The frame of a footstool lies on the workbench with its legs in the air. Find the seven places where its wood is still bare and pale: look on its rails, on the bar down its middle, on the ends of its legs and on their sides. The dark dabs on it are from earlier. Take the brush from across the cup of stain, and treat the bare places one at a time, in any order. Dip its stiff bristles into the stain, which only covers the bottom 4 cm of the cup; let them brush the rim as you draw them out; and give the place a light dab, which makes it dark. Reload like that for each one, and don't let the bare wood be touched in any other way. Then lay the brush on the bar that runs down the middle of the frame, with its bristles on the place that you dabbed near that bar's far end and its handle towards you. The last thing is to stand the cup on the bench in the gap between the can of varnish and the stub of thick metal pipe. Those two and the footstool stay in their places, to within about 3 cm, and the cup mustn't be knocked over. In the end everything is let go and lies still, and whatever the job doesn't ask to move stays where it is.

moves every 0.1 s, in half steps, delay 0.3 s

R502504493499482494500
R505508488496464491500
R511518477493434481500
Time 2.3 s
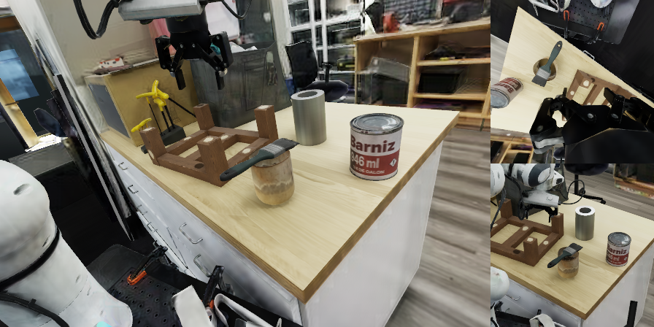C528 R471529384490598515406486531088e399453284

R515524468490412476500
R517532461489396472500
R516534457489388470500
R516534457491384469494
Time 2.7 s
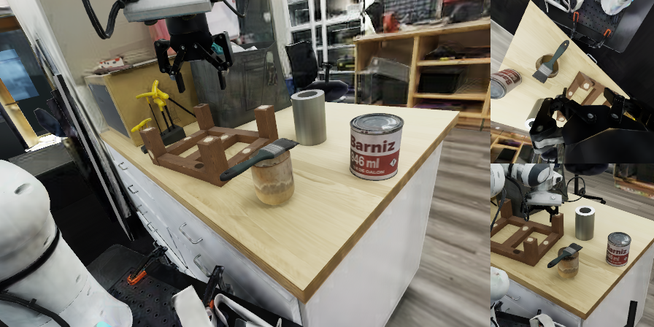C528 R472531382494599510400493506088e400453283

R514534457492382469494
R515538459494380468491
R513540460494378468500
R509544461495378470491
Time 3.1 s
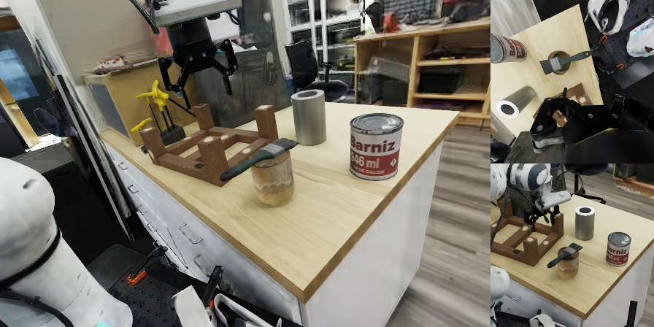C528 R476536376505600501413505451082e402455279

R508546463497378470495
R504548466497378470489
R503550468497378470493
R501552469497378472487
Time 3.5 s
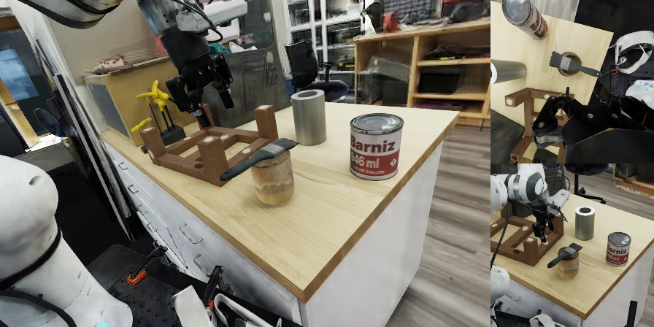C528 R480543370520598501457510410073e401460270

R500554473497380472492
R497548478500392475488
R494542483501404477494
R493528489502428483494e491594422
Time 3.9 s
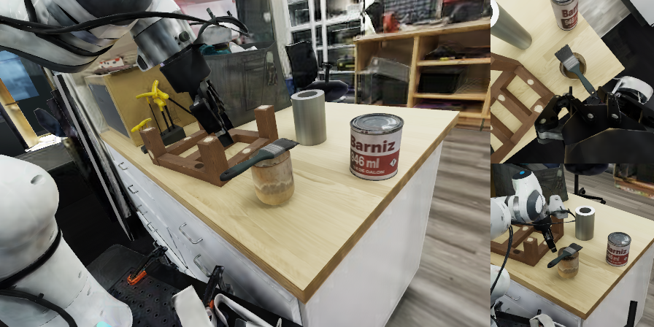C528 R483552363530595510517505402058e401469258

R494516493505448486500e495584435
R494506499506468490500
R495498505507480494500
R496496507505488497500
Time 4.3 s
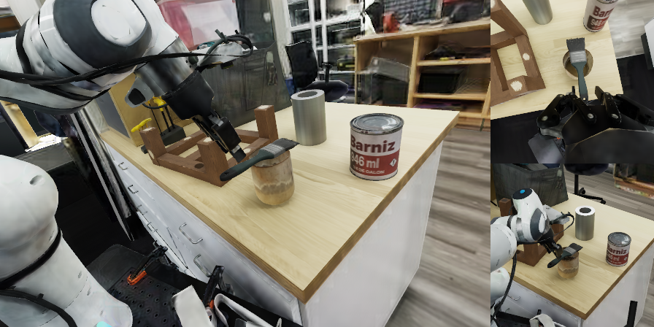C528 R483558360532593520554499416051e400478248

R497498505506492499500
R497498505504494499500
R497500505504494499500
R497498505
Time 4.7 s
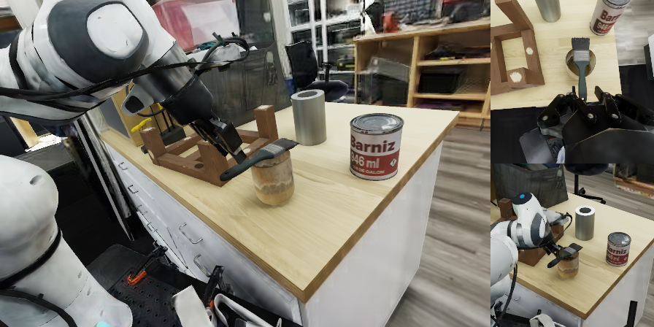C528 R483558360532592523560499420051e399483245

R497498505
R499498504
hold
hold
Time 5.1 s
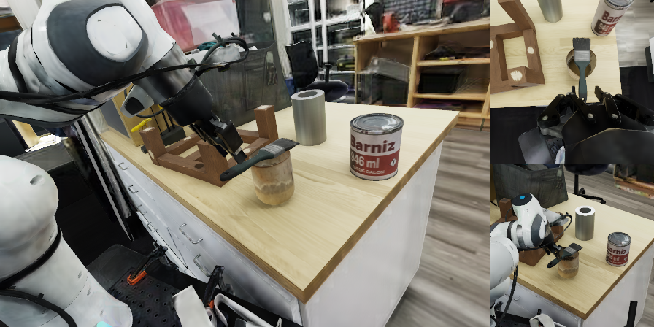C528 R483558360532592524561500421051e399484244

hold
hold
hold
R501514498
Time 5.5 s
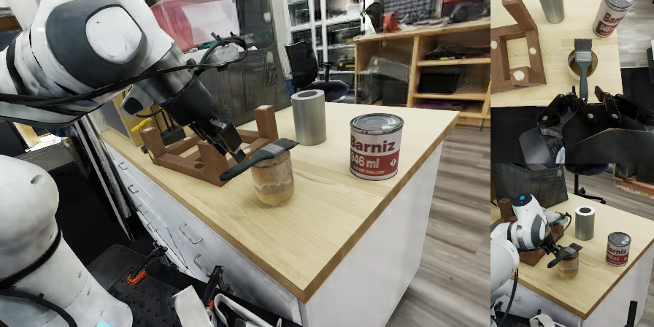C528 R482558361532591526562500421051e400485243

R503530497
R501544496
R501552496e516488506
R502550493498504500495e518488506
R503542495498504500495
R502528500500504502460
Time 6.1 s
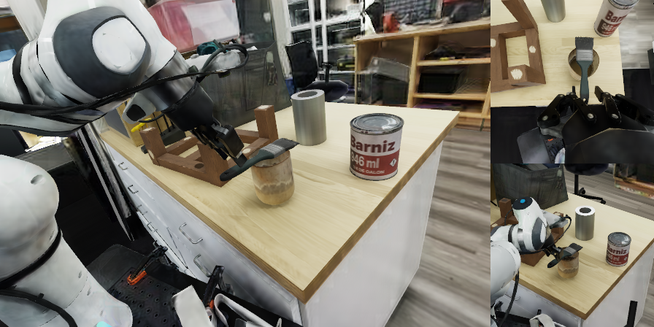C528 R483562361532591526563500423051e401485243

R502516500500506502460
R504508499498506500460
R504506499498506500466
R504506499498506500476
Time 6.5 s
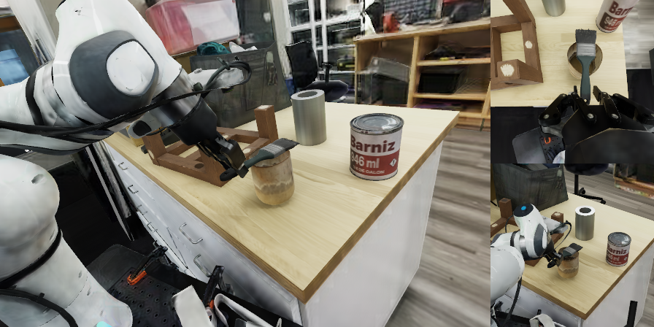C528 R482567360531591527564501423034e402486243

R504506499498506500478
R504506499498504500478
R503504497498504500478
R501504496
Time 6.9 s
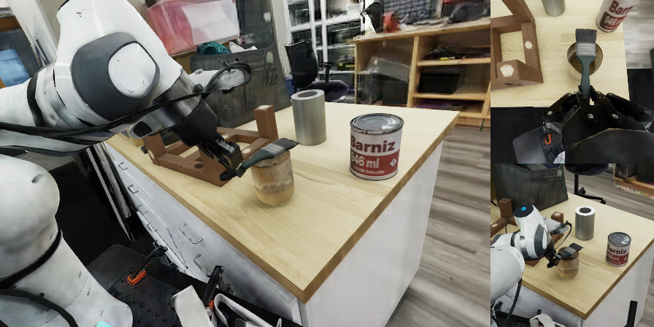C528 R483567360532591527563501422023e402485243

R501504496
R501502496
R501502496
R501502496
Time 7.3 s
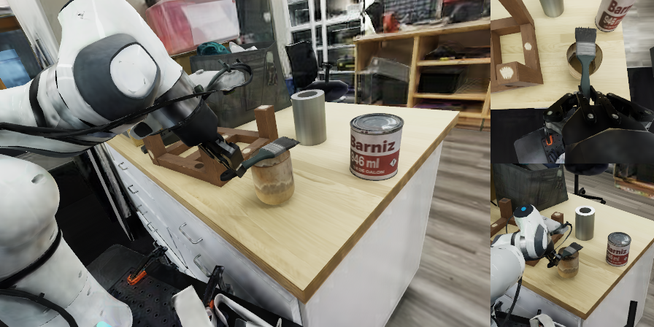C528 R483567361532591527562501421023e403484244

R501502496
R501502496
R501502496
R501502496
R501502496
R501502496
R501502496
R499476496496500501490
R498450499497502503490
R480412513490518517490
R462380532485532530490
R452366555480548544490e596428567
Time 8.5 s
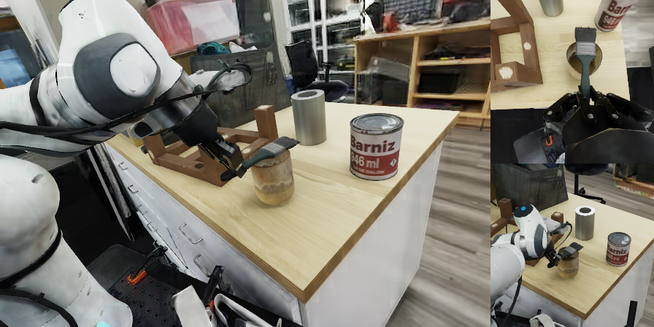C528 R483566360532591525561500421023e404483245

R448368574474558554490e609392612
R462382583476566561490
R478392588477570565490
R501402582485574565490
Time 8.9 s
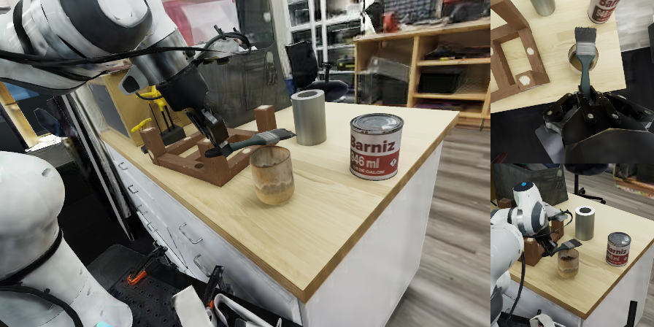C528 R476551365518598512542503409023e411476251

R518410574494576567490
R537418559506578567490
R547420548515578564490
R553424532523578562490
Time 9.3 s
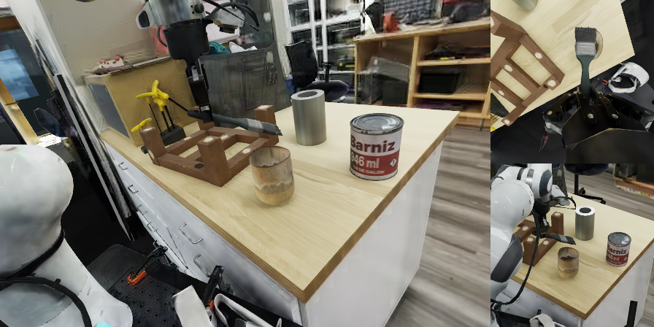C528 R473538378489599503505504400023e423463269

R555426522531578560490
R556432509535576559490
R558434502538576557490
R556444495539570550490
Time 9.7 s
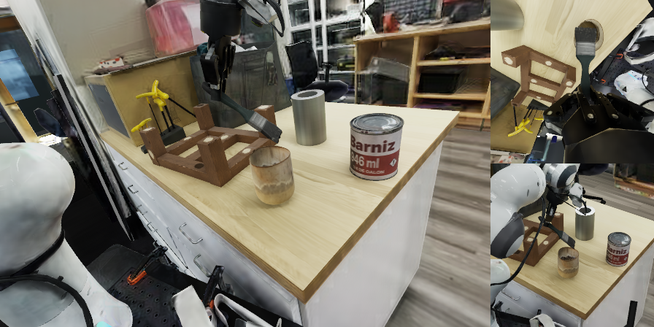C528 R481531384466592520461506408023e426458280

R551448490537562543490
R533454490533546533490
R517460494528532524490
R500466500523518517490
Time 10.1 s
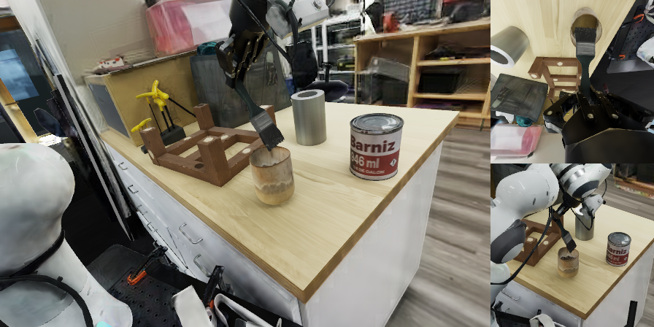C528 R492526383458578546428503431023e427459278

R491470504519508510490
R489472505518504506490
R489474505517502504490
R489472505517500504490
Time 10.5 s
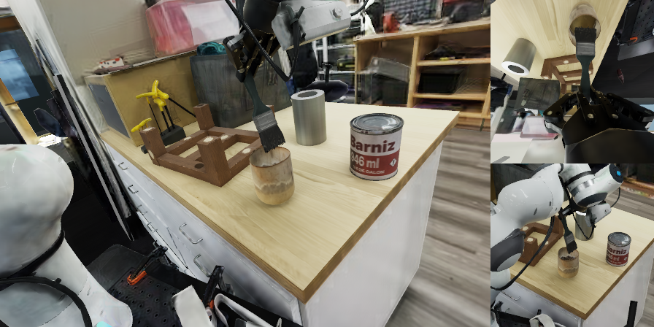C528 R495525382459572556419500441023e426460275

R488472503517500504490
R490476500515500503490
R491482498513498501490
R493490498508498500490
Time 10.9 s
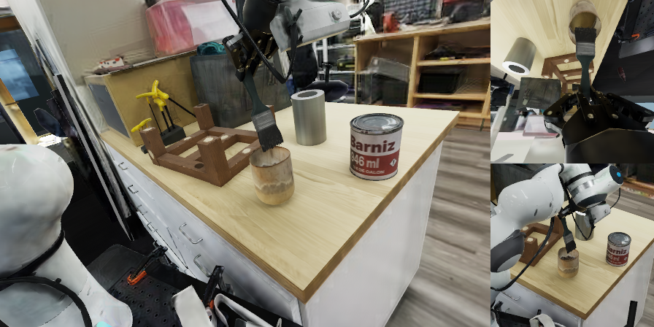C528 R495523383459570558418500442023e426461274

R496496501
hold
R501504504
R502504501
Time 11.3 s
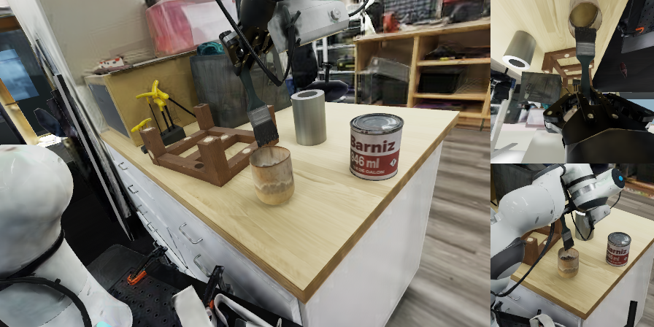C528 R494521382458566562418502442023e426463270

R504504501
R504504499
R504504499
R504504499
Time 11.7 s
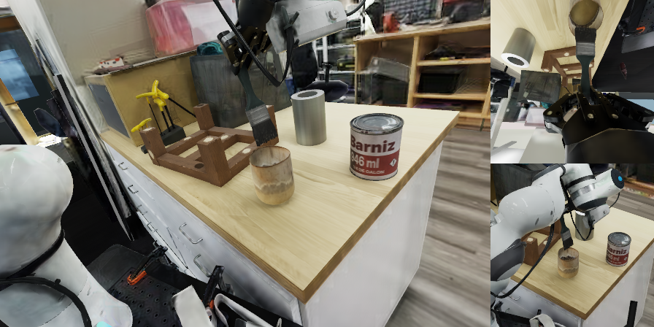C528 R493521383458566562419503442023e426463270

R504504499
R504502499
R504500499
R504498499
R504496499
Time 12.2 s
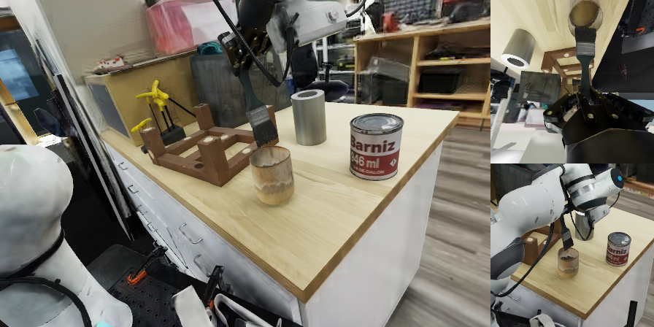C528 R493521383458567561419502442023e426463271

R502496500
R502496500
hold
hold
hold
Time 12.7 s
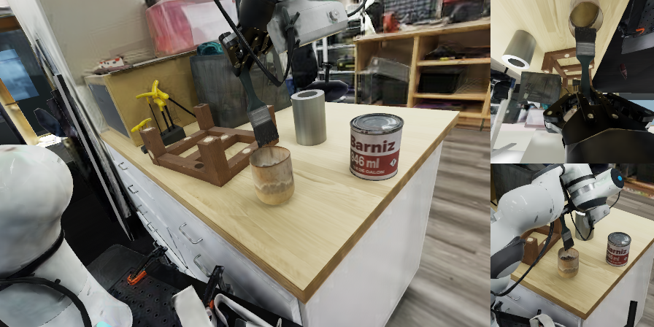C528 R494521383458567561419502442023e426462271

hold
Re489484521
Re476470545
Re465456566
R499504496e457450585
R501508498493498498490e457448595
R502508500e460454600
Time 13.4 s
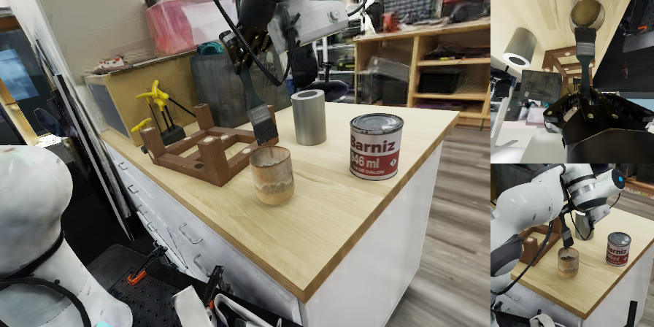C528 R494520383458565563418503442023e424460275

R504506499e467462592
R504502499
R503498497
R500490498
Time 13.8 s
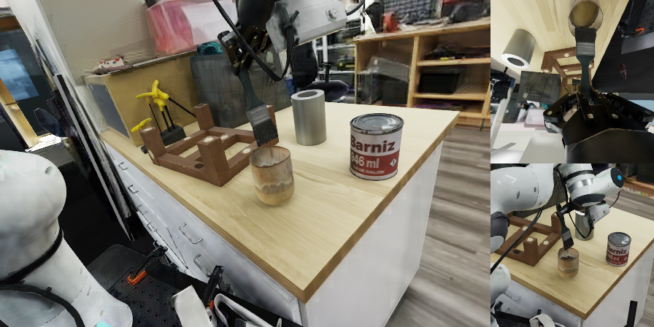C528 R493522383458568560419502441023e418454286

R495484497506502501490
R493484498506502501490
R492488500
R490492500
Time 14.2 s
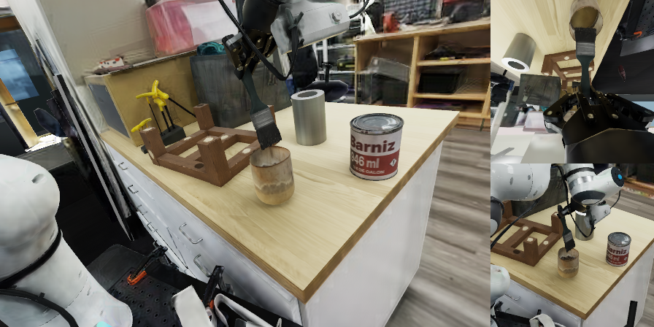C528 R495523383458569560419501442023e417451293

R490498502
R492502502
R494506501
R496506501
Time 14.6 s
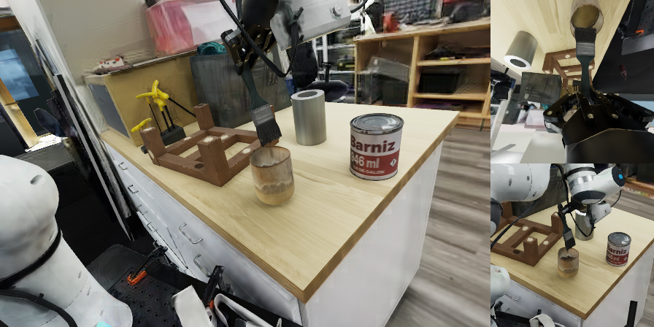C528 R495521383459567561419503442023e416451292

R500504500
hold
R504500501
R504500501
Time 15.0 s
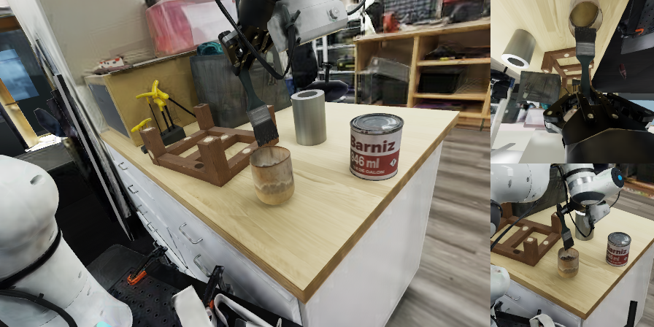C528 R493521382458567561419502441023e416452291

R504502501
hold
hold
R500526500499498502490
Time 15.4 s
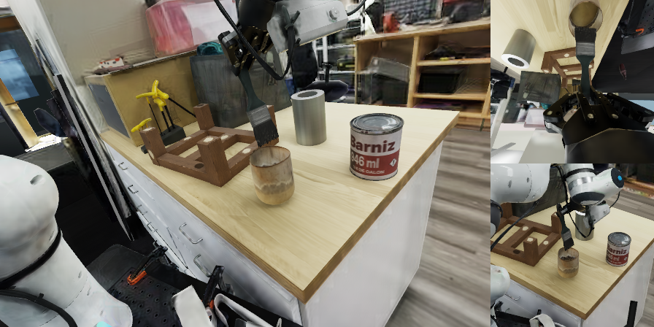C528 R494521382458567561419503442023e416452291

R500550500
R502582501
R506604501
R509616502
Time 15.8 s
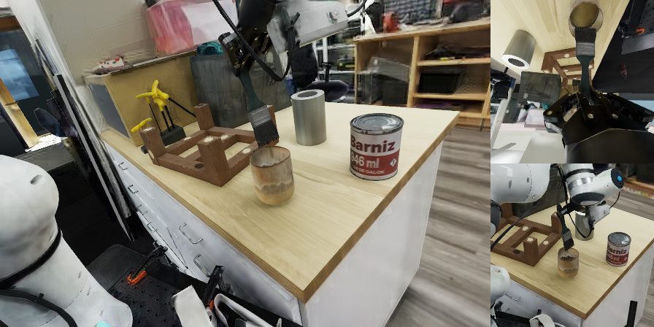C528 R493523382458567561419502442023e416452292

R509620504
R509618504
R511614503
R513594503
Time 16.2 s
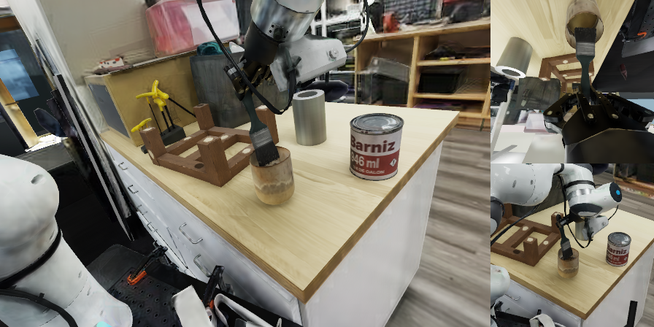C528 R493538382457566561418501442023e419451296

R515574501499494496490
R515546501499494496490
R515524501499496496490
R513510501
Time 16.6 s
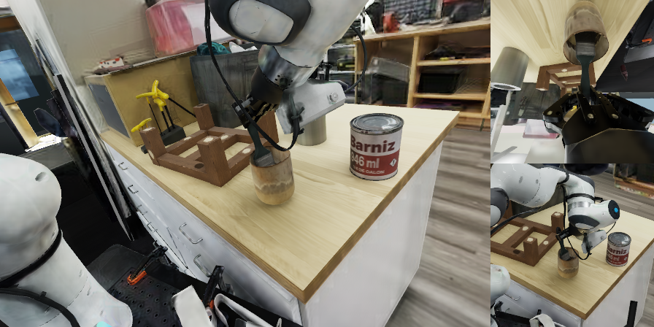C528 R492552383457566561418500442023e422450305

R513500501
R515498501
R515498501
R513498501
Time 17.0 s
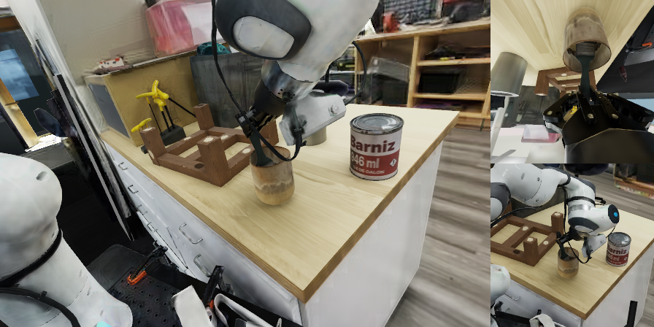C528 R492555383456567560419499442023e423450309

R508500500
hold
hold
hold
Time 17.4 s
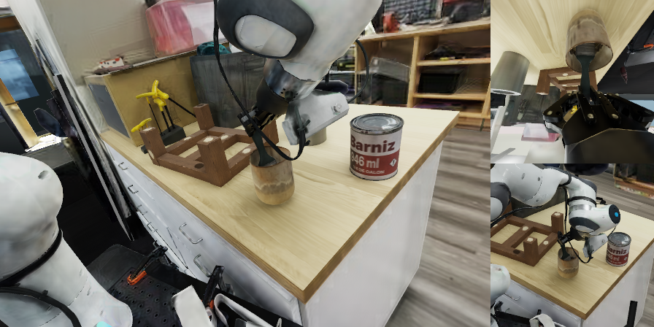C528 R494555383457567561419502442023e423451310

hold
hold
hold
hold
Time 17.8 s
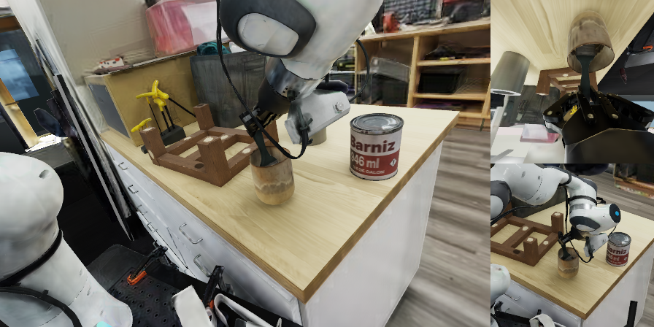C528 R494555383457567560419501441023e424451311

hold
R501476494
R503456487
R503432479
R503414468
R502410465
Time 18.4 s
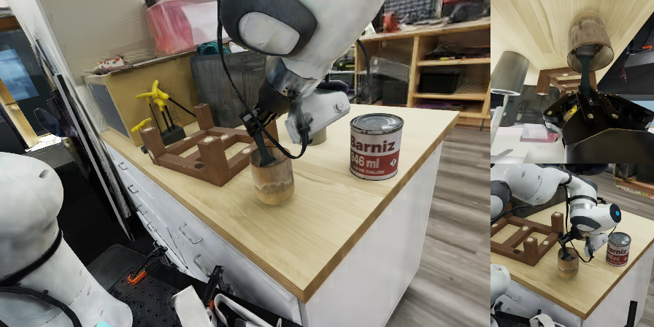C528 R495554383457567561420502441023e424451310

R500414465
R499426469
R498436474
R498444476494502499490
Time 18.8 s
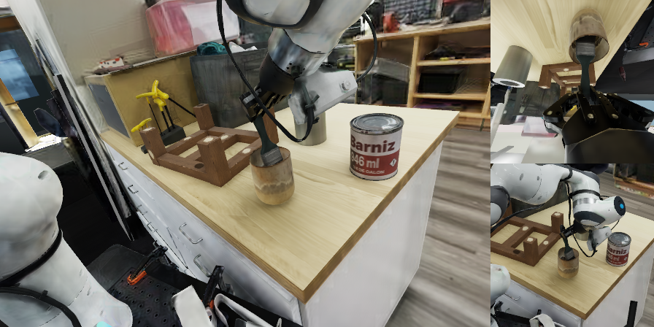C528 R497543380457566562420502441023e422451303

R501448477493500498490
R502448475493500498490
R504446474491502498490
R500428484492502500490
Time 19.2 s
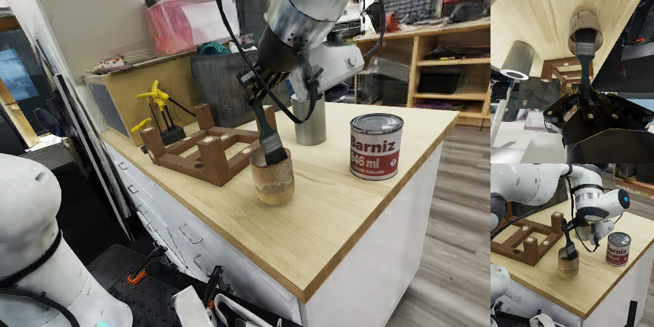C528 R497534377456565562419503441023e420451298

R494410491492502500490
R475410508494500499490
R461416518494498499490
R427440540497494503490
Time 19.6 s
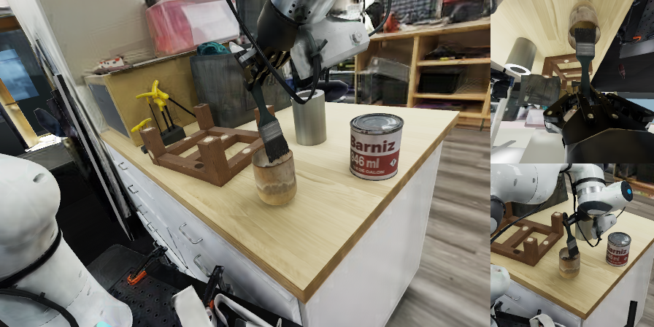C528 R498525376456565562420503441023e419451295

R401458559499490504490
R375474578501488506490
R356482592506486507490
R354488601508488508490
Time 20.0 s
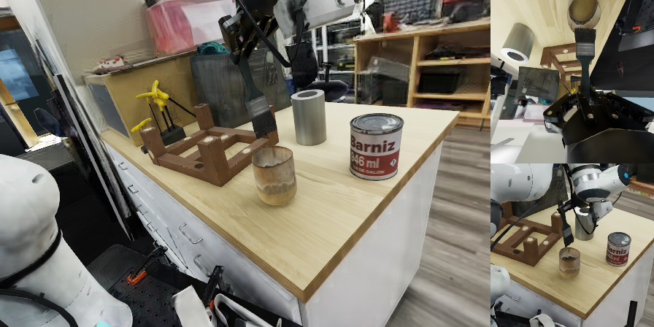C528 R491514383453563561422502438023e416452291

R356490603511490510490
R379502585510494508490
R401512569508496506490
R436532542505502503490
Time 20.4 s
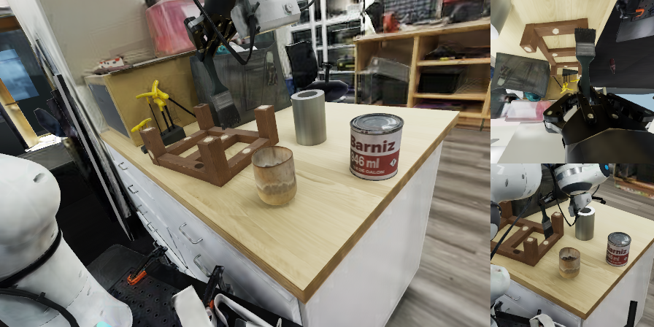C528 R471511397443559558429501429023e414452288

R462548522
R480548509
R488540503
R492530502
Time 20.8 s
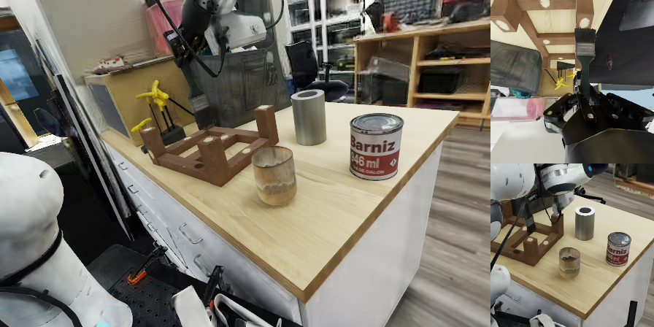C528 R459515406439556557432500427023e414452288

R496524501
R498524500
R500524500
R500524502
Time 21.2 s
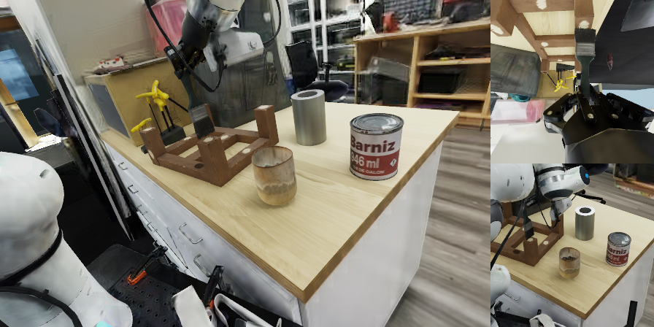C528 R458520406440556557431500427023e414452288

R500524502
R501520504
R501516504
R501512506
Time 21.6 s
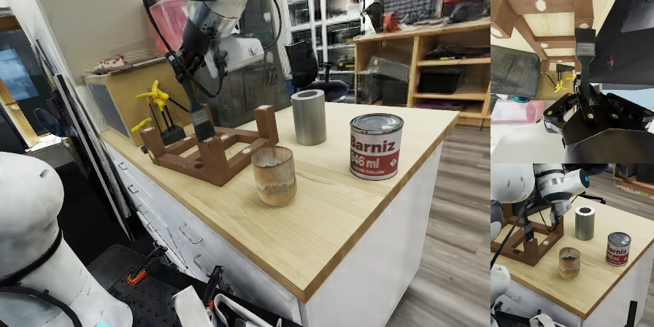C528 R458522406440555558431500427023e414452288

R501512506
R501512506
R501512504
R501510504
R501508504
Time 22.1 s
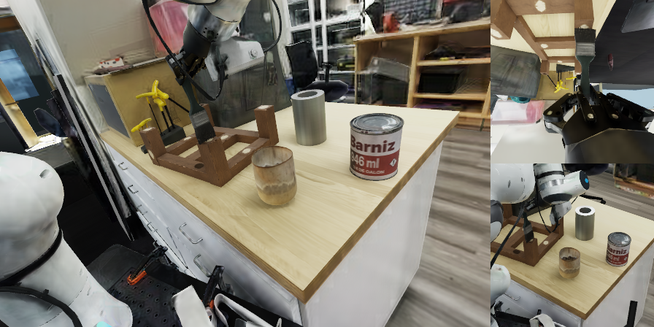C528 R458523406440555558431501428023e414452288

R501508504
R502484501
R506460499
R525438486497504497490
R540418472495506495490
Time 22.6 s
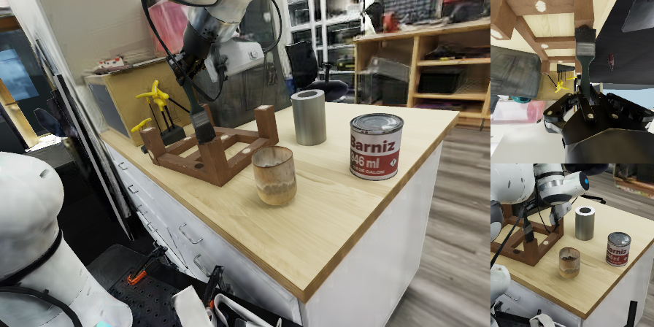C528 R458523406440555558430501428023e414452287

R574424441490510494490
R602438412484512492490
R628456391479516491490
R640470382477518491490
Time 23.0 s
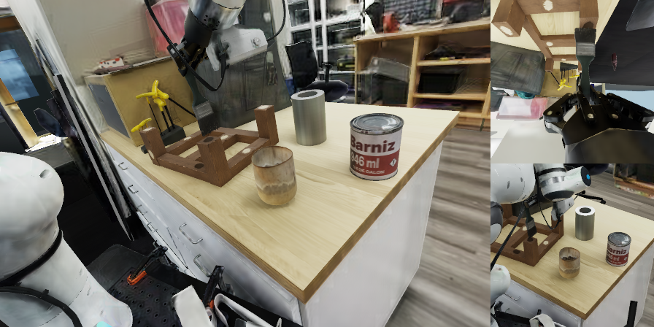C528 R463515405444555561428504431023e414453286

R631490394478516493490
R618510408476514493490
R586538432478508495490
R562560450478504495490
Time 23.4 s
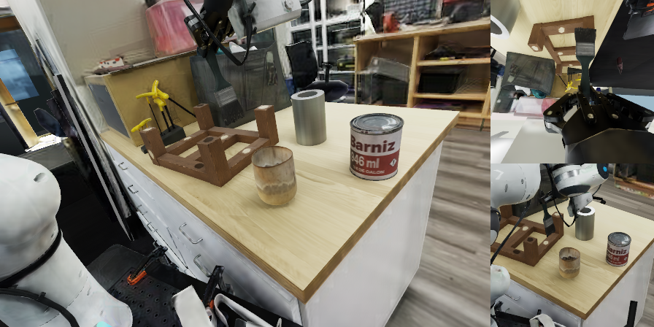C528 R483509391453560565422505438023e414453286

R535574467483498498490
R521578476485498497490
R513580485489498498490
R505578488491498498490
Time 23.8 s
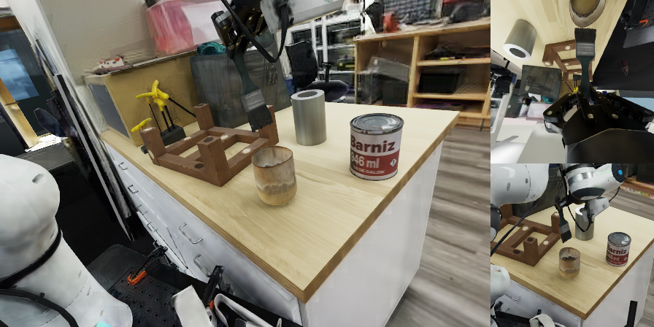C528 R494516383457564564419503442023e416452289

R502586491
R499590496
R500598498
R498604500
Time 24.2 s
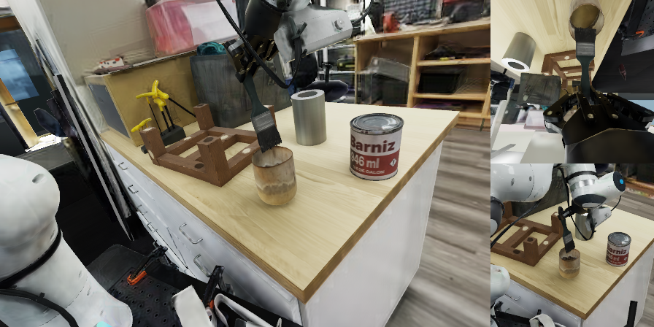C528 R495528382458568560419502441023e418451295

R500604502
R500602502
R502582501
R502564501
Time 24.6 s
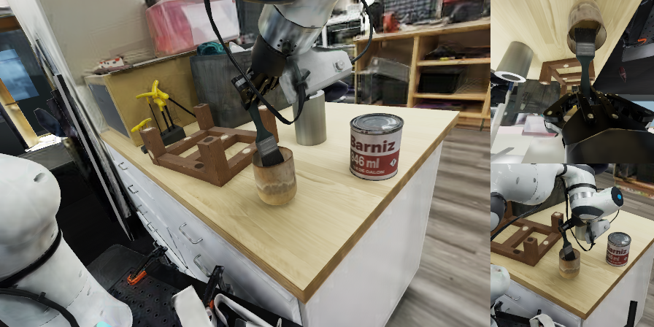C528 R495543382458568560419502441023e420451301

R504536501
R504516501
R504502501
R504496499
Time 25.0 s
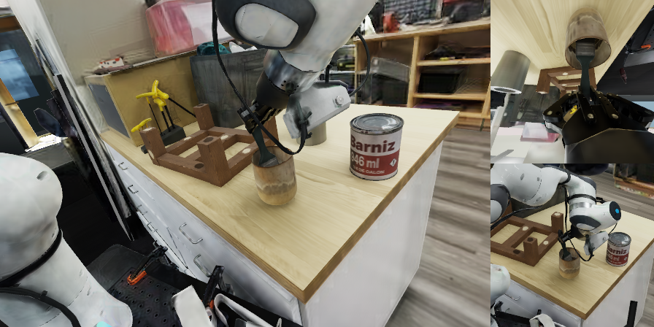C528 R494554382457568560419501441023e423450308

R504494499
R504494501
R502494501
R500494502
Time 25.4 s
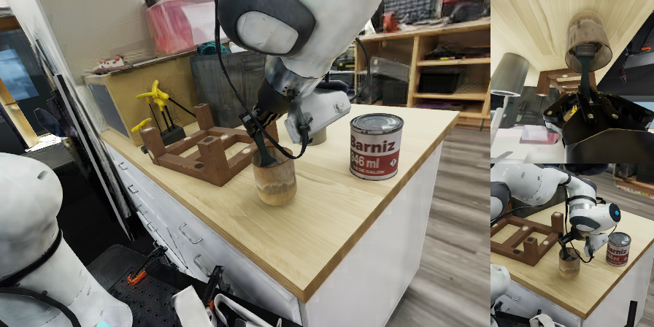C528 R494555382458568560419501441023e423451310

R500496502
hold
hold
hold
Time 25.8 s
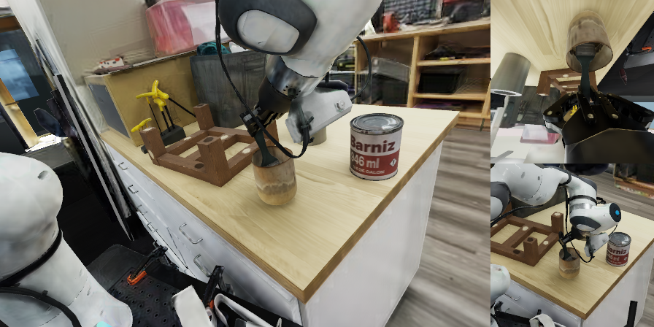C528 R495555382458568560419502441023e423451310

hold
R491478506
R486458512
R480434519
R475416523
R472414519
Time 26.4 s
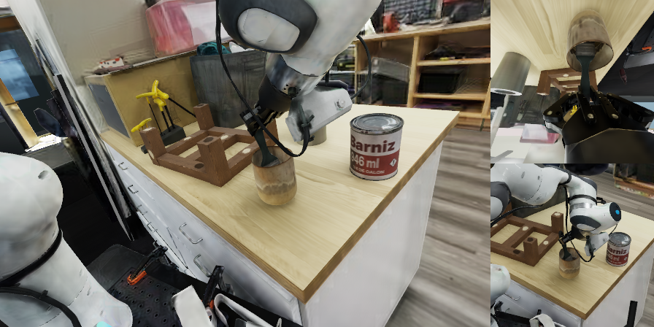C528 R495553383458568560419502441023e423451308

R473416515
R475428508
R476436504
R478442503
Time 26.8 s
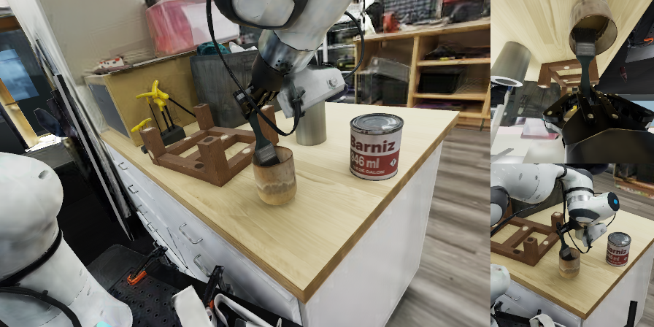C528 R493543388457567560419501441023e421451303

R480446501
R480446501
R482446500
R482428502
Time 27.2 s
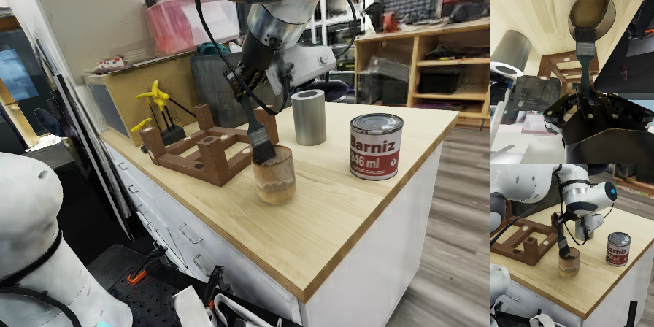C528 R491534390457566561419502441023e419451297

R480412503
R485410516497500497490
R492416529498500499490
R505442563498496500490
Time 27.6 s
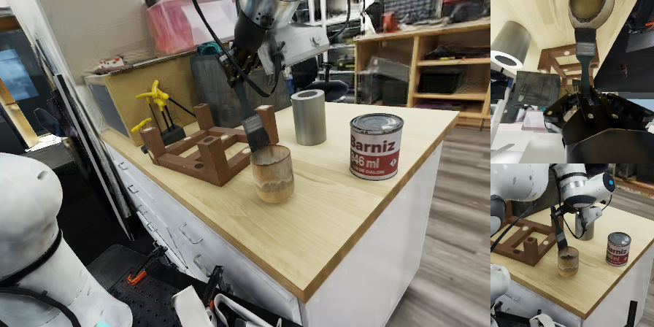C528 R489525393456566561419502441023e418451294

R514462600501494504490
R526478642503490505490
R539494670502488508490
R550504683503486503490
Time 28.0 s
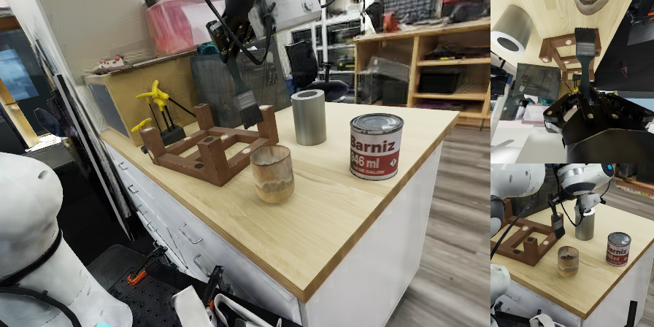C528 R487513400455563563420503440023e418451298

R558510690502484501490
R561518683500484500490
R560526673500484500490
R559538640498486500490
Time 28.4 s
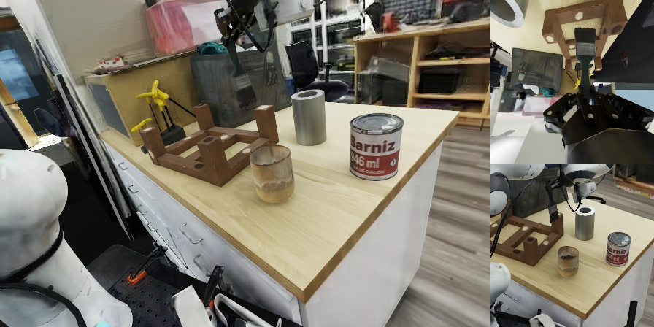C528 R490507426447554565423502436023e424453322

R554546612498488500490
R545560567498492500490
R537566534
R529556509
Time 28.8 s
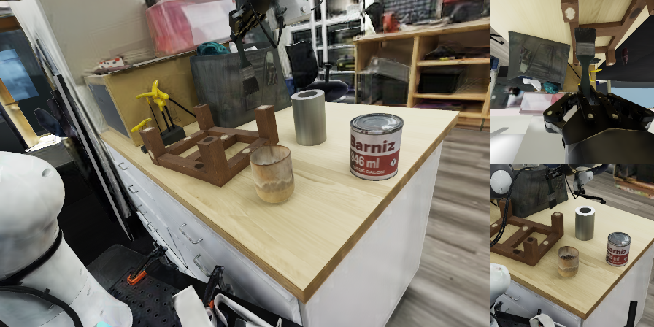C528 R494509450442552563428503431023e430462348

R522542499
R517530496
R513524495
R511524495
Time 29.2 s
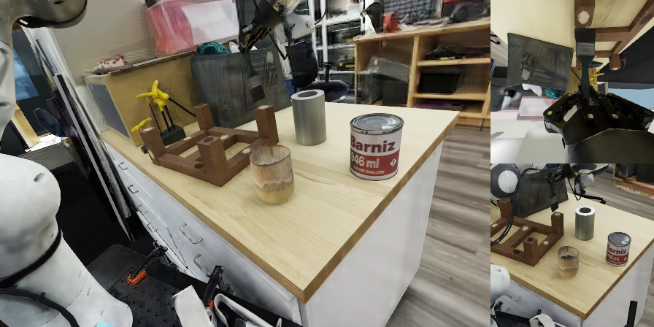C528 R497518455441554560429502429023e434468356

R511526495
R511528495
R511528495
R511524495
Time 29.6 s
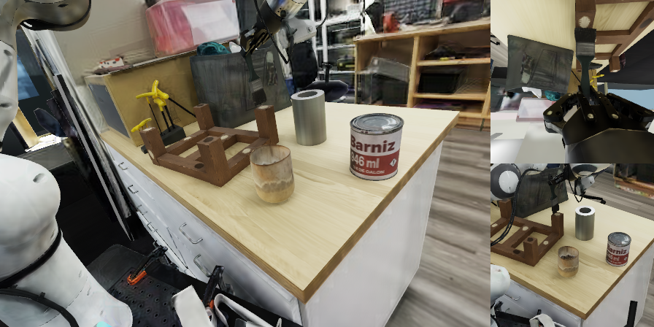C528 R497520455441554560430502429023e435469357

R511518495
R511514495503504503490
R511512495503504503490
R511512495503504503490
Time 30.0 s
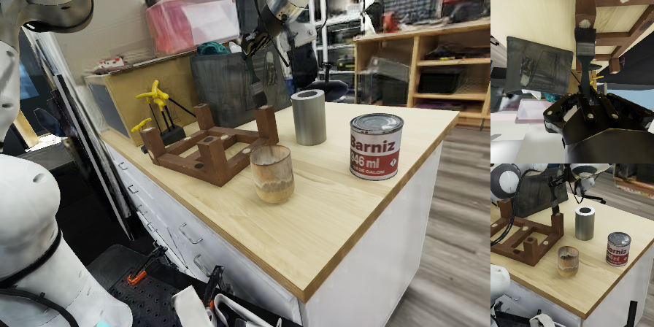C528 R497522455441554559430502428023e435470357

R511512495503504503490
R509510496
R507508496
R505506497
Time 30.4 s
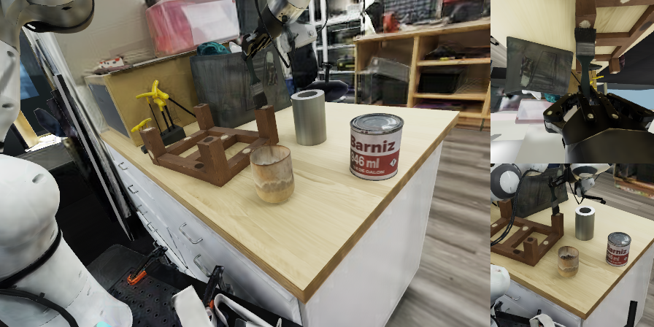C528 R498523455440554560430502429023e435470357

R504506499
R502508500
R502508500
R502508500
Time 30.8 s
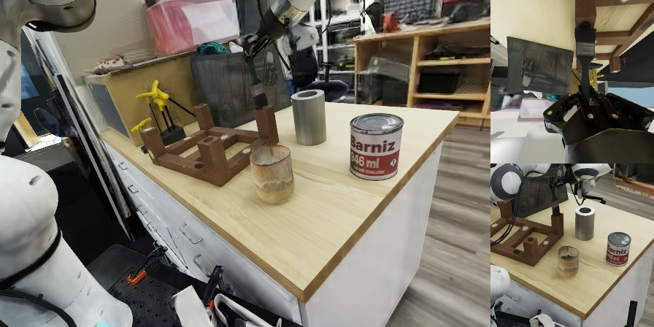C528 R499523454440552561429501429023e436470357

R502508500
R502508500
R501484496
R500458492
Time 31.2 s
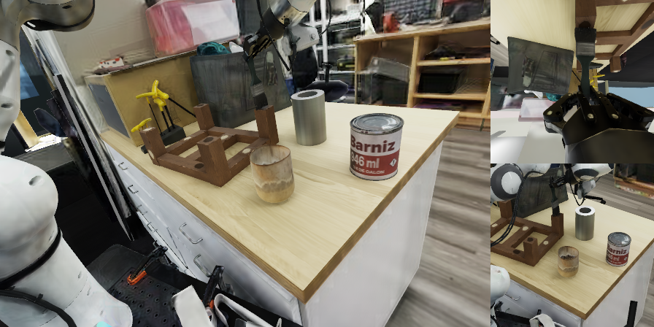C528 R499523454440552561429501430023e436469356

R499438469497502497490
R493418444495502497490
R489422396491504496490
R482432356487508497490
R474450323487510497490
R465462311487512499490
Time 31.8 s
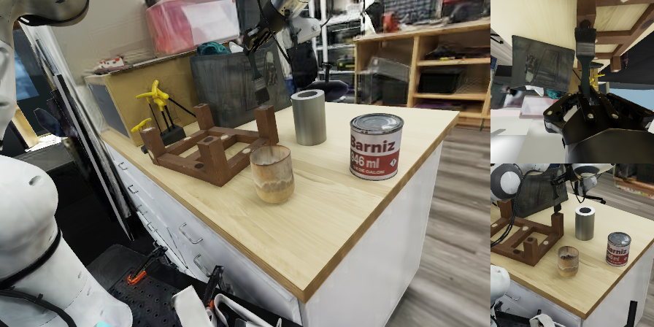C528 R501516450443554562428505431023e434466351

R457470305489512498490
R453474306492512500490
R453476312494512501490
R452476316495512503490
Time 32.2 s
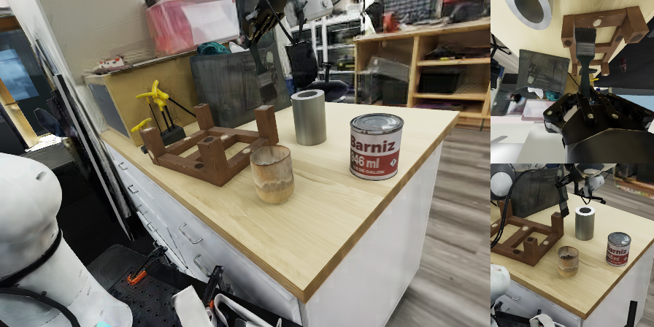C528 R502512424450562560425503434023e428456334

R456490344497512503490
R462506367497510503490
R470530409497508505490
R475550440497508505490
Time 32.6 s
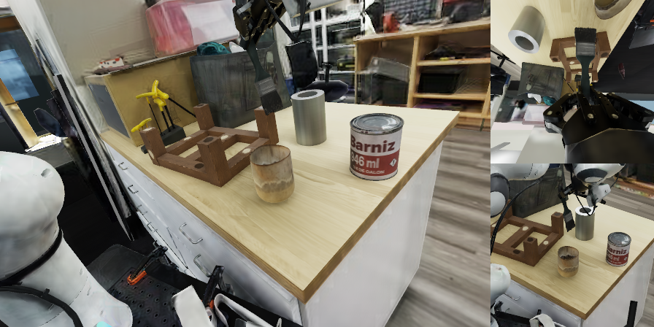C528 R499512397456567560422503438023e422451309

R484562467495506503490
R489564482495504503490
R493562489
R499560488
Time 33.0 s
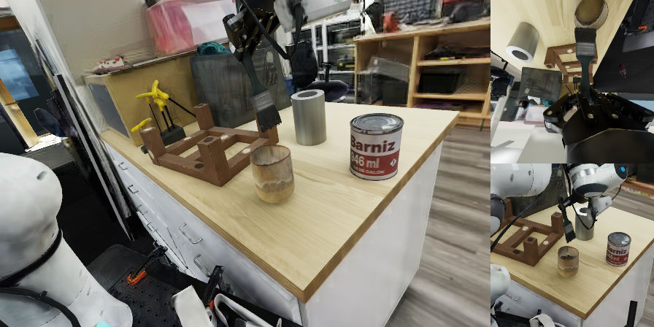C528 R496518386457566562420503441023e419451295

R503570489
R507580488
R510592489
R509598494
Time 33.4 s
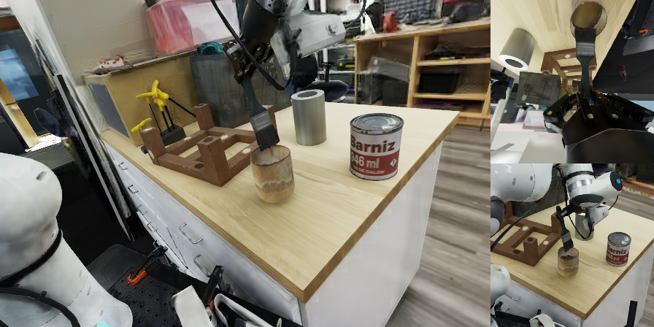C528 R493528386457567561420503440023e419451295

R510598498
R511596502
R515576501
R516556500
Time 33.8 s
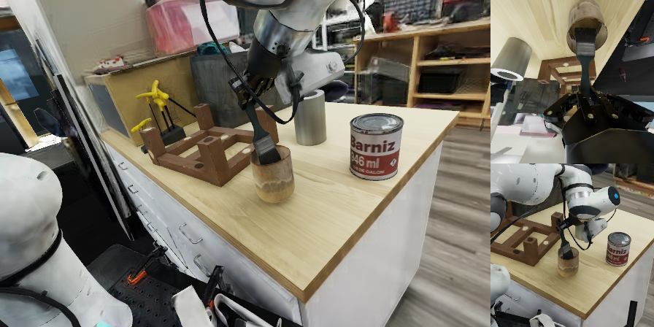C528 R492543385457567560420503440023e421451300

R518528500
R521506501
R519494502
R519486502
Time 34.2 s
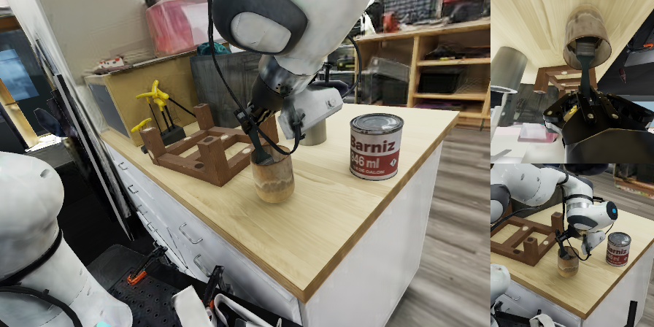C528 R492555385457568559420502440023e423450308

R519484502
R519484502
R516486500
R510488500
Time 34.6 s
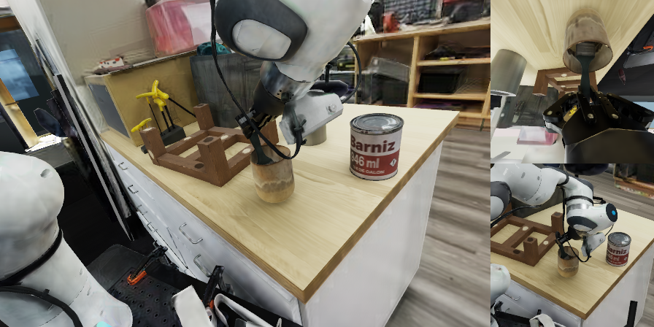C528 R492556385457568560420502440023e423451310

R504492501
R498496500
hold
hold
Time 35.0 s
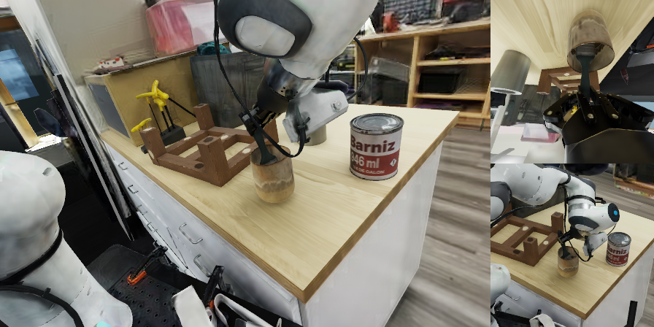C528 R495555385458567561419503442023e424451310

hold
hold
hold
hold
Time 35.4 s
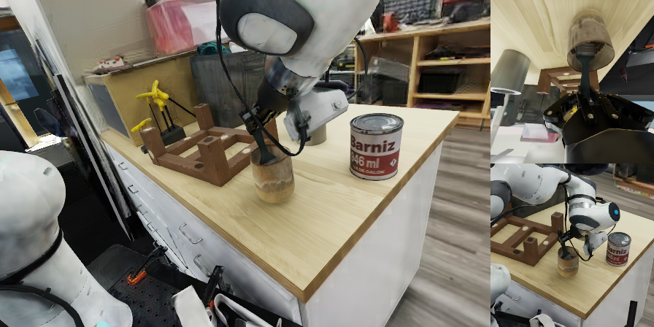C528 R494555385457567560419502441023e424451311

R495476505
R488456511
R481432517
R472416519
R471414515
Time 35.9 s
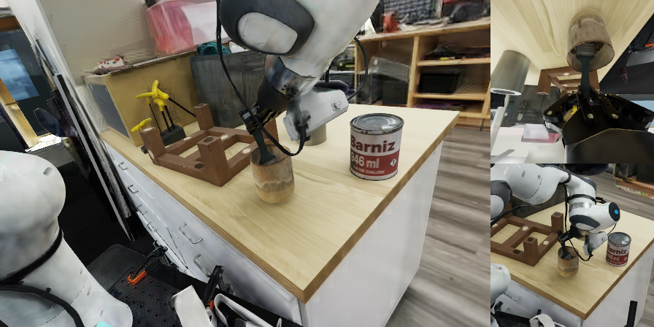C528 R494553385457567561418501442023e424451309

R474418510
R479430505501500494490
R482440502501500494490
R483446504499500494490
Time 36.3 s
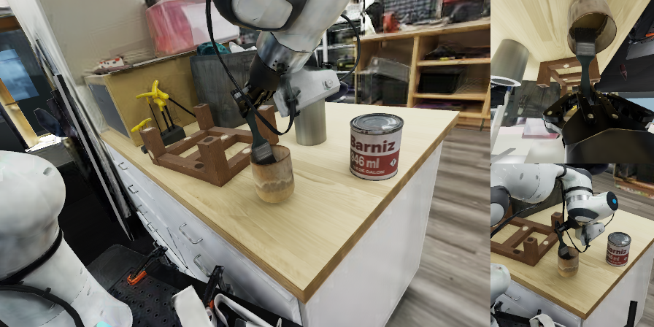C528 R491542390456566561419499441023e422451302

R484450504498500492490
R485450506496500493490
R487450505496498493490
R487432505499498494490
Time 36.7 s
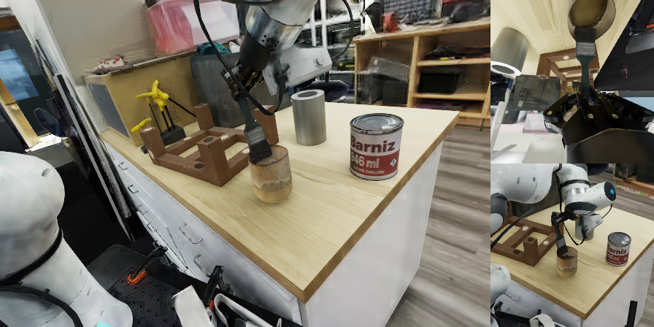C528 R489534392456565562419500442023e420451296

R485416506499498494490
R483412516
R482418527499496496490
R477444559502490500490
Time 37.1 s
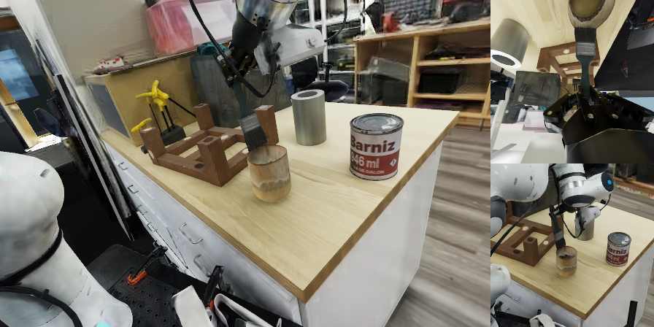C528 R487525395456565562419500442023e418452293

R473468593507486502490
R472490632510482508490
R474508656513480509490
R486538645512480505490
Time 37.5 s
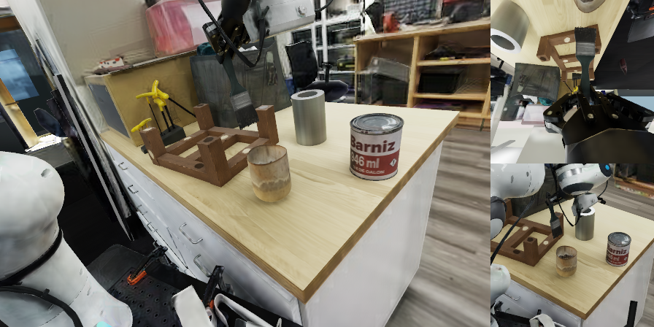C528 R484513402453562563420501439023e418451296

R498562626508482500490
R507590589505486497490
R513608561503490495490
R516618531503494495490
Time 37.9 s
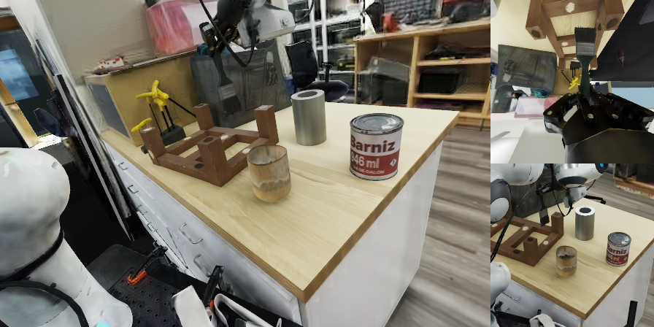C528 R477514424443553563426500433023e422451312

R515620513503496495490
R515612501
R511606493
R508582490
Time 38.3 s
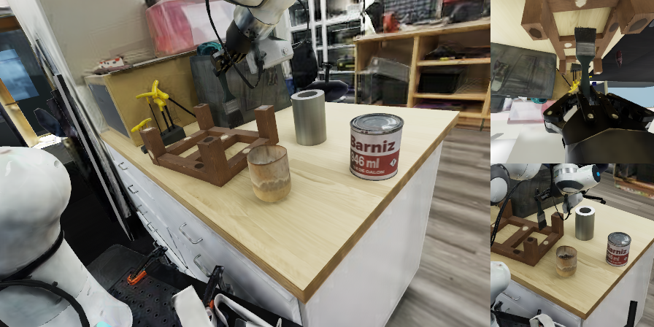C528 R477530432441553561428500430023e423453330

R506560490
R504540491
R502530493
R500528492
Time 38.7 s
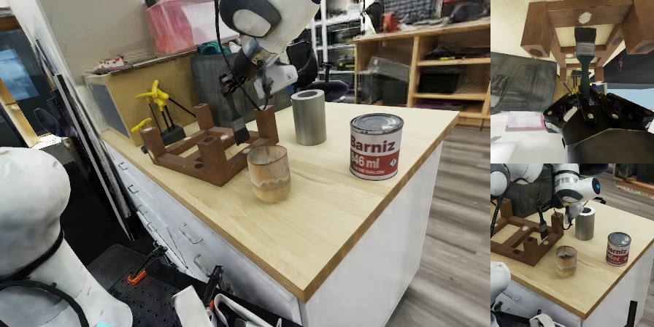C528 R479542432441554560429500430023e423455339

R500528492
R498530492
R498530492
R498526492
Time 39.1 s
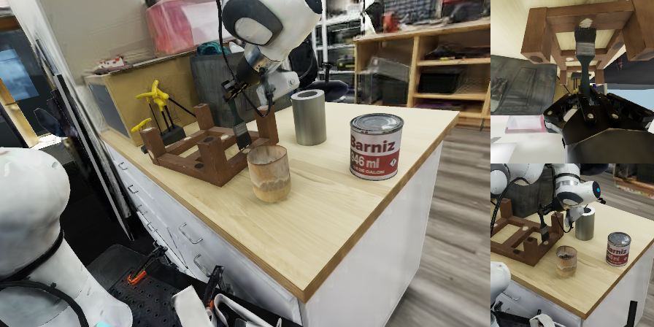C528 R479545432442554560429501430023e424456341

R499520494
R499516494
R499512494
R498512492
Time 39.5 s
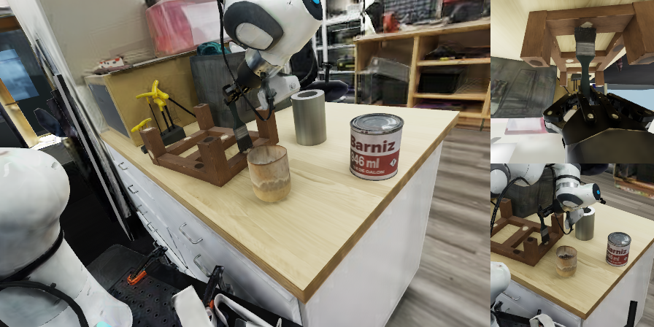C528 R479547432442554560429501430023e424457342

R498510492
R499510494
R497506495
R497506497
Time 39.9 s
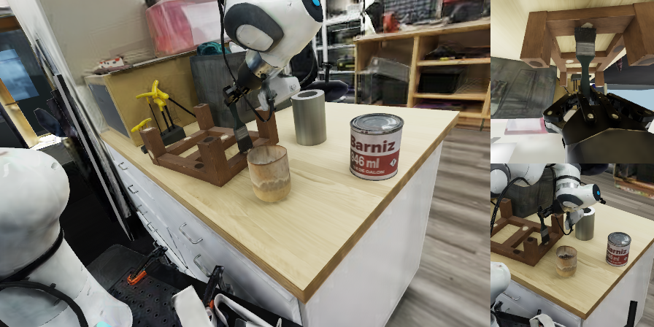C528 R479548432441554561429501430023e424457343

R495506497
R496508499
R496508499
R496508499
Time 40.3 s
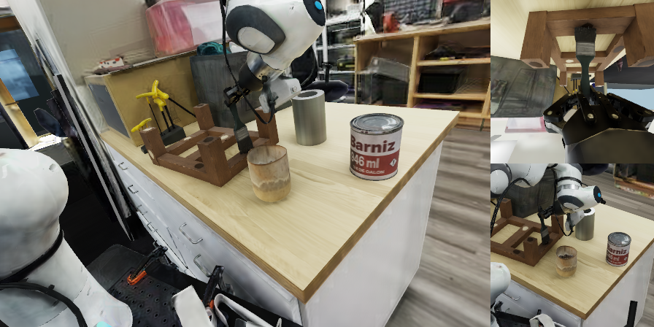C528 R479548431441553561429502430023e425457342

R496508499
R496480499
R498454499
R498402499
R498356499
R501330485494502499490
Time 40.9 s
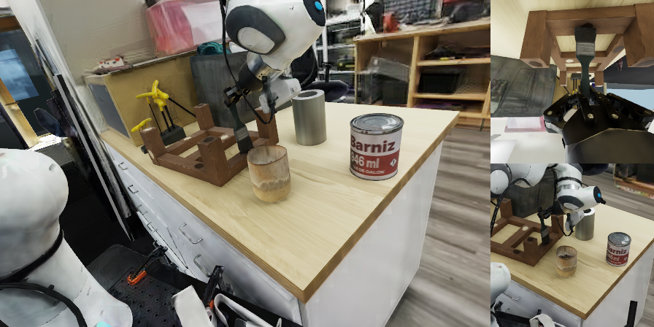C528 R479547432441552561429503430023e424456340

R504322472491504498490
R513348443489506497490
R520378421488510495490
R531416388486514493490
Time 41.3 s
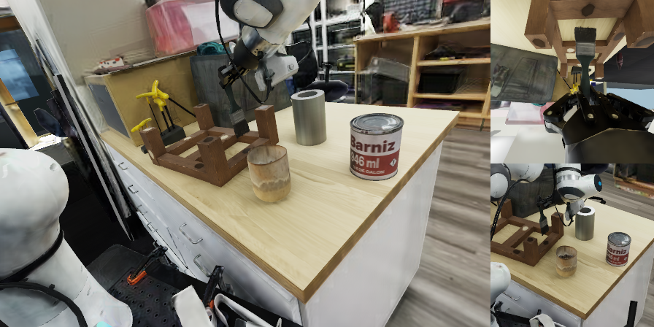C528 R479528432441552562429504429023e423453331

R538442361484516494490
R544462339482518494490
R545472327484520494490
R540488342486520493490
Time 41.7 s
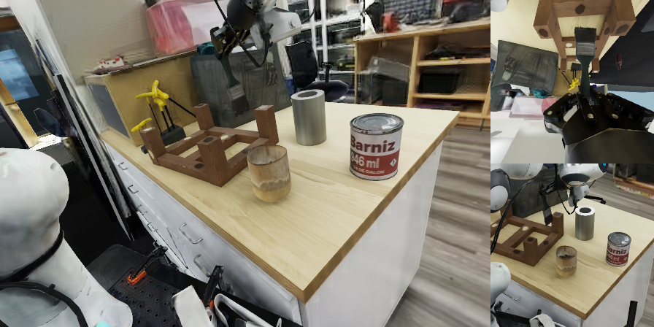C528 R484513418446557561427504431023e422451314

R531500363486518495490
R520528403489516497490
R513554435489512497490
R506572466489510498490
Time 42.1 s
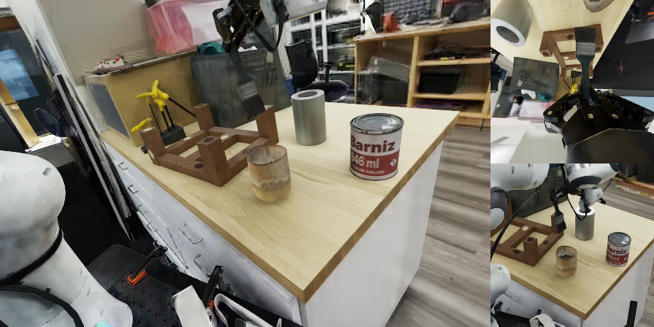C528 R491510394453563562422503437023e419451298

R503580485491506498490
R502580493493504498490
R506578492493502498490
R510586491495502497490
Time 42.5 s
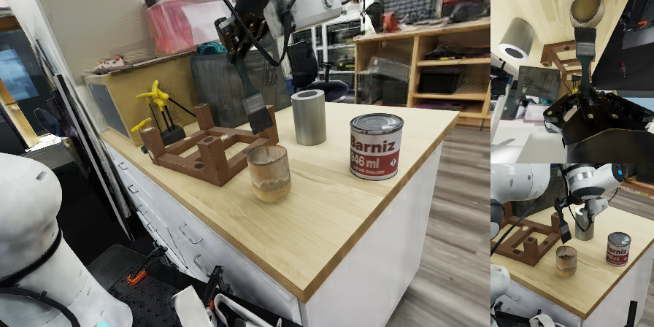C528 R492518387456564562420502440023e417452291

R515596492
R516604496
R513610501
R514610505
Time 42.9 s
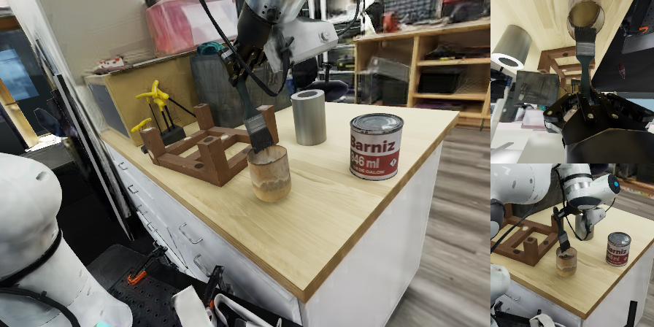C528 R491530386456566561420502440023e418452293

R514608505
R517588504
R519568504
R521540503496504499490
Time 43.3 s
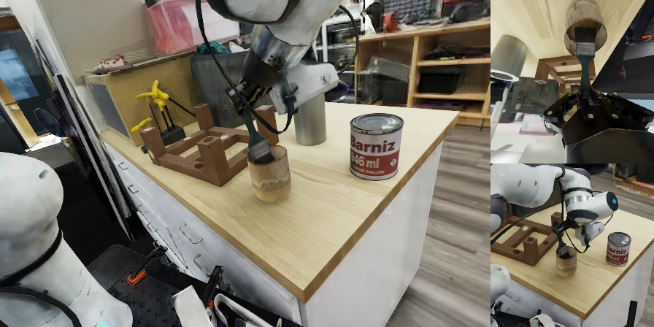C528 R490546385456565562420502440023e421451299

R521518503
R521506501
R521498501
R521496501
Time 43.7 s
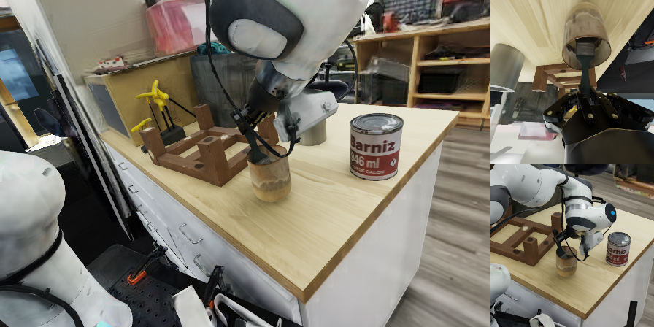C528 R490555386455566561420501440023e423451306

R519494502
R517496504
R513496503
R509498502
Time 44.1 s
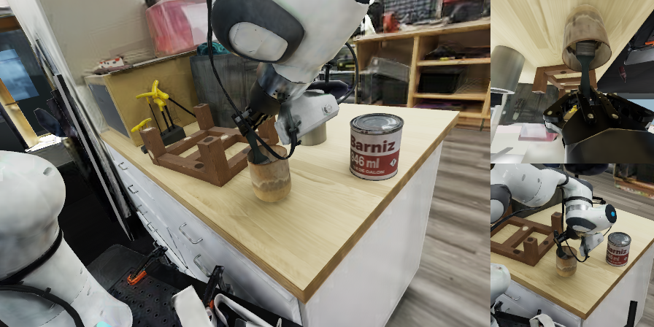C528 R491555385456566561420501441023e423451307

R504500501
hold
hold
hold
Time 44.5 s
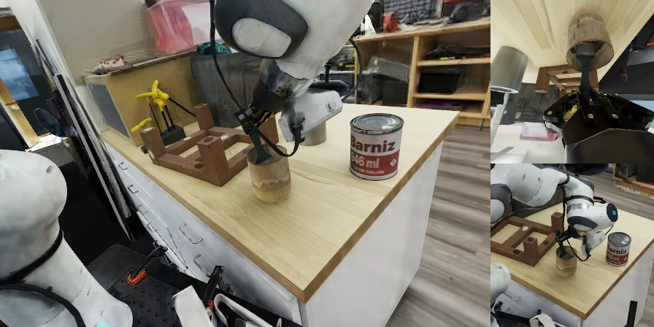C528 R492554386457566561419502441023e424451308

hold
hold
R501478494
R503456487
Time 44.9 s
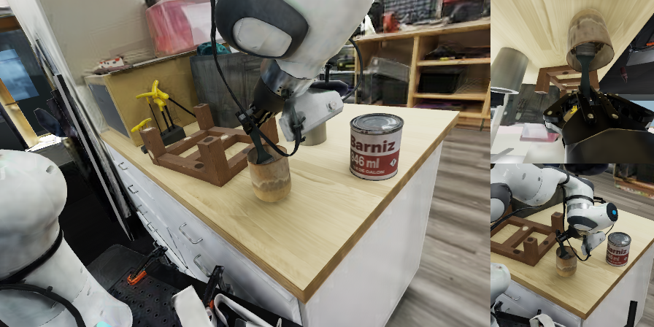C528 R492554386457567561419501441023e424451308

R505432478
R503414468
R498410466
R495414464
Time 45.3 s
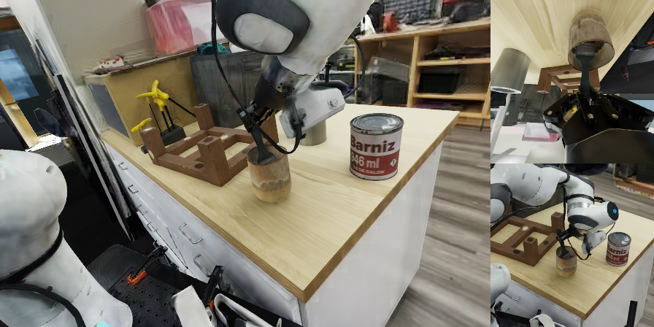C528 R494552386458567561418501443023e423451306

R494426465
R494434466
R494442468
R497444470498494499490
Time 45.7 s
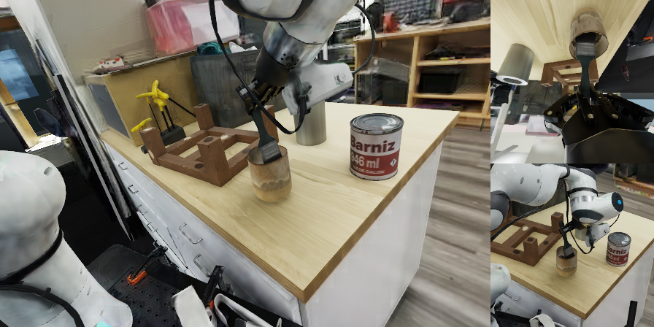C528 R496540383458566563418501443023e422451299

R497444470496494499490
R499442469496494499490
R491426480495494497490
R485408489495496497490
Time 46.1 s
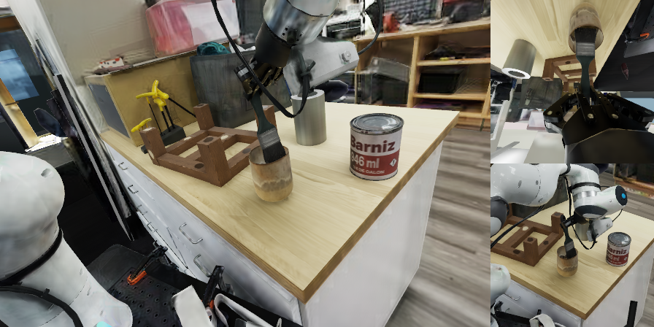C528 R497532381457565563418502443023e421452295

R474412510498494499490
R463422527498492499490
R449450562498490500490
R436474594499488502490
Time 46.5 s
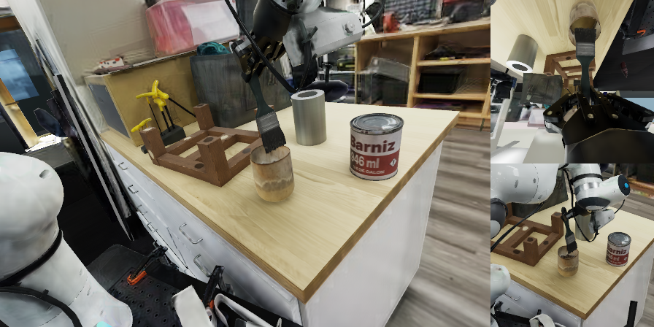C528 R498521382457565563418502443023e419452293

R426486629501486504490
R426496654503486503490
R426504664503486503490
R431508667503486503490
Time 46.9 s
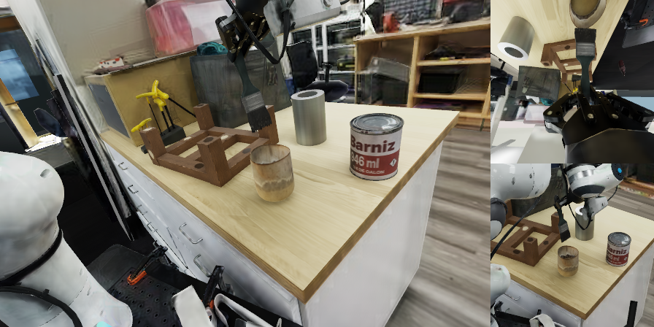C528 R490514394453563562421501439023e419452294

R436506668502486501490
R442506668502486501490
R444506670504486499490
R445510672504486499490
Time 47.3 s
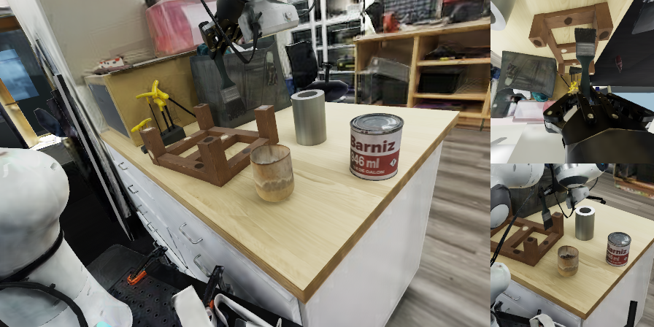C528 R477513419446559560426500433023e421451306

R446516667506484499490
R445522665504482499490
R454542643504482499490
R462558624503484497490
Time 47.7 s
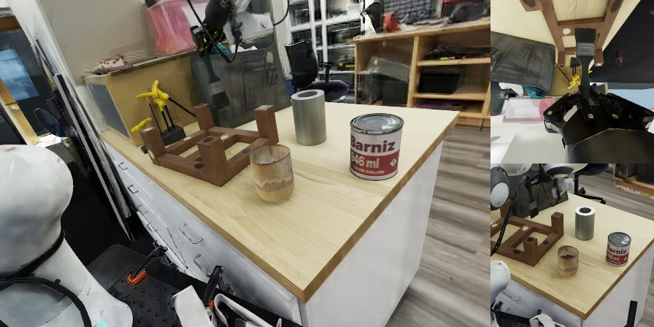C528 R466512445441555559429500430023e420451325

R478586590501488498490
R488602561501490498490
R501612531502492500490
R509616510504494499490
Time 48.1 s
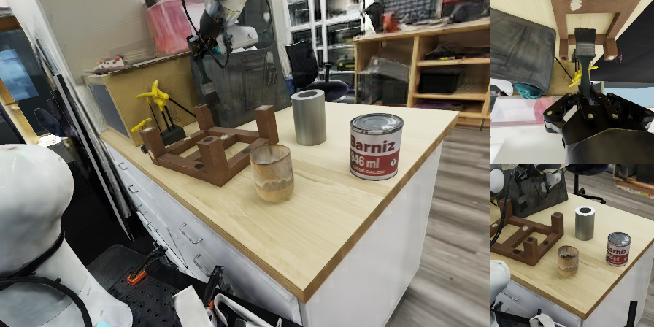C528 R457518466438554557433500426023e418456343

R513608501504496499490
R511602493
R506578492
R504558493
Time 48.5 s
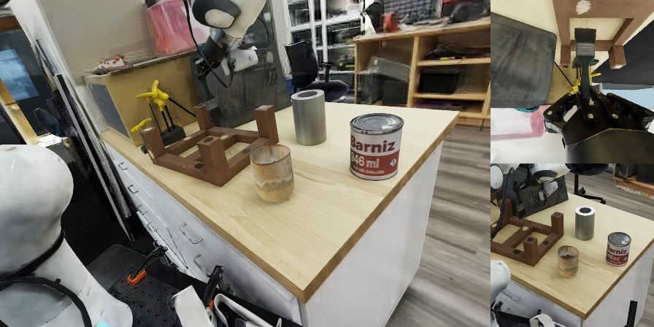C528 R456534471437555555434500424023e418461353

R504540493
R504530493
R504526493
R504528493
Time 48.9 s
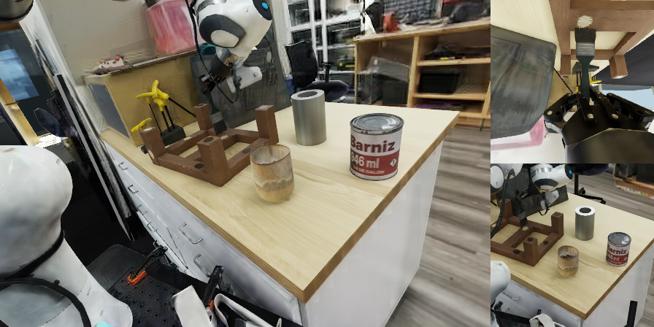C528 R457544471437555554435500424023e418464357

R504528493
R502530493
R502524493
R502520493
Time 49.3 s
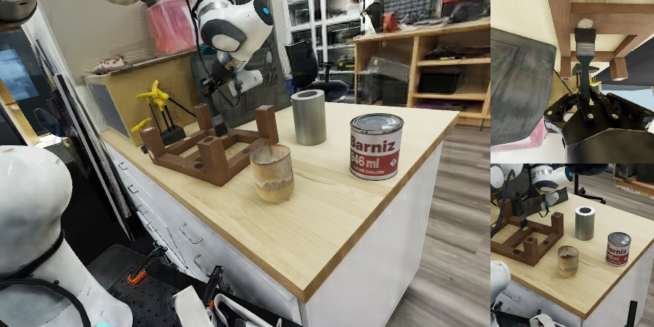C528 R457546471437555554435500424023e418465358

R504514493
R504512491
R504510493
R502510491
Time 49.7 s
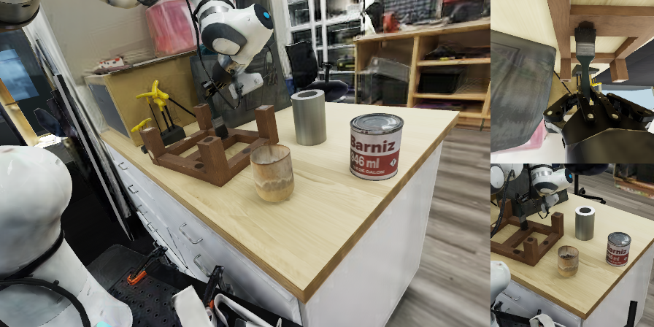C528 R457548471436555554435500424023e419465359

R502510493
R501510494
R501510494
R501484494
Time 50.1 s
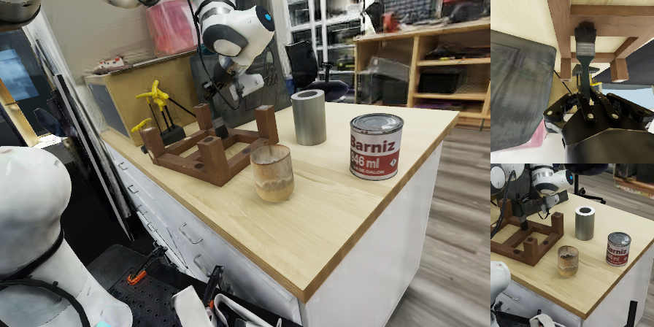C528 R457548471436554555435500424023e419465358

R501456494
R501404494
R500356492
R505336476
R507334459
R516364428491500498490
R523396408489502498490
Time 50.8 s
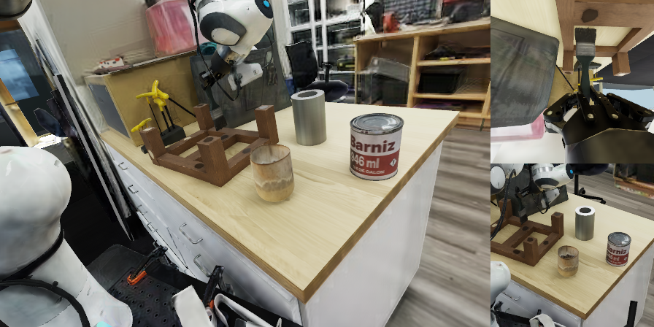C528 R458533472437552558434504425023e419462353

R537436374487506497490
R545462345485508497490
R549480319485510499490
R551486309487512499490
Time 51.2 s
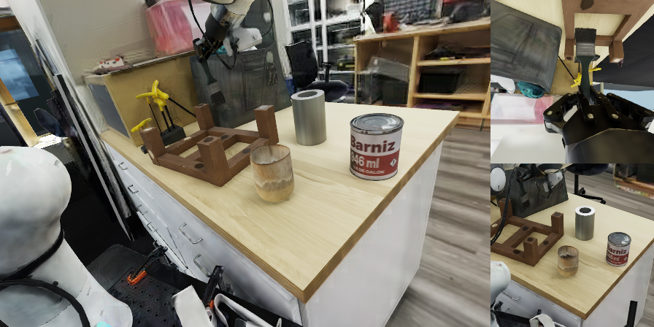C528 R464514464440554558433505426023e420456342

R550488305489514498490
R550488307491516498490
R551488309491516498490
R551488311491514498490
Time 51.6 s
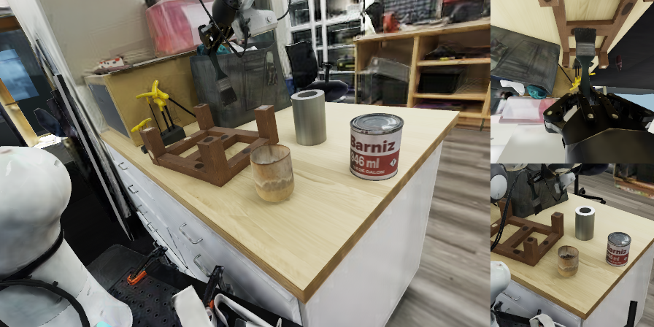C528 R475512439445560558429503430023e421452325

R552490315491514498490
R552492317491514498490
R543506337492512500490
R535518356490510500490
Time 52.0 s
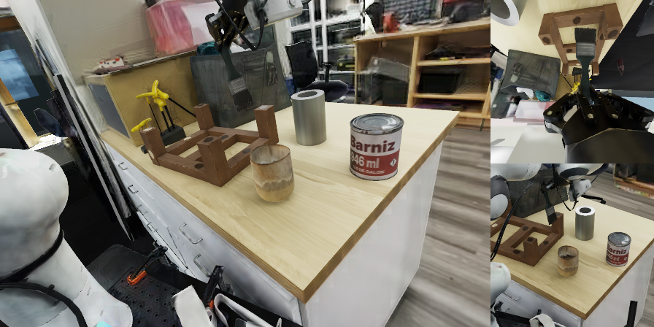C528 R487510412452564561423504436023e421450306

R518544395490506502490
R506566424492502502490
R497578453492498502490
R495584472494498499490
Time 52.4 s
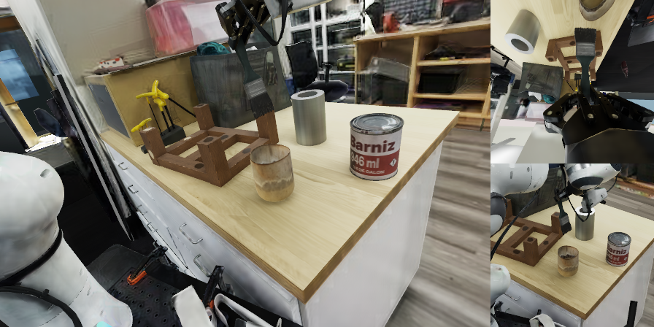C528 R495511391458565563419504442023e419451295

R498584482493498498490
R499582486495498497490
R499590488
R500598490
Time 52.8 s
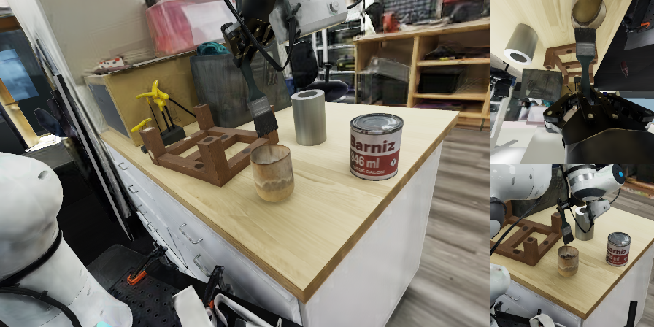C528 R495521387458565563418502442023e418452293

R501608494
R500614498
R500614500
R502614500
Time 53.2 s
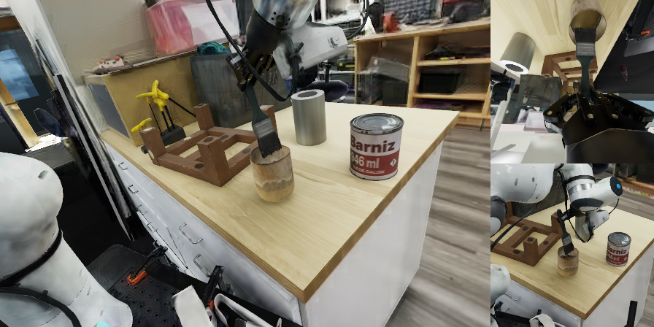C528 R494534385458567561419502442023e420451296

R504594499
R506574499
R506544499
R506524499
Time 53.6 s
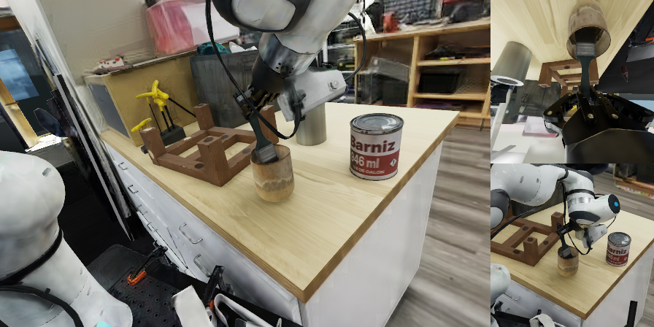C528 R493549386457566562419502442023e422451304

R505510497
R505502497
R505500497
R505500497
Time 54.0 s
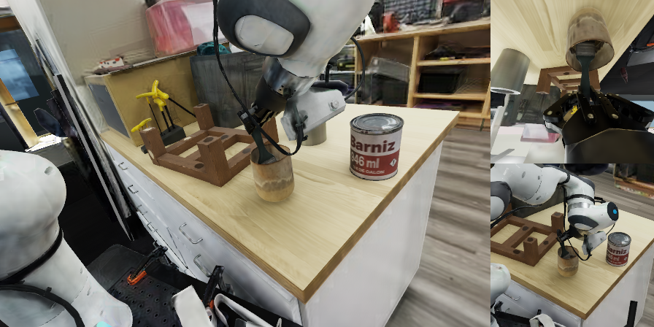C528 R494555386457567561419502441023e424451310

R504498499
hold
hold
hold
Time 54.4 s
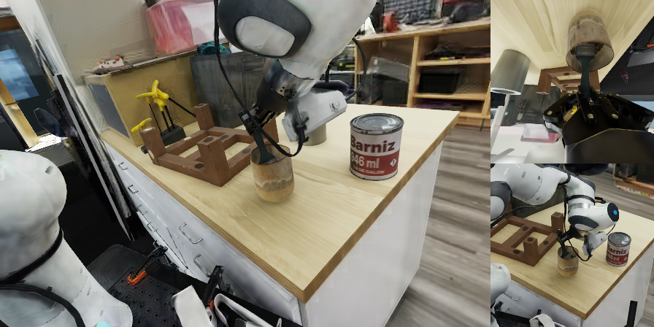C528 R494555385458567561419502442023e424451310

hold
hold
hold
hold
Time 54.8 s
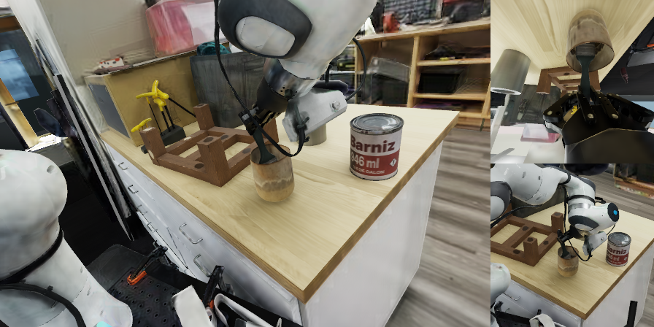C528 R495554386458567561419503441023e424451309

hold
R500478492
R503456485
R503430479
R501412469
R496408466
R494412466
R494422466
R495432470
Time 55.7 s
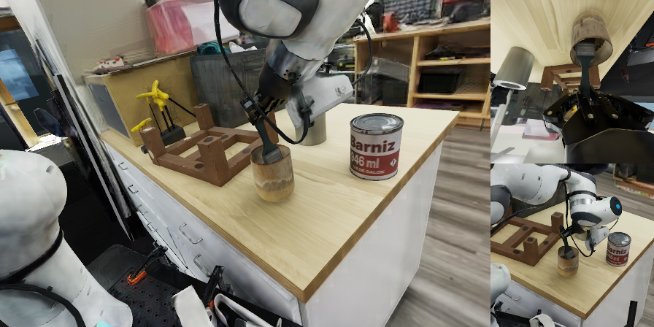C528 R497546384459567562419504442023e423451304

R495438470494498501490
R497442472492498502490
R497442472492498502490
R497440472492498502490
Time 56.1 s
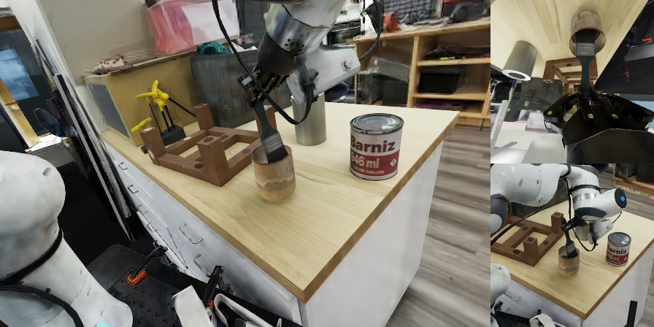C528 R498536381459566563419504442023e421451297

R492422483492498502490
R484406494492498502490
R466410514494498501490
R452426530494496501490
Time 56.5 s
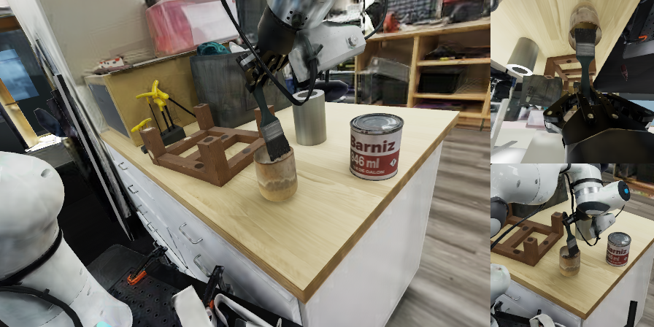C528 R499528380458566563419504442023e420452294

R425454563494492501490
R406476588495490503490
R390492615495488503490
R381500636499488504490
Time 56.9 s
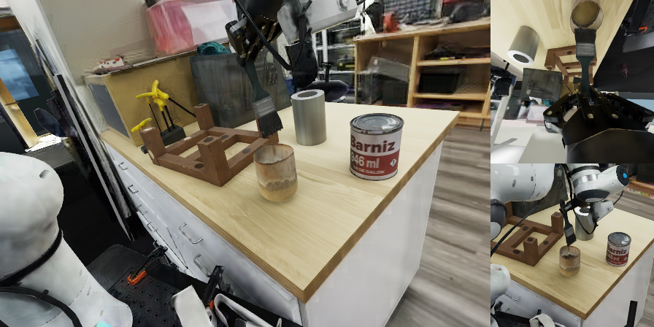C528 R495515386457565563420504440023e419452292

R377502645501488506490
R379504646501490506490
R383506646501490506490
R387508645499490506490
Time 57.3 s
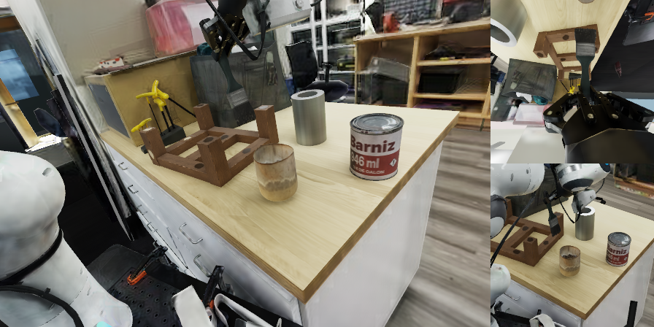C528 R478513405450564559425503434023e418451294

R389508646499490506490
R392508649499490504490
R397506652499490502490
R400504656499490502490
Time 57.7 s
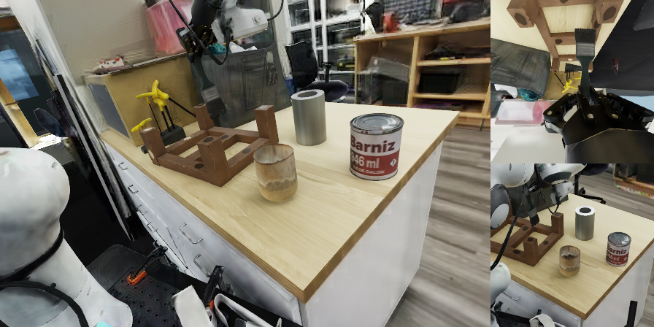C528 R460513428444560557430503428023e419450302

R400506658499490502490
R401508662499490502490
R403512661500488500490
R404516663500488500490
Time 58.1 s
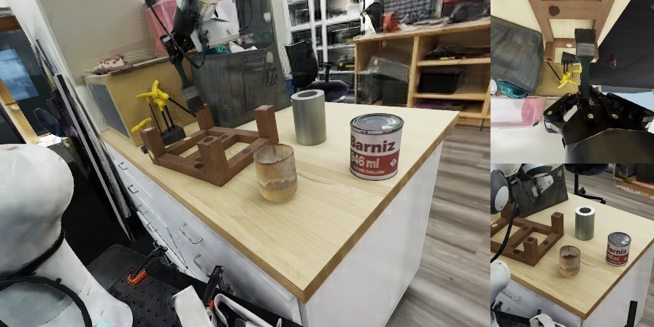C528 R442512450438557554435502424023e418450317

R414534648500488500490
R424550636500488500490
R447578603498490500490
R463598577498492500490
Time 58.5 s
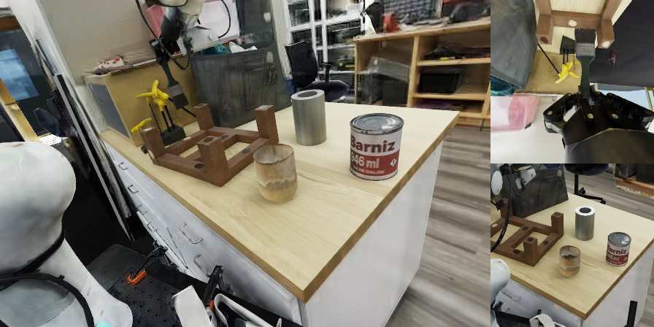C528 R425512472434555551440502420023e414452334

R484612545
R496618526
R505614511
R507608504
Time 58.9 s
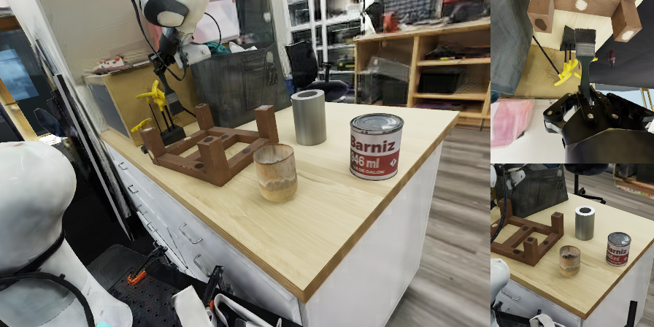C528 R417525485432555549443502418023e410458349

R506584501
R503564497
R503542497
R501532496
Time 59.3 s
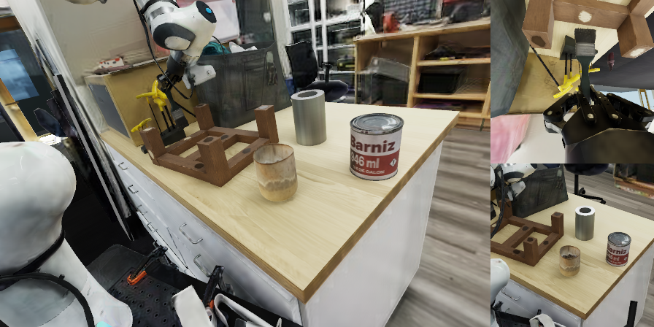C528 R417540487432556547444502417023e409462356

R501528496
R502530493
R502530493
R502532493
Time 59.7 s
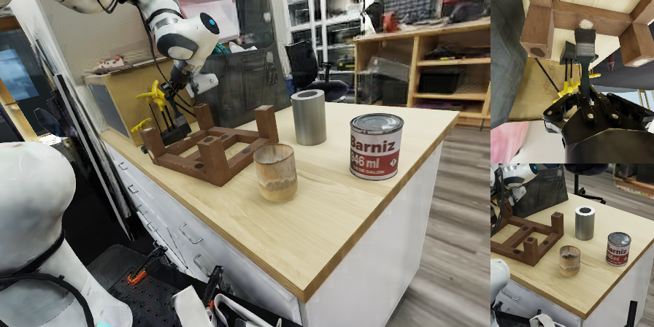C528 R417545488432556547444502417023e409464359

R501526494
R501520494
R501514494
R501512496
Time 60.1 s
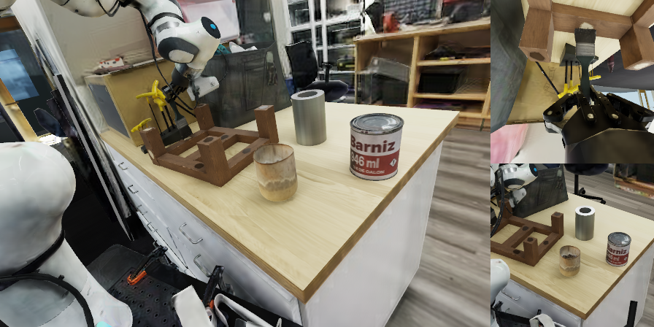C528 R417547488432556547444502417023e409464360

R503512495
R501510494
R501508494
R499508494
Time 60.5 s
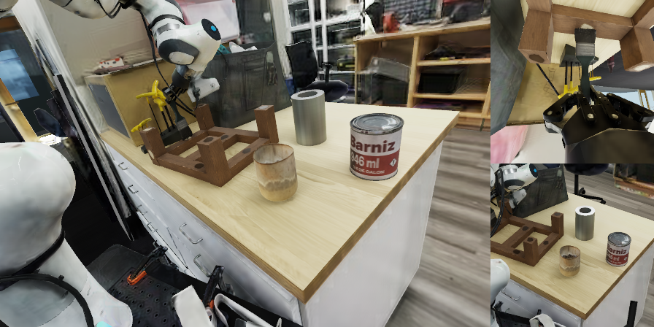C528 R417548488432556548444502417023e409464360

R499508494
R499508494
R499508494
R499508494
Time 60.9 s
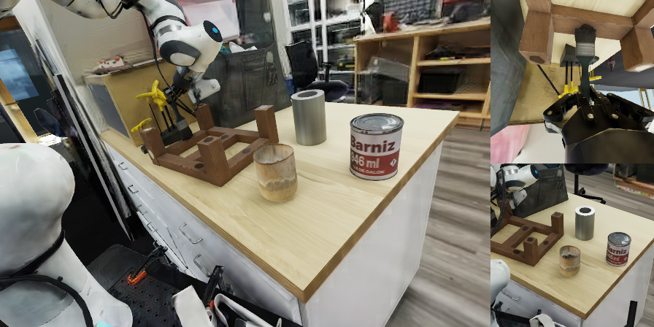C528 R418548488431555548444502417023e410464360

R499508494
R499482494
R499454494
R499404494
R499356494
R504330485
R510324475
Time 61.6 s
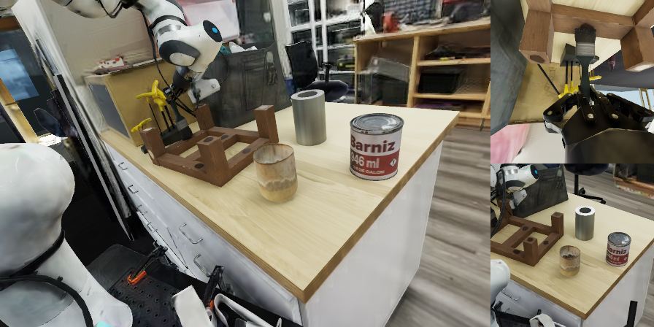C528 R418546488432554549443503418023e410463358

R525352451493502498490
R541384432491504498490
R564424400489506497490
R581452374487508499490
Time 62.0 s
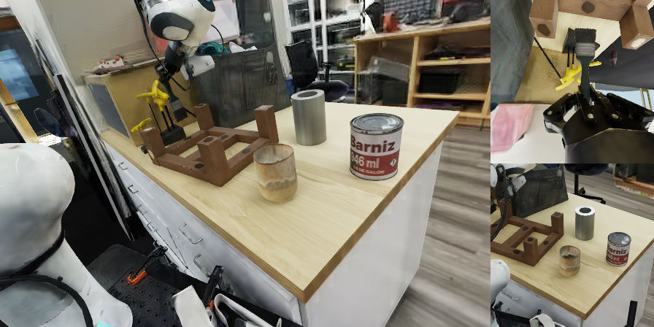C528 R419523486433553551442505418023e412458349

R593470348485510499490
R600476334488512501490
R600476328488514501490
R600474326488514501490
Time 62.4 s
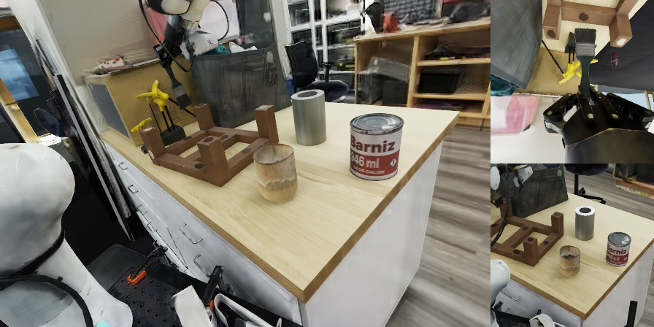C528 R431515474437557553439506421023e414453337

R598474326490514500490
R597476331490514502490
R597478331490514502490
R599480332490514502490
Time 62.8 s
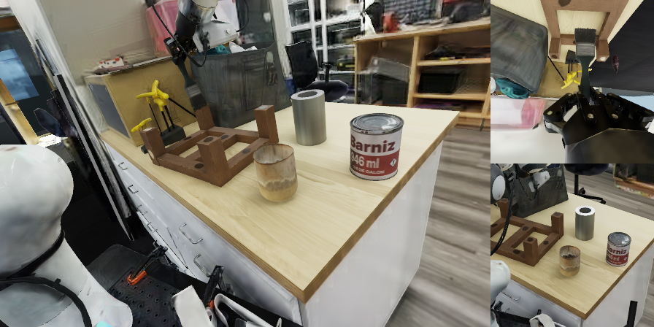C528 R449514451443561555433505426023e417450320

R600480334490514502490
R603480337490514502490
R603480337488514501490
R607482338488516501490
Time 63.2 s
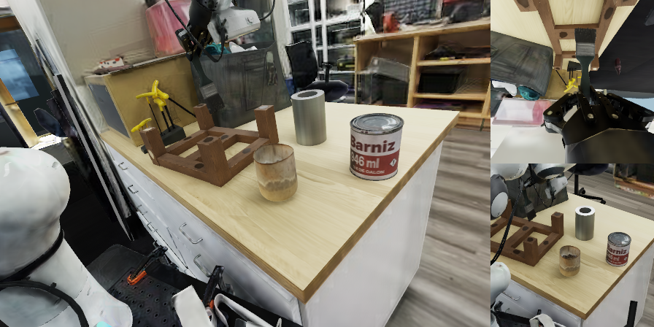C528 R466512428448562558428505431023e418450305

R606484343488514501490
R607486347490514500490
R594500368490512500490
R582514388489508498490
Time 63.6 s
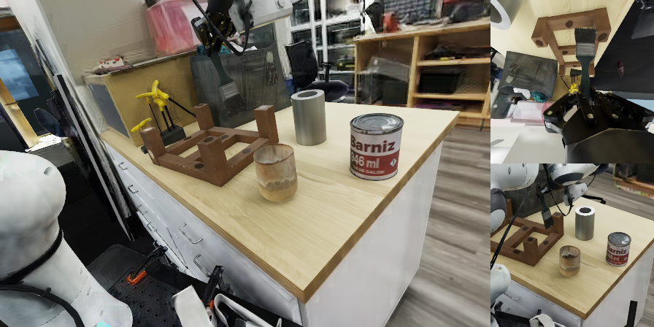C528 R482511406454564561423504437023e417451295

R559538420489504498490
R542554443490502500490
R528566462490500500490
R519572475490500500490
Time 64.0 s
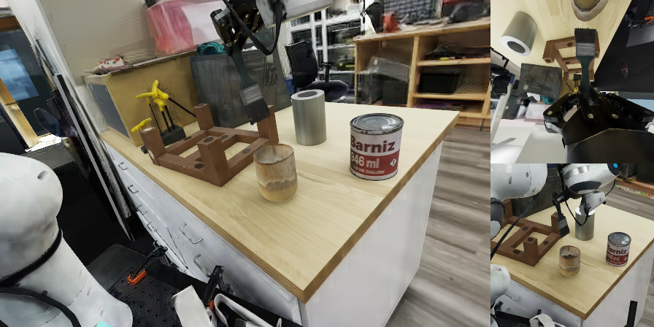C528 R493513389458565563419505441023e417452292

R517570484492500500490
R516566488492502500490
R516574490494502501490
R517582492
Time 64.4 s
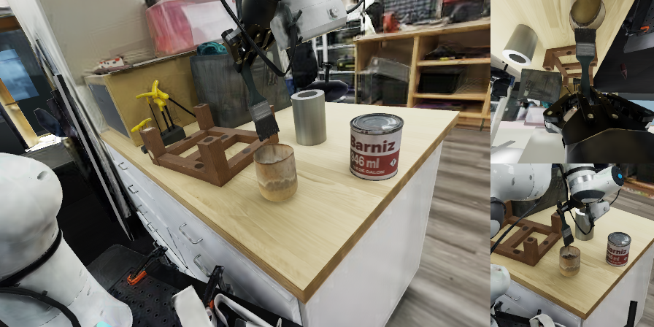C528 R495523386458567561420504441023e418451294

R517592494
R516598498
R516600498
R518598500
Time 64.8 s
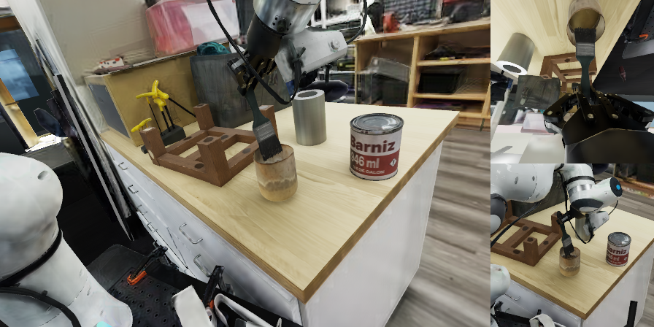C528 R494536385457567560420503440023e420451298

R520578499
R522558499
R524530498
R524508498
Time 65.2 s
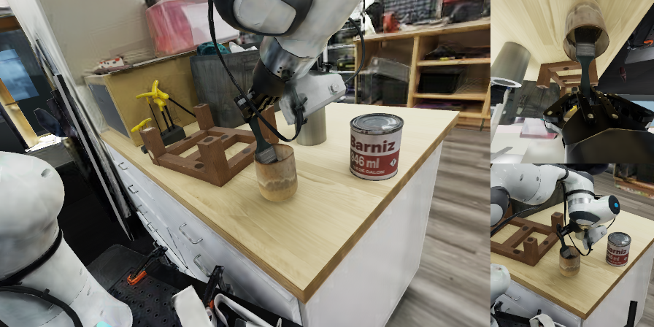C528 R493551385457567561420502440023e423451306

R524494498
R524486498
R524484498
R522484499
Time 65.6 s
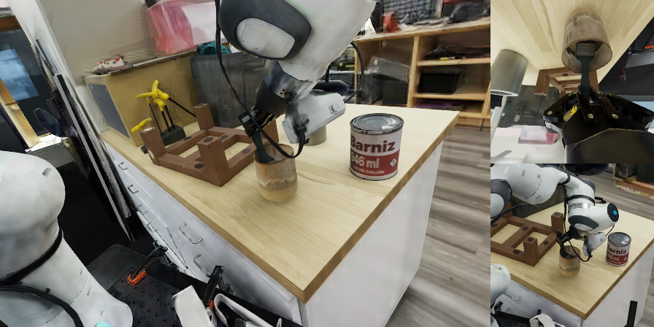C528 R493556385456568559420501440023e424451313

R520486499
R513490501
R505494503
hold
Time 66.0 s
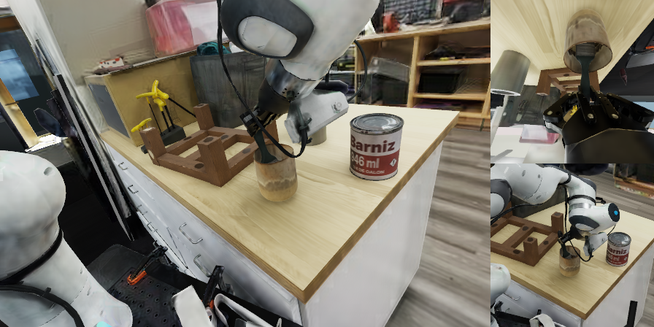C528 R495555385458568561419503441023e424451313

hold
hold
hold
hold
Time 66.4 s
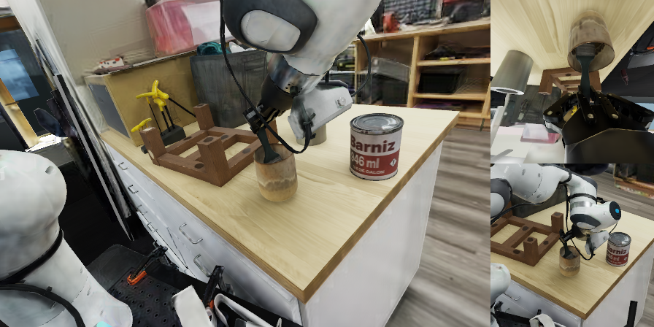C528 R496555385458568560419503441023e424451313

hold
hold
hold
R502476491
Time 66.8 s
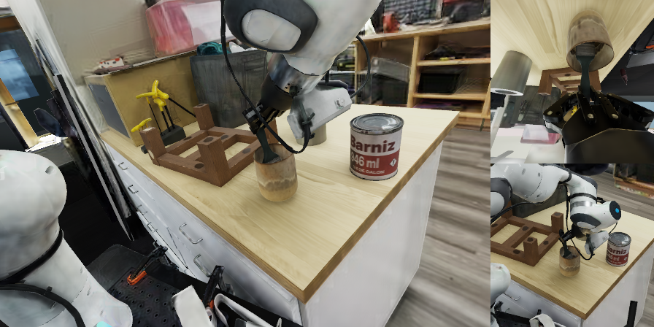C528 R496555385458568560419501441023e424451313

R503454485
R503428477
R500412467502500500490
R500410465
R498416467
R497426470
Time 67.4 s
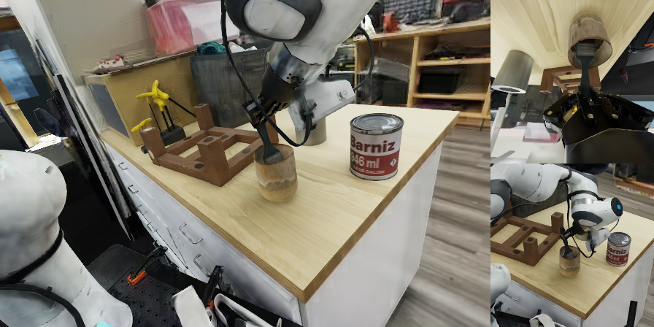C528 R498548384458568560419500442023e424451309

R498438474
R500444475
R503448477497496497490
R501444479497496495490
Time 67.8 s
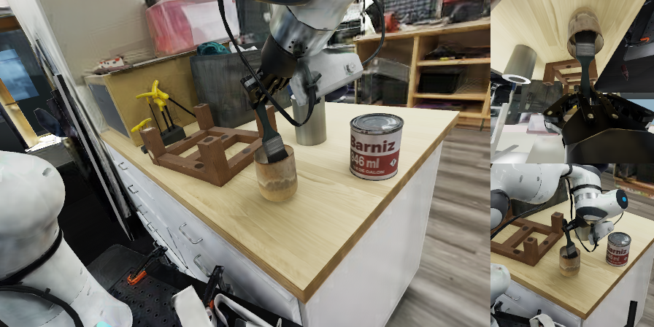C528 R499537381458566562418501443023e422451300

R501440479495498495490
R493422489495498495490
R484406500497498495490
R461416518497494497490
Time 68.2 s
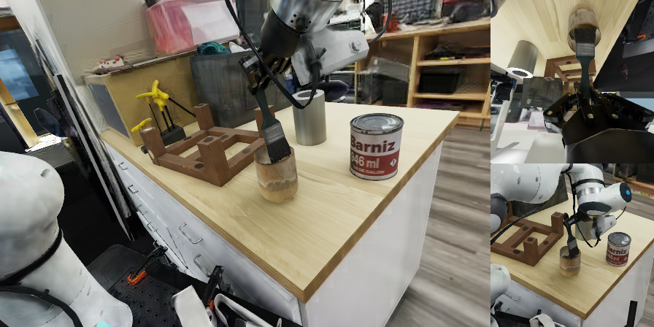C528 R500529379458566562418501443023e421451297

R442432531499492496490
R404460556500488498490
R376480575500486498490
R353494591500484500490
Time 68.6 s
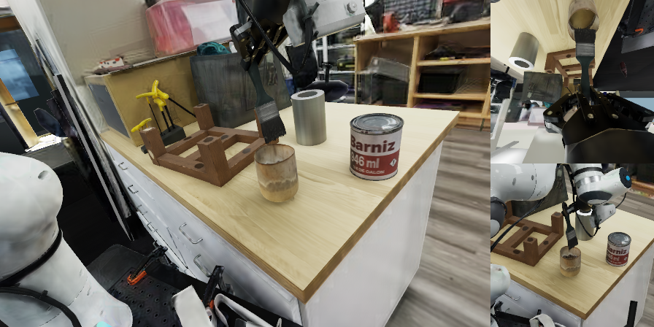C528 R497517382457565562419501442023e419452293

R345500601501484498490
R342500606506486499490
R341496610508486500490
R339494611509488502490
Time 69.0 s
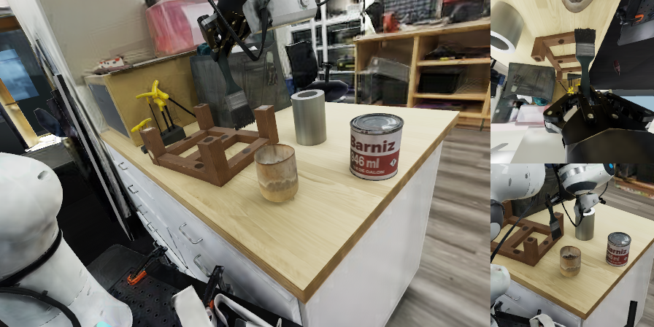C528 R478513396449565557425499434023e416452289

R341494610509488502490
R343496610508488500490
R346496611508488500490
R348498611508488500490
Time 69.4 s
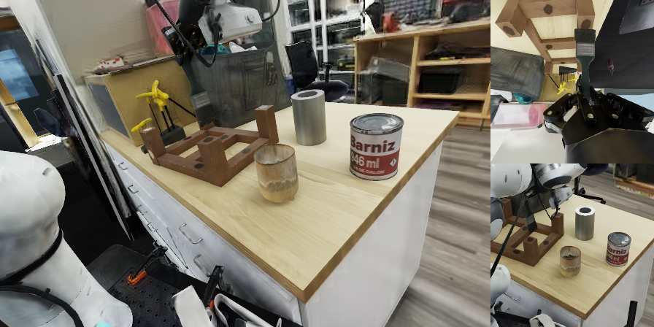C528 R454512414443562554431499428023e415452289

R353500614506488501490
R357504615506488501490
R358506621506486499490
R365506623506486499490
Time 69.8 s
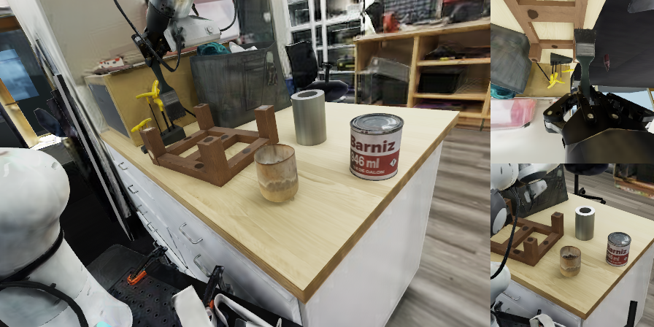C528 R430509430436558551438500422023e415451294

R369508624506486499490
R389518613505488497490
R407526603507490494490
R444544575507494494490
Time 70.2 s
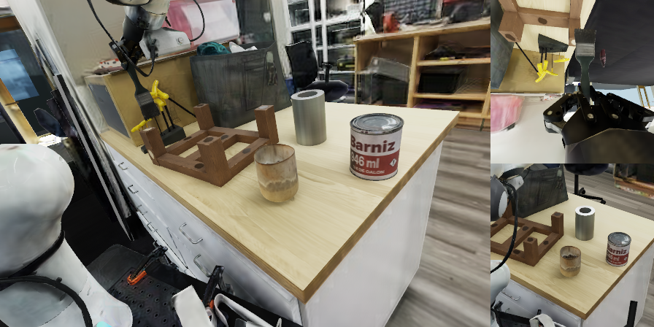C528 R406509446430555546444499417023e415449304

R471558552507496494490
R493558531507498494490
R505550519506500492490
R507538513506500492490
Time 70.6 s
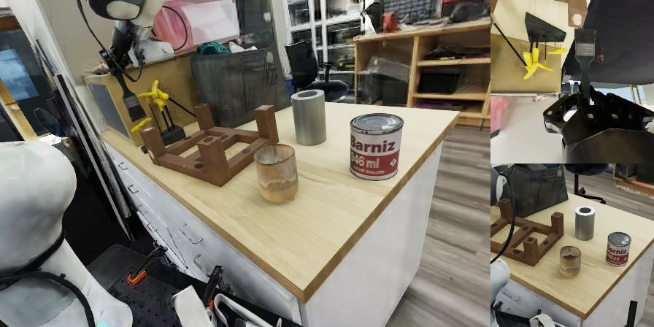C528 R393513457427554543448498415023e413449316

R506530509507502494490
R505528505507502494490
R507528502507502494490
R506532501507500494490
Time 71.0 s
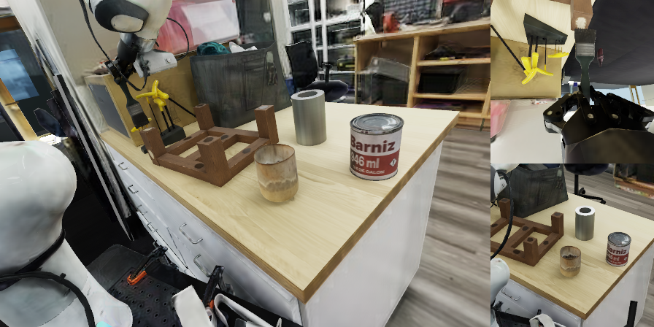C528 R393519459427554543448498414023e412449320

R506532499505500495490
R506528499505500495490
R506522499505502495490
R506516499505502495490
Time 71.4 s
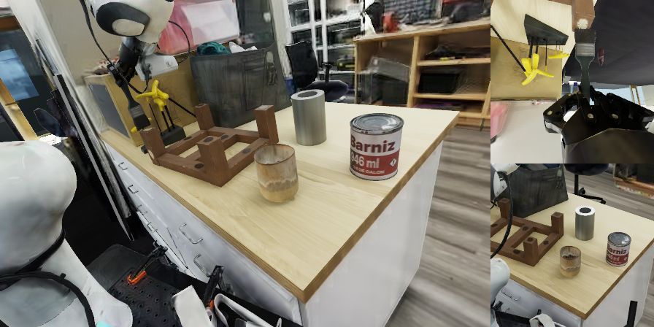C528 R393521460427554543448499414023e412449322

R506514499507502494490
R506514499507500494490
R506514499507500494490
R505512497505500495490
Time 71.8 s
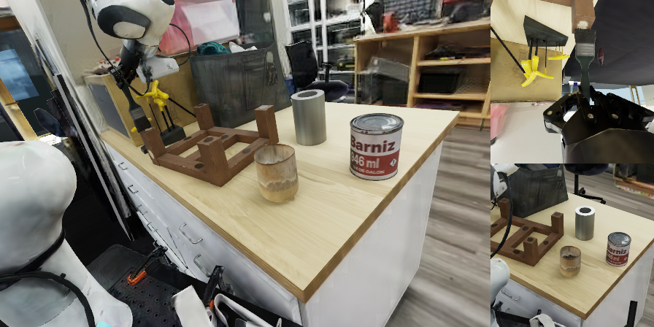C528 R393522460428554543448499414023e412449322

R503510497
R503510497
R504510499
R506510499
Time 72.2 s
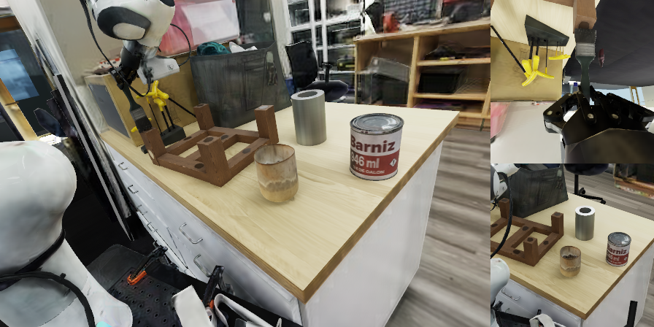C528 R393523460428554544449501414023e412449322

R506510501
R506510501
R506510501
R508486500
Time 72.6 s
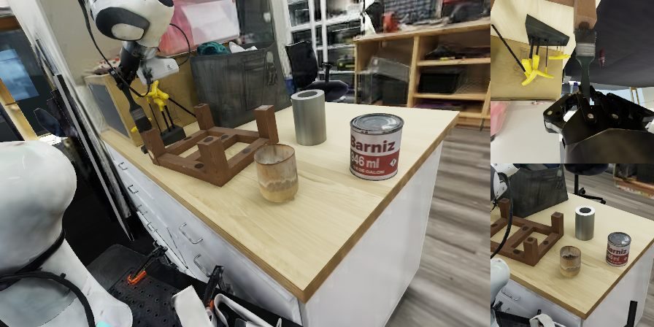C528 R393523459428554544449502414023e412449321

R512462497
R529440483497504497490
R543422465495504497490
R579426436493508498490
R606436411491512498490
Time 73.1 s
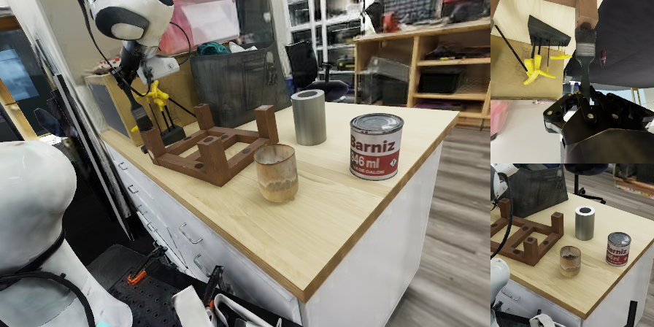C528 R394521460429554546448504415023e412449319

R627456385489514498490
R634472367488514501490
R633480359488514501490
R631484359488514501490
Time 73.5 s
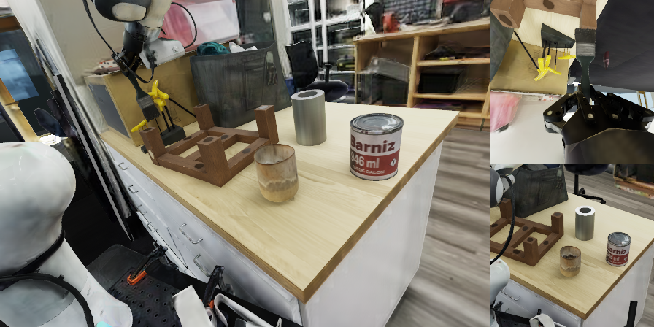C528 R409513453435556551442506419023e414449310

R629486362486514501490
R628486364486514501490
R628488366485514499490
R631488370485514499490
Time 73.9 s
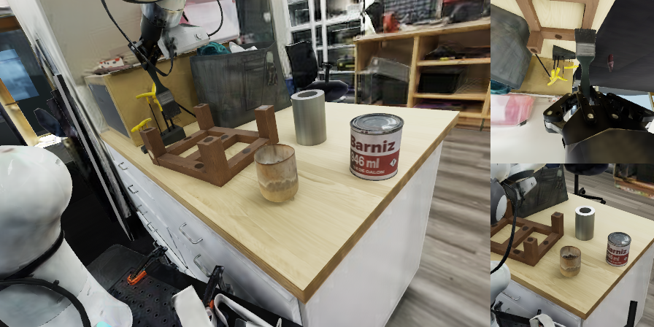C528 R432511436440559555435506424023e415450297

R632488372485514499490
R634486373485514499490
R638484374485514499490
R643484375487514497490
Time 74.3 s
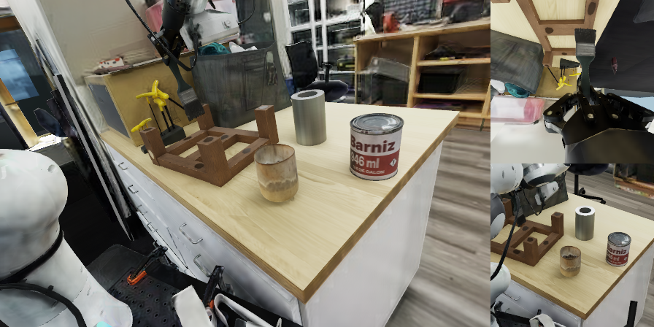C528 R454511418446561558429505430023e414452288

R644486379487514497490
R644490381487512497490
R629506395485510497490
R613520407483508498490
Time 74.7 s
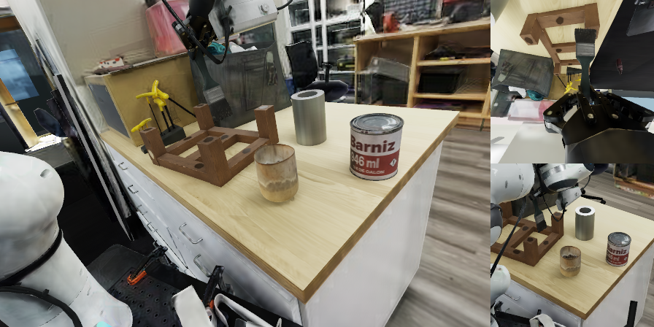C528 R475510401453562562422505437023e414453285

R584544430483504498490
R560562449483500498490
R533570467484498500490
R518570479486498501490
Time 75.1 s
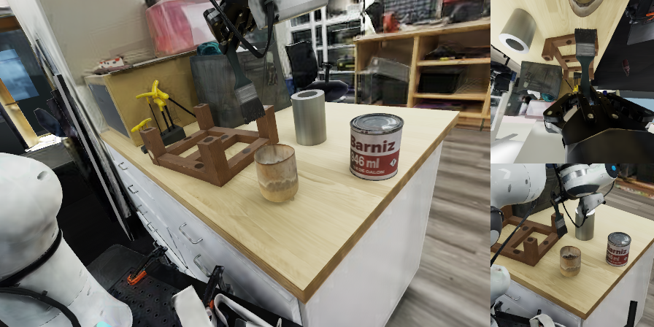C528 R492512388459563565418506443023e416453287

R507570486488498503490
R504568491492498502490
R504576493
R503582497
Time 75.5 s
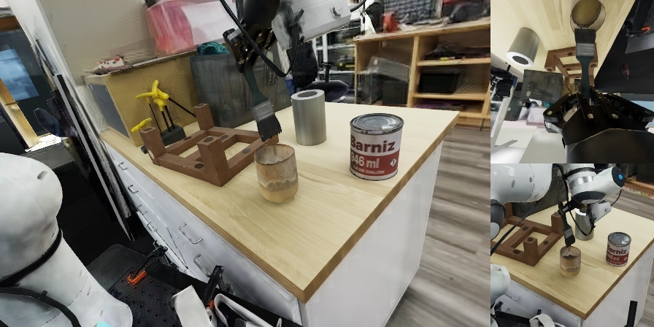C528 R496523385459567562419504442023e418452292

R502592500
R502598500
R502600500
R504598499
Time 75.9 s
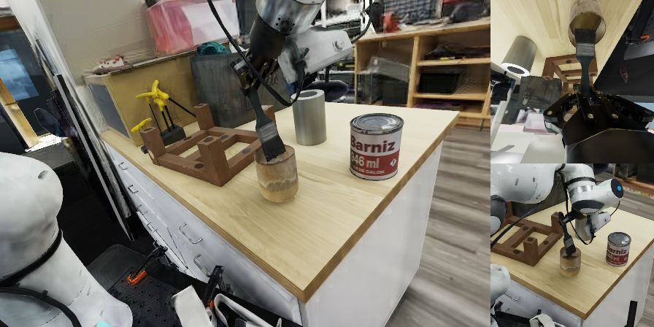C528 R496536384459568561419504441023e420451297

R506578501
R508558500
R510530500
R510510500
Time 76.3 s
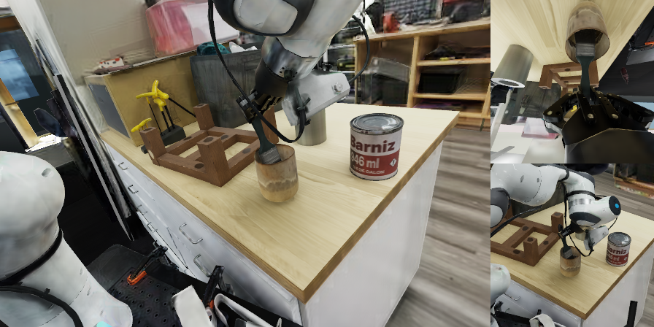C528 R495551384459567561419504442023e423451305

R508496500
R508490500
R509488502
R504488501
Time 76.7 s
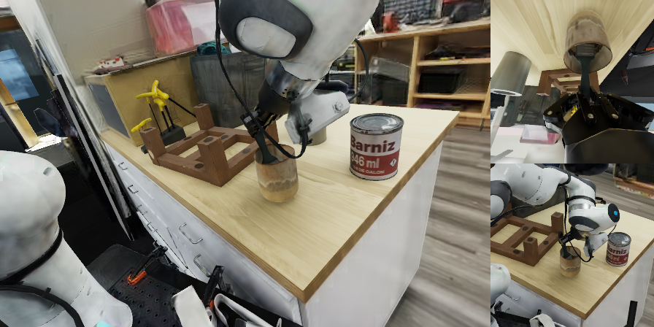C528 R495556384459568560419503441023e424451311

R500492502
R496496501
hold
hold
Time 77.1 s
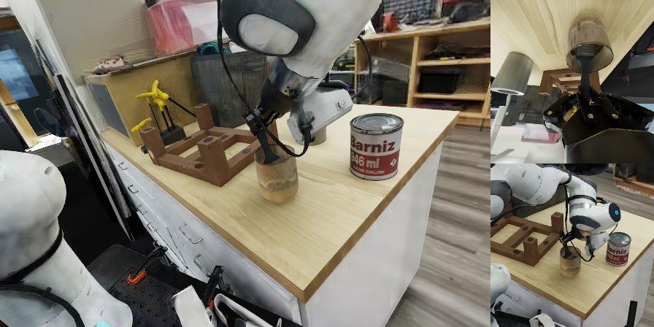C528 R496555384459568561419504442023e424451312

hold
hold
hold
hold
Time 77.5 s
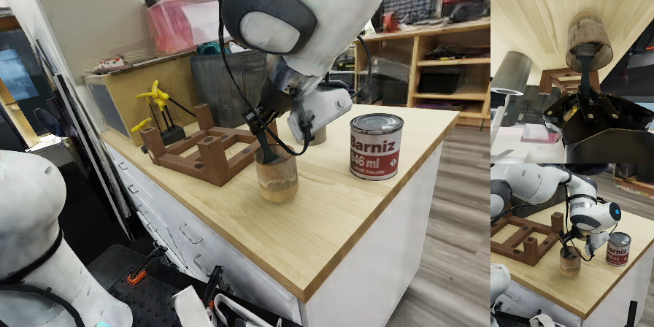C528 R496555384458568560419502441023e424451312

R502476493
R505454486
R507430478
R505412468
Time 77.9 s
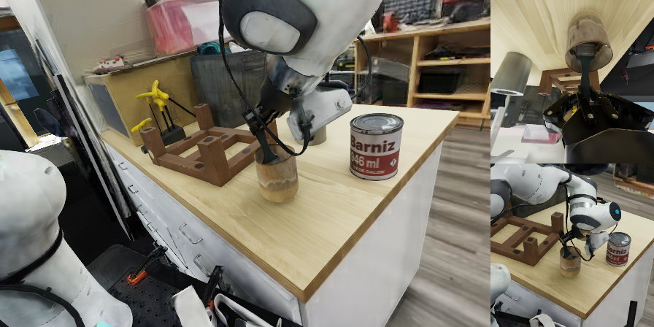C528 R496555384458568560419502442023e424451311

R504410466
R502416467
R501426469
R499436471
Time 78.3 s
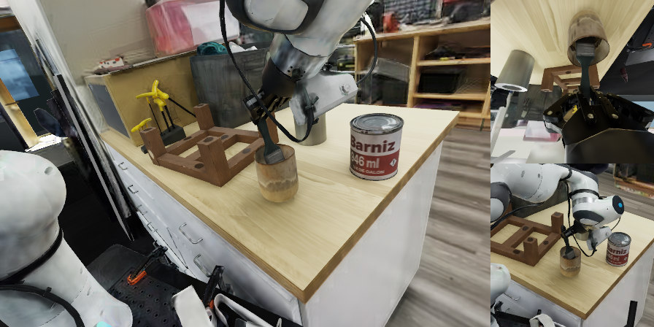C528 R498545382458568560418501442023e423451307

R500442475
R502446475
R503444477
R504442474
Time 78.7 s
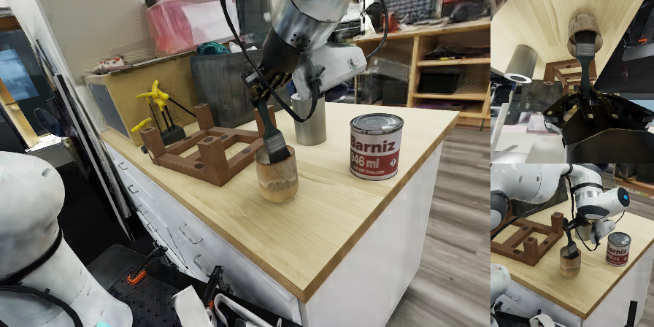C528 R500535379458567562418501443023e422451300

R496426484
R488412493497498495490
R460418505498490490490
R437430513497484486490
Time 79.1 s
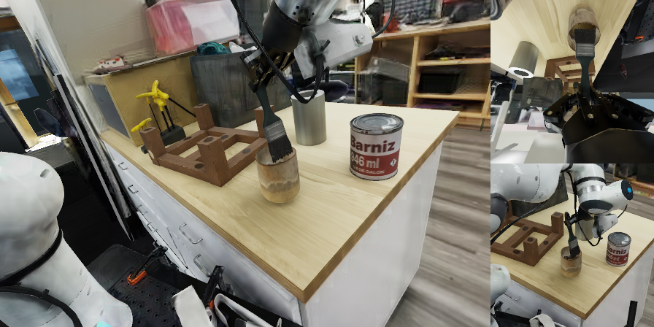C528 R501527378458566562418501442023e421451296

R392458522497470480490
R358482526498458474490
R326504530499450469490
R312516529500446465490
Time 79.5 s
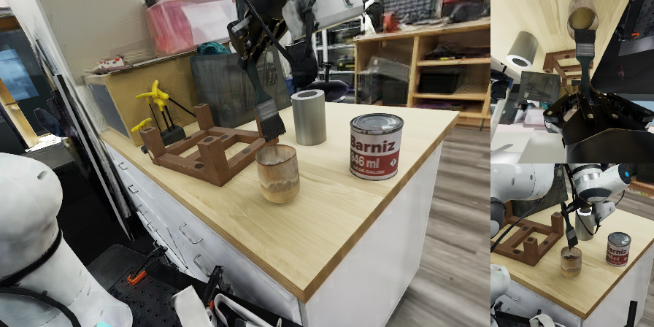C528 R495516381456569558423504437023e417452291

R309524526503444460490
R312528523504442458490
R315534518508438455490
R317538517508436455490
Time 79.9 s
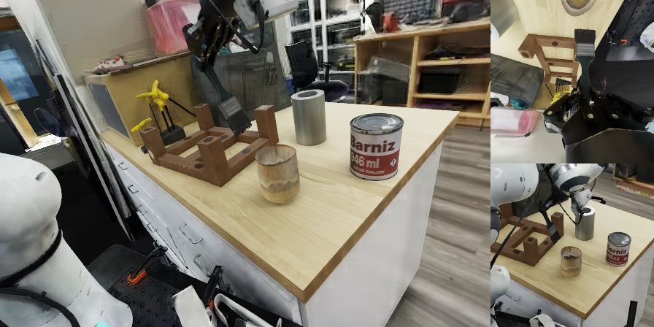C528 R468516388450575542444509418023e412454282

R319542517510434454490
R321544516509432453490
R324548514509428451490
R329550515509424451490
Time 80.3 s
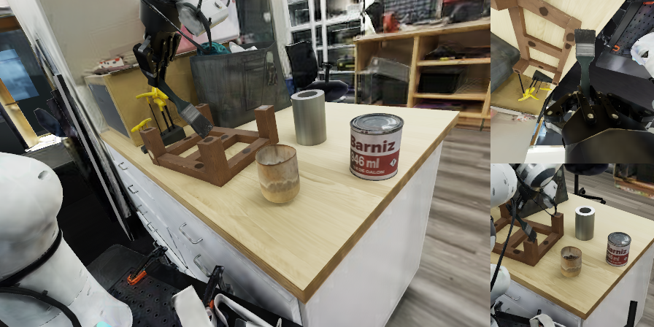C528 R439520392451583526475516404023e408457275

R333552516508420449490
R337554517508418449490
R343558522508414447490
R349562530508412447490
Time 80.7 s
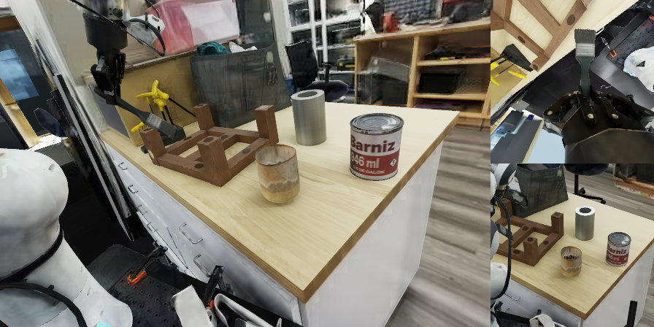C528 R409525395462592510515517403023e408458272

R367576544507418451490
R382586557506426455490
R410596571504444466490
R431602580502458475490
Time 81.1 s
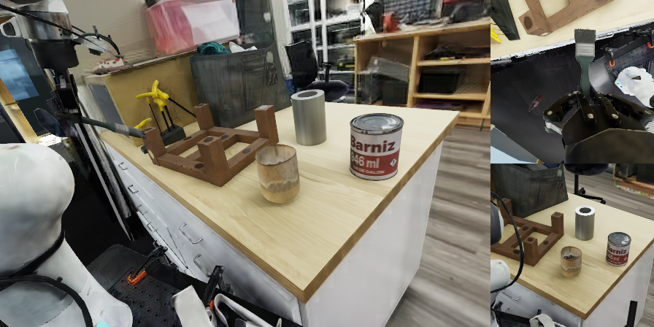C528 R383533397482598500556511418023e410455279

R454604581503472485490
R466604580502482489490
R474600578502486493490
R477596575504490493490
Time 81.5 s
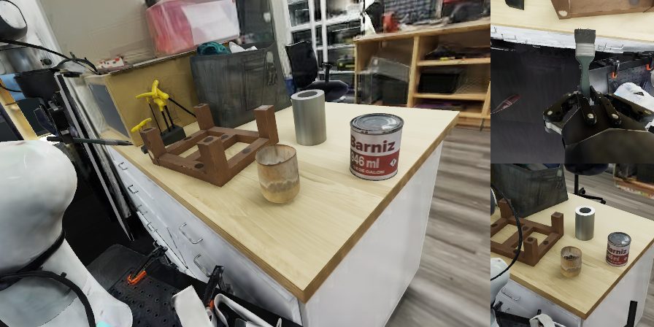C528 R369547404495600498574502432023e407450295

R490578570505490495490
R503560565505490495490
R513538554505492497490
R522522548505492497490
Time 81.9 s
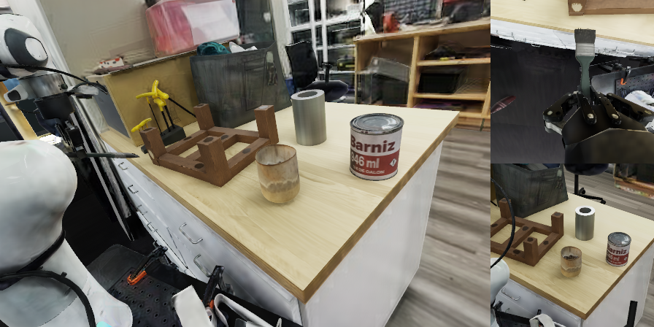C528 R365562413496600497575501434023e403448310

R521510536507492496490
R519504526507492496490
R515500519507492496490
R512500516507492496490
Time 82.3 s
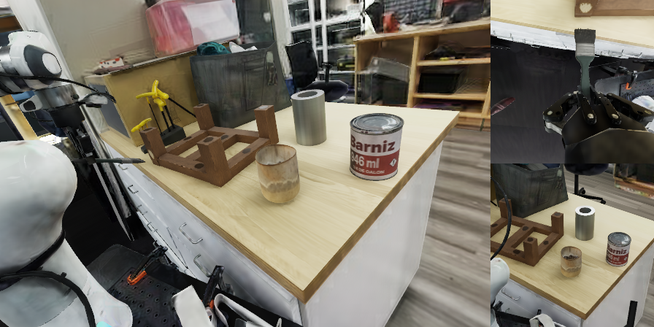C528 R366567418496600496575500434023e401449318

R512500516507492496490
R512500514507492496490
R511500510505492497490
R507502504503494497490
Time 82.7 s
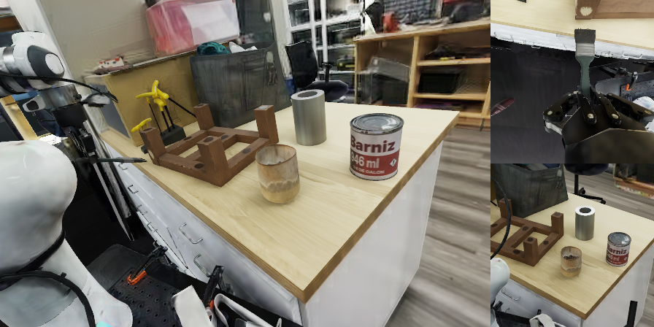C528 R366567419497600497575500434023e401449319

hold
hold
R497502497
R499502496
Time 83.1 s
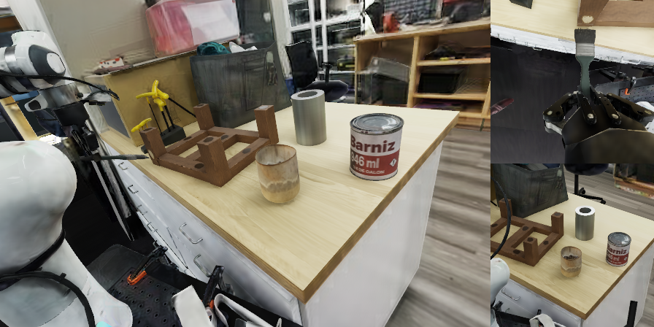C528 R368567421498600499577501437023e401449319

hold
hold
hold
hold
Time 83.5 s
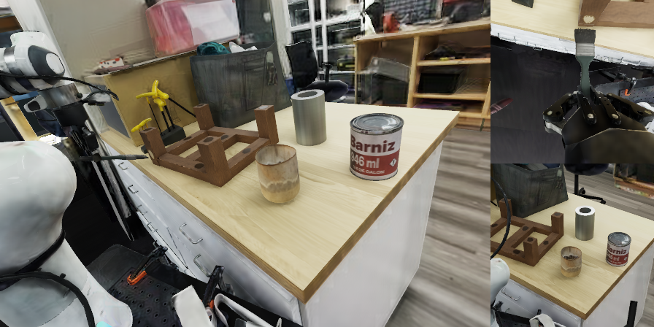C528 R367567421498600499578501437023e401449320

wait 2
R506500507
R513500513
R516500517
R517502519
R515502519
R511502522
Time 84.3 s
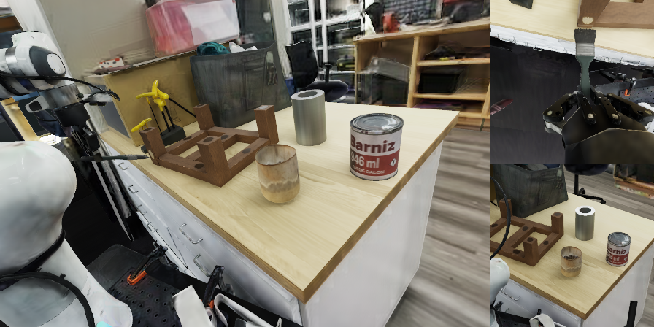C528 R369567421499600499577501437023e401449320

R511500522
R510500524
R507500521
R504500517
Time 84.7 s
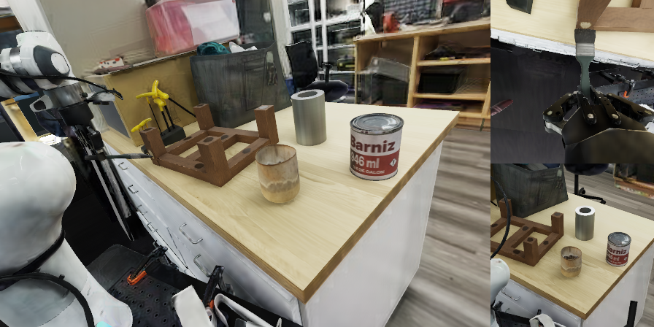C528 R371568423499600500577501437023e401449320

R502500516
R501498514
R501498514
R501498512
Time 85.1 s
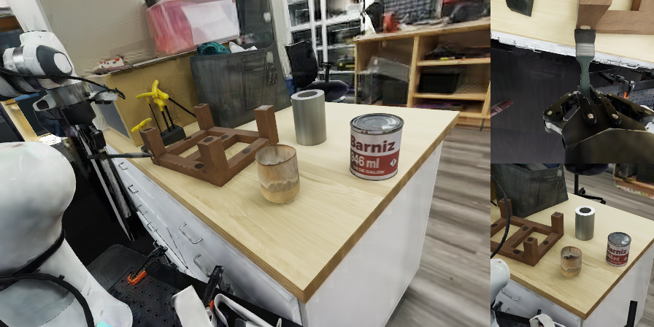C528 R372568424499600500577501436023e401449321

R500498510
R500498510
R492486492
R483474471
R493468446507500494490
R506462420512500489490
R541466396523502478490
R568470381532504470490
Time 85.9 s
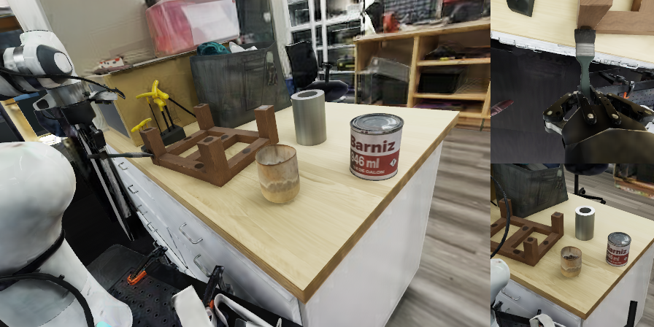C528 R371567424499600500578501437023e402449318

R589482400534506471490
R603490426535506475490
R624504476528506481490
R638516518523508486490
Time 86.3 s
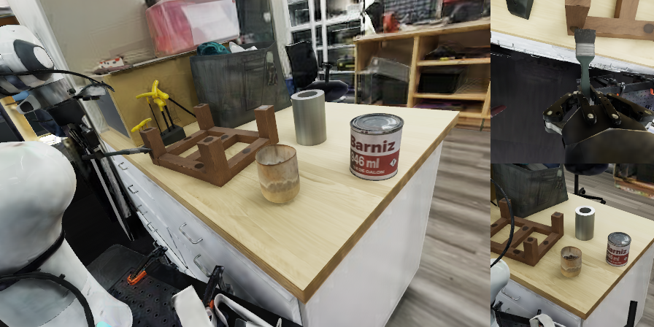C528 R377563412511599511579498439023e403449304

R646524551518508489490
R647532572513506493490
R646538584509502494490
R643542591507502494490
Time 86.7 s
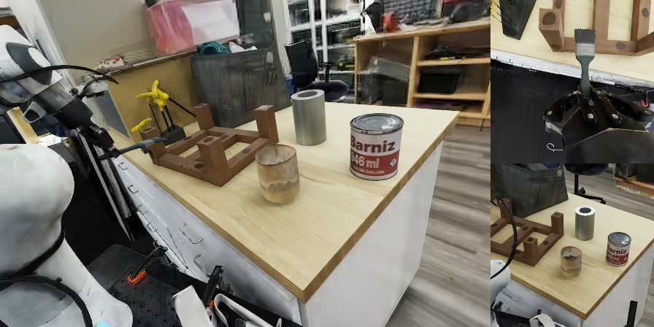C528 R397563413521595524578498437023e403450295

R639542598507500494490
R636540605507500494490
R617546593505500497490
R600552583503502497490
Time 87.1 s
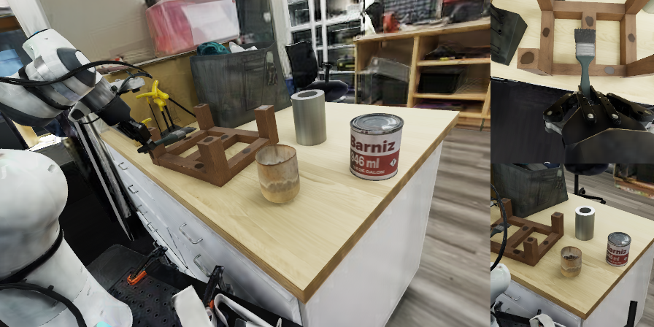C528 R419567425526592529577499436023e403449306

R564566559
R535574541
R510566524
R500554516
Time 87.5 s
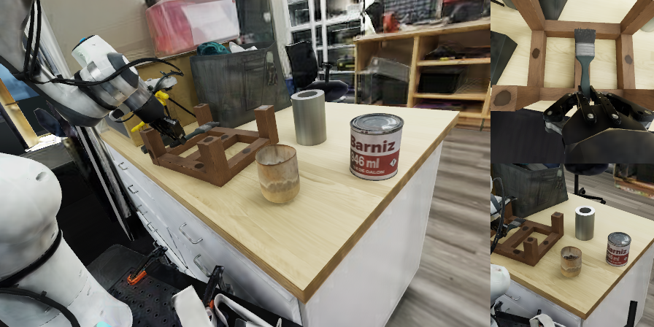C528 R436574436528591531578498437023e408449322

R499538513503504503490
R500526510505504503490
R502520508504506501490
R501518506504506501490
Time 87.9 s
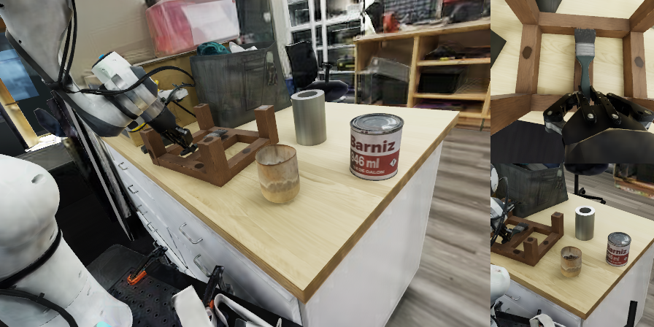C528 R437583438528591531578497438023e411451332

R501512506505506503490
R499508506503506503490
R501502506503506503490
R501502506503506503490
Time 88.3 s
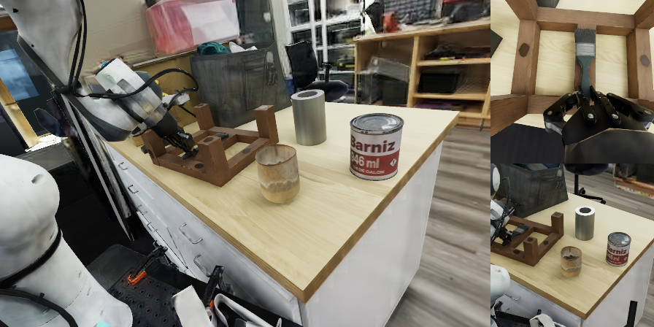C528 R437586438528591531578497438023e412452335

R501502506503506503490
R501502506503506503490
R501502504
R501502504
R499502504
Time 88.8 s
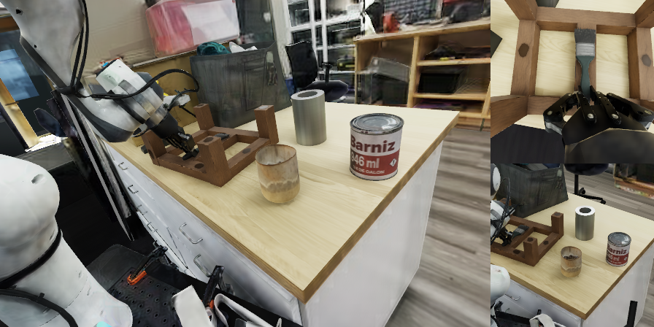C528 R438586438528591531578497438023e413452335

R499502504502504501522
R499502504502504501522
R499502502502502500522
R500502500500500500514
R497472497498502500505
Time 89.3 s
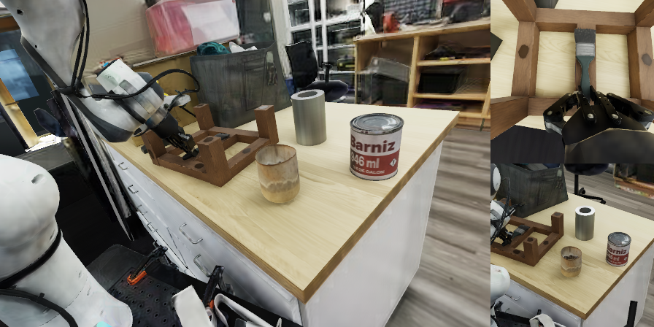C528 R438586439528591532577499436030e413452336

R495444495498506500500
R492394492495516503500
R488352482491526504500
R484322475489534507500
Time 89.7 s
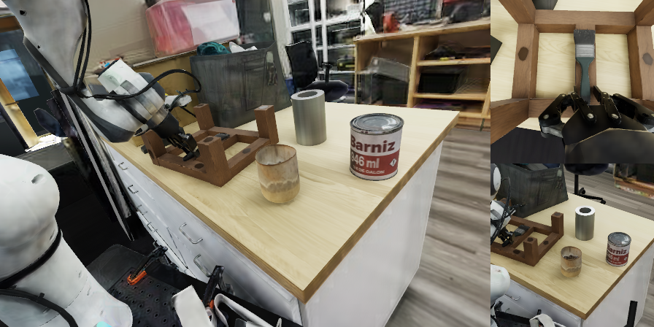C528 R438586440527591532575501434044e412452334

R479310466488536511500
R490334449489538513500
R500364438489540515500
R523410414490542519500
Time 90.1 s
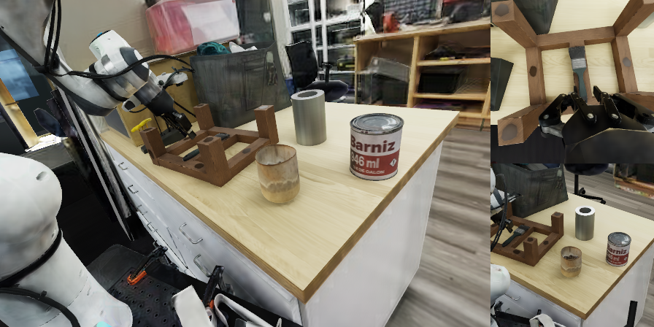C528 R439564441530592525562501422044e408449323

R539442398491546521500
R566474373493552522500
R581492357495556524500
R586504344498558525500
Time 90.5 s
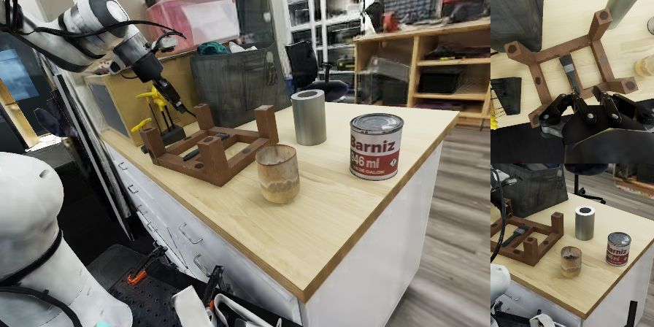C528 R444546433528595516544502410044e405448311

R584510336500558525500
R578510335500558525500
R572510337502558526500
R569508341502558526500
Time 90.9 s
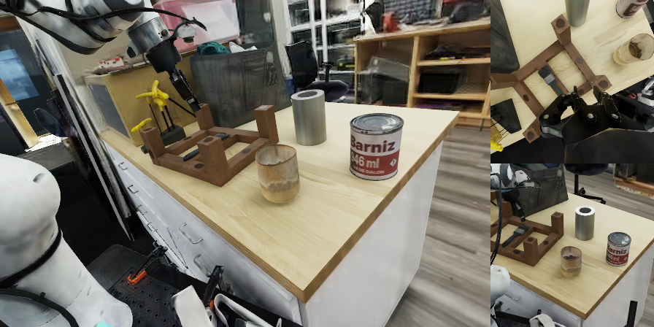C528 R462545415523597507515503401044e405449303

R568508346504558526500
R569508350504558526500
R568510354504558526500
R556516373504552524500
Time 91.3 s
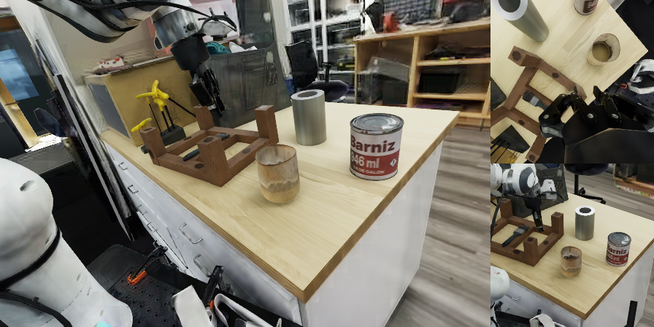C528 R480546392516599501483504402044e404450296

R546518392504546524500
R525536426503534520500
R513554454502524518500
R497558480501514514500
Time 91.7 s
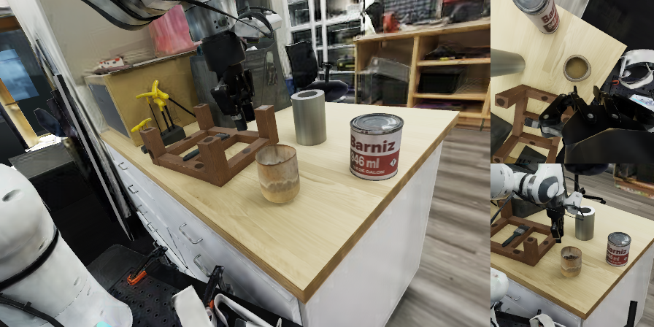C528 R494549370507600499455503411044e404450294

R490558500502506510500
R483540508504502507500
R478524510504500507500
R477510508506500507500
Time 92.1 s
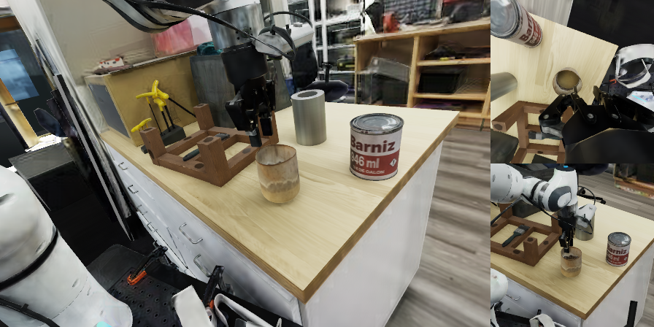C528 R499556363503600498446500416044e406450296

R477504508505500505500
R477502508507500504500
R477502508507500504500
R479502507505498505500
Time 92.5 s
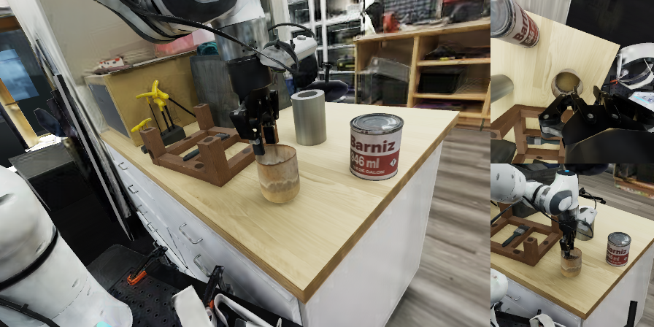C528 R499558363502600497445499416044e408449298

R483500504
R486496503
R490496500
R494496499
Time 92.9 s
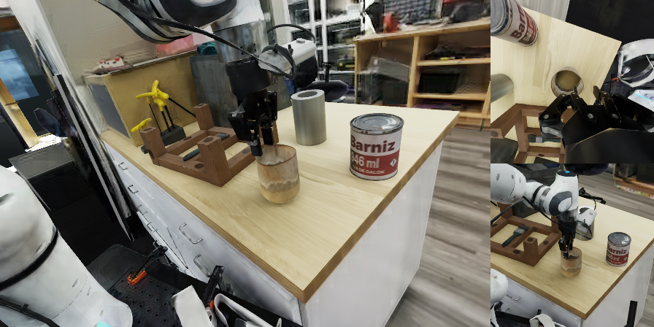C528 R497559364500600499444499417044e407449298

hold
hold
hold
hold
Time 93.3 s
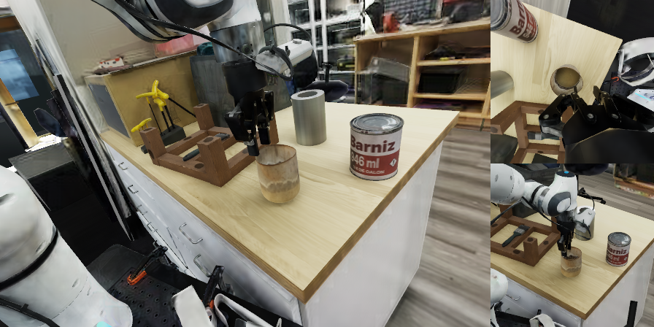C528 R496559364500600500446500416044e407450297

hold
R502522500
R502542500
R504564499
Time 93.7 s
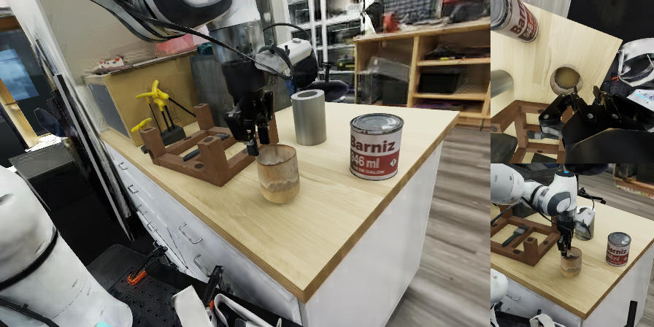C528 R496559364500600500446500416044e407450297

R506580501
R510576500
R512564499
R515546501
R513534501
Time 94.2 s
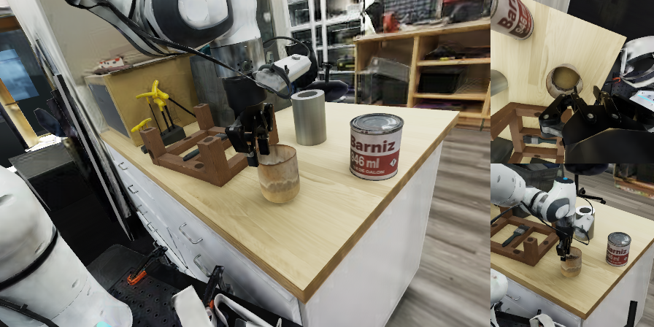C528 R494567364500600500446500416044e408449300

R513522501501502498460
R511514502502500500460
R511508502502500500460
R511506502500500500468
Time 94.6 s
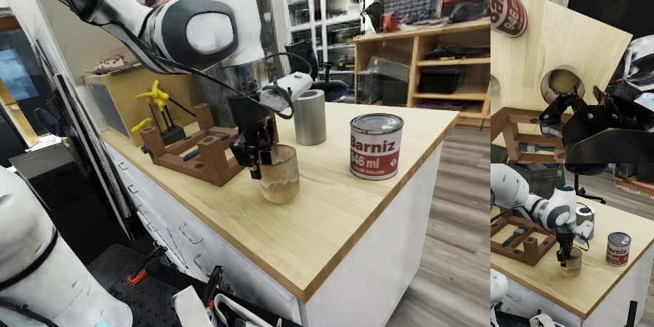C528 R495573364500600499446499416042e411449303

R511506502500500498478
R511506502500500498487
R508508500500500500493
R504508501498500500494
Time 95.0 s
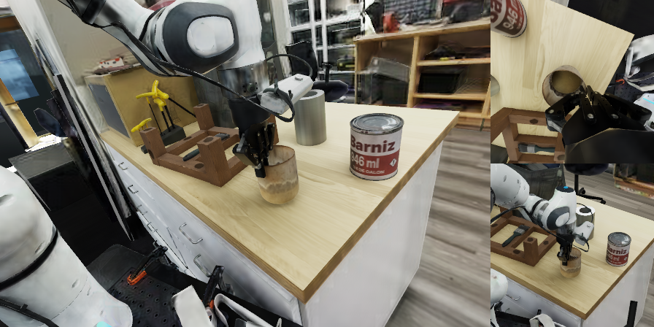C528 R495573364500600500446500416007e411449303

R504508501498500500494
R502508501
R502508501
R502508501
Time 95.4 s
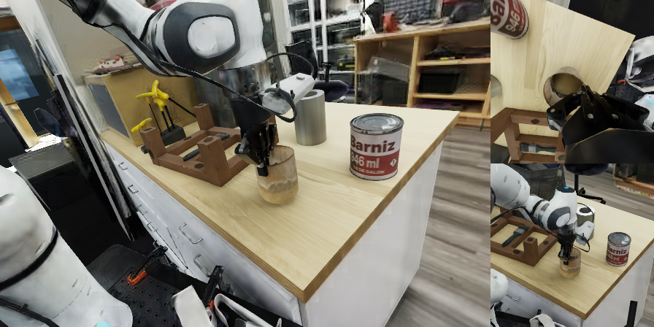C528 R496573364500600501446501416007e411449303

R502508501
R502490501
R502474501
R502460501
R502448501
R503450503
R501456504
R499464502
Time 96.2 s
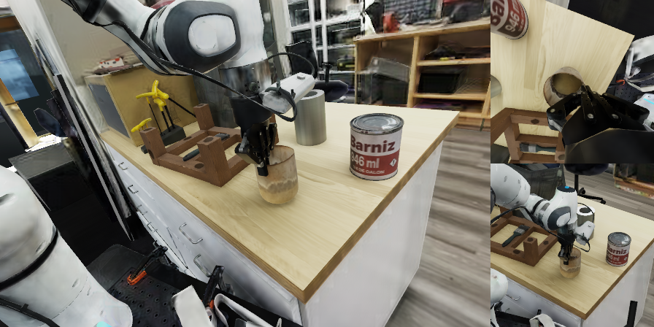C528 R496572363499600500446500416007e411449303

R497468503
R499474502
R498482500
R500492498
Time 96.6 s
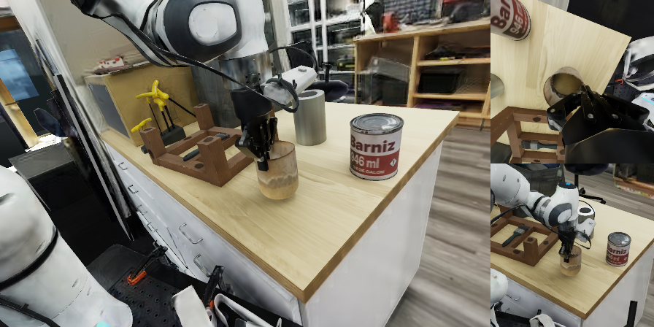C528 R496569364499600500446500416007e410449301

hold
hold
R500504498
R500504498
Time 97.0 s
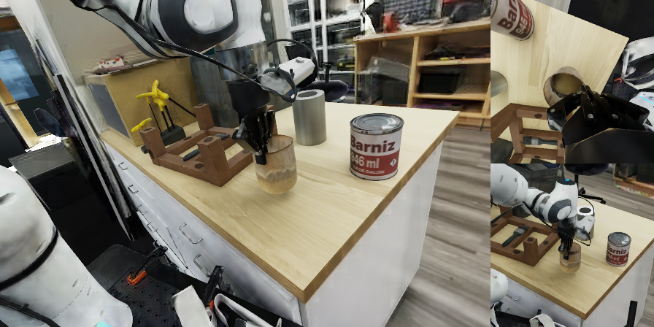C528 R496566364500600500446500416007e409449300

R500504500
R500504500
R500504500
R500504500
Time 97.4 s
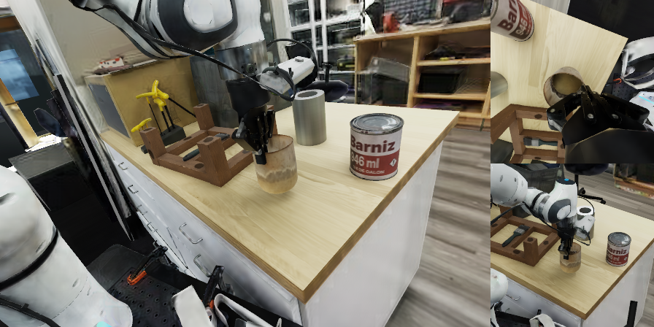C528 R496566364500600500446500416007e409449300

R500504498
R502504500
R502504500
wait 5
R523498519
R544498537
R573496565
R591496589
R605498604
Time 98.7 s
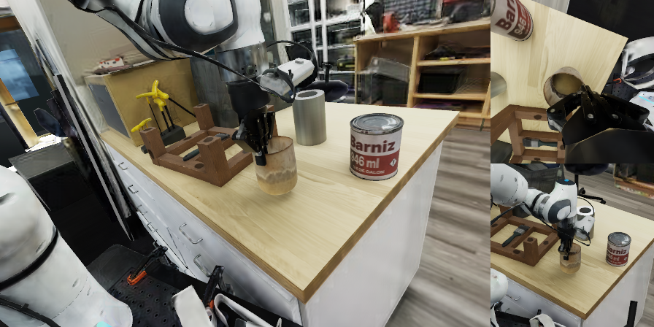C528 R497566364501600499446500416007e411449303

R613502611
R617502608
R618502605
R615500602499496504494
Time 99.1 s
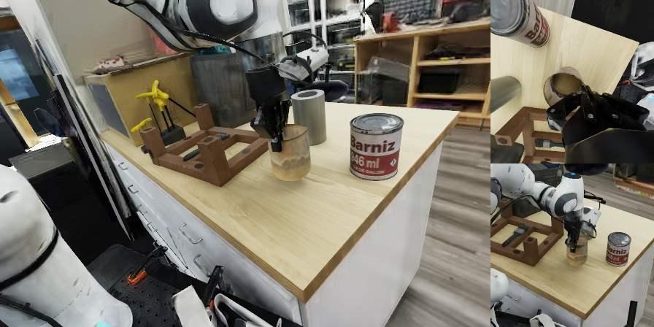C528 R509565376502600500445501417007e418450314

R613498600499496504494
R606498592499496506494
R602500582499496506494
R596504565499496506494
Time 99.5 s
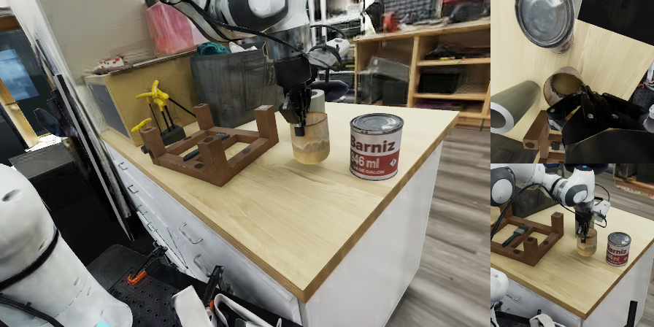C528 R525565390503600500444502417007e428455331

R589506553499496504494
R567516539501496504494
R549524531501496506494
R528524524503496505494
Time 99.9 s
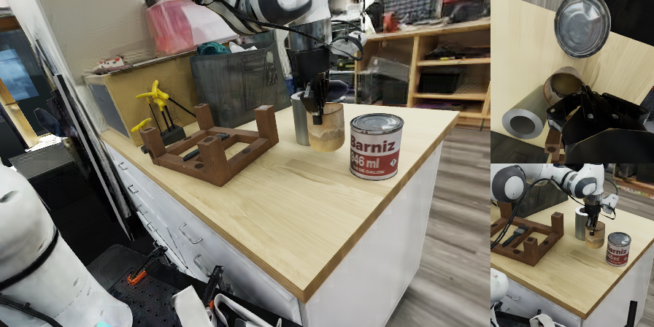C528 R538565400502600499444500417007e436462343

R515522519503496505494
R506518515503494505494
R501514514505494505494
R501512514505496505494
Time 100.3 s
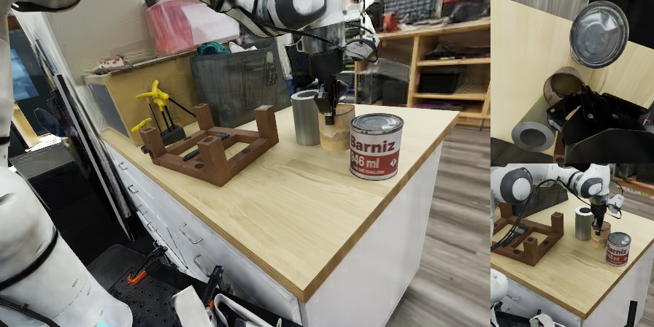C528 R544569402502600498444499417007e441467349

R501512514505496505494
R503514514507496504494
R503514514507496502494
R506510515507496502494
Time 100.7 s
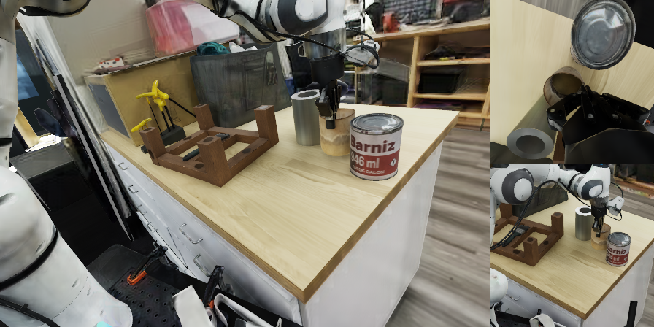C528 R544572402501600497444498417007e442469350

R504506516507496502494
R503506514507496502494
R503506514507496502494
R503506514507496502494
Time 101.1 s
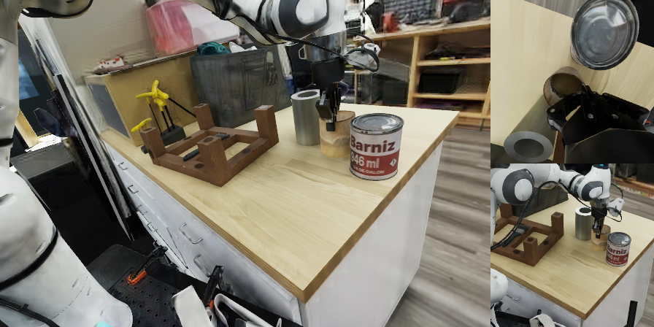C528 R544573402501600497444498417007e442469350

R503506514507496502494
R503506512505496503494
R502504510
R501504506
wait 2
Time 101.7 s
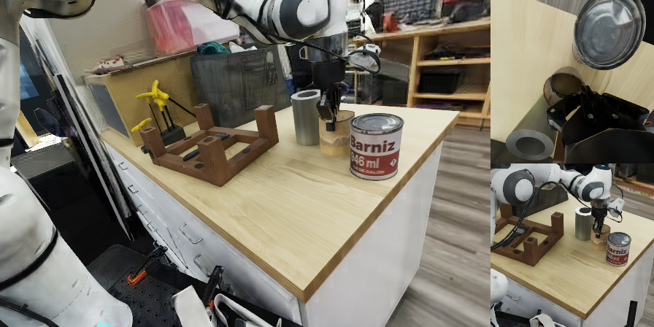C528 R544573403500600500446500416007e443470351

R497502497
R495502497
R495502497
R495502497
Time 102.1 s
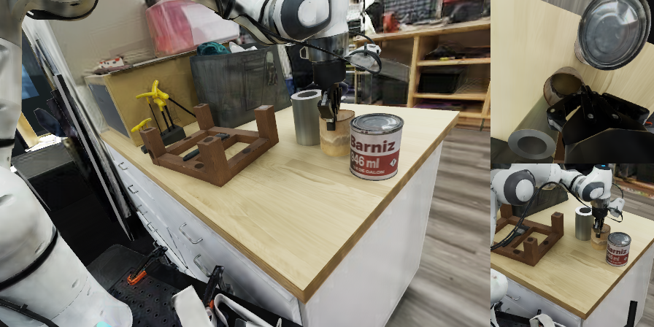C528 R545573404500600500446500416007e443470351

R495502497
R495502497
R495502497
R495502497
R495502497
R497502497
R497502497
R497502497
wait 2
R498502499500500500524
R498502499500500500524
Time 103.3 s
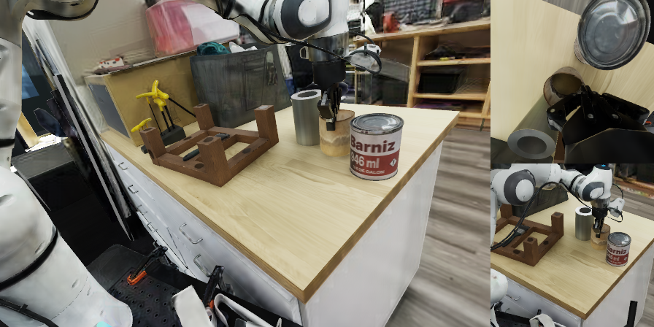C528 R544573404500600500446500416007e443470351

R500502498500500500523
R504496501501500498514
R507462502501500496505
R507432504
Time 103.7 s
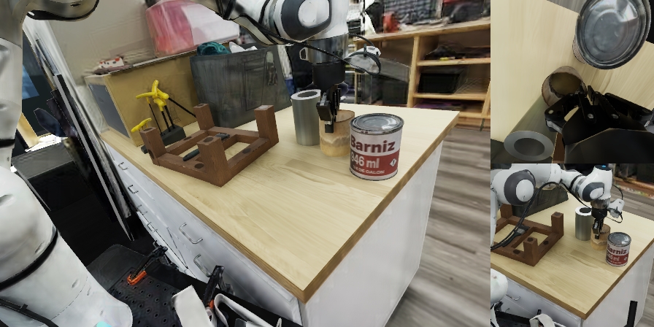C528 R543575403498600499446498416025e443470351

R505390503
R504358499
R502348493499502496540
R502350489497502497540
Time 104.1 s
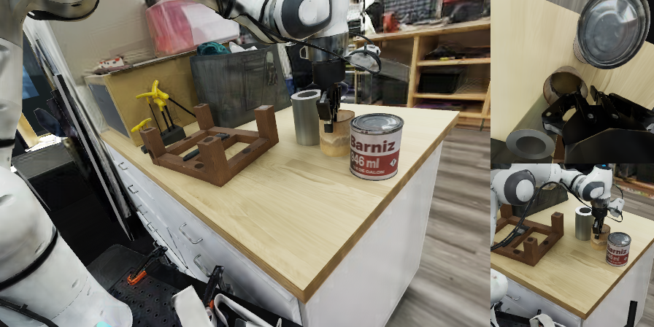C528 R544570404498600500446499416031e443469350

R502384489495502495540
R503416489495504495540
R504452491493504496537
R506476490493504496528
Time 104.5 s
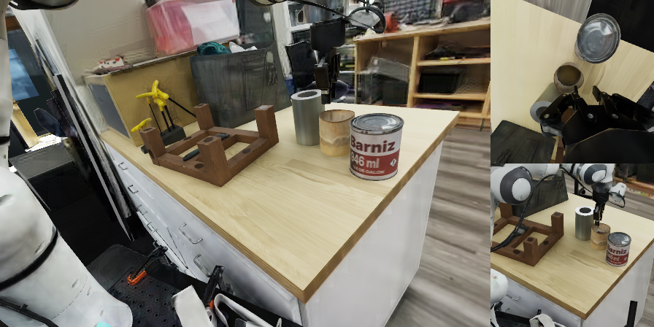C528 R544549405498600503447501415050e441466347

R506486490493504496519
R508490490492504494511
R508490490492504494500
R508490492492504494500
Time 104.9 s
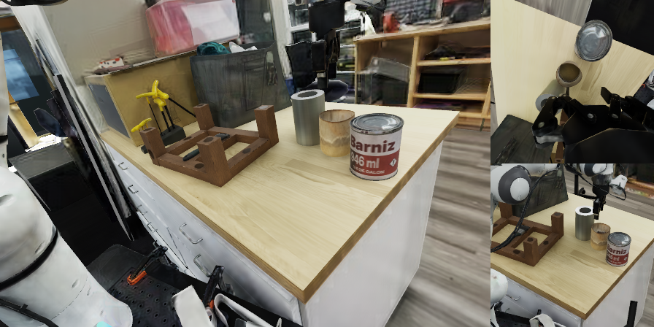C528 R543545405497600503447501415085e440465345

R505490495495504495500
R504490499
R502494500
hold
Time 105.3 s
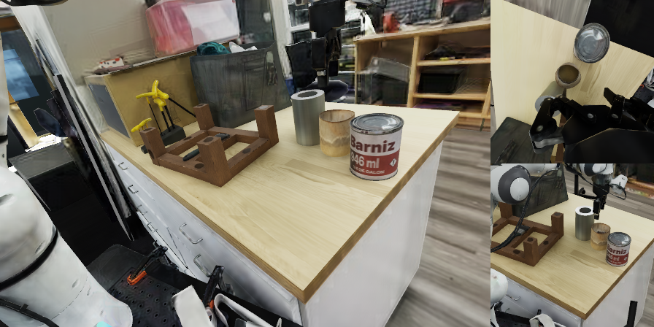C528 R544544404499600501446500416088e440465346

hold
hold
hold
hold
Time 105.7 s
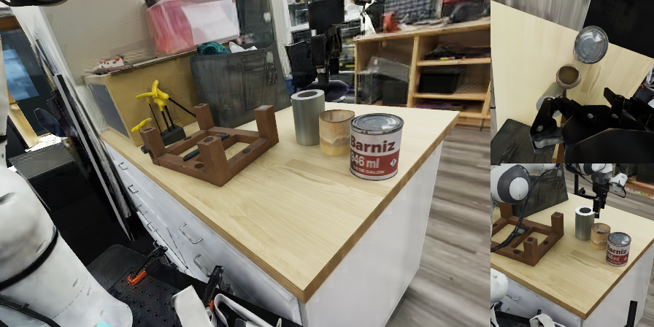C528 R544543404500600500445500416088e440465346

hold
hold
hold
hold
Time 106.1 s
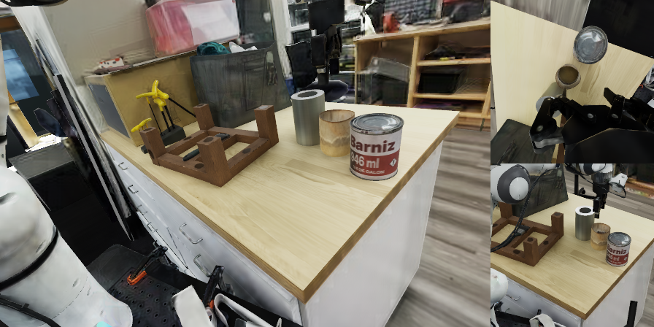C528 R544543404500600500445500416088e440465346

hold
hold
hold
hold
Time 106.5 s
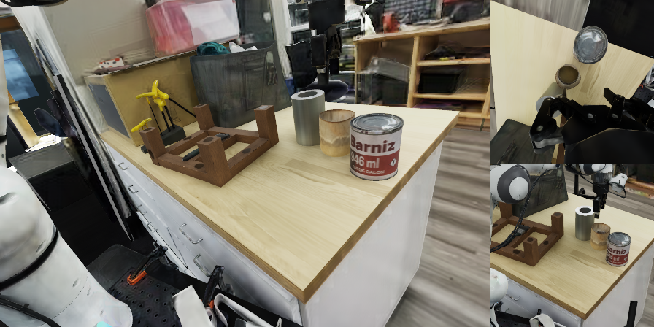C528 R544543404500600500445500416088e440465346

hold
hold
hold
hold
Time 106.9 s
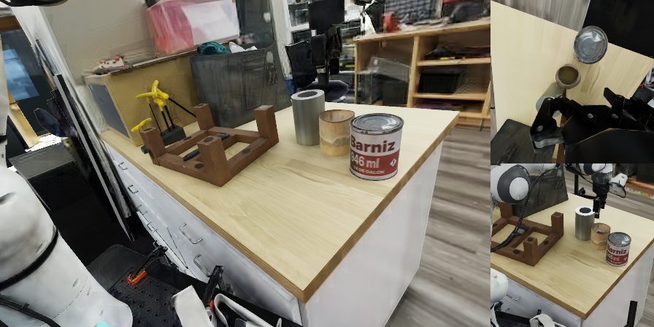C528 R544543404500600500445500416088e440465346

done
